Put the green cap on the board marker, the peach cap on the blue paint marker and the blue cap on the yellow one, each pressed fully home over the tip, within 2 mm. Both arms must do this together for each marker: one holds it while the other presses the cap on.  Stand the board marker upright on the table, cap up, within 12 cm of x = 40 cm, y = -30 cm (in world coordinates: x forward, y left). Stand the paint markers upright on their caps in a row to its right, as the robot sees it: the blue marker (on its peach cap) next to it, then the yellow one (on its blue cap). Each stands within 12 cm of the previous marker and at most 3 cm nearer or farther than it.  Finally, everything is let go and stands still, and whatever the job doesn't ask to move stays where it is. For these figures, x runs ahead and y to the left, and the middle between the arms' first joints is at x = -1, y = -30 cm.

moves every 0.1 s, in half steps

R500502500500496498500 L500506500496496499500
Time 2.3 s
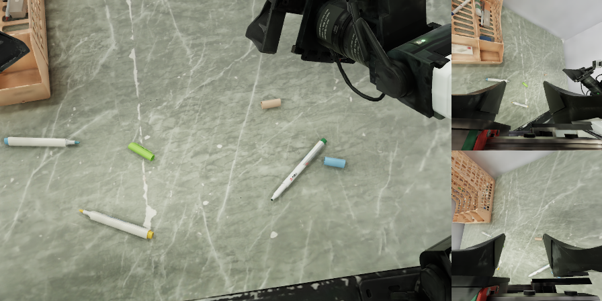C562 R519638369456548576587544523092 L434620344528544586582442503091

R498506500501492494500 L500510502492494497500
R496514497500480488500 L496526501482484496500
R497520496501470480500 L496538503473478492500
R497524496500460474500 L494550503465470489500
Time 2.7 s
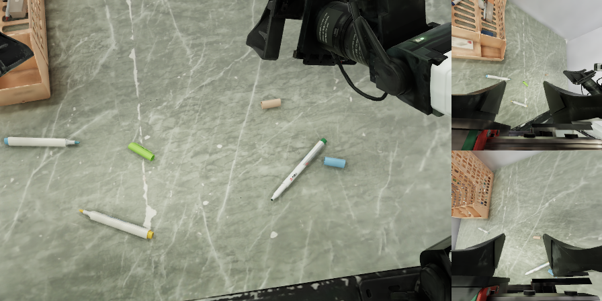C562 R520641368453552572587540528092 L434624344524550583580442512091

R492520497502452472500 L489550505463464489500
R488510498506448473500 L487546506463460489500
R486508498508444473500 L485542506463458489500
R486510496506444471500 L485542506463458489488
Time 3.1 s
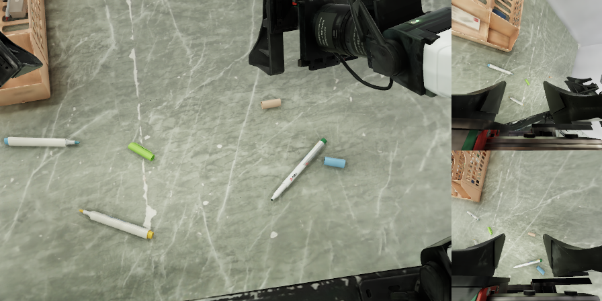C562 R520646367446559560584530546092 L434633345514564575574442535089

R486510496506444471500 L483544504461458489488
R488512496506444471489 L485546504461458489480
R491514493506444471489 L486546502461458489488
R493516493504444470484 L488546500461458489482
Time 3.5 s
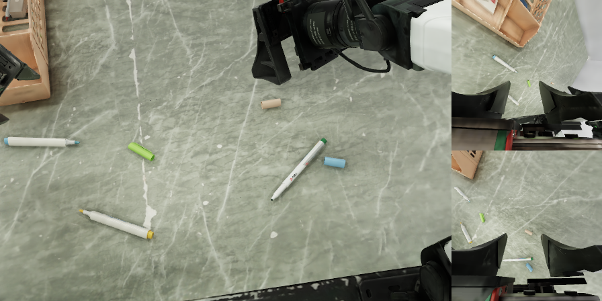C562 R519650367442567546574518565080 L432641346506577563562448558068

R493516493504444472492 L488546498459458490489
R493516493504444472487 L490546499459458490481
R493518491502444472492 L490548499459458490488
R493518489502442472486 L489550494459458490481
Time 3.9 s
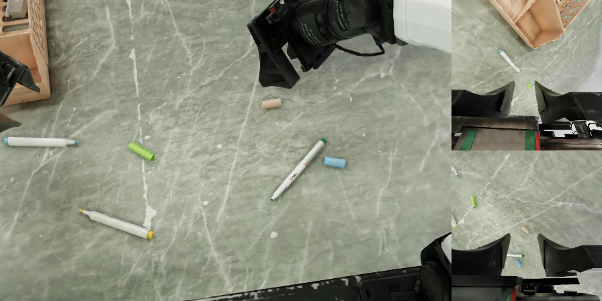C562 R519653367443575533559509580065 L431649347500588547547458578047

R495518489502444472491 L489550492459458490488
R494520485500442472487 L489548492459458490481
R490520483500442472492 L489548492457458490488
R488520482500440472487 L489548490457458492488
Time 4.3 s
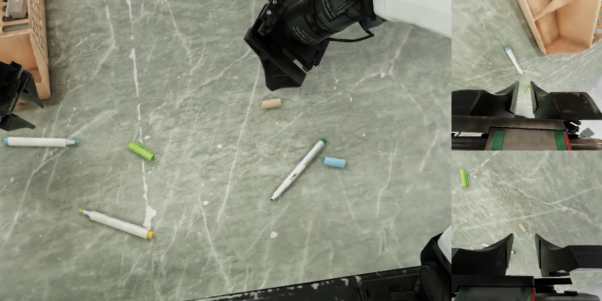C562 R519657366448583520540503592050 L431657348499596530531472591026

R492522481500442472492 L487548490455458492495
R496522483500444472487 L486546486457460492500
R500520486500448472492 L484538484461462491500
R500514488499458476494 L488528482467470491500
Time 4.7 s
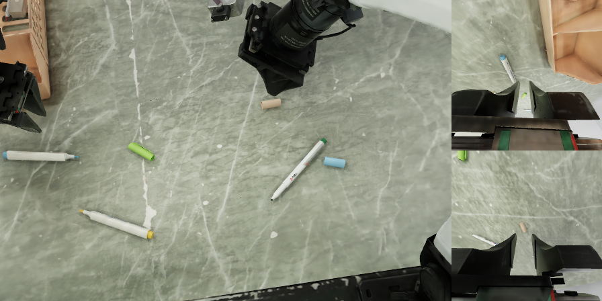C562 R518661365454589507517500599037 L430665349498599513515488598023

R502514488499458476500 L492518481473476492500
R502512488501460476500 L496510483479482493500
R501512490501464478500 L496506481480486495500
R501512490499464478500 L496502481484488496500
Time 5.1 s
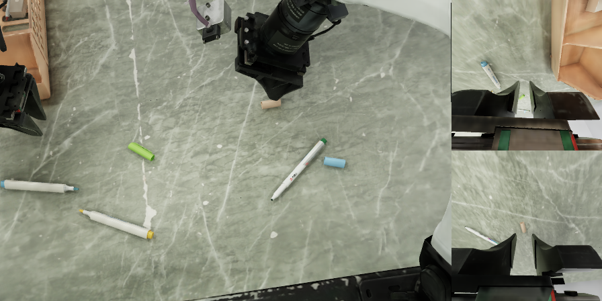C562 R518664364462593501501499600037 L430667349499600507508493600023

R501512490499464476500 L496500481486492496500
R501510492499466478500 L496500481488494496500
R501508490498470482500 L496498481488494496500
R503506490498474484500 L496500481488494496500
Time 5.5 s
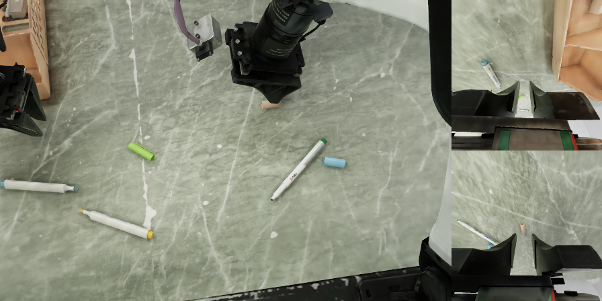C562 R517666364470595497488500599037 L429667349499600505506495600023

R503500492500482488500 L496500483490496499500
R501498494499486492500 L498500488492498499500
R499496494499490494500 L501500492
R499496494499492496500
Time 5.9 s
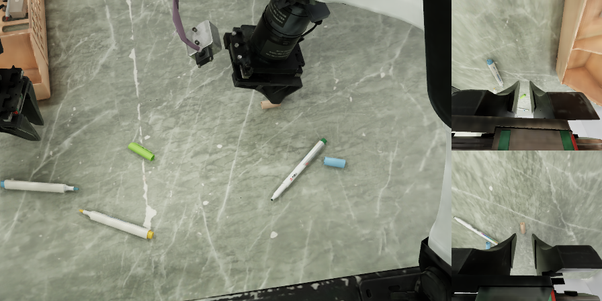C562 R518667364472596496484499599037 L429667347500600501504499600023

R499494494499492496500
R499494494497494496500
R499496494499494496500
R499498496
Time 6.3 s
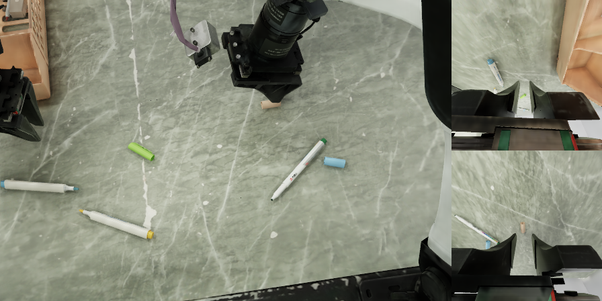C562 R518666364473596495481500598037 L429667347500600500504500600023

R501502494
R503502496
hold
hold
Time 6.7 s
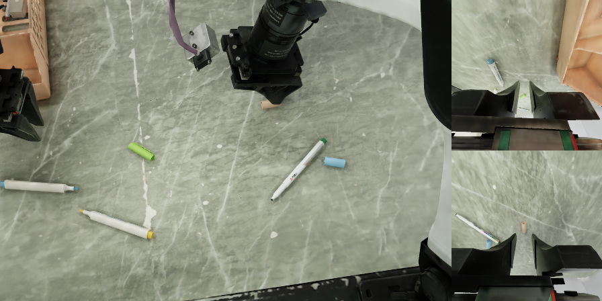C562 R518666363474597495480500598037 L429667347500600500504500600023

hold
R502512500 L501500490
R504522501498502500500 L503500480
R506536501 L507502450500504500500
R508548497 L508502422
R508544499 L509494431504506499500
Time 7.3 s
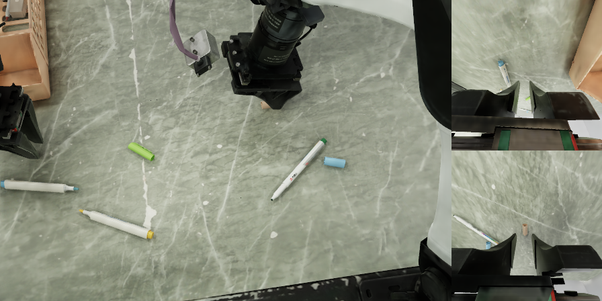C562 R518670362476597493480503598037 L429669339500600497504503600023

R506538501 L513490437508506499507
R505530505 L513494449508506499507
R505528505 L513504447506506499506
R506526501500502500500 L511512461504506499507
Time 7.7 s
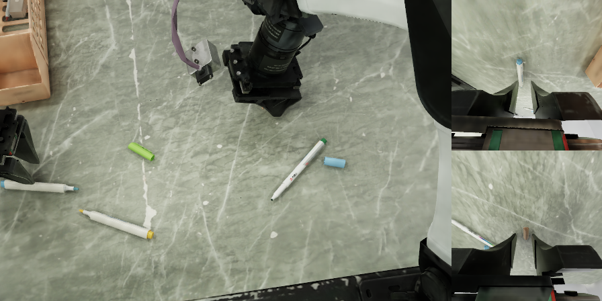C562 R519673362476597492480503598037 L430669330500600498505502600030

R506524501 L511518477506506499506
R506520501 L510518489506506499505
R506514501 L509516493506506499500
R508512501 L508512497506506499500
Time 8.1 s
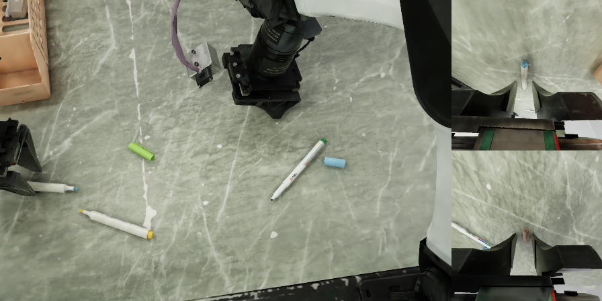C562 R519675362476597492480503598037 L430671328500600498505502600035

R506512501 L508516499506506499500
R506512501 L506520497504506501500
R506512501 L507520495504506501500
R506512501 L507522493
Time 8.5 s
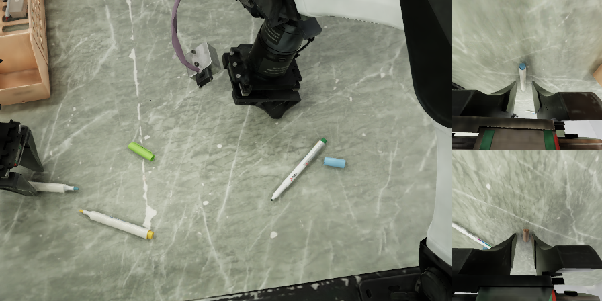C562 R519675362476597492480503598036 L430673329501600500505500600035

R506512501 L506524489
R504512499 L506524489498504500500
R504512499 L506522487
R504512499500502500481 L506518489498504500482
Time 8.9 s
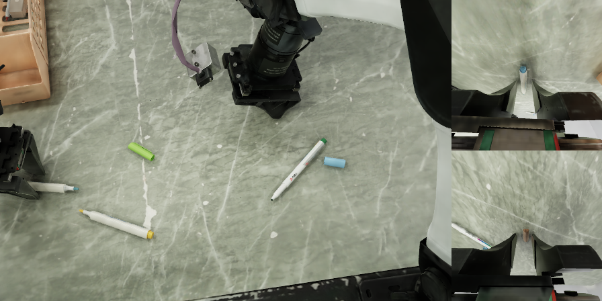C562 R518675362476597493480502598034 L430675328501600500505500600033

R504512499500502500481 L506512489500506500482
R507510495498502500486 L505510491500504500486
R508510487494502499500 L505508491
R508510487494502499500 L505508491
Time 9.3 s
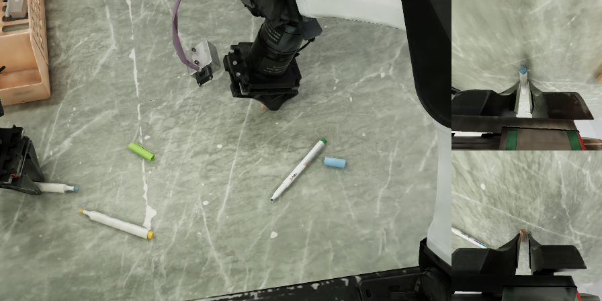C562 R518675364475597495480500598018 L430675328501600500505500600018

R506510487494502499500 L505508491
R506510487494502499500 L505508491
R506510487494500499492 L505508491498504500492
R506510487492500497492 L505508491498504500492
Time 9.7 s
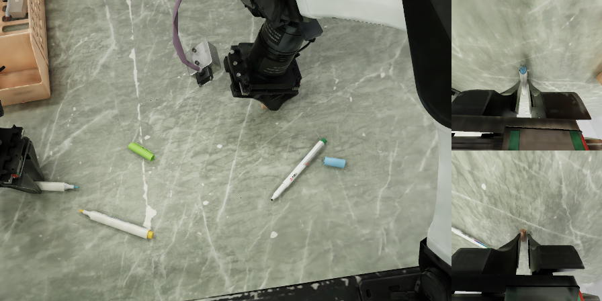C562 R518675364475597495480500598014 L430675329501600501505498600014

R506510487494502497494 L506508489496504499494
R506510487494502497500 L504508484494504499500
R506510487494502497500 L504508484494504499500
R506510489494502497500 L504508484494504499500
R506510489494502497488 L504508484494504499487
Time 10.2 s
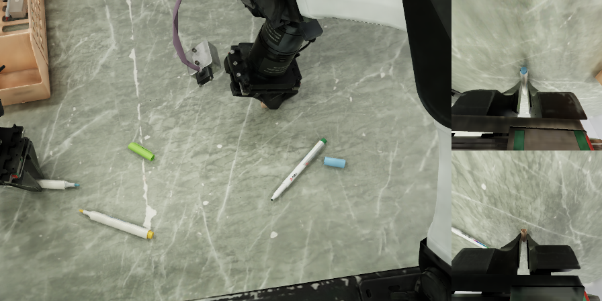C562 R518675364475597495480499598012 L430675329501600502506498600012

R508510489494502497488 L504508484494504499487
R508510489494502497490 L504508484494502499488
R508510489494502497490 L504508484
R506510489494502497490 L504508486
R506510489494502497490 L504508484
R506510489494502497490 L504508484
R508510489494502497490 L504508486
R508510489494502497490 L504508486
R508510489494502497490 L504508484
R506510489494502497490 L504508484
R506510489494500497490 L504508484
R506510489494500497490 L504508486
R508510489494502497490 L504508486
R508510489494502497490 L504508484
R508510489494502497490 L504508484
R506510489494502497490 L504508484
R506510489494502497490 L504508484
R506500489494502497490 L504498486
R508492489494502497490 L504488486
R508466489494502497490 L504464486
R505442491 L504440486
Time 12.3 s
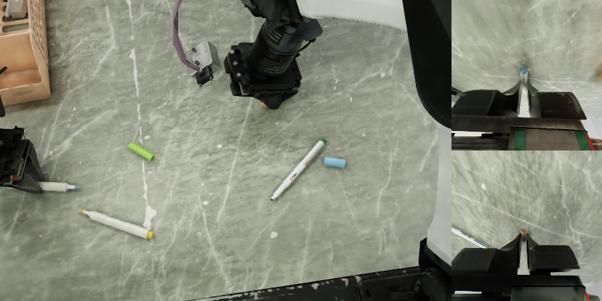C562 R519675363475597495480500598011 L431675327501600499507501600012

R499430490494502501490 L503428492500502500490
R491420495496504503490 L503420508508502501490
R462422495494510515490 L508430517518506504490
R441428486489514525490 L511442522525510505490
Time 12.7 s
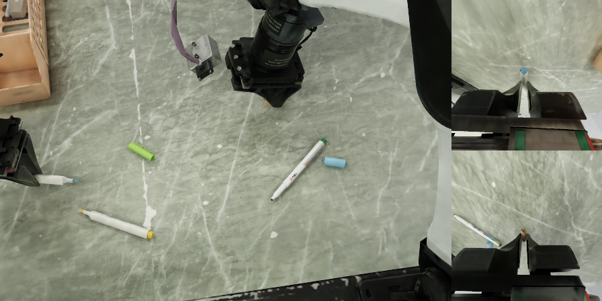C562 R519670362476597490482505598011 L432667328501600502510497599012

R419432475481522534490 L516446532535514509490
R400434466477524539490 L514444542543516512490
R411442470479520534490 L507458541537512511490
R405442469477520535490 L504462543539512513490
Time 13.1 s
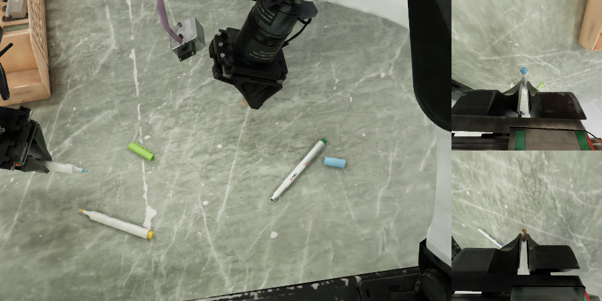C562 R509666358464592485490512599011 L437661330500599517518483597012

R401444469475522537490 L503462549543512514490
R412450476480518532490 L500464542539512513490
R403450473477520535490 L505454551545514512490
R394446476477522539490 L504450557549514513490
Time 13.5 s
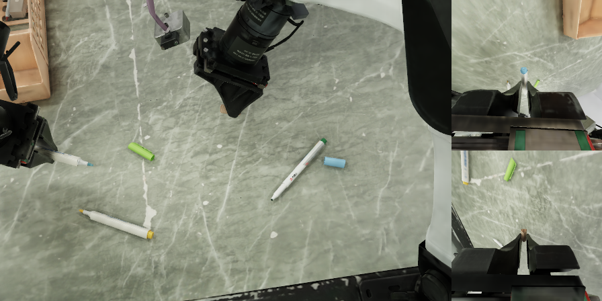C562 R501663353453586478498523597011 L439658334498595531526471592012

R405448483483518536490 L503458551541510512490
R398446480481520540490 L507452553545512512490
R392444477478520541490 L506448559549512513490
R408450480481518536490 L503454553545510510490
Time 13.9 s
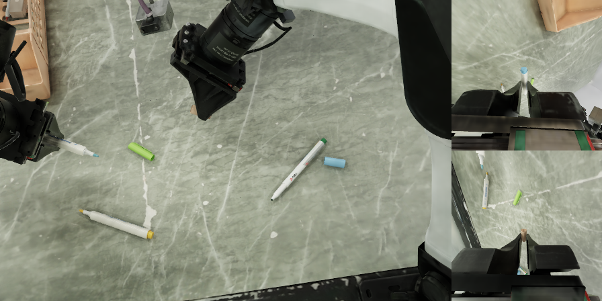C562 R490660350440577477504532595011 L441656337498589545535459584012

R406450475479518538490 L506444557549512511490
R403446473477518539490 L509438566555512511490
R408444480481516538490 L515432571561516514490
R411438486485512534490 L518426573565518513490
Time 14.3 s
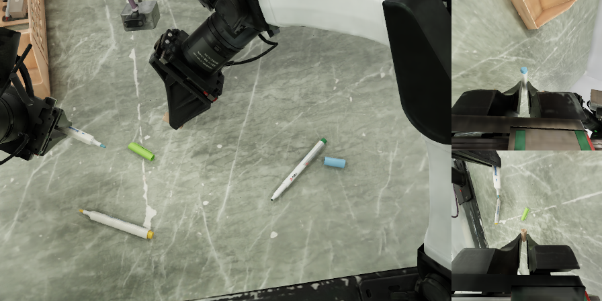C562 R480659346431568475509542590011 L444653342500580560544446572012

R430438495492508527490 L516420577567518513490
R445442501497504522490 L516416577569516511490
R459450503500500518490 L511422566557512510490
R465452503502498516490 L510422562554510507490
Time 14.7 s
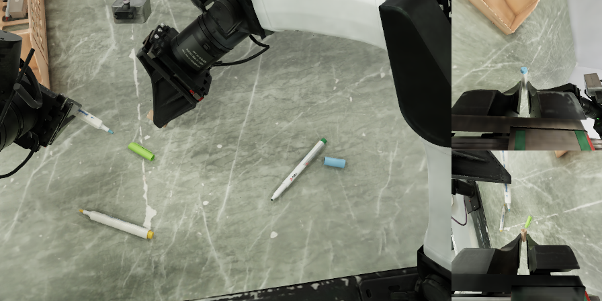C562 R476657346427564476511546588011 L448649347503566575554436555012

R465452503502496514490 L508422560550508505490
R465454503502496514490 L507426553548506504490
R465454503504496515490 L506432545542504504490
R467454502502496514490 L509436540538502503490
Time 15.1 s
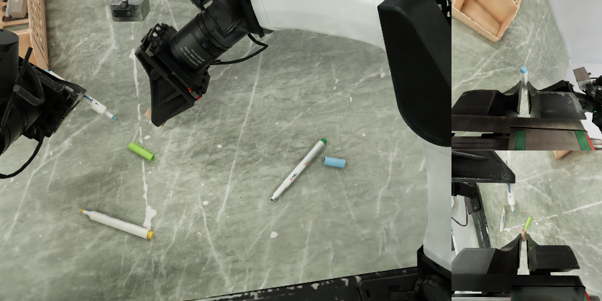C562 R475657346427564476511546588011 L449646351506557582558431543012

R470454500502496514490 L509440536534502501490
R469454502504496515490 L508446531530500500490
R469454502504496515490 L506452527526498500490
R471458502504496513490 L507456523522496499490
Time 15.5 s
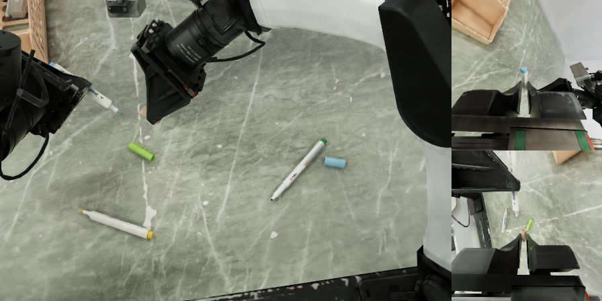C562 R473654346425562476510546588011 L452644352508551585560429537012

R480470501503496510490 L503460521520494499490
R490482503503498506490 L501464520518494498490
R498492502 L497466520516492498490
L495464522516492498490
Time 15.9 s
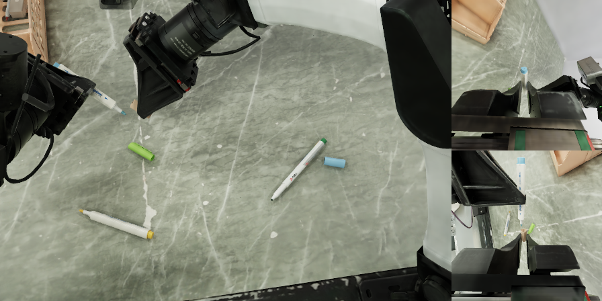C562 R471652346423559475507546589011 L453644352508550586561429536012

L495464522516492498490
L495464522515492496490
L495464522515494496490
L495464522515494496490
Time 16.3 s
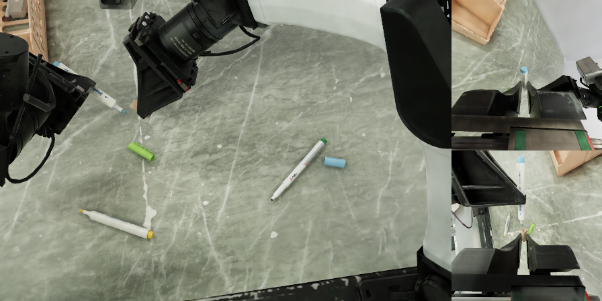C562 R471652346423559475507545589011 L453643353508549587560428535012

L495468520513494496490
L496472516510496497490
L498478512508498497490
L501484508
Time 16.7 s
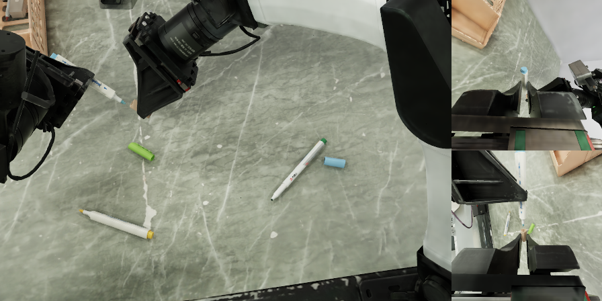C562 R471652346423559475507545589011 L453641354507545589559426533012

L501488504
L500492502
L500494500
L500494500
L500494500
L500494500
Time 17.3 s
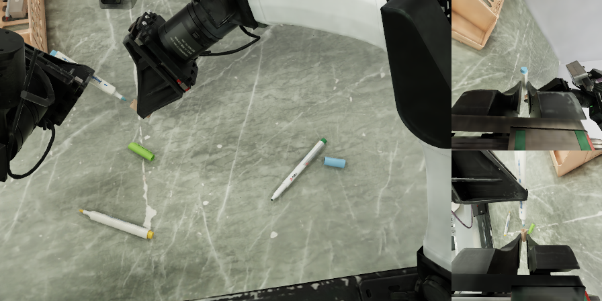C562 R471651346423559475506545589011 L453640355507544590559426532012

hold
hold
R502504500
R502504500
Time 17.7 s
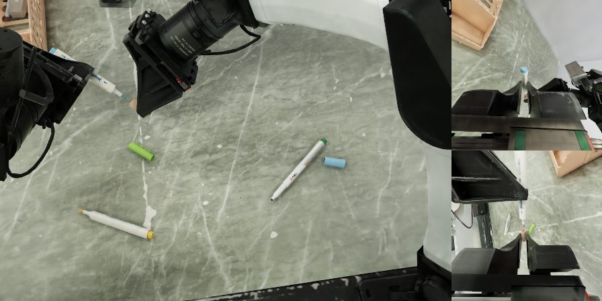C562 R471651346423559476506545589011 L453639355507543590559425531012

R502504500 L500504498
R502504500 L500504498
R502504500 L500504498
R502504500 L502506498
R502504500 L506506497
R502504500 L509508495
L509508495
L506508497
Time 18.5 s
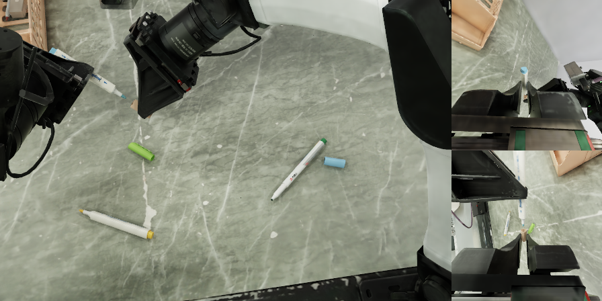C562 R471652346423559476507545589011 L453639355507543590559425531012

L506510497
L506510497
L506510497
L506510497
L506512497
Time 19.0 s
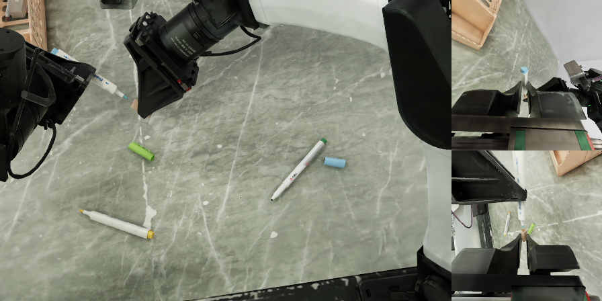C562 R471652346423559476507545589011 L454639355508543590559425531012

L506512497
L506512497
L506514497
L506514497
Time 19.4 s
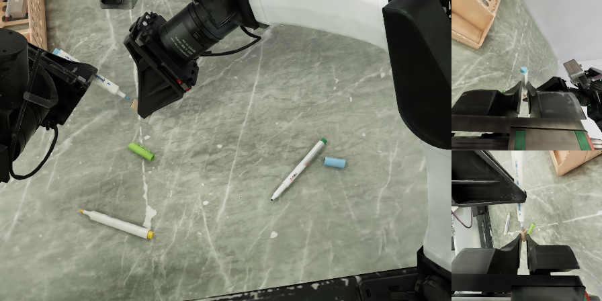C562 R471652346423559476507545589011 L454639354508543590559425531012

L508516497
L509518495
L506518497
L504518497
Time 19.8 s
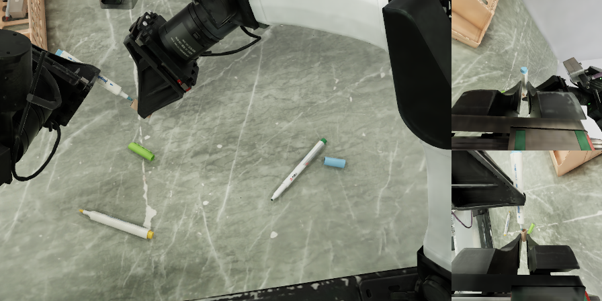C562 R471652346423559476507545589011 L455639354508543590559425531012

L502518498
L502518498
L502518498
L502516498
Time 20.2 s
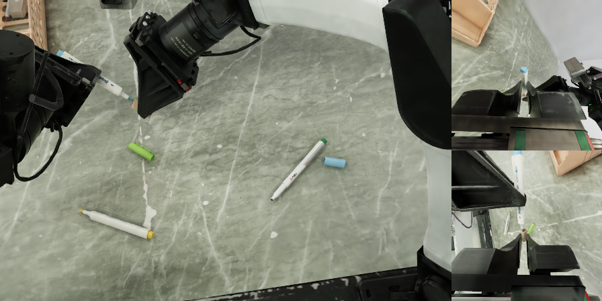C562 R471652346423559476507545589011 L455640354507543590559425531012

L500514498
L500510498
L500508498
L500506498
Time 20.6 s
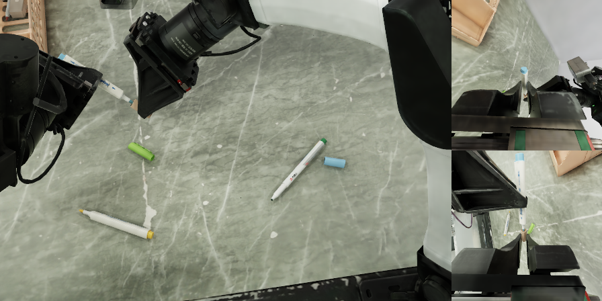C562 R471652346423559476507545589011 L455641354507544590559426532012

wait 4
R498498500
R496498501
R496496503
R494496503
R491494505
R489494505
R483490508
R479486509
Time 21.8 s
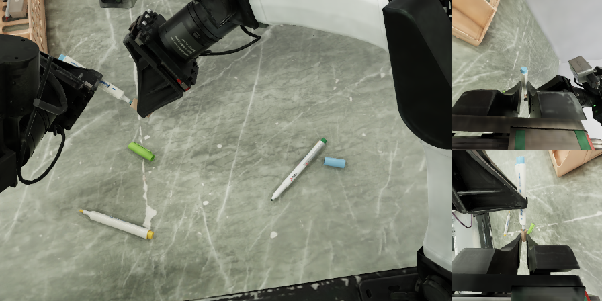C562 R471651347423559476507544589011 L455641354507543590558425532012

R476484511 L502500498
R477490507500500500490 L503506494498502502490
R475492505500498502490 L503516490494504503490
R475494503 L504520488494506503490
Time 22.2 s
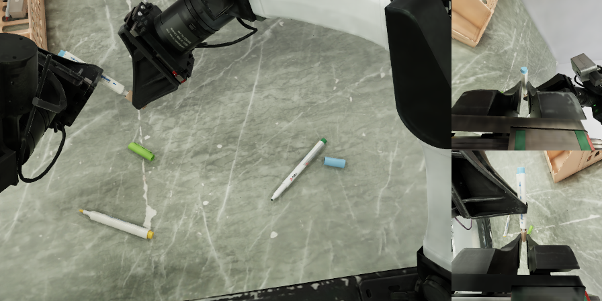C562 R470649348422559478507543590011 L456640355507541591557424530012

R473492504499498504490 L506522487492506503490
R471490506 L508524485491508505490
R471490506 L506524485491508505490
R471490506501498506490 L506524485491506505490
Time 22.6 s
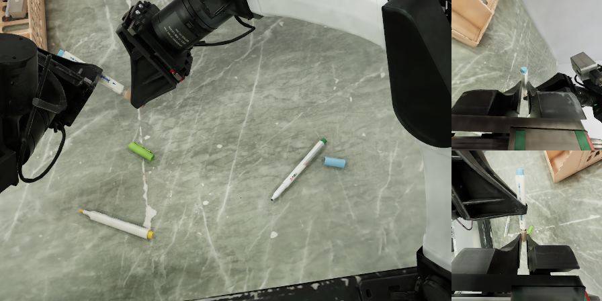C562 R469649348423559477507544590011 L455640355507541591557424531012

R473490504501498506490 L506524485491508505490
R473490504503498506490 L506522485491508505490
R473490504503496506490 L506524485491508505490
R473490504503496506490 L506524485491508505490
R475488505503496506490 L506522485492508503490
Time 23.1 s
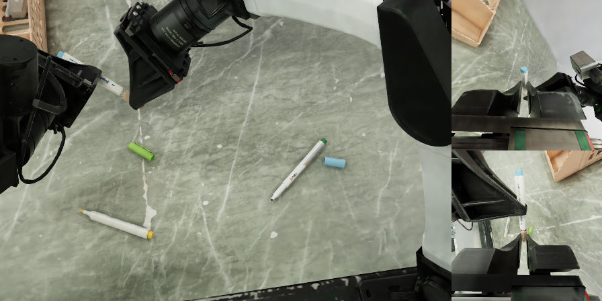C562 R469649348423560476508545589011 L455640355506542591558425531012

R477486505505498509490 L508518487492508503490
R481482508505498509490 L512514489492508501490
R485480508505498509490 L512512489492508499490
R485480508507498509490 L512512489494508499490
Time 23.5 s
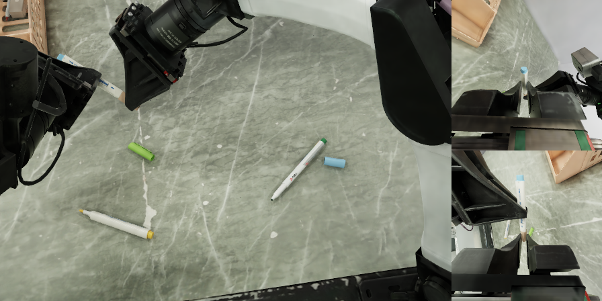C562 R467649348424560476507545589011 L455641354506542590558425531012

R489484507505498509490 L511510491494506499490
R491486507505500507490 L511512491494506499490
R493488507505500507490 L511510491494506499490
R493488507505500507490 L511510493494506499490
R493488507505500507490 L511510493496506499490
R493488505505500507490 L511510493496506499490
R493488505505498507490 L511510493494506499490
R493488505503498506490 L511510491494506499490
R493488505503498506490 L511510491494506499490
R493488505503498506490 L511510491494506499490
R493488505503498506490 L511510491494506499490
R493488505503498506490 L511510491494506499490
R493488505503498506490 L511510491494506499490
R493490505503498506490 L511510491494506499490
R493490505503498506490 L511510491494506499490
R502496502503500504490 L509506495496504499490
R510502499502500502490 L506504497498502500490
R517508496500500500490 L504500499
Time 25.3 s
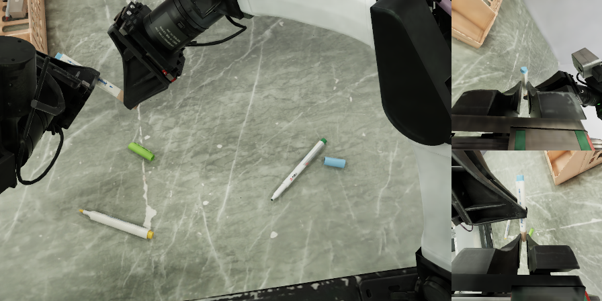C562 R467649348423559476507544589011 L454641354506542590558425531012

R523512495 L504498501500500500490
R527514494498502498490 L504496501
R523510495 L504494503
R518504498499502494490 L504494503
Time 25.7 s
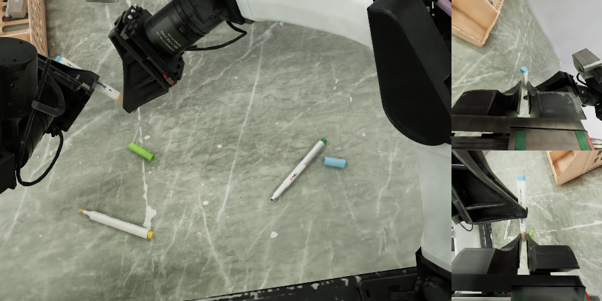C562 R466650348422558475505545589011 L454642354505544590559426533012

R514498500499502494490 L506492503
R510496503499502494490 L506492503
R510496503499502494490 L504492503
R510496503499502494490 L504492503
R510498501499502494490 L504494503
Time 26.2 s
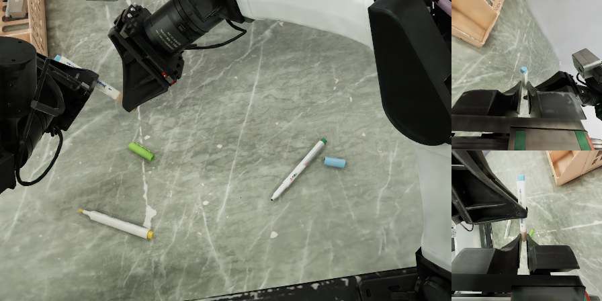C562 R466650348422558475505545589011 L454641354505543590559426532012

R510498501499502494490 L506496503
R510500501499502494490 L506496503
R510502501 L504498503
R508504499
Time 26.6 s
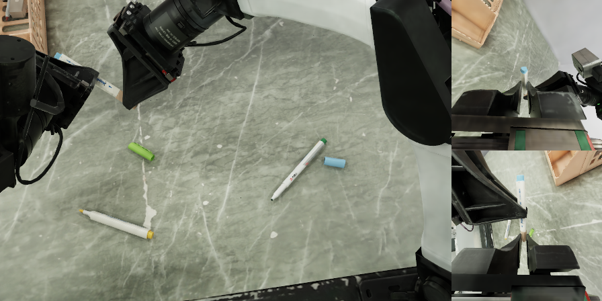C562 R467649348423559476506545589011 L454640354505542590558425532012

R508506499 L504502501
R508506497 L504502501
R508506499 L504502501
R508506497 L504502501
R506506497
R504506497
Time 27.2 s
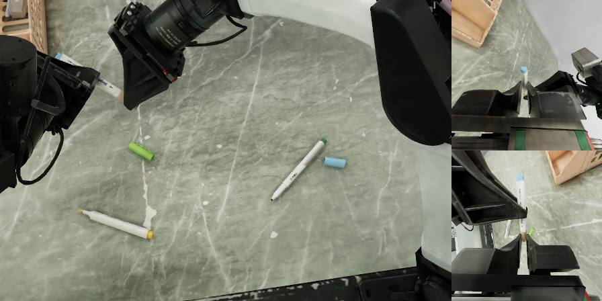C562 R467649348423559476506545589011 L455641354506543590558425532012

R504504499
R504504499
R502504498
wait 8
R502502500500500500520
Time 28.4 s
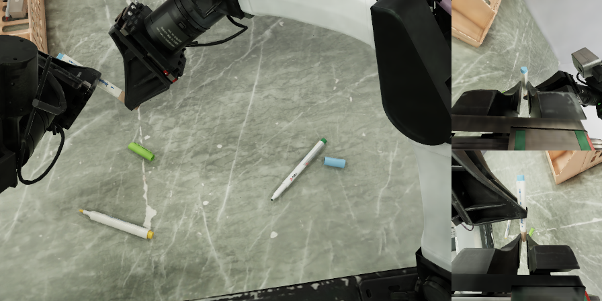C562 R467649348423559476507545589012 L455641354506543590558425532012

R502502498500500500520
R502502500500500500518
R509508491495500495500 L484482512508492499490
R514512486493500491500 L477470521514486498490
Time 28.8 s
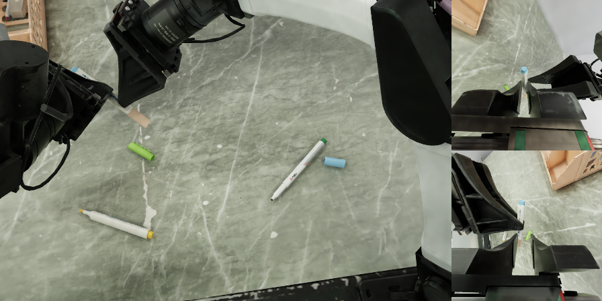C562 R465648350421557478505542591030 L458645351512549586561428532012

R514512484491500491500 L477468521514486498490
R514512484491500491500 L479470519514486498490
R514510488493502493515 L479472517514488498490
R511508491495502493515 L484476514510490499490
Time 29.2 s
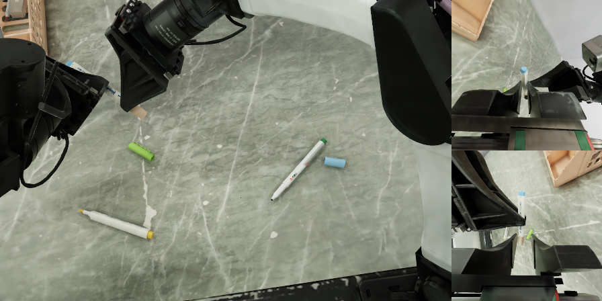C562 R466648349422559476506544590039 L457642353509545589559426531012

R507506495497502496511 L489484509506494499490
R507508495 L496496501
R504508499
R502508498
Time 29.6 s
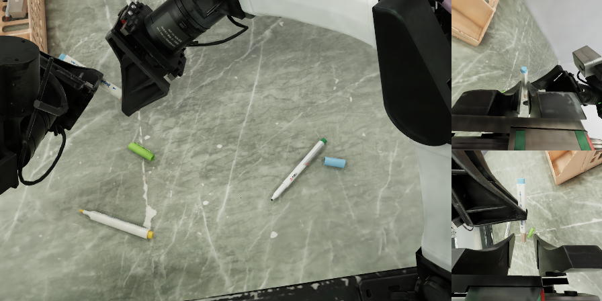C562 R467649348423559476506545589045 L456641354507543590559425531012

R510498503 L502502498
R515490506 L502504498
R541476514 L508504501501502504490
R560464518 L512504504503502510490
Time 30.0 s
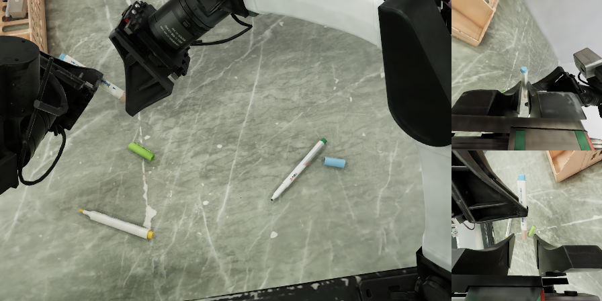C562 R470647348424560476508545589045 L455641354506543590559425531012

R554470517 L512504504503502510490
R563476513 L517508508506502519490
R568486503500492502500 L527510512506502527490
R577492498497490504500 L530510516510502534490
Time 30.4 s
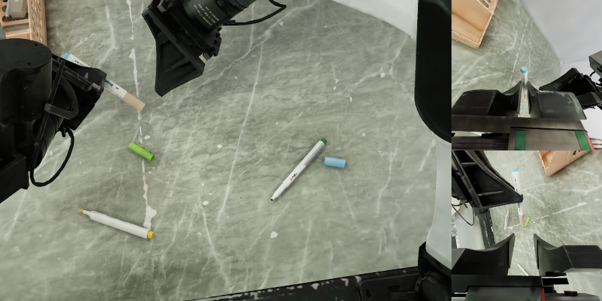C562 R480643352423561480511544589045 L457642354503541591564429530012

R585492499497490504500 L532504520511500536490
R590492506497490506500 L529492526515500536490
R591494502497490506500 L529484528519498537490
R563496494497488506500 L521486523516498528490
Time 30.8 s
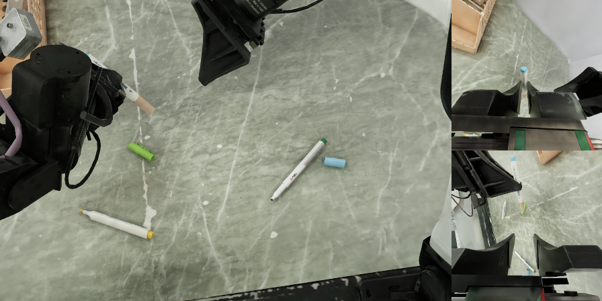C562 R495642356423561480512543589045 L461644356498537593575439526012

R564498490497488506500 L523488523516498530490
R566494493497488506500 L525488524516498534490
R573492494497490506500 L531488526515500536490
R569492497497492506500 L541492526518500545490
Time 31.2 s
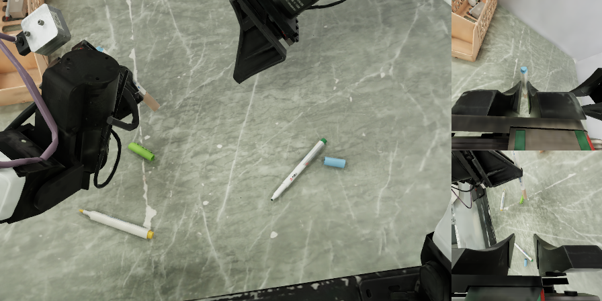C562 R506642357424562479511544589045 L465644359493531595583450522012

R557490498497492508500 L540492530520498549490
R530490490497490508500 L546492530523498554490
R508488489497490510500 L546490532525498556490
R493488491499492510500 L544486532526498558490
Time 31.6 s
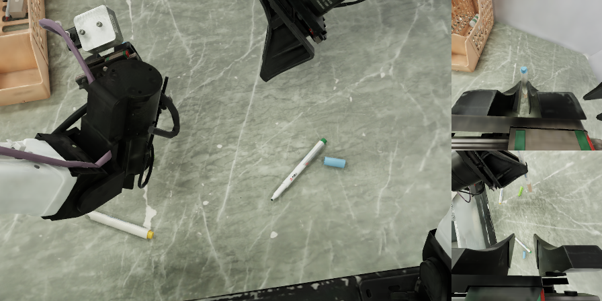C562 R513642358425562478511544589045 L471646362488520597594470518012

R489488494499494510500 L544482532526498558490
R488488498499494508500 L545482528525498554490
R490488499499496508500 L543482526523498552490
R490490499499496508500 L534498519519498539490
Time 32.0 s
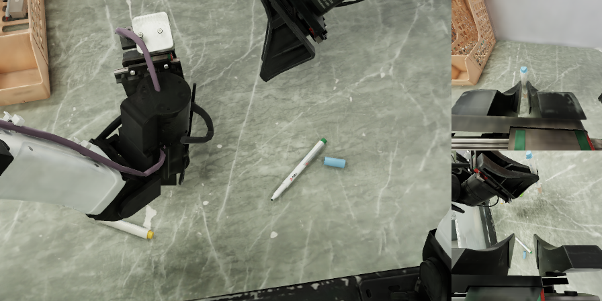C562 R513641357424560477508544590045 L477647367484506599598493516012

R492494501499498506500 L525512511514498528490
R494500501 L515512506510500517490
R498502502 L514512502507502511490
R498504502 L516512502505502505490
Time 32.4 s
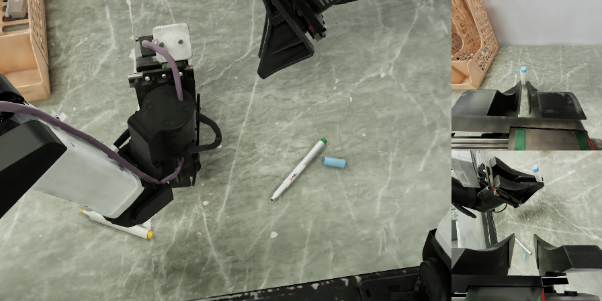C562 R512640357422558477506544590045 L477649368482500598598501518012

R500506500 L518520500
R500508500 L518530498
R500508500 L518526498499504504490
R500506500 L518522498499504504490
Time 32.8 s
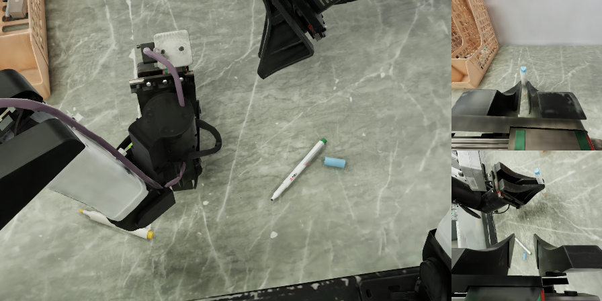C562 R512640357422558477506544590045 L477652368481499598598501519012

R500506500 L518520498499506504490
R500506500 L518522498497506504490
R500504500 L518524498497506504490
L518522498497506504490
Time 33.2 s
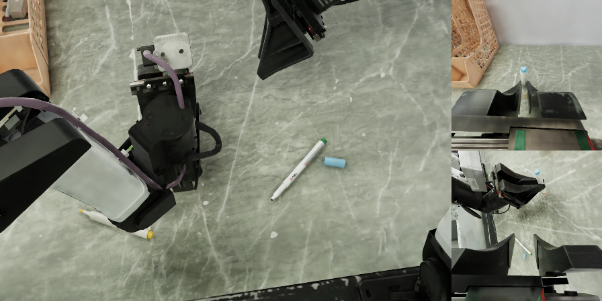C562 R512641357422558477506544589045 L477653368481499598598500519012

L518522498497506504490
L518520498497506504490
L518516498497506504490
L518516498497506504490
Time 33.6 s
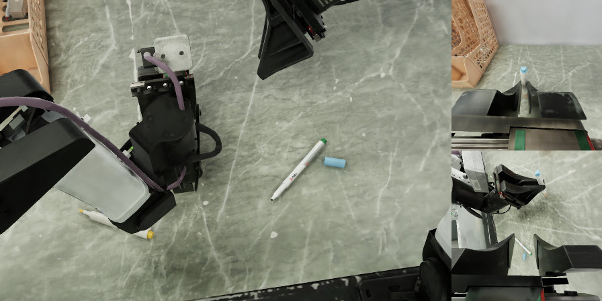C562 R512641357422558477506544589045 L477653368481499598598500519012

L518516498497506504490
L516514498497504504490
L514506498
L508504499
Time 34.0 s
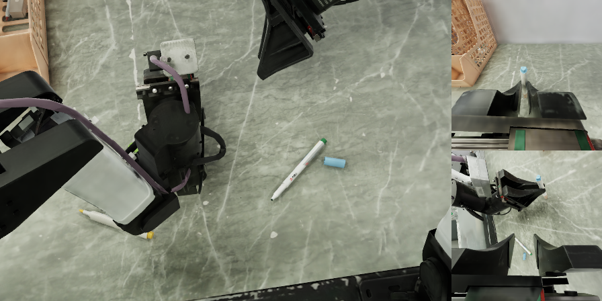C562 R512641357422558477506544589045 L479655368482499598598501518012

L502504500
L498504502
L498504502
L498504500
hold
L500504500
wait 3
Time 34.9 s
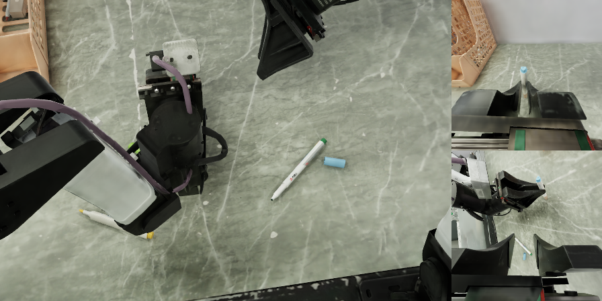C562 R512641357422558477506544589045 L479655368483499598598501517012

hold
L498504500500500502518
L498504500500500502518
L498504500500500502517
L500498498
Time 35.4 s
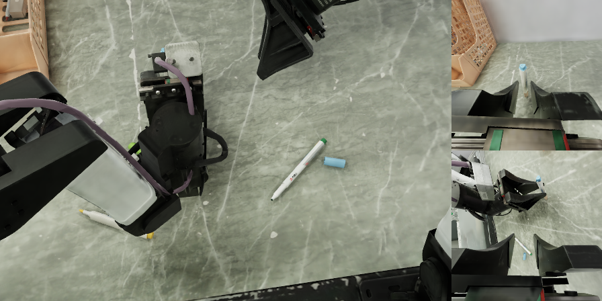C562 R512641357422559477506544589045 L479656368483500598598503517029

L500494500
L500492500
L500492500
L500492500503502496516
L500494500503502496516
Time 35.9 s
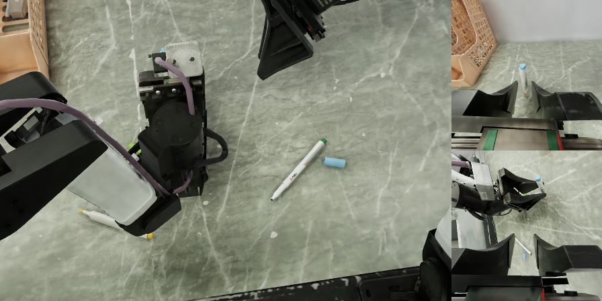C562 R512641357423559477507544589045 L479656368483500598598504517038

L500492500503500496512
L502494498
L502494498
L500494500
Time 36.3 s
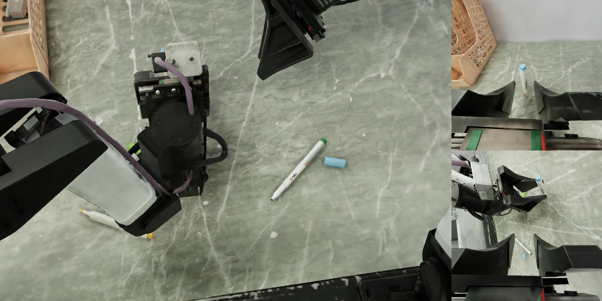C562 R512641357423559477507544589045 L479656368483500598598503517044

L501496490
L503498480
L506498456
L508496439
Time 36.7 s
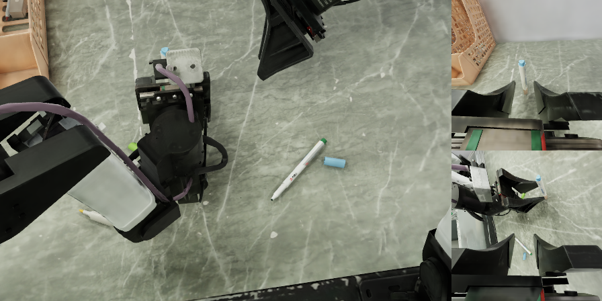C562 R512641357423559477507544589045 L480657365485500599599504515044

R507504491502496498500 L498494437493494493500
R515506482505492495500 L485488446488486486500
R530514460512482489500 L467488457479476479500
R544516441520474487500 L457502460469470478500
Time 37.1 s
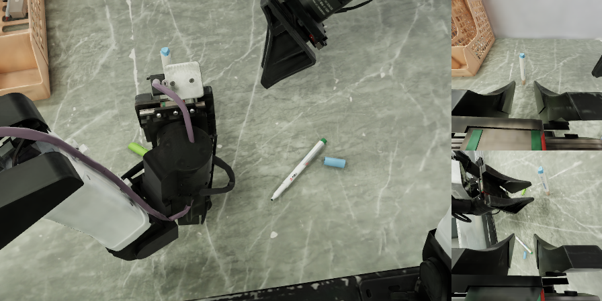C562 R514644354425561474505545589045 L482654357484505599599496516044

R539506447522476489500 L458522466470474486500
R544498443530470488500 L456536466465472489500
R546498444534466486500 L454540464461470489500
R539502453528472488500 L460530468469474492500
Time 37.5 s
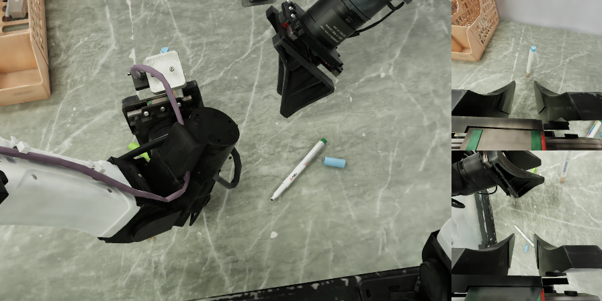C562 R520647345434569471497537593045 L479656353477522595596489526044

R541508451528468486500 L454520466467472488500
R542512455530464484500 L451520461464470485500
R547520448533460478500 L451522461456468482500
R545520450537456477500 L447520461454466480500
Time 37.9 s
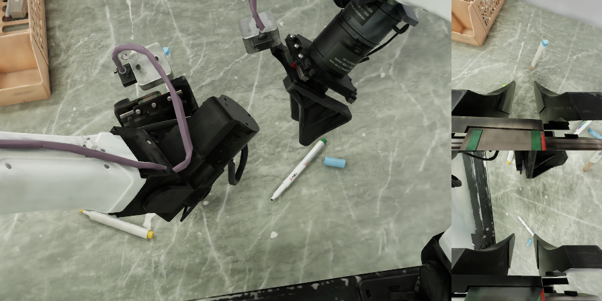C562 R525651336445577468485528595045 L477658350471539587591483538044

R542520459539456477500 L441520462452466479495
R537522469539456477500 L441520460450466479495
R531526482539456479496 L447516463450466479495
R525526491539456479500 L454512466453466477500
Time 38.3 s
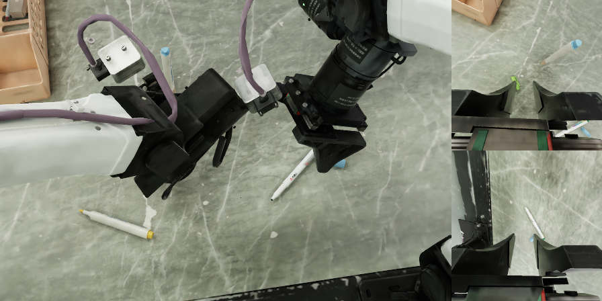C562 R530655330460587472470517594043 L472662345465562571583485554040

R519528496539454479495 L463508473453468475500
R514530486536448475500 L473500490460464470500
R503532490536446475500 L487494504462464467500
R499528506537450477500 L490504497460468470500
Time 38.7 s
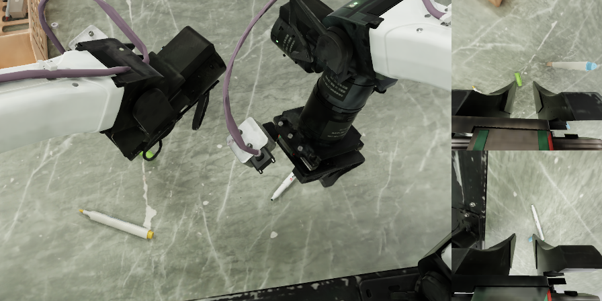C562 R531661325478594475450511586040 L470661346469578554570480569039

R496524530541458479500 L479524479448472479500
R491520537541460481500 L471532474446474483500
R491512535532470486500 L475524474457480490500
R491512535526476487500 L479518475463484493500
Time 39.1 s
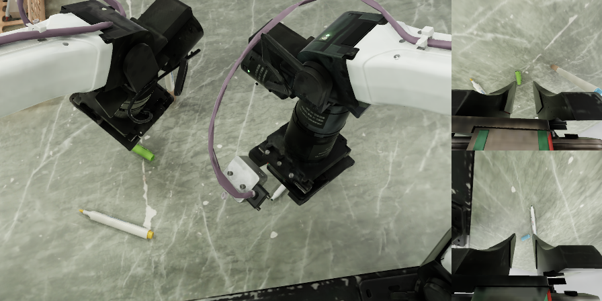C562 R530664327490599487435503576040 L469664346475590535560486579039

R493512533522480489500 L483514476468486496500
R492512531520482489500 L482512481470486496500
R488510529519480491500 L480512485472486496500
R491508525515484492500 L478510485476488499500
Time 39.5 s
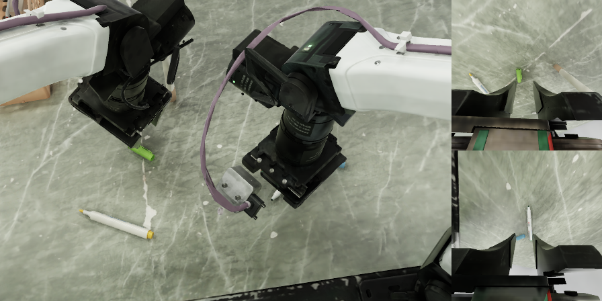C562 R528666329495600493430502571040 L469664346480595526555489583039

R491506525515486492500 L480510485476488501500
R493506525515486492500 L480510485476488501500
R493502521513488494500 L480508485479490503500
R493500519510490497500 L476508483483492506500
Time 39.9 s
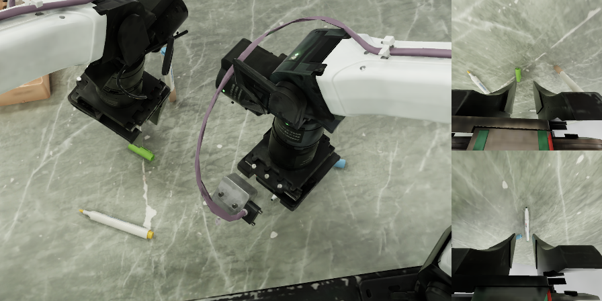C562 R527667331499600496426502568040 L469665346483597520552492585039

R496498516508494499500 L476506481485494508500
R498496516506496499500 L478506483487496508500
R498496514506496499500 L478504485489496509500
R498496512504496499500 L480504487491496509500
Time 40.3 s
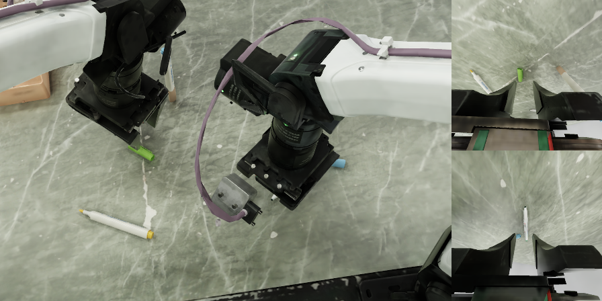C562 R527668331499600498426501567040 L468665345482597517551495586039

R499496510 L483504488491496507500
R497496508 L489502492495498505500
R497496508 L492502497
R497496506 L496500499
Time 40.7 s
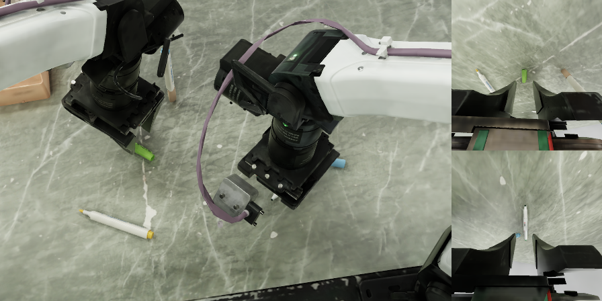C562 R527668332500600499425501566040 L467666344480597513550499586039

R495496505
R496496503
R496496503
R497496504
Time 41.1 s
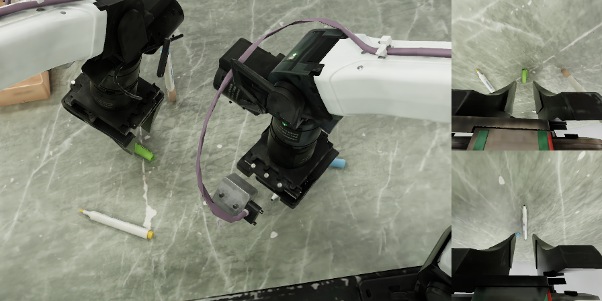C562 R527667332500600499424501565040 L467666344480597513550499586039

hold
hold
hold
hold
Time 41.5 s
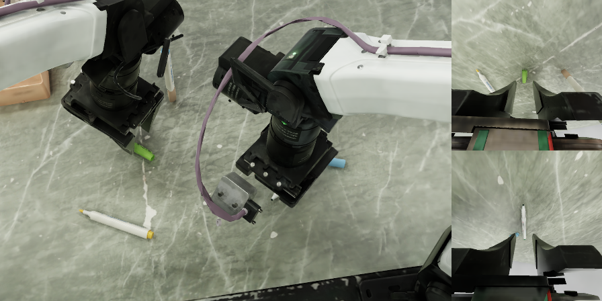C562 R527667333500600499424500565040 L467666344479597513550499586039

R502510500 L498510502500504500500
R502520500 L498520502500506500500
R504532501 L498532502500508502500
R506540499500502498500 L498538500500508502500
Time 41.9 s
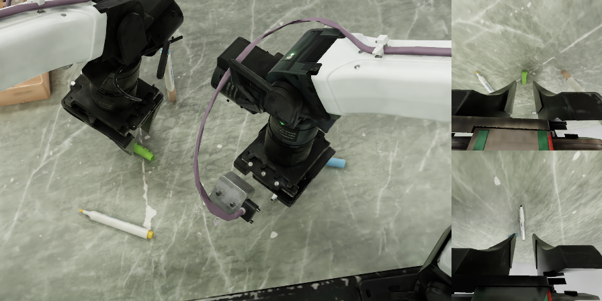C562 R526668333499600500424499565040 L466667344479597514551499586039

R511542495 L498540500500510502500
R513534494 L500532502500508500500
R513528494 L500528502500508500500
R513526492 L500526502
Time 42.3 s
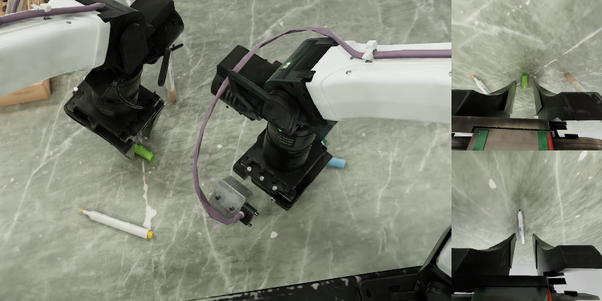C562 R526672334499600500424499566040 L466671344479597514553499585039

R515530490 L498530498
R518528488497502496500 L496528497
R518526488495502493500 L497526496
R518524488497502494500 L496522497498504502500
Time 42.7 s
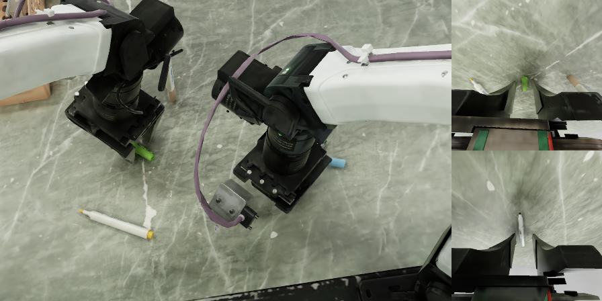C562 R526674333499600500424499566040 L466673344479597514553499585039

R518522488497502496478 L496520497498504502477
R518518488497502496478 L498516498498504502477
R517514490497502496484 L498514498498504502484
R517512490 L498512498
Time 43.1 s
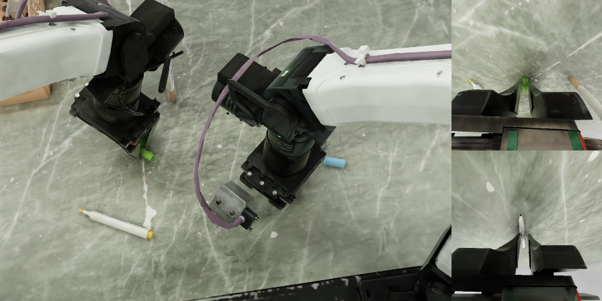C562 R526675333499600500425500566018 L466674344479597514554499584017

R517512490 L498512498
R515512490 L498512498
R513510490 L498510498
R509508493498502498492 L498508498498502500492
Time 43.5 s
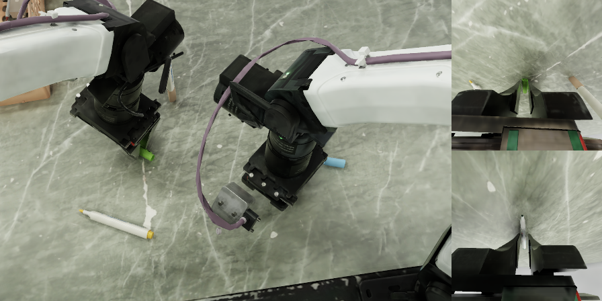C562 R527675333500600500425500566017 L466674344479597514555499584016

R509506493498502498492 L498508498498500500492
R509506493498502498494 L499508496498500502494
R511506491 L497508494
R511506491 L497506494
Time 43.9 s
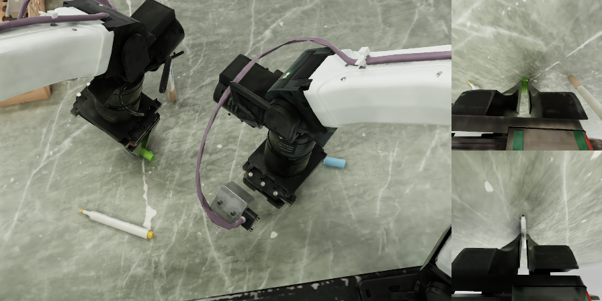C562 R526675333499600500425499566010 L466674344479597515555499584013

R511506491 L497506494
R511506491497500496490 L497506494498500502487
R511506491497500496490 L497506494
R511506491497500496492 L497506494
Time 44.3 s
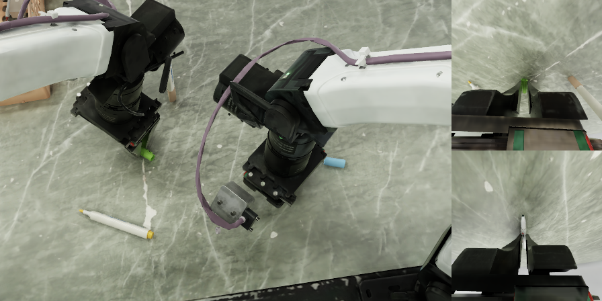C562 R526675333499600500425499566009 L466674344479597515555499584013

R512506489497500496492 L497506494
R512506489497500496492 L497506494
R512506489 L497506494
R512506489 L497506494
R511506491 L497506494
R511506491 L497506494
R511506491 L497506494
R512506489 L497506494
R512506489 L497506494
R512506489 L497506494
R511506491 L497506494
R511506491 L497506494
R511506491 L497506494
R512506489 L497506494
R512506489 L497506494
R511498491 L497496494
R511490491 L497486494
R511468491 L497460494
R512446489 L497436494
R507432491496502497492 L499424496500502500490
R494420503 L505418505506504497490
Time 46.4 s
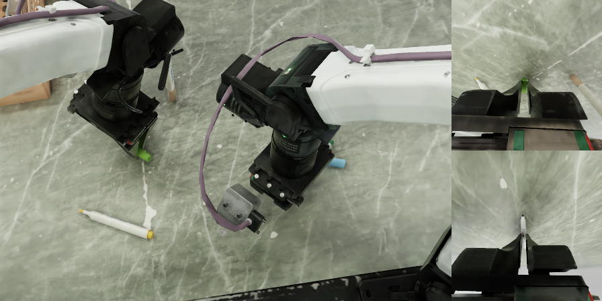C562 R529672331503600497425504566009 L465672343477597512555503583013

R481428509500508512492 L509420511519512494490
R477442507496514518492 L512416514529522492490
R469452506491522525492 L517408521542530488490
R457452506488528533492 L525408526550536487490
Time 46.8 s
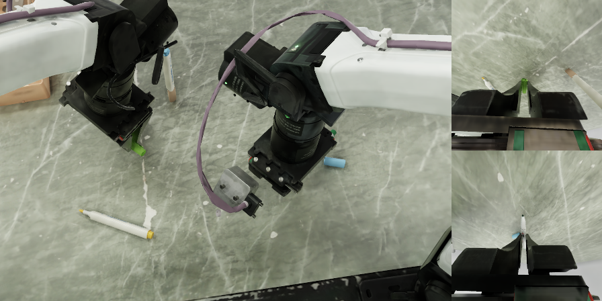C562 R528667333499600496429503571009 L464666343479596520561496579013

R445450507485532538492 L530410534554540485490
R438450508484534542492 L537414539557542483490
R437450506482536544492 L539414542557544483490
R435452503482536544492 L541410544559542482490
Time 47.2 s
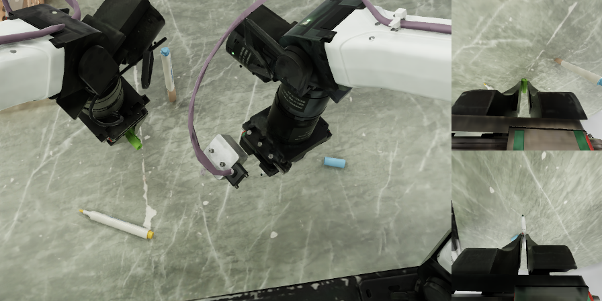C562 R524664334484598489442500581009 L465660344489591540574481565013

R430450507484536546492 L544404546561544482490
R426448510485536548492 L546402545561544482490
R423446514485536550492 L546398545563544480490
R421444518487536553492 L548396545563544480490
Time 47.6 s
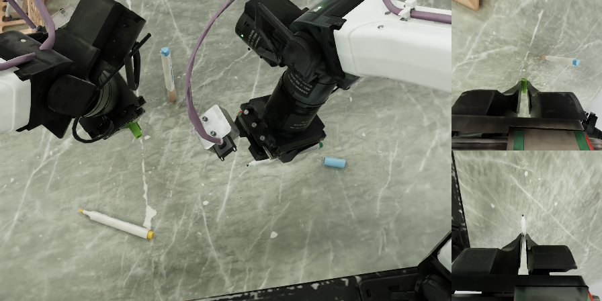C562 R520663333470594484458502591009 L466655347501582558583467545013

R419440519489536553492 L549394543563546478490
R418438521489536553492 L555390542562548476490
R419438519489536553492 L557388540562550476490
R423440520489536553492 L553382539564548474490
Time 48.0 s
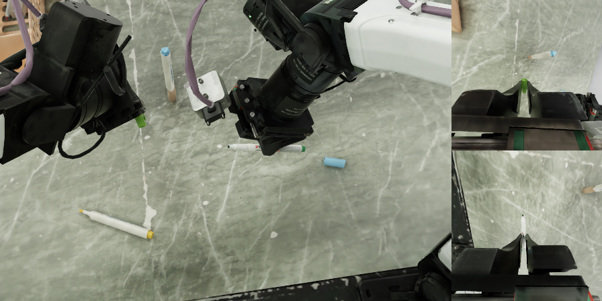C562 R513660335452586486475502597009 L470650349516569571588458521013

R425444516489536553492 L551378541564548474490
R427446514487536553492 L550376537566548473490
R427444516487534553492 L551370537566550473490
R425440518489534555492 L550368533568552473490
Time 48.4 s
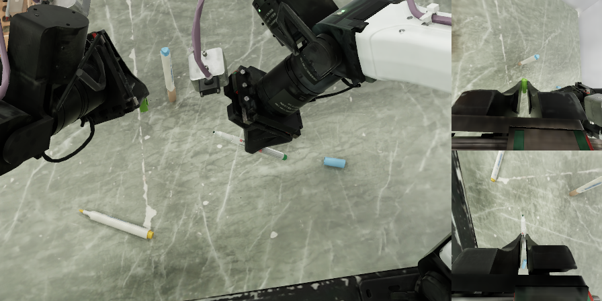C562 R507659336437577490494508599009 L472645352533554578587451497013

R425440520489534555492 L551364529568552475490
R425438520491534555492 L551360525570552475490
R424434524491534555492 L552356521572554475490
R424430528493534555492 L550356517572554473490
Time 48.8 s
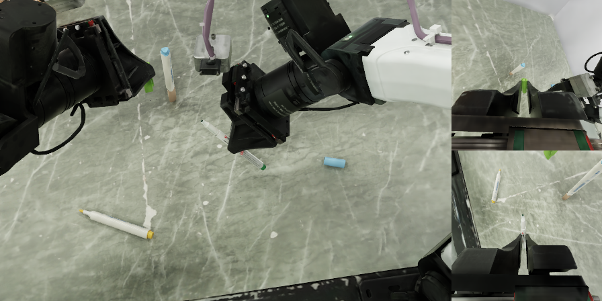C562 R501659337425566497511517598009 L475637356550536579581449472013

R426428528494534556492 L546362514572554475490
R426426528494534556492 L545370510567552479490
R426424528496532556492 L542392500559546482490
R424420528498532556492 L538404491552538485490
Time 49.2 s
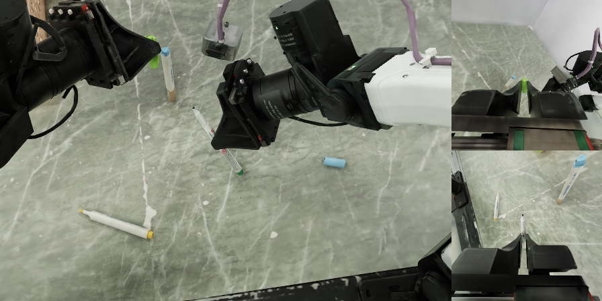C562 R496658338416553508526528592009 L478630359565517574571451449013

R424420528498532556492 L532418484542530488490
R427424531499534554492 L526430483534522488490
R441430530502526543492 L520436487530516490490
R445436531503524541492 L518442488525514491490
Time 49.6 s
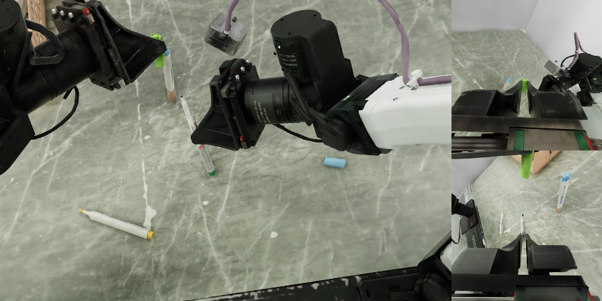C562 R489655340411541518535538585009 L479628358570511571567453442013

R450438530505524539492 L515444490523512491490
R457444522506518533492 L515442492523512493490
R461442519508514529492 L515442492521512493490
R465432523511510526492 L515444492521512493490
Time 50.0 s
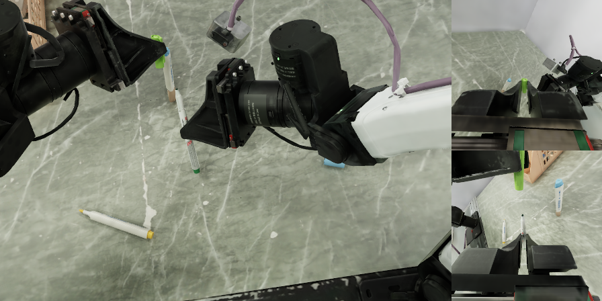C562 R486654341409534525539544581009 L479629358570510571566454441013

R469434522511508524492 L515444492521512493490
R473440519511504520492 L515444492521510493490
R473442519512502518492 L513448494519510492490
R474442517514500516492 L509456495515506494490
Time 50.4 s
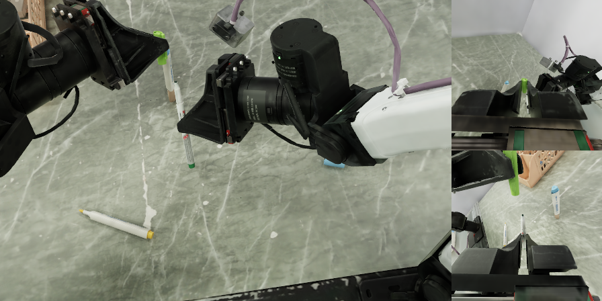C562 R486653342409532528540546579009 L481626357573506569563455437013

R474442517514498514492 L506464497511504495490
R474440517514498514492 L504472499508502497490
R474440517514498514492 L502478500506500497490
R474440517514498514492 L502482502
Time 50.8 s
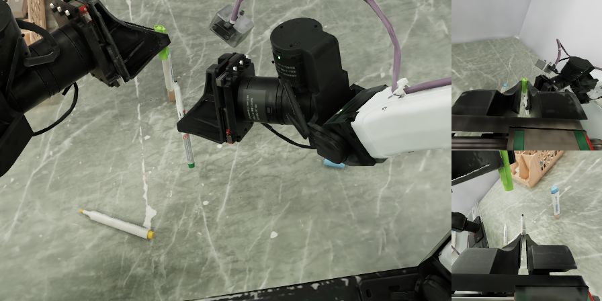C562 R486653342409532528540546579009 L481623357574502568562457434013

R474440517514498514492 L502490502
R474440517514498514492 L502494502
R478446513512498514492
R485462506511498512492
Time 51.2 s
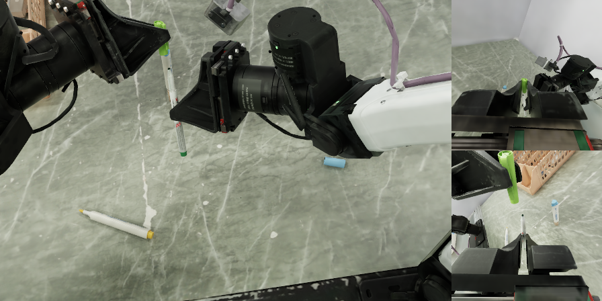C562 R483648345408528529539545581009 L481621357574501568561458433013

R492476501507498507492
R494482499505500505492 L498504502
R498486500 L498504502
R498488500 L498504502
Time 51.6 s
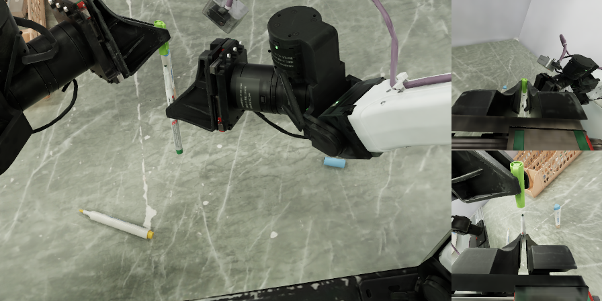C562 R482646344407525528537544582009 L481621357574501568561458433013

R502492502
R501500504
R502504502
R502504502
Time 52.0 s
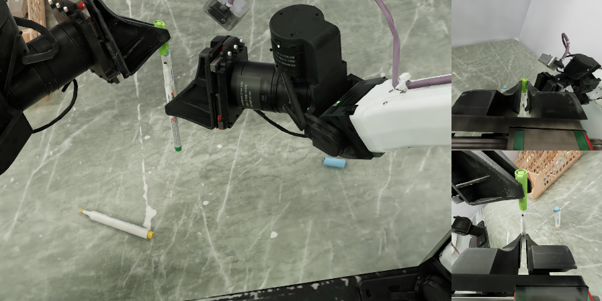C562 R482645344407524529537543582009 L481621357574501568561458433013

R502504502
R502504500
R500504500
R500504500
R500504500
R500504500
hold
R500504500 L503506496
L503510494
L503512494
L501514494
L501514492
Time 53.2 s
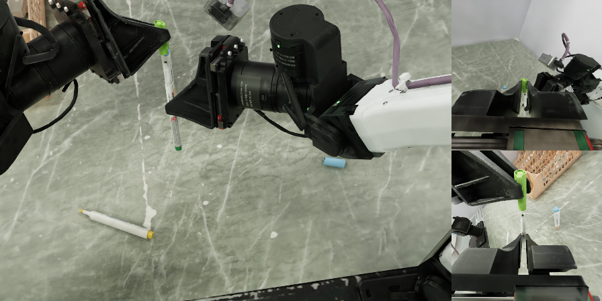C562 R482645345408524529537543582009 L481621357574501568562458434013

L501516492
L501516492
L501516492
L499514492
R500504498 L499514494
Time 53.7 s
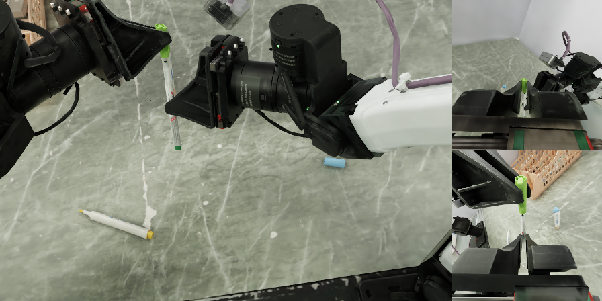C562 R482645345408524529537543582009 L481622356574501568562457434013

R500504498 L499514494
R500504500 L501512494
R500504498 L499514492
R500504498 L501516492
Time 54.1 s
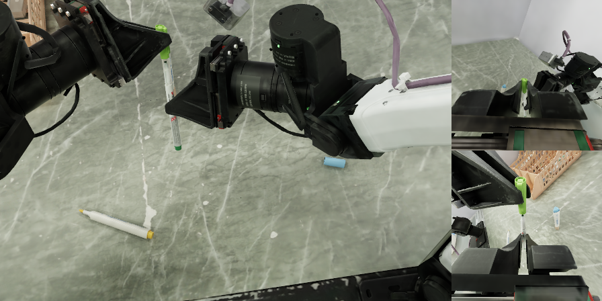C562 R482645345408524529537543582009 L481623356574501568562457434013

L499518492
L501516492
L499516492
L501514494
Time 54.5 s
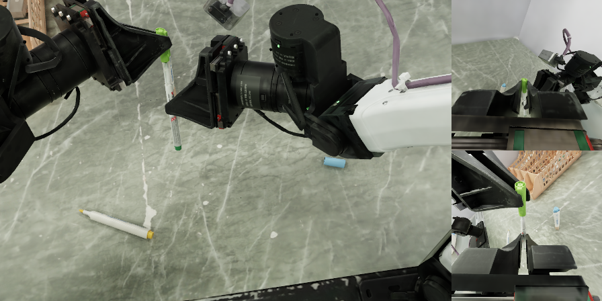C562 R482645345408524529537543582009 L481623356574501568562457434013

L501514494
L501512496
L499512496
L499512496
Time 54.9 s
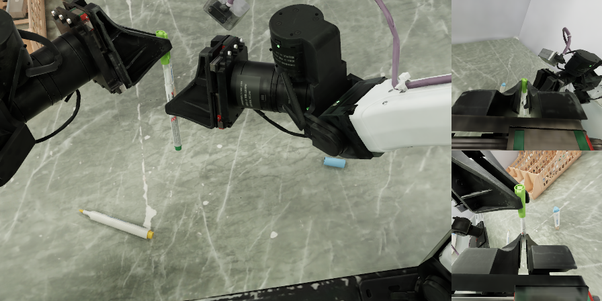C562 R482645345408524529537543582009 L481624355574501568562457434013

L500508498
L500504500
hold
hold
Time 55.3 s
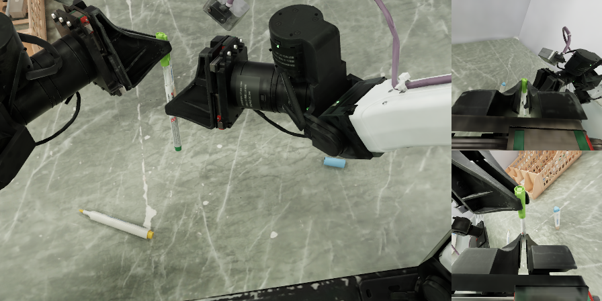C562 R482645345408525529537543582009 L481624355573501568562458434013

L500504500
L500504500
L500504500
L500504500
L500504500
L500504500
L500504500
L497496504
L495490505500500500490
L497488508
L501488506
L503488506
L503488506
L503486506
L503486506
L503486506
L503486506
L502494502
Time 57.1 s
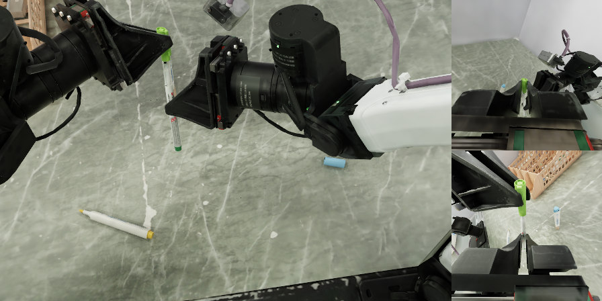C562 R482645345408525529537543582009 L482623356573500568562458433013

hold
hold
hold
hold
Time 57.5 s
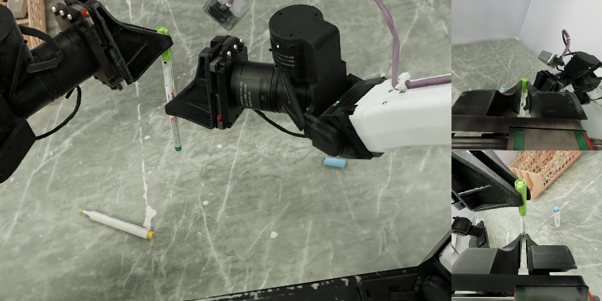C562 R482645345408525529537543582009 L482623356573501568562457434013

hold
L498502500
L498504498
L498504498
L498506498
L499506496
L499508496
L499508496
L499510494
L499510494
L499512494
L499514494
L499516492
L499516492
L499514492
L499510492
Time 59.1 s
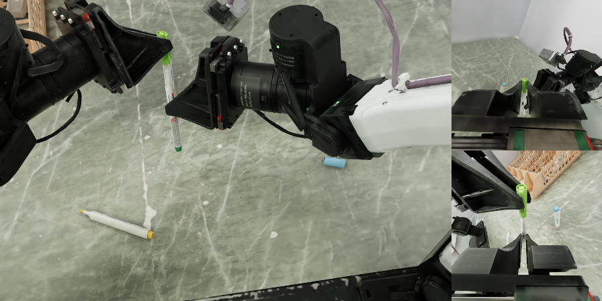C562 R482645345408525529537543582009 L482624355573501568562457434013

L499508494
L499506494
L501506494
L501506494
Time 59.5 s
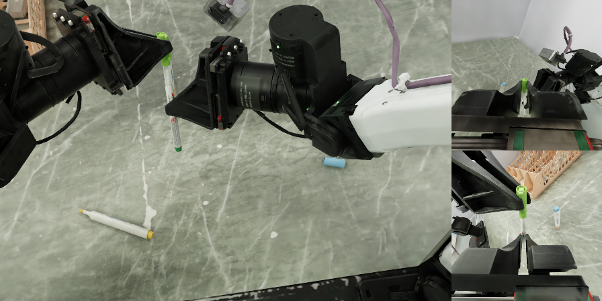C562 R482645345408525529537543582009 L482625355574501568562457434013

L501506496
hold
hold
hold
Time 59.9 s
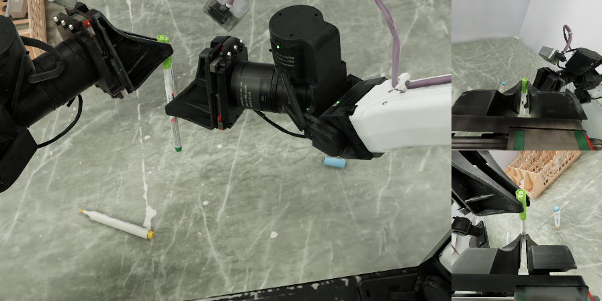C562 R482645345408525529537543582009 L482625355574500568562458434013

hold
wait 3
L501508496
L501514492
L501518490
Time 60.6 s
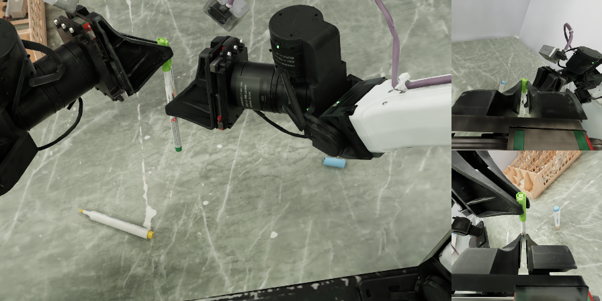C562 R482645345408525529537543582009 L482627354573501568562457434013

L501518490
L501514492
L501512492
R500496502 L501512494
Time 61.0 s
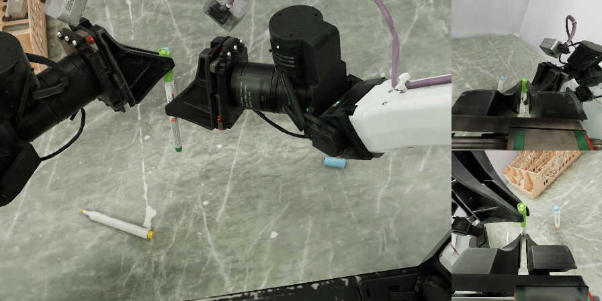C562 R482645344408525529538543582009 L482629352573501568562457434013

R499494504502500502492 L501514494
R499488508 L503516492498502502490
R497484510505500505492 L503518490
R497480510507500507492 L503522490496504503490
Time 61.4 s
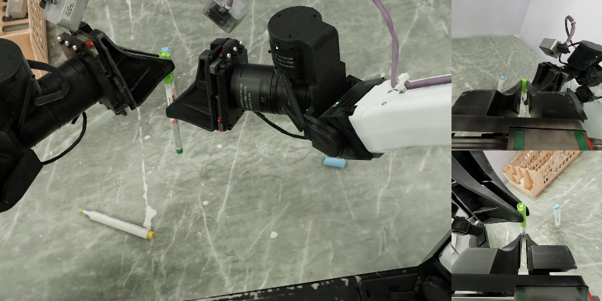C562 R482646344408526529538544582009 L482630352573500569562457434013

R496476512507500507492 L504526488494504503490
R496476512507502507492 L503526490494504503490
R496474512507502507492 L503524490493504505490
R496474512507502507492 L503524490493504505490
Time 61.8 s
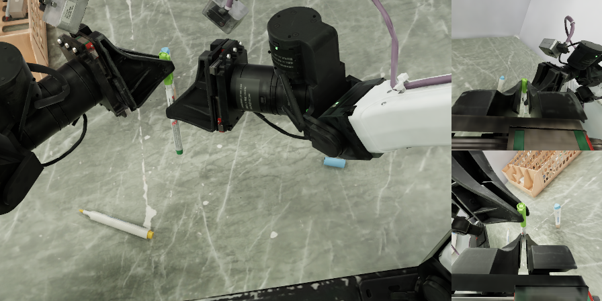C562 R482646344408526529538544582009 L482630352573499569562457434013

R496474512507502507492 L503524490493504505490
R496474512507502507492 L503524490493504505490
R496474512507502507492 L503524490493504505490
R496474512507502507492 L503522490493504505490
R496474512507502507492 L503522490493504505490
R496476512507502507492 L503522490493504505490
R496476512507500507492 L503522490493504505490
R495476509507500507492 L503522492493504505490
R495476507507500507492 L503520492493504505490
R495476507507500507492 L503520492493504505490
R495478507507500507492 L503518492494502503490
R495478507507500507492 L503516492494502503490
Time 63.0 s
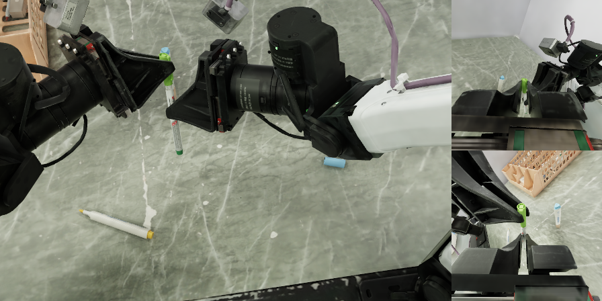C562 R482646344408526528538544582009 L482631352573499569562458434013

R495478507507500507492 L501516492494502503490
R495478507507500507492 L501516494494502503490
R495478507507500507492 L501516494494502503490
R495478507507500507492 L501514494494502503490
R495478507507500507492 L501514494494502503490
R495480507507500507492 L501514494494502503490
R495482507505500505492 L501516494494502503490
R495482505505500505492 L503518494492502503490
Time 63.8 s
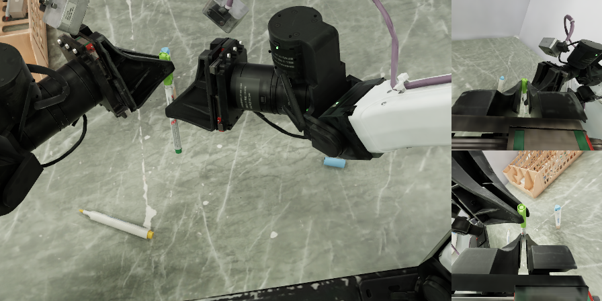C562 R482646344407525528537544582009 L482630352573498569562459433013

R495484505505500505492 L503518494492502503490
R495484505505500505492 L503518494492502503490
R495484505505500505492 L501518494492502503490
R495486505505500505492 L501518494492502501490
R495486505503500504492 L501518494492502503490
R497488504 L501518494492502503490
R497490504 L501516496492502501490
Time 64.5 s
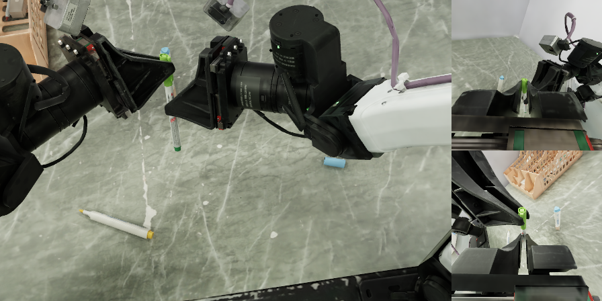C562 R482645344407524528536543582009 L482630352573499568562459433013

R497490504 L501516496492502501490
R497490504 L501516496492502501490
R497490504 L501516496492502501490
R497490504 L501516496492502501490
R497492504 L501516496492502501490
R497492504 L501516496492502501490
R496492503 L501518496492502501490
R497492504 L501518496492502501490
R498494502 L501518496492502501490
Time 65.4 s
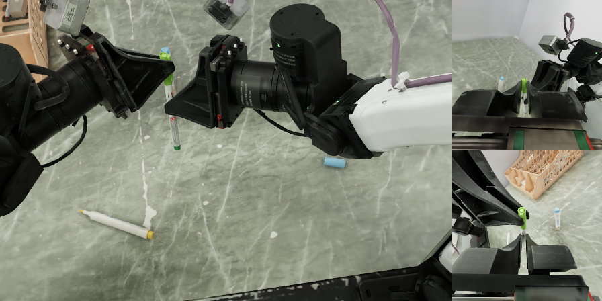C562 R482645345407524528536543583009 L482630352573498568562460433013

R498494502 L501520496490502501490
R498496502 L501520496490502501490
R498496502 L501520496490502501490
R498496502 L501522496490502501490
R498496502 L501522494488502500490
R498496502 L501524494488502502490
R498494502504502503492 L501526494488502502490
R498494502 L501528492486502502490
R497492504 L503532492486502502490
R497492504 L503532490486502502490
R497490504506502503492 L503536490484502502490
R497490504506502503492 L501536490484502502490
R497490504506502503492 L501536490484502502490
R497490504506502503492 L503534490484502502490
R497490504506502503492 L503534490486502502490
R497490504506502503492 L503534490486502502490
R499490506506502503492 L503534490484502502490
R499490506506502503492 L503532492486502502490
R499490508506502503492 L503532492486502502490
R499490506 L503536490484502502490
R499490506 L503534490484502502490
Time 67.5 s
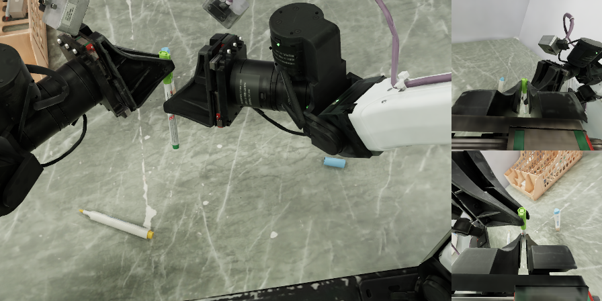C562 R482644345407523529536543583009 L482629352573497568562460432013

R497490504 L501534490484502502490
R497490504 L503534490484502502490
R497490504 L503536490484502502490
R497490504 L503534490484502502490
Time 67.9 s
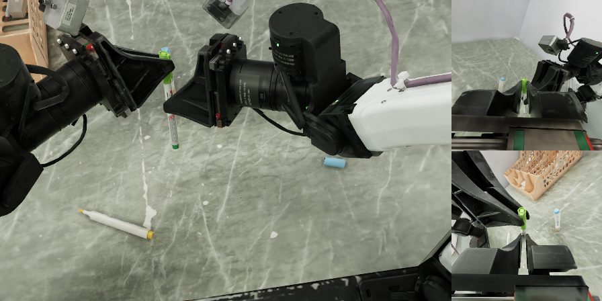C562 R482644345407523529537543582009 L482629352573497569562460432013

R497490504 L503534490484502502490
R497490504 L503534490484502502490
R497490504 L503534490484502502490
R500496500502500502492 L501522496488502502490
R500502498500500500492 L498508502490500501490
R500502498 L500508502490500501490
R503506494498498500492 L497500506492500499490
R503510492496498497492 L497492510494500499490
R503514490 L494484511
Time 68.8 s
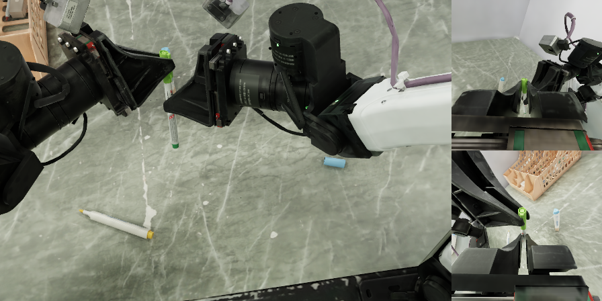C562 R482644345407523530537543582009 L482629352573498569562460433013

R504514488494496497492 L494484511496498497490
R502516486494496497492 L495490505
R504518484494496497492 L498496502
R504518484494496497492 L498498500
R504518486494496497492 L498502498
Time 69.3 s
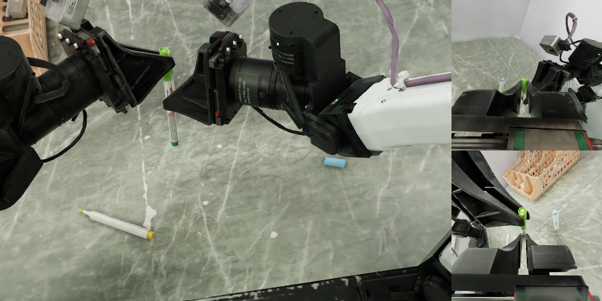C562 R481644346408523530538543582009 L482629353573499569563460433013

R504518486495496495492 L499508494497500496490
R504518486494496497492 L499508496
R504518486494496497492 L501508496
R506518489494496497492 L500508498494500497490
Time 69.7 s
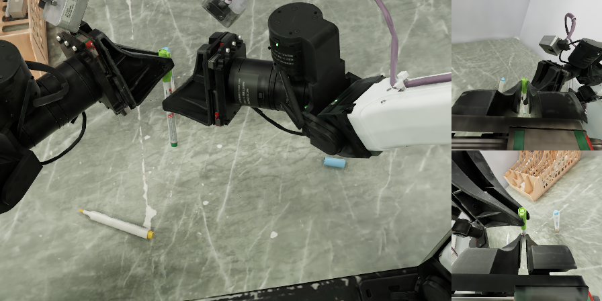C562 R481644345407523530537543582009 L482629352573498569563460433013

R506518489494496497492 L500508498494500497490
R506518489494496497492 L500508498494500497490
R506516489494496497492 L500508498494500497490
R505516491494498497492 L500508498494500497490
R503512492
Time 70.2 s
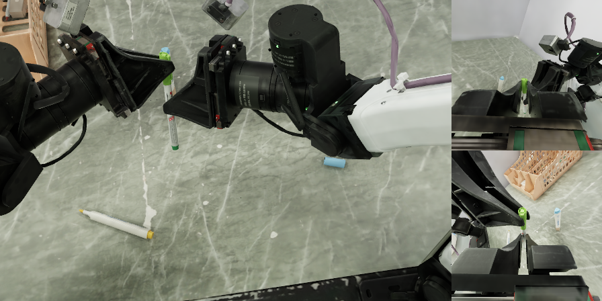C562 R482645345407524529537543582009 L482630352573499568562459433013

R503510494
R503508496 L499498504
R502506498 L499496504
R500506498 L497496504
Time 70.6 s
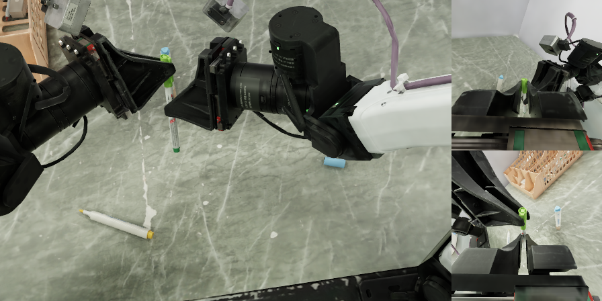C562 R482645344407524529537544582009 L482631351573499568562458434013

R500504500 L497496504
R500504500 L497496504
R500504500 L497496504
R500504498 L497496504
R500504498 L497496504
R500504498 L497496504
R500504498 L497496504
R500504498 L499496504
R500504498 L499496504
L499496504502498500518
R500504498 L499496504502498500518
L497496504502498500516
R505520495493500493492 L499466508513498496500
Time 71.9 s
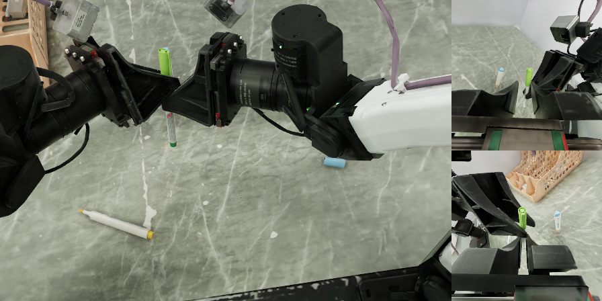C562 R481643345407520529535542583009 L482636350574507567562455436029

R505522495493500491492 L499456510517498494500
R507522495493500491492 L499456508517498494500
R507522495493500491492 L499458508515498494500
R506522497493500493492 L499458508515498494515
R505520495493500493492 L499458508515498494515
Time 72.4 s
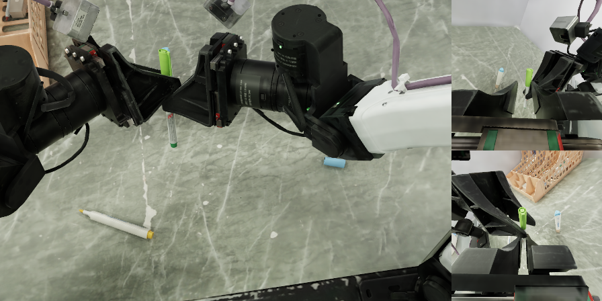C562 R481643345407521529536543583009 L482636351574506568562455436038

R505520495493500493492 L501460506515498494512
R503516496495500495492 L501468506511500495500
R502510498 L501478506508500497500
R500506500 L499488506
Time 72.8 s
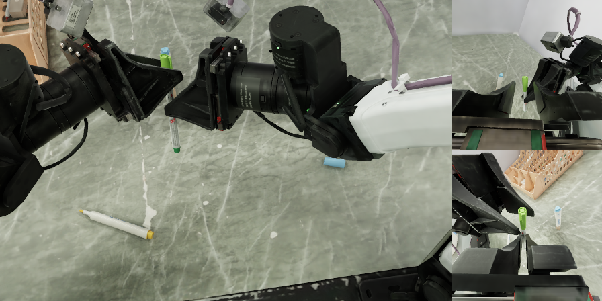C562 R482645344407524529537544582009 L482632351573501568562457434044

L502494502
L495500493
L486502486
R495502505502504498492 L462504469
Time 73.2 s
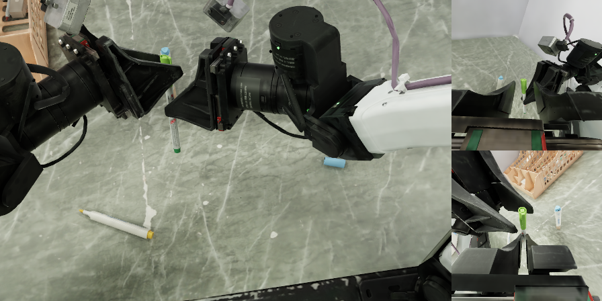C562 R482645344407524529537544582009 L482629351573498568561459433044

R491502509504508499492 L440510454
R493502509504508499492 L443524458492500503500
R484500512508514497492 L439532461490502503500
R476500515513518496492 L434544465485504504500
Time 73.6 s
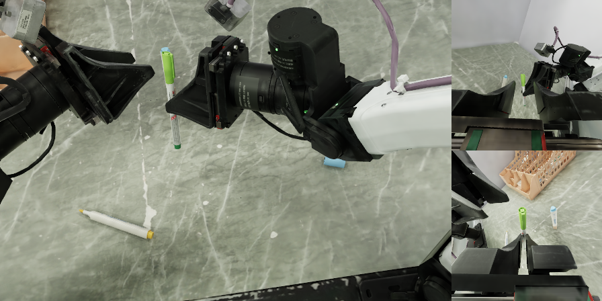C562 R482646346409525534542542581009 L473624347572493569562462431044

R469500518517522496492 L420556463481504506500
R468500526519528494492 L415548460481506504500
R469500532523532495492 L421542457483510504500
R469494536525534497492 L421548457481512504500
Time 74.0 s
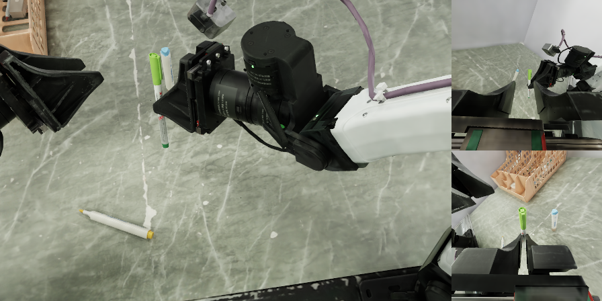C562 R477647347415527545552536578009 L458624344570493571565463433044

R478490531522526499492 L447552461478512501500
R479488536522528499492 L449552459478514501500
R477486537524530499492 L445550456478514499500
R469484534527532498492 L431548458478510497500
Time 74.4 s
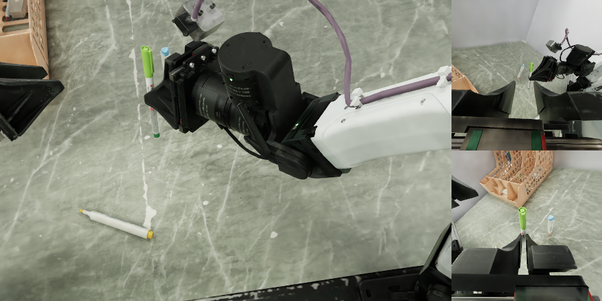C562 R474647351422525557562528573009 L446625342570494571565464433044

R463488535529538496492 L441546462478510497500
R464488542531544496492 L459546460478514495500
R463486548533550494492 L484542466479514493500
R467488550535554495492 L498538473481512493500
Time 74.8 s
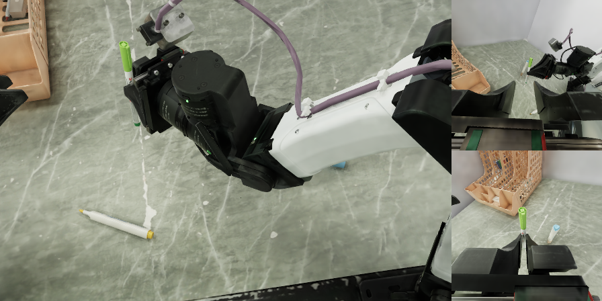C562 R467648355433520572575517564009 L438626339571496570565465432044

R469486548535556495492 L507538481481510493500
R473486547535556495492 L506536487481506491500
R478488543533554494492 L503536490481504491500
R483490538531550494492 L501536492481502491500
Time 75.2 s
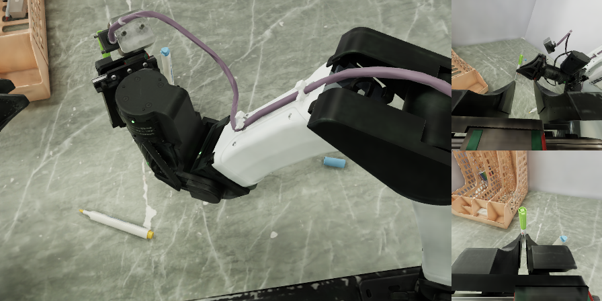C562 R460648361452510587588505548009 L439627338573496568562464431044

R494506527523540495492 L501534492481500491500
R502522516517528496492 L499526492485500494500
R509522507510518497492 L499514494490500497500
R506520501506510499492 L500506498
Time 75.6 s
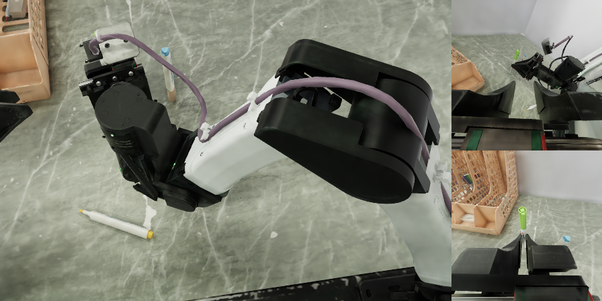C562 R460651365464504593593499536009 L439630337573499568561457433044

R501516496506506501492
R497516496504504503492
R497524494
R495524493
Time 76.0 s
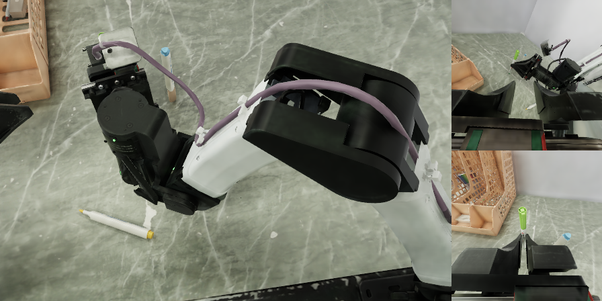C562 R460653366467503594594500533009 L439631337573499568561456434044

R495520491
R495520491
R495520491
R495520491
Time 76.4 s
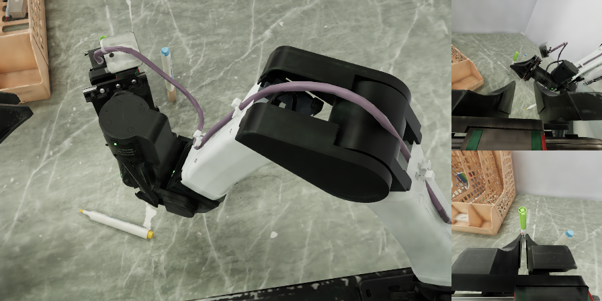C562 R460655366467503594594500533009 L439631337573499568561456434044

R495518491
R495514491
R495512491
R495512491
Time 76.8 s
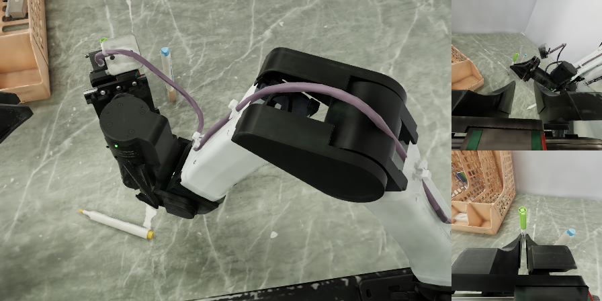C562 R460655366467503594594500533009 L439631337573499568561456434044

R495512491
R495510491
R497506494
hold
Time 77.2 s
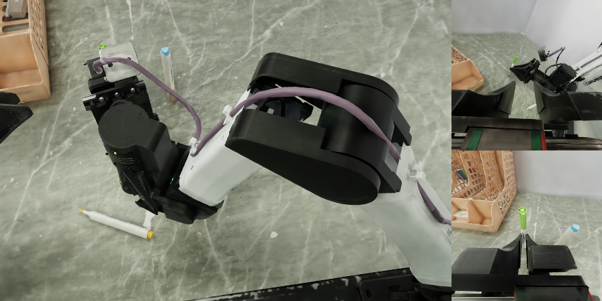C562 R460657364466503594594499534009 L439631337573499568561457434044

hold
hold
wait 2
R500500502500500500522 L500502498501502504500
R500500502500500500522 L504504497501506508500
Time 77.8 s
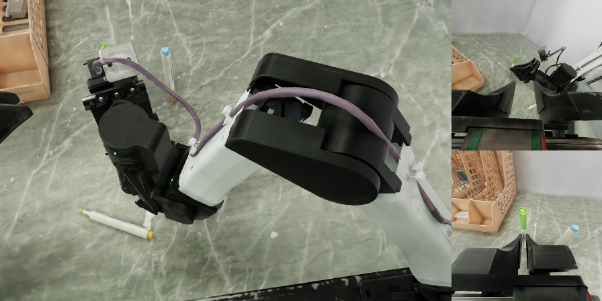C562 R459657364467502594594500533019 L439631337573500568561458433044

R500500502500500500535 L512514489499514520500
R502502500500500500517 L520522485498522530500
R505502491500500500512 L527530477497530538500
R509502481 L533544468494534542500
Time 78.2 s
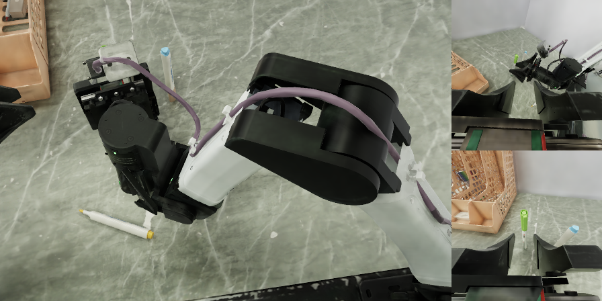C562 R459656364467502594594500533045 L440630337577509563562471427044

R518502460 L534558460488536543500
R526504439 L534564456488536543500
R551508438490500501500 L530566458486534545500
R566494448483502508500 L528564455488532547500
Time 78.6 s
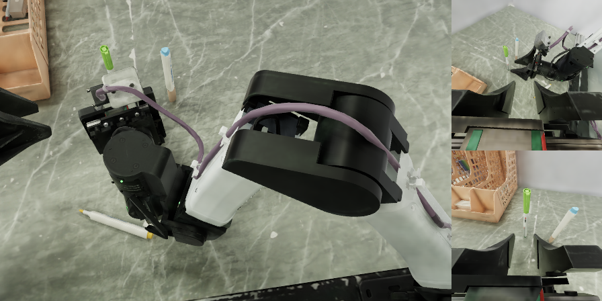C562 R463661356465505594594497535045 L445636333583527549554484417044

R585480469471508518500 L526558457490530547500
R595476481460512525500 L522554459490530547500
R576490488465510520500 L512542469489522535500
R581514487460512515500 L510542471491522537500
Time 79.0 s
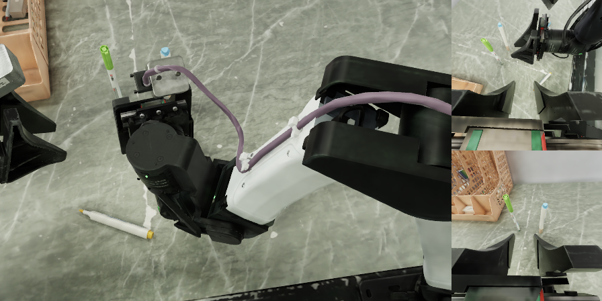C562 R473654353468513594594513531045 L449642329582545537544494410044

R584536487452512512500 L512540471491522539500
R597548481444514511500 L518540470492528543500
R600538477442518514500 L520540468492530545500
R596534475441522518500 L514542470494528548496
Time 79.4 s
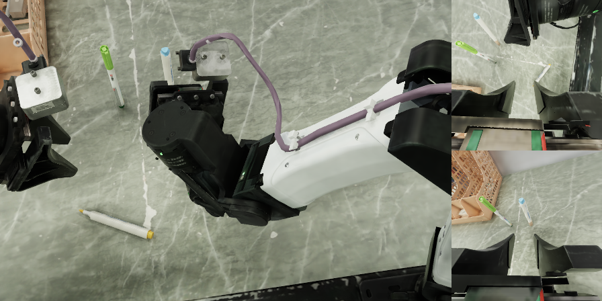C562 R483655352472529592594527520045 L453647326575561525530502405044

R597544471441522516500 L512544469493526550500
R599554467440526512500 L510542471493526552495
R600556465440528512500 L508542473493526552500
R596550464442530512500 L505542475495526552500
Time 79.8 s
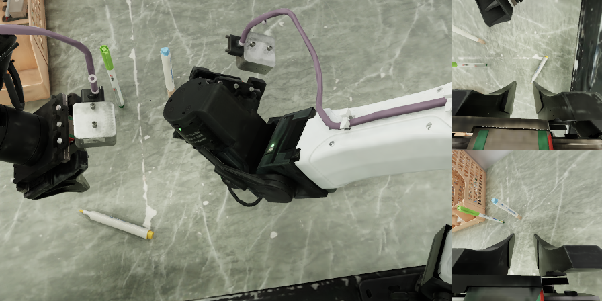C562 R494658350479548585592539501045 L457652322563577514513508401039

R594544464442532514500 L505542475495524552500
R591538466444534515500 L505540475495524552500
R588534463445536517500 L505536476497524552500
R582530463447538517495 L503536476497524552500
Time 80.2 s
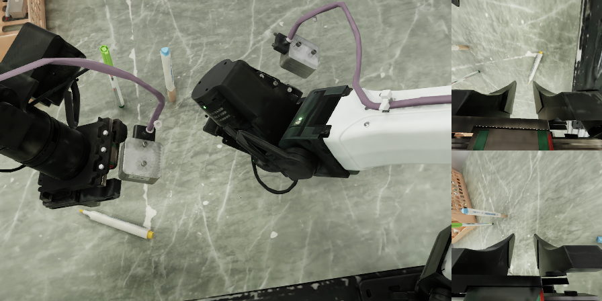C562 R505661348487565575587544477045 L461657318545589506495509401039

R576524464449540517495 L501536476497524554500
R574522464449542517500 L501534478497524554500
R571516465451542518500 L499534478497524554500
R567512465453544518500 L497532477499524554500
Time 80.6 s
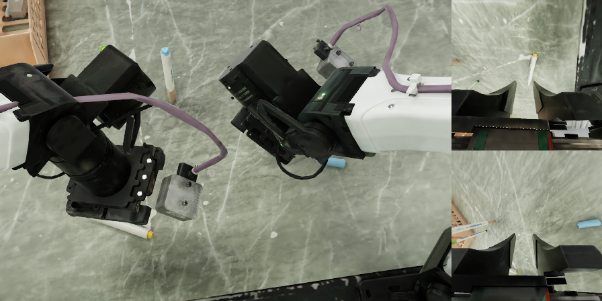C562 R514664346495578562576544452041 L465663316524597502478508403039

R567510465455544518500 L497530477499524552500
R563508464455546518500 L492522481498518544500
R563508464455546518500 L486516486497510536500
R561506464455548516500 L479506489497502524500
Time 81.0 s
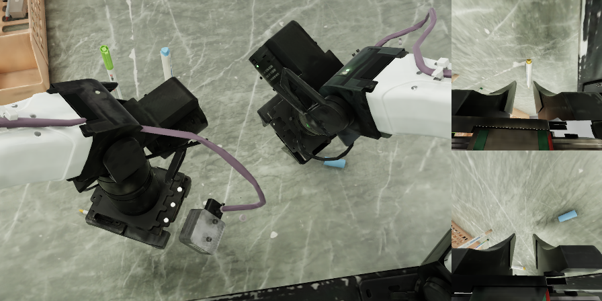C562 R522665345499587549560539430041 L468666314507600502465504406039

R560506462457548516500 L479502491496498518500
R558506459458548514500 L481500489496498514500
R558506459458548514500 L483500490494498511500
R556504459458550514500 L485502490495496509500
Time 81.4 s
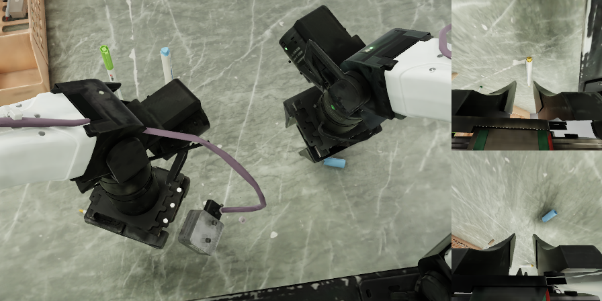C562 R530666344502594534540530413041 L467666314505600503465505406039

R554502459458550514500 L485502490493496509500
R550504458460548513500 L487502490493496509500
R546504458460544511500 L491502493495498507500
R538504459465538507500 L493500495
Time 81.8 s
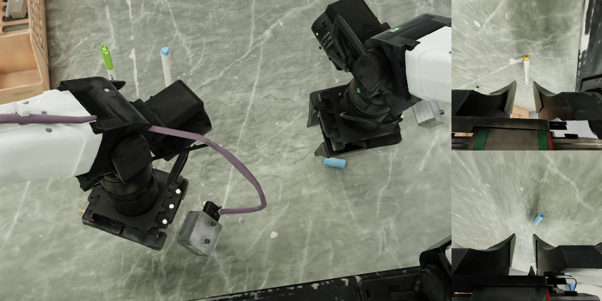C562 R536666343502598521518521404041 L465666313501600500466501406039

R532504458469532506500 L496500497
R528506459469528504500
R528508459469528504500
R528506459469528504500
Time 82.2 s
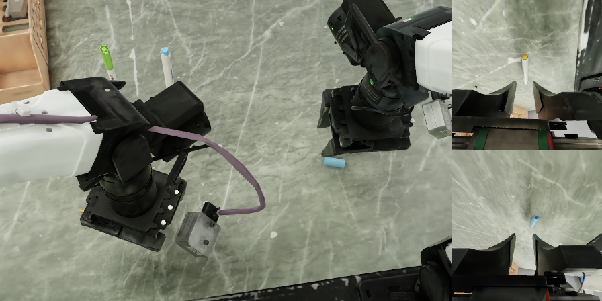C562 R539667342501599514506514401041 L465666313500600500466500406039

R523504463475522503500
R519504462475520503500
R519504464475520503500
R517502466478516501500
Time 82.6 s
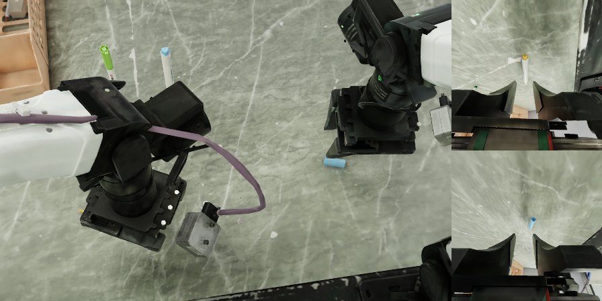C562 R541667342500600509498509400041 L465666313500600500466500406039

R515502466480514501500
R509502465484510500500
R509502465484508500500
R509502467484506500500
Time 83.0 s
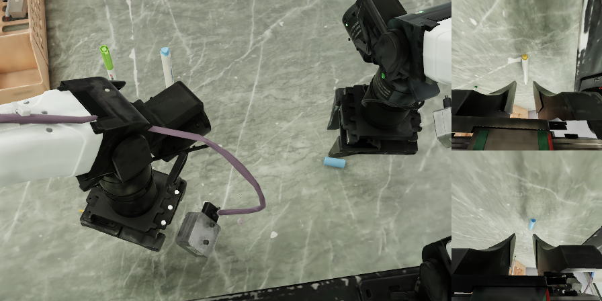C562 R542667342500600508496508400041 L465666313500600500466500406039

R509502467484506500500
R508502469486506500500
R507502475488504498500
R504500482492502499500
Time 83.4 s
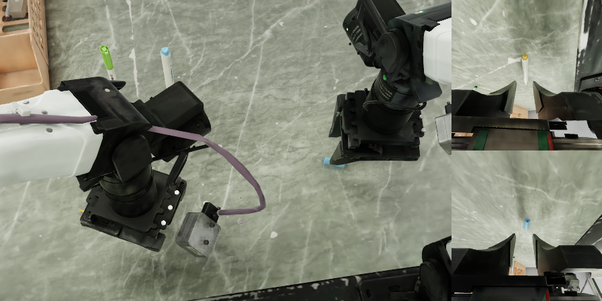C562 R542667338500600502494502400041 L465666313500600500466500406039

R503500490
R503500496
hold
hold
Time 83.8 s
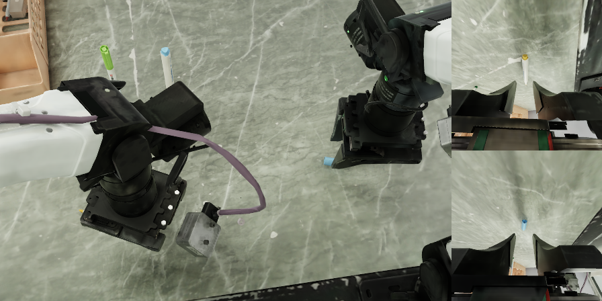C562 R543667337500600500493500400041 L465666313500600500466500406039

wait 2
R498510502502504500500 L500510498
R498520500502508500500 L498522498
R496532499502510500500 L496532497
R498538500502510500500 L493540493
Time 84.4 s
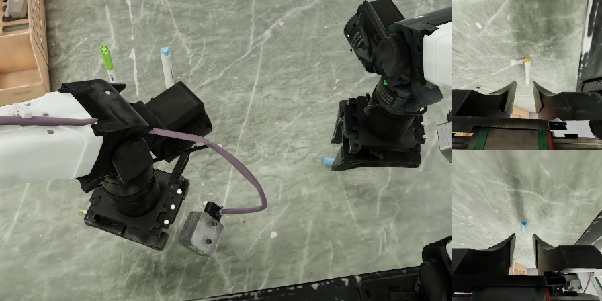C562 R543669337500600500490500401041 L466668313502600502466502406039

R496536501502508500500 L489542490
R495528505502506500500 L491534493
R496528503 L491528493
R496530499 L491528493
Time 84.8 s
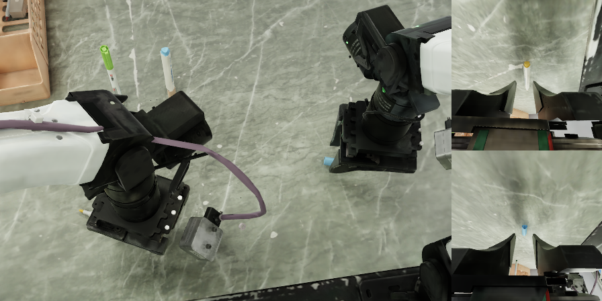C562 R543672337500600501487501401041 L466671313502600502466502406039

R497532496498502498500 L487530490495500505500
R497530494 L487528490495500505500
R497526496 L485526488495500505500
R497526494 L485522488495500505500
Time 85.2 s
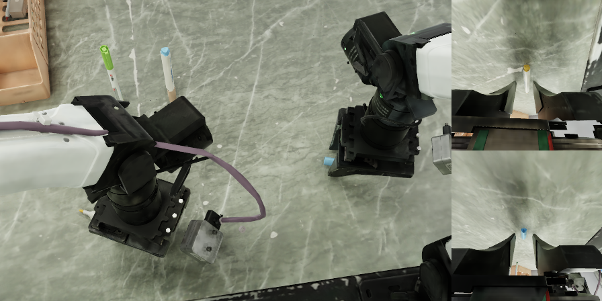C562 R543674337500600501485501401041 L466674313501600501466501406039

R499522494498498498477 L485518488495500505477
R499520494498498498477 L487516488495500505477
R499516496498498498483 L487514488496500503483
R499514496 L485512488
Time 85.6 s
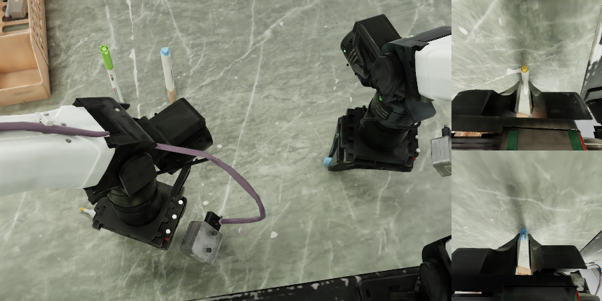C562 R543675337500600501485501401018 L465675313501600501466501406017

R499514496 L485512488
R499514494 L485512488
R499514496 L489508490
R499508496498498500492 L491508493497500504492
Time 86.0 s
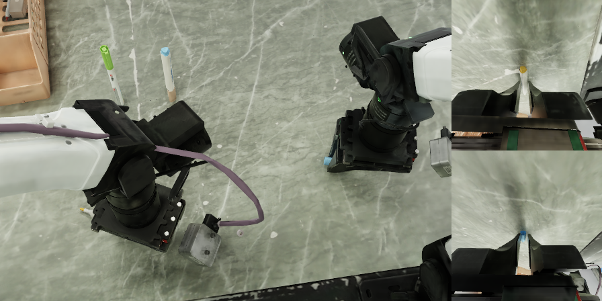C562 R543675337500600500485500401017 L465675312500600500466500406016

R499508496498498500492 L491508493497500504492
R501508496498500498494 L493508493498500502494
R500508498 L495506495
R500508498 L495506495
R500508498 L495506495
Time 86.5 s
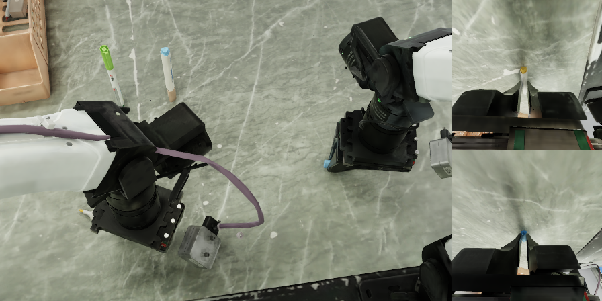C562 R543675336500600499486499401012 L465675312500600500466500406012

R502508498500500498488 L495506495498500502488
R502508498500500498488 L495508495
R502508500500500498490 L495506495
R502508500500500498490 L495506495
R502508500500500498490 L495506495
R502508500 L495506495
R502508500 L495506495
R502508500 L495506495
R502508500 L495506495
R502508500 L495506495
R502508500 L495506495
R502508500 L495506495
R502508500 L495506495
R502508500 L495506495
R502508500 L495506495
R502508500 L495506495
R502508498 L495506495
R502508500 L495506495
R502498500 L495496495
R502486500 L495488495
R500462500 L495462495
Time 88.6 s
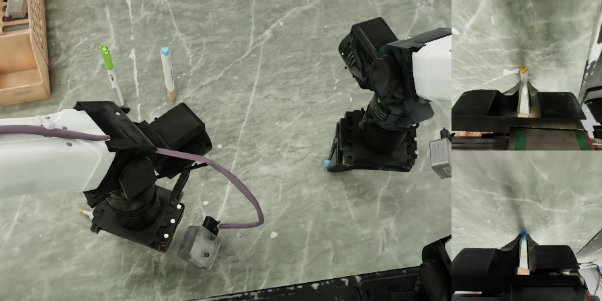C562 R543675336500600499486499401011 L465675312500600500466500406012

R500436502 L495438495
R497428504504496499490 L500426500498498500490
R495428505508494499490 L511420510499496494490
R488448498514484498490 L528430520496486487490
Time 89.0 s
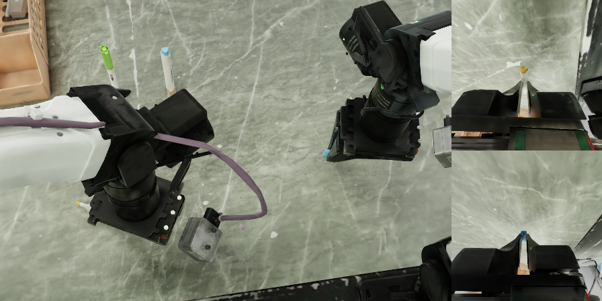C562 R541668337499600501487501401011 L465668313499600500466499406012

R483464494519474494490 L539440527488476482490
R474470499527468494490 L553444539483468478490
R473474502533464492490 L563450545477462475490
R483482506529470494490 L549464527476468481490
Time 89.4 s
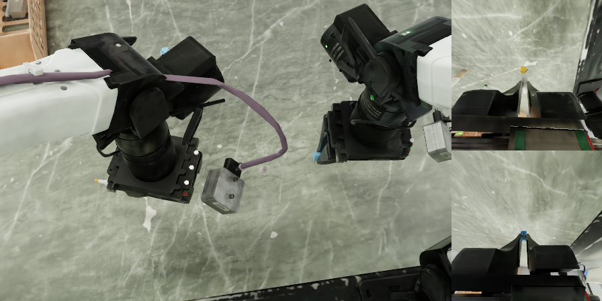C562 R537665334500599510502510401011 L474661321510599497477499403012

R482484512533470494490 L549464523475468478490
R478482515537468495490 L553458523475466476490
R480482515533472494490 L547462523479470479490
R476478517535470495490 L555458530477468475490
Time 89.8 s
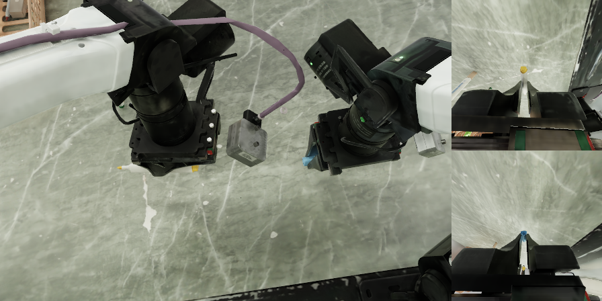C562 R533665333499598522516522404011 L481657326520598492490493401012

R473478523539470495490 L555456530475466474490
R477482519535474497490 L549460525477470477490
R473478519539472497490 L555456530477468475490
R471474522543472498490 L557454528475466472490
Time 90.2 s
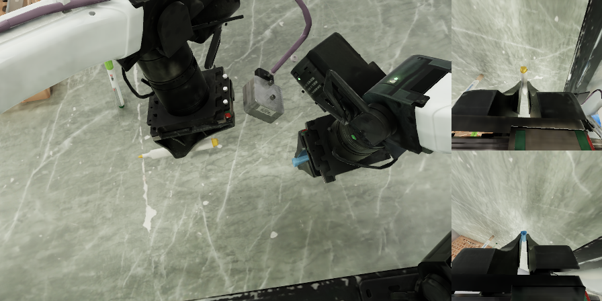C562 R529664333496594534529533410011 L489653332531594488503487401012

R475476521537476497490 L551456525477470475490
R469474522541474497490 L556454532477468473490
R467472524543472498490 L564450535476464470490
R471476520539476497490 L562452533482470471490
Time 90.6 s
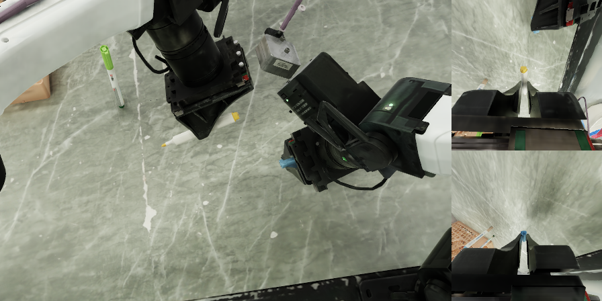C562 R524664333492589545542544421011 L497649338541590486515478403012

R467470524542474500490 L564450537480468469490
R462464527546474502490 L562450537476466470490
R466468526542478502490 L556452534479470473490
R460464525546476504490 L558452536478468471490
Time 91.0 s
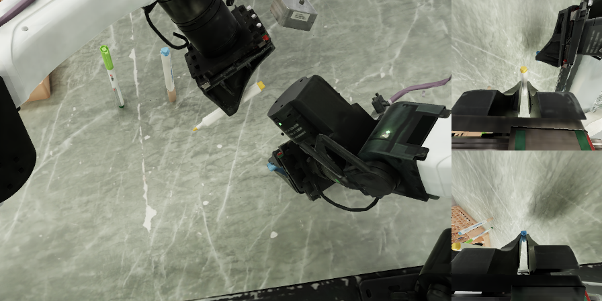C562 R520663333485582555552554434011 L505645344552584487526470408012

R454458528550476505490 L558450534476466470490
R444456525558472506490 L552452533480470471490
R438452526561470508490 L539458525483476476490
R433446529565472513490 L517472510488484482490
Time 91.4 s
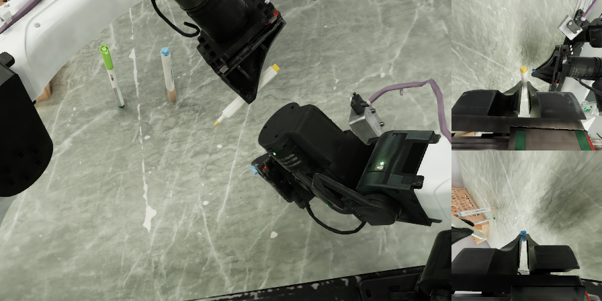C562 R513663332475570567561565454011 L510642347560579487535460415012

R429442531565474515490 L509476507494490483490
R423436530566476517490 L507478507498494486490
R422436528564478519490 L503476504500496486490
R440436528552486519490 L505460507504498484490
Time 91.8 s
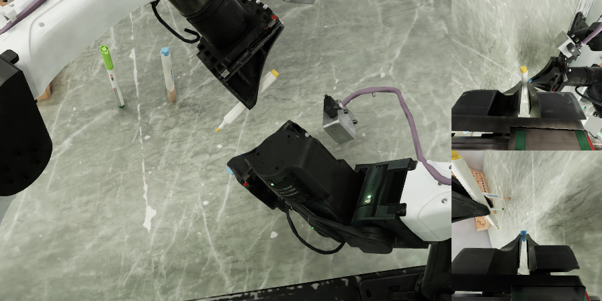C562 R504663332462553576564574480011 L510645346560579486537457418012

R446432527547490523490 L505458507504498484490
R450428526545492524490 L505452507506498485490
R451436520541492522490 L505450509506498485490
R457444516536494519490 L505450507506498485490
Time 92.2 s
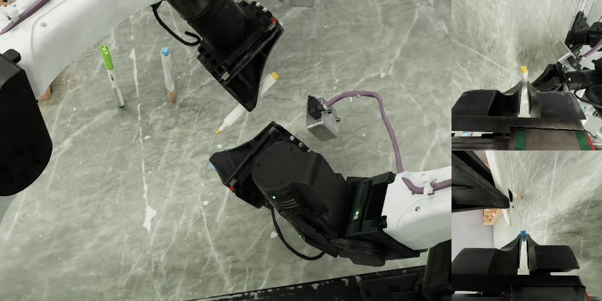C562 R498661333454540579562579496011 L510646346560579485537456418012

R463436521534496521490 L505448507506498485490
R471434522532498520490 L503452506506498485490
R479440521526500518490 L503462504506500489490
R489446521520502515490 L504482503503500492490
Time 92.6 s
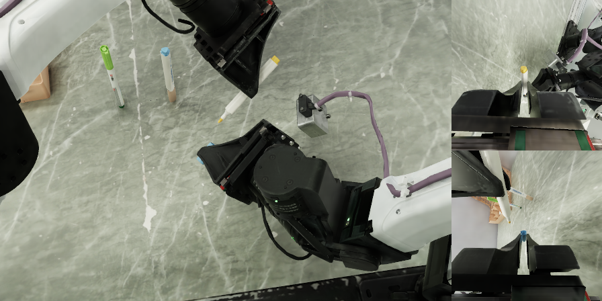C562 R495657334450530581558581505011 L511639347565575489535457417012

R497450520515502512490 L504502501
R503456521513504510490 L502512500
R506460519511504508490 L500512498
R502458516511502510490 L500512498
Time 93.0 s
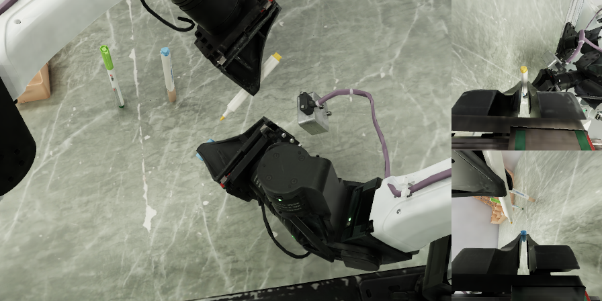C562 R495656335449528581557582507011 L511639347566574489534456417012

R502460516509502509490 L500512500
R500462514509502509490 L500510500
R498464512509502509490 L500508500
R497466510507500509490 L500508500
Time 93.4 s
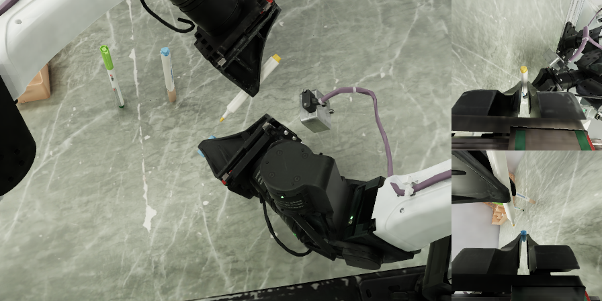C562 R495655335450528582557582507011 L511639347566574489535456417012

R497468510507500507490 L500508500
R497468510507500509490 L500508500
R495476505505500507490 L500506500
R494486503 L500506500
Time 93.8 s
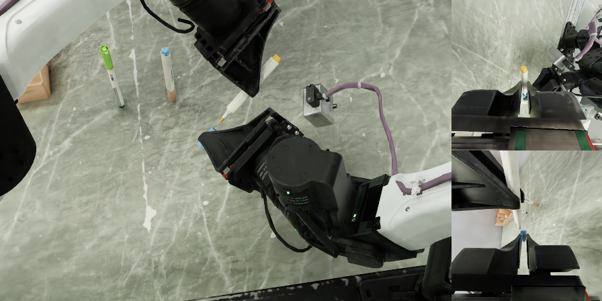C562 R495652337450524583555583509011 L511639347566574489535456417012

R496494501 L500506500
R496496499 L500506500
R496496499 L500506500
R498498500 L500504500
L500504502
L500504502
L500504500
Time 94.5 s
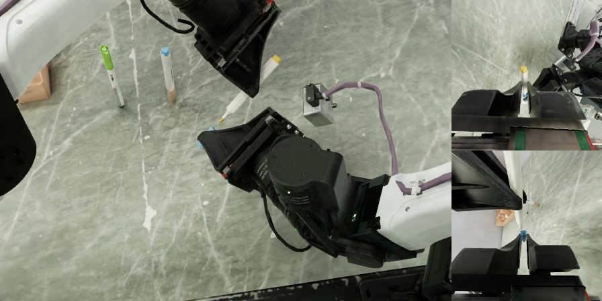C562 R495652337449523583554583510011 L511639347566574488535456417012

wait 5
R499496504
R499494504
R501492506
R501494506
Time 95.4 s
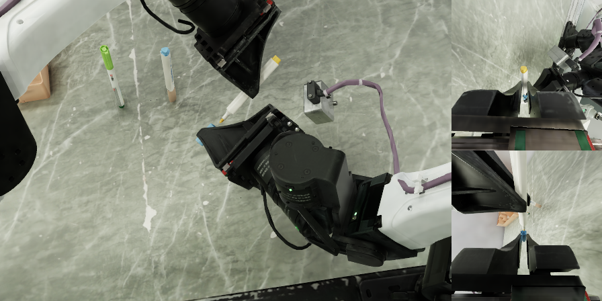C562 R495650337449522583553584510011 L511640347566574488535456417012

R503500504
R504504503
R504508503
R504506503
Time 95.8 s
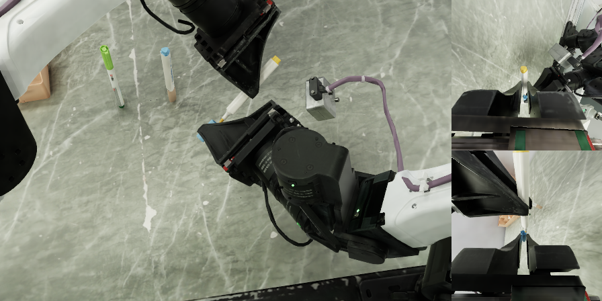C562 R495649338449522583552585510011 L511640347566574488535456417012

R504506503
R504506503
R504506503
R504506503
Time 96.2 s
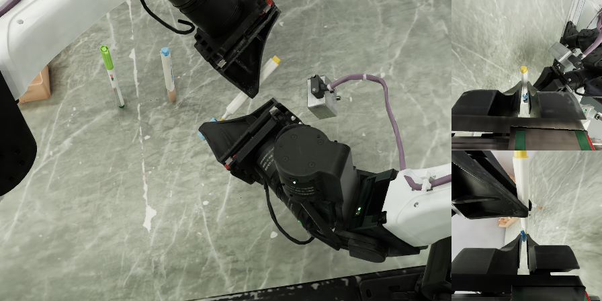C562 R496649338449522583552585510011 L511640347566574488535456417012

R504506501501500494490
R504506501501500494490
R506506503501500494490
R508506503501500494490
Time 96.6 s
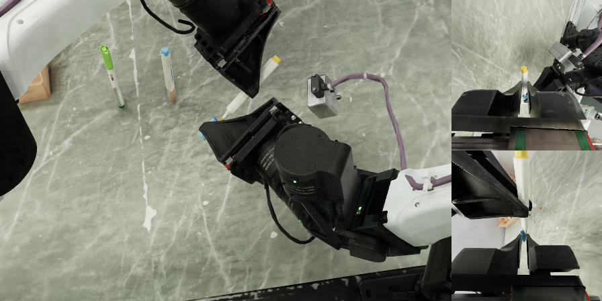C562 R496649338449522583552585510011 L511640347566574489535456417012

R507504505
R509504505
R507504505
R508504503
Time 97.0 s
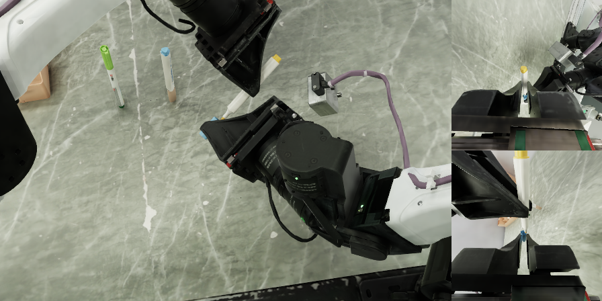C562 R496649339448522583553584510011 L511640348566574489535457417012

R508504503
R508504503
R508504503
R508504503
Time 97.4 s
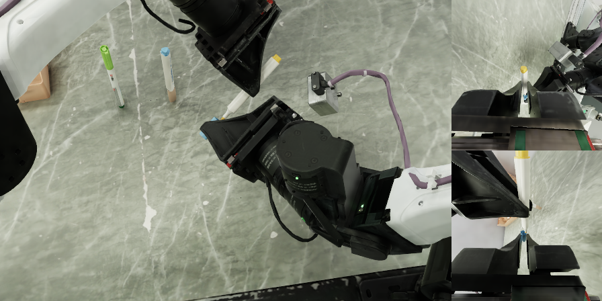C562 R496649339448523582553584511011 L511640348566574489535457417012

R508504503
R506504503
R506504503
R506504503
R506504503
R506502503
R506504503
R500504500
R494504497500500500490
R493506495
R493508495
R495508495
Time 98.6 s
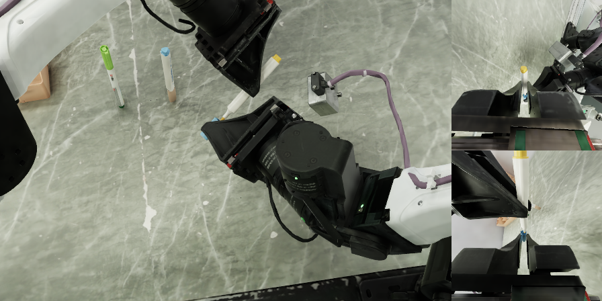C562 R497649339449523583554583510011 L511640348566574489535457417012

R497508496
R495508493
R493508491 L504498503
R493510491 L504498503
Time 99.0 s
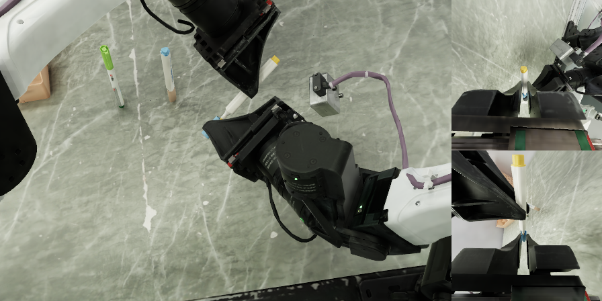C562 R497649339450522584554583510011 L511640347565575489535457417012

R495510491 L504498503
R495510491 L504498501
R495510491 L504498501
R493510491 L502496500
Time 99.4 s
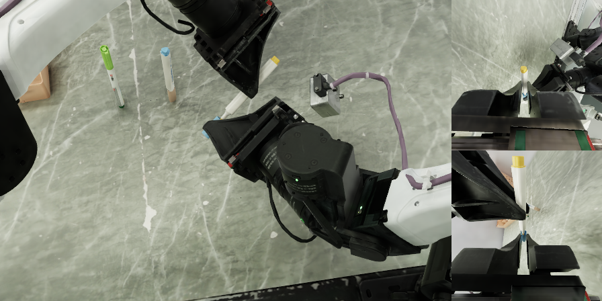C562 R497650339450522584554584510011 L511640347565575489535457417012

R493508491 L502496500
R493508491 L502496500
R495506491 L502494498
R497504494 L502494500
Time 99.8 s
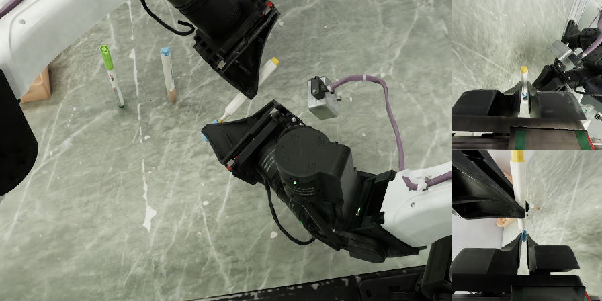C562 R497651339449522583554583510011 L510640347565575488536457417012

R499500496 L504494501
L504494501
L504494501
L502494502
L502494502
R496502497 L502494502
R493506495 L502494500
R493504495 L502496500
R492502497
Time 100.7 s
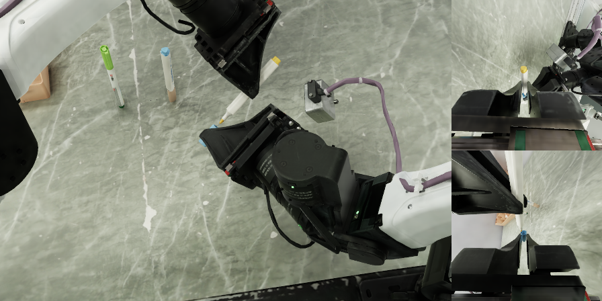C562 R496652337448523582555583511011 L511640347566574488535456417012

R496494501
R496492501
R496492503
R496490503
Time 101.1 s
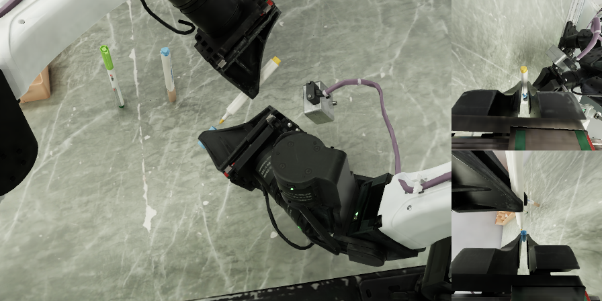C562 R495652337448524582555583511011 L511640347566574488535456417012

R497490506
R497490506
R497490506
R497490506
R497492504
R496492503
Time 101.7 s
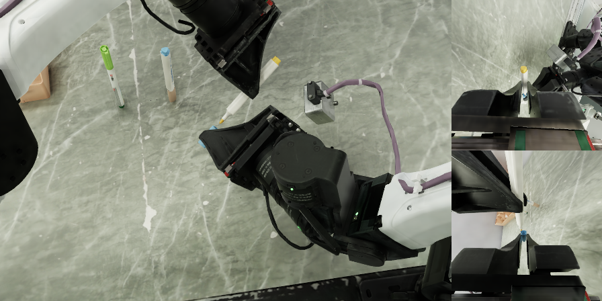C562 R496652337449523583555583510011 L511640347566574488535456417012

R496492503
R494492501
R496494501
R498496500
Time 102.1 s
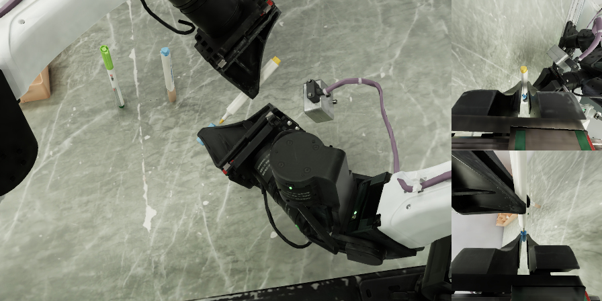C562 R495651338449522583554584511011 L511640347566574488535456417012

hold
hold
hold
hold
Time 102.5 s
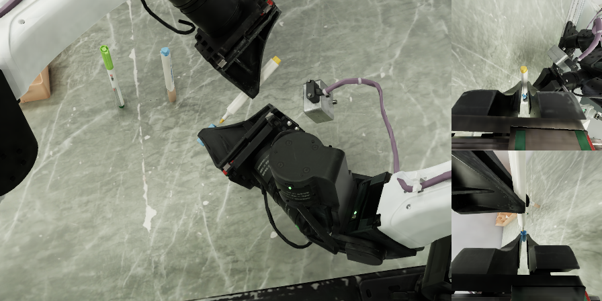C562 R495651337449523583554583510011 L511640347566574488535456417012

hold
R502496502
R503498504500500500490
R505500505
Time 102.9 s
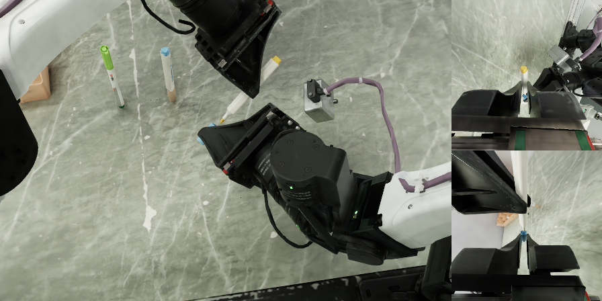C562 R495650337449522583554584511011 L511640347566574488535456417012

R507502507
R507502507
R505504505
R505504505
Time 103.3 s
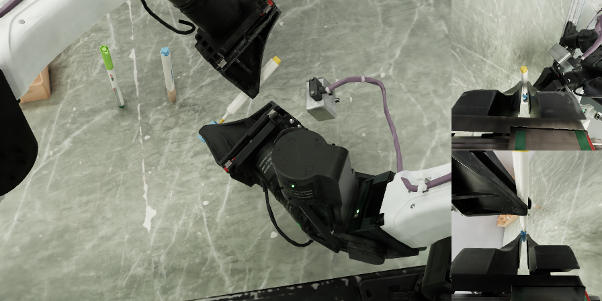C562 R496650338449522583553584510011 L511640347566574488535456417012

R506504503
R506504503
R506504503
R506506503
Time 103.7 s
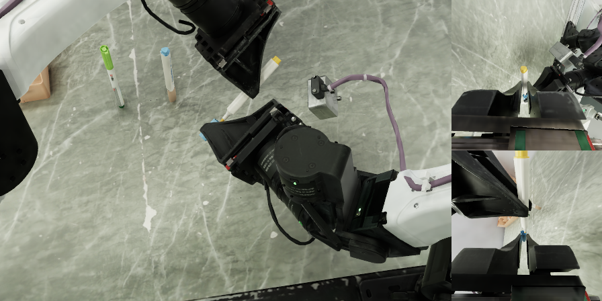C562 R496649338449522583553584510011 L511640347566574488535456417012

R506506503
R508504503
R509504505
R507504505
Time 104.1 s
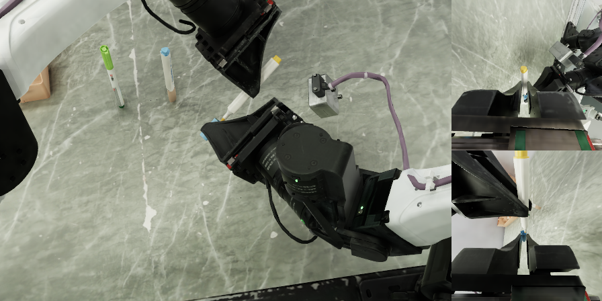C562 R496649338449523583553584510011 L511640348566574489535456417012

R507504505
R508504503
R508504503
R507504505
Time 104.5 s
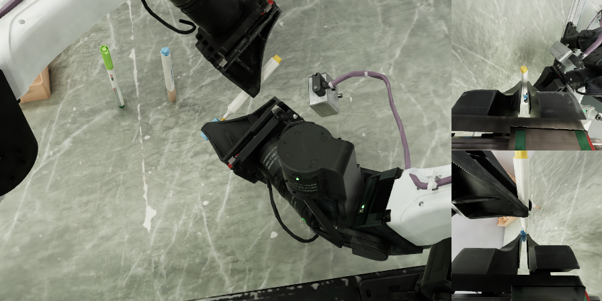C562 R496649339448523582553584510011 L511640348566574489535456417012

R505504505
R506504503
R506504503 L499500496
R506504503
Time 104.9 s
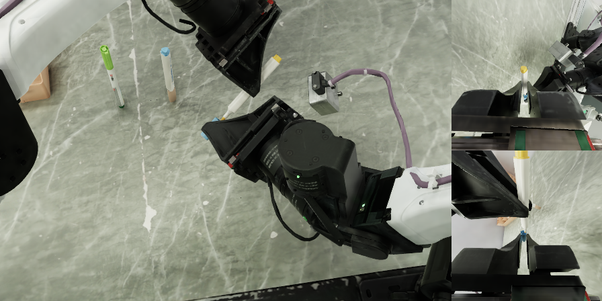C562 R497649339448523582554584511011 L511640348566574489535457417012

R506504503
R506504501
R504504501
R504502503
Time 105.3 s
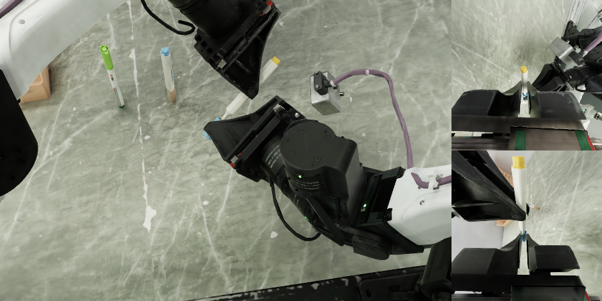C562 R497649339448523582554583511011 L511640347565575488535456417012

hold
L502496502
L502496502
R504498503 L502496502
R507496505 L504496501
R511492510 L504496501
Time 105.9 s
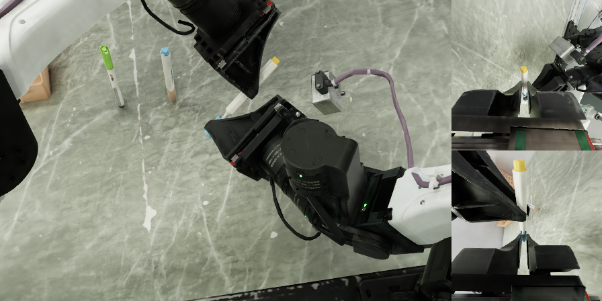C562 R498649340449523583554584510011 L511640348565575489535457417012

R513490510
R511488510500500500490 L498500498498500502490
R507488509 L495502493
R507488509502500502490 L493504491494500503490
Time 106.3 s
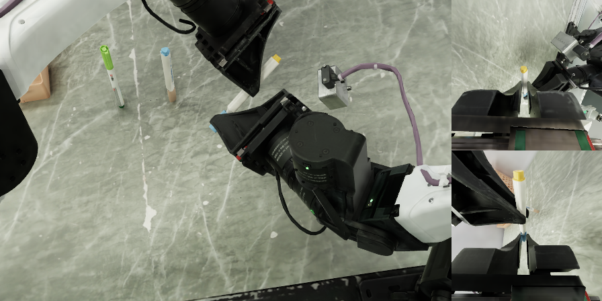C562 R499648341449523583554584510011 L511640348566575490535457417012

R509486511 L491506489493500505490
R510482513504504503490 L490510487491500507490
R514480516503506504490 L488512484489500509490
R512480516503508504490 L488512484489500509490
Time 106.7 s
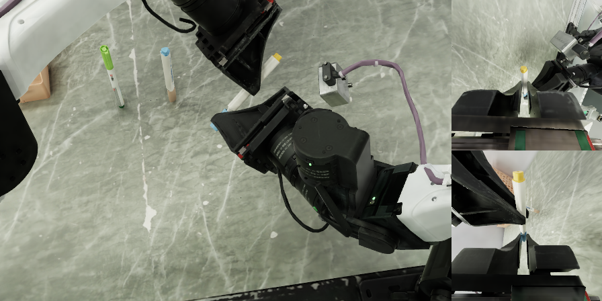C562 R500648342448522583554584511011 L511639349566574490535458416012

R512482514503508504490 L486514484489500509490
R511486512502508502490 L486518482488500511490
R511486512502506502490 L487520480487500510490
R511486512502506502490 L487520480487500510490
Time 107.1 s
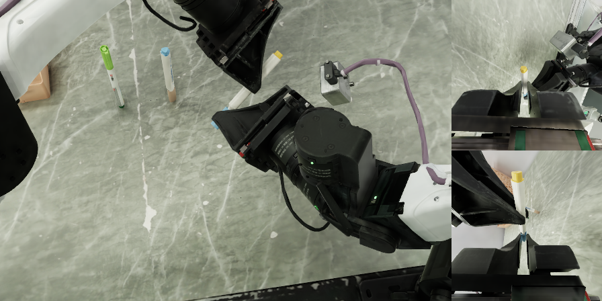C562 R500647342448522583553584511011 L512639349567574490535458416012

R509486511502506502490 L484520482487500510490
R509488511502508502490 L484520482487500510490
R507490511502506502490 L484522482488500511490
R506492513502506502490 L484522484488500511490
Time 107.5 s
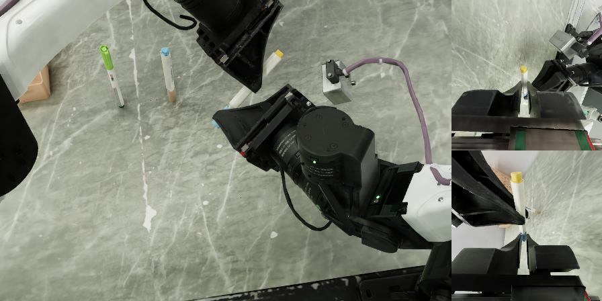C562 R500646342448522583553584511011 L512638348567574490534458416012

R507494511502506502490 L484524484488500511490
R507494511502506500490 L486522484489500509490
R507494511502506500490 L486520484489500509490
R505494509502506500490 L489516488491500507490
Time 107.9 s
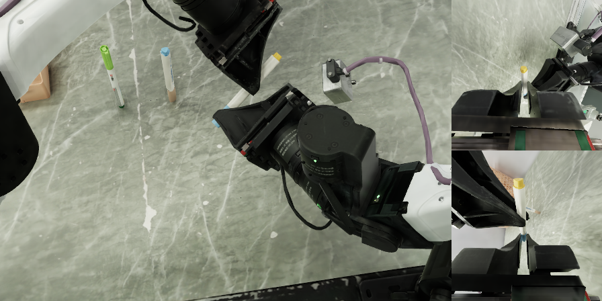C562 R500646342448522583553584511011 L511639348566575489535458416012

R505494509502506500490 L489516488491500507490
R505494509502506500490 L490516487491500507490
R505494511502506502490 L489514488491500507490
R505492511502506502490 L489514488491500507490
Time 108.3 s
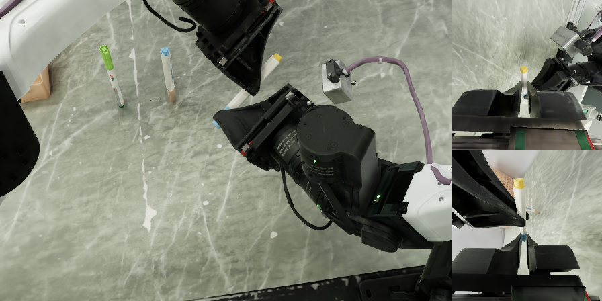C562 R500647342448522583553584511011 L511639348566575489535457417012

R505492511502506502490 L489514488491500505490
R505492511502506502490 L489514488491498505490
R505492511504508503490 L489512488491498505490
R505492511504508503490 L489512488493500505490
R505490511504508503490 L489512488493500505490
R505490511504508503490 L489512488493500505490
R505490511504508503490 L489512488493498505490
R505490511504508503490 L489512488493498505490
R499496504502506500490 L493508491494500503490
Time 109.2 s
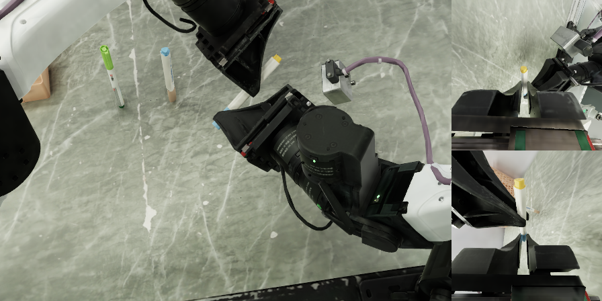C562 R500647342448523582554584511011 L511640348566575489535457417012

R492502497502504500490 L497504496496500501490
R487506492500502500490 L498500498498500500490
R485510490 L502498500
R487512492500502500490 L505496505503500496490
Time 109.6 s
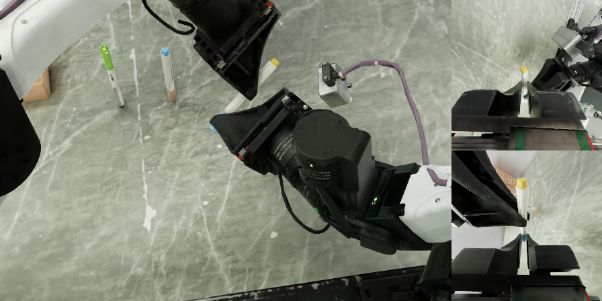C562 R499648340447522582553584511011 L510641347564576487535456417012

R494508497 L509494507505500495490
R500502502 L511490510505500493490
R502502502 L511490510505500493490
R505498505 L511488510505500493490
R509496509 L513488510505500493490
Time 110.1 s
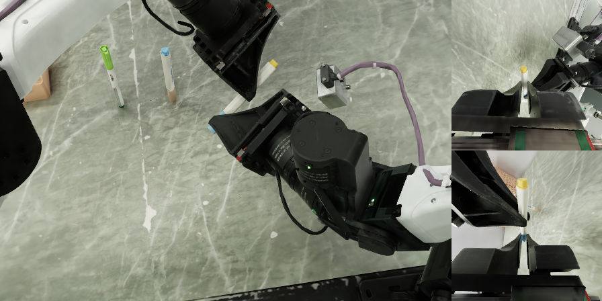C562 R499648341448522582553584511011 L510641347564576487535456417012

R509496507 L511490508505500493490
R505496505 L507490505503500494490
L504494503
L502494500
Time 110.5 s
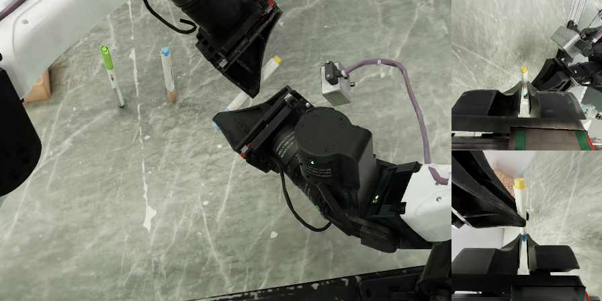C562 R500648341448523583554584510011 L511640348565575488534457417012

L502496500
L502494500
L500494500
L500496500
L500496500
L500496500
L500496500
L500496500
L500496500
L500496500
R498498500500500500520 L500496500
R498498500500500500520 L500496500
R498498500500500500518 L500496500
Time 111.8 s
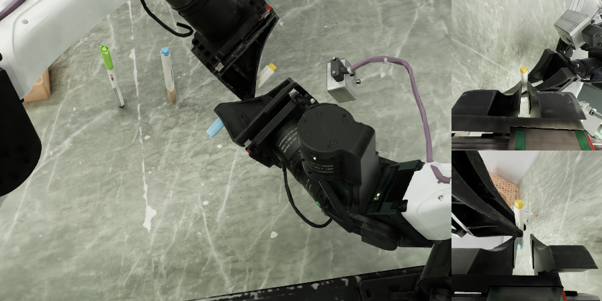C562 R502647344452522585554584509029 L509641345563576485536454419012

R486504486498492500500 L512492516509500493490
R484506484498490500500 L517492522513500492490
R486506486498492500500 L517492522513500492490
R486506486498492500500 L515492520511500491490
R486506486498492500515 L514492518511500491490
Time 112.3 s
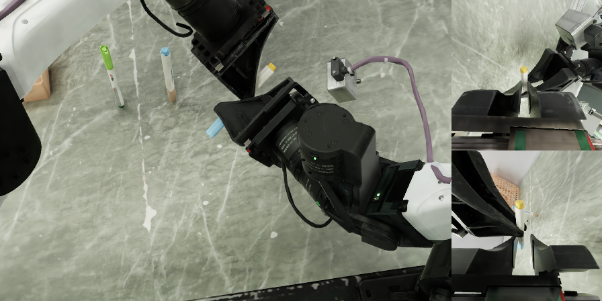C562 R502646343451522585554584510032 L510641345563576485536454419012

R489506488498494500515 L512492518511500493490
R493508493498494500511 L508494513509500495490
R495506495 L507490509507500495490
R497504496 L503492504
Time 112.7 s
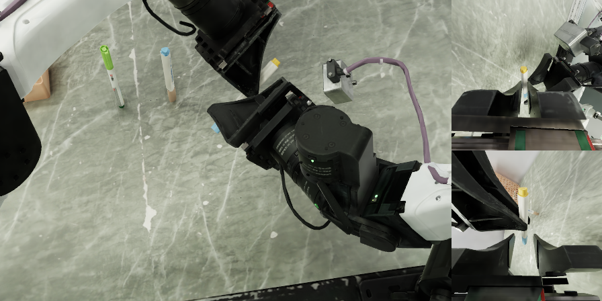C562 R501647342450522584554583510044 L511641347565575488535456418012

R498502498 L500492500
R505500491 L498494498
R510498485 L498496498
R529494468 L498500500502498500490
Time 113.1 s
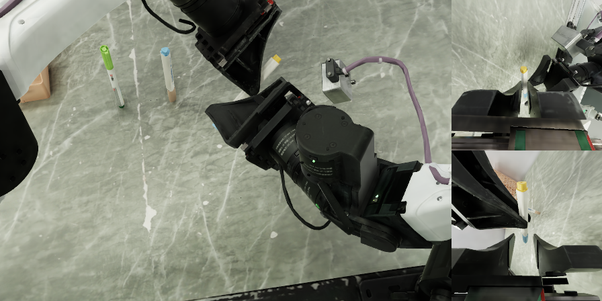C562 R500645341448520583552584512044 L511640348566574489535457417012

R545494452 L498504502504494501490
R577508454495504493500 L495506509512484500490
R601524469493508489500 L495502520521476497490
R595546487490510483500 L499500526525476497490
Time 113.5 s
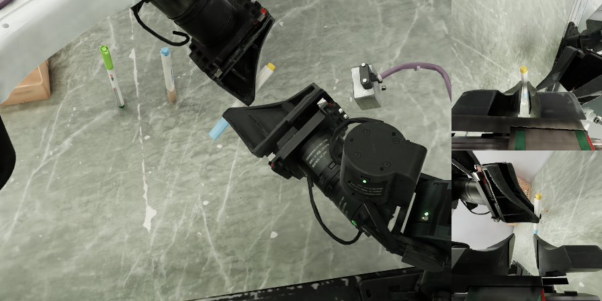C562 R507635335444512582544588517044 L509641345567574493539457419012

R598564495487510478500 L503496539531470496490
R595574497485504474500 L506500547535468497490
R589580496484500472500 L502510545531468498490
R574574492485498474500 L503506551534464499490
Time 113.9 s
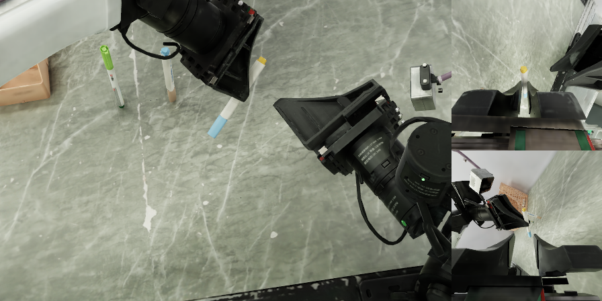C562 R522633337451509587544589515044 L508641348568573509548465420012

R549578484483492474500 L505504553541460495490
R523586481479488473500 L503502555543454496490
R512572483483490478500 L502498557547452494490
R504562486486492482500 L503490567549448493490
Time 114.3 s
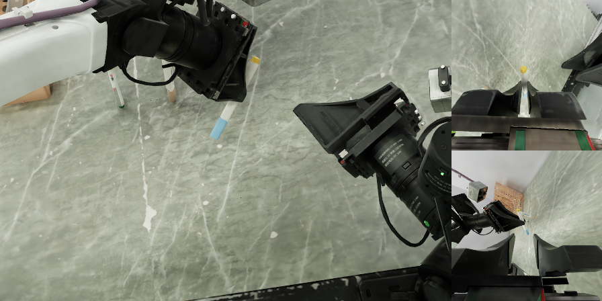C562 R527637336450515585548587513044 L507644350565569531561476424012

R502554488488494484500 L503490569550448491490
R503548492492498487500 L499490568550446491490
R505544495491498489500 L497486570550446491490
R504536497493500491500 L495482568550444491490
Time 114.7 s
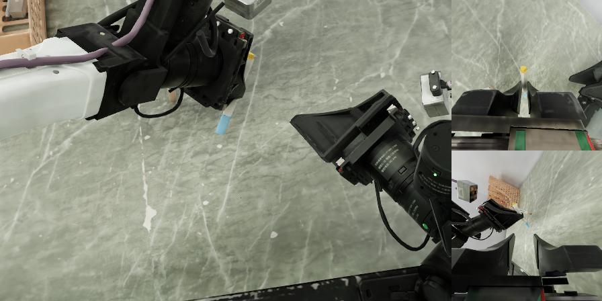C562 R526642335448520583552585512044 L506646354559560554574488434012

R504520499497500496500 L493478568552444489490
R502506500 L491476565552444489490
L487474563552442487490
L485470563552442487490
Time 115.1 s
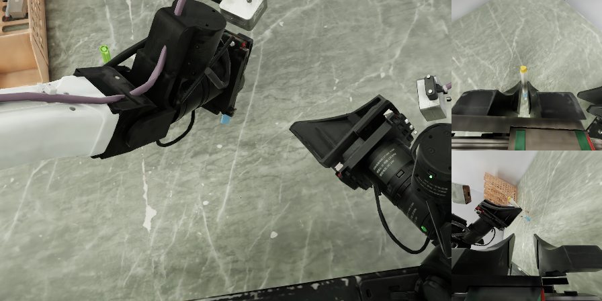C562 R526644334448522583553584511044 L506646358548546575585497448012

R502498502 L484476560550442487490
R502498502 L480486558548440488490
R502498502 L476502555544440490490
R502496502 L473510549543440492490
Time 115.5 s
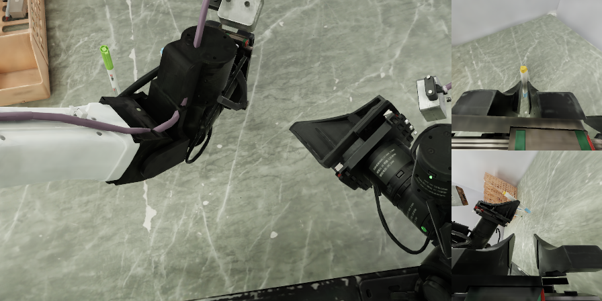C562 R526644334448522583553584511044 L505644364533527591594500466012

R502496502 L472508545543440492490
R502496502 L470506540541442493490
L469506534539446493490
L470516526531454494490
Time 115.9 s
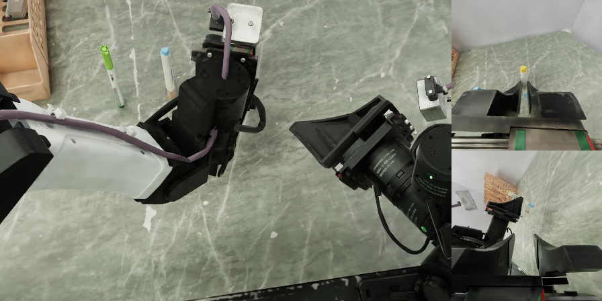C562 R526644334448522583553584511044 L504647369515510598599502485012

L475522521525464493490
L482516514517474494490
L487516510511480495490
L491520507506484497490
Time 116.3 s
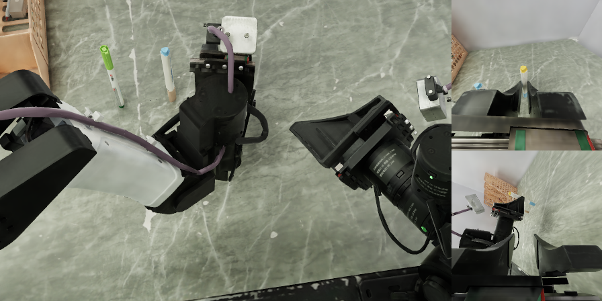C562 R526644334448522583553584511044 L502648370507502600600500493012

L493530505504486501490
L493542505502488502490
L496542503501488504490
L496536503502490502490
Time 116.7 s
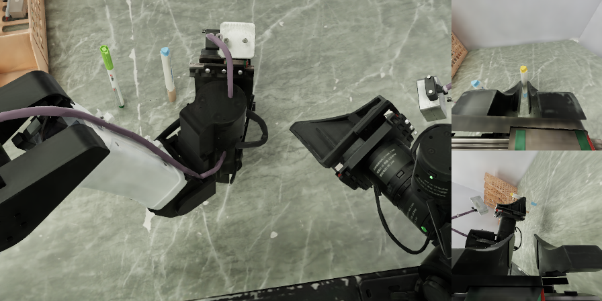C562 R527644334448522583553584511044 L501650371506501600600500494012

L494534503502490502490
L494532503500490502490
L494534501499490504490
L494536501499490504490
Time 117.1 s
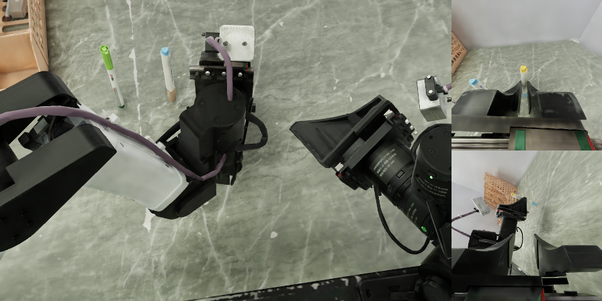C562 R527644334448522583553584511044 L502651371505500600600499495012

L494534501499490504490
L494532501499490504490
L494528501499490504490
L494528501499490504490
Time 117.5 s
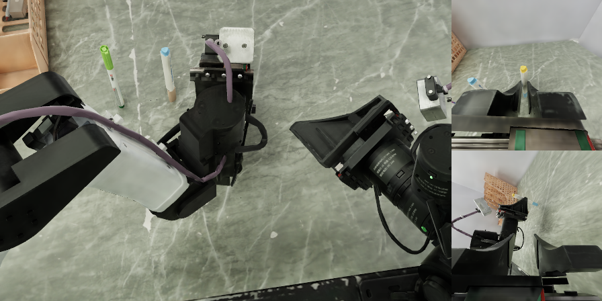C562 R527644334448522583553584511044 L502652371505500600600499495012

L494528501497490506490
L494526501497492506490
L496510501500494502490
hold
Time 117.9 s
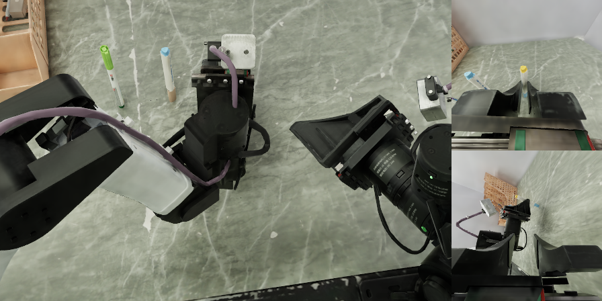C562 R527644334448522583553584511044 L501655371502501600600500498012

hold
hold
hold
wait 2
L502502500500500500519
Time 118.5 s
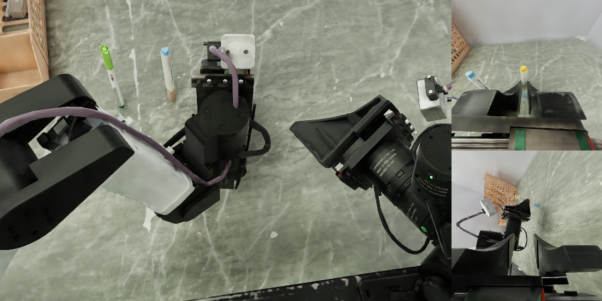C562 R527644334448522583553584511044 L500655371501501600600501499012

L502502500500500500519
L502502500500500500517
hold
hold
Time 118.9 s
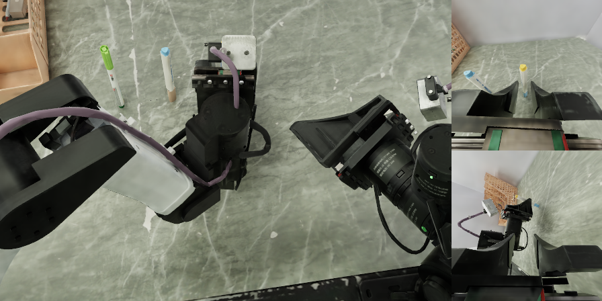C562 R527644334448521583553584511044 L501656371501501600600501499029

hold
hold
L500498500500500500515
L500498500500500500515
L500498500500500500512
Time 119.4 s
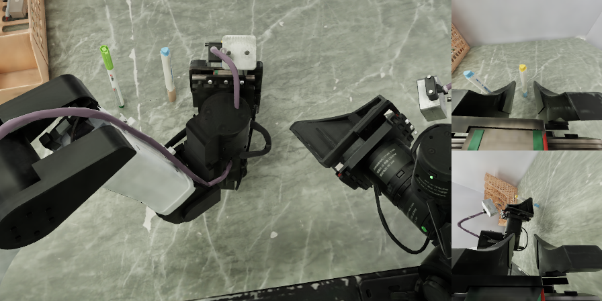C562 R527644334448521583553584511044 L501656371501501600600501499043

hold
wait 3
L499498494
L500498488
L500498472
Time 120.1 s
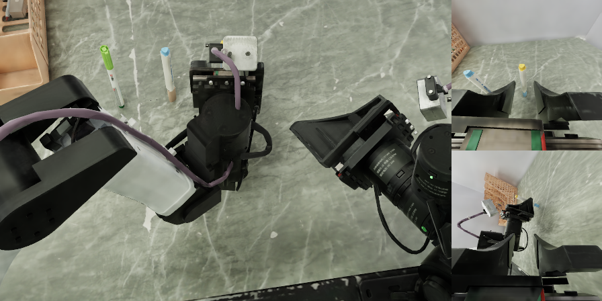C562 R527644334448521583553584511044 L501656371501501600600501499044

L497498459
L493498463
L489494464
L488484470
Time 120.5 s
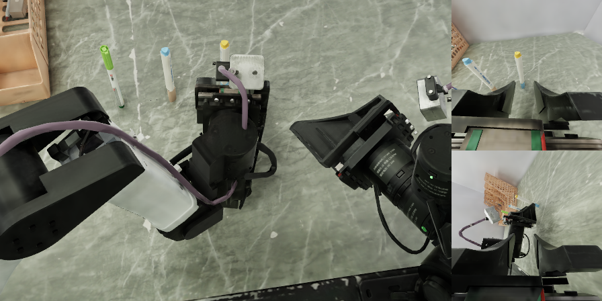C562 R527644334448521583553584511044 L502659365502502600600503498044

L486480470
L488476472503498496500
L489474474503498494500
L491474479503498494500
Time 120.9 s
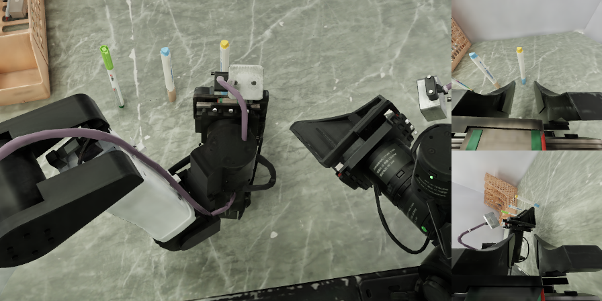C562 R527644334448521583553584511044 L502658361502502600600503498044

L489478480503498494500
L489480480
L489482480
L490480487
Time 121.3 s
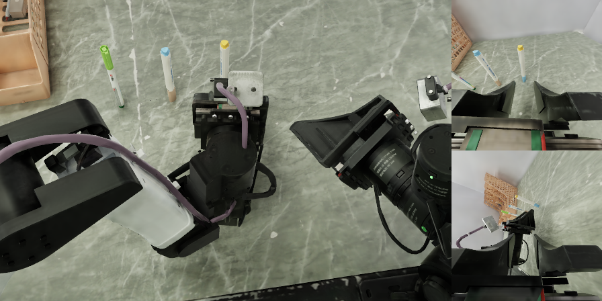C562 R527644334448521583553584511044 L502658359502502600600503498044

L489480490
L491480495
L491480495
L490480497
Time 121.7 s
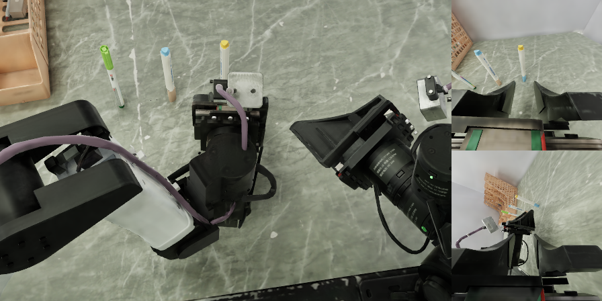C562 R527644334448521583553584511044 L502658359501502600600503499044

L490482497
L492482497
L496490497
L498498500
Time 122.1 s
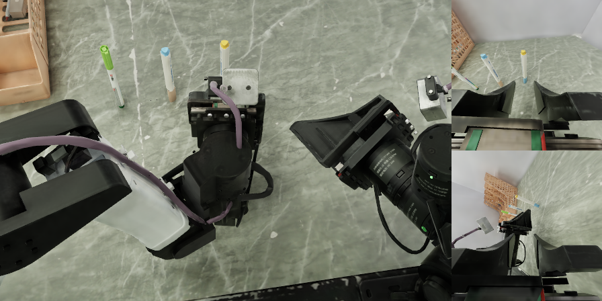C562 R527644334448521583553584511044 L501655358501501600600501499044

L498504500
L498504500
L500504500
hold
hold
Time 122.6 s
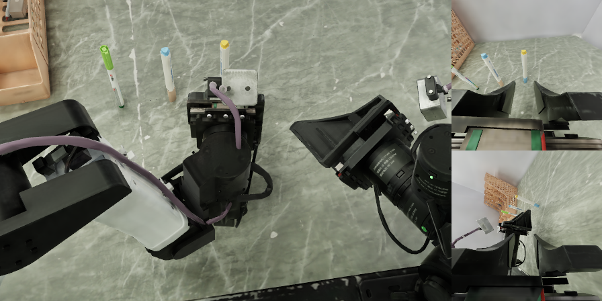C562 R527644334448521583553584511044 L501655358501501600600501499044

hold
hold
hold
hold
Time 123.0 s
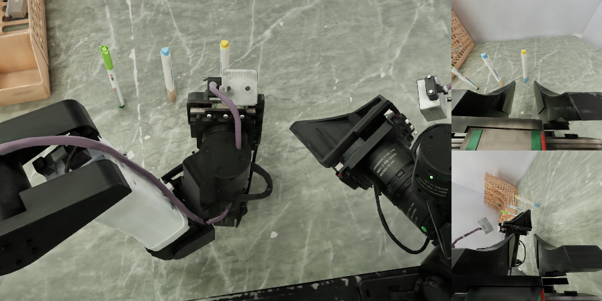C562 R527644334448521583553584511044 L501655358501501600600501499044

hold
hold
hold
hold
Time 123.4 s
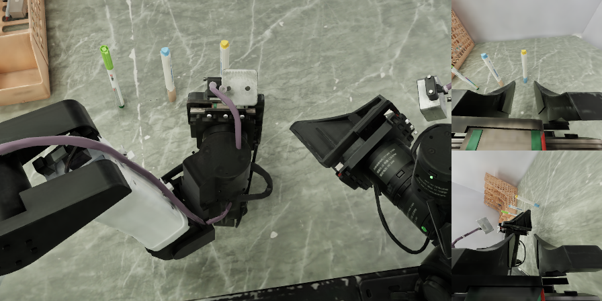C562 R527644334448521583553584511044 L501655358501501600600501499044

hold
hold
hold
hold
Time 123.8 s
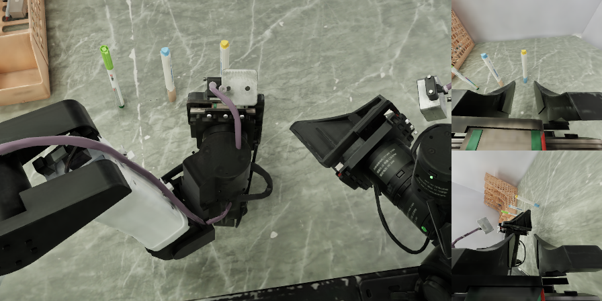C562 R527644334448521583553584511044 L501655358501501600600501499044

done
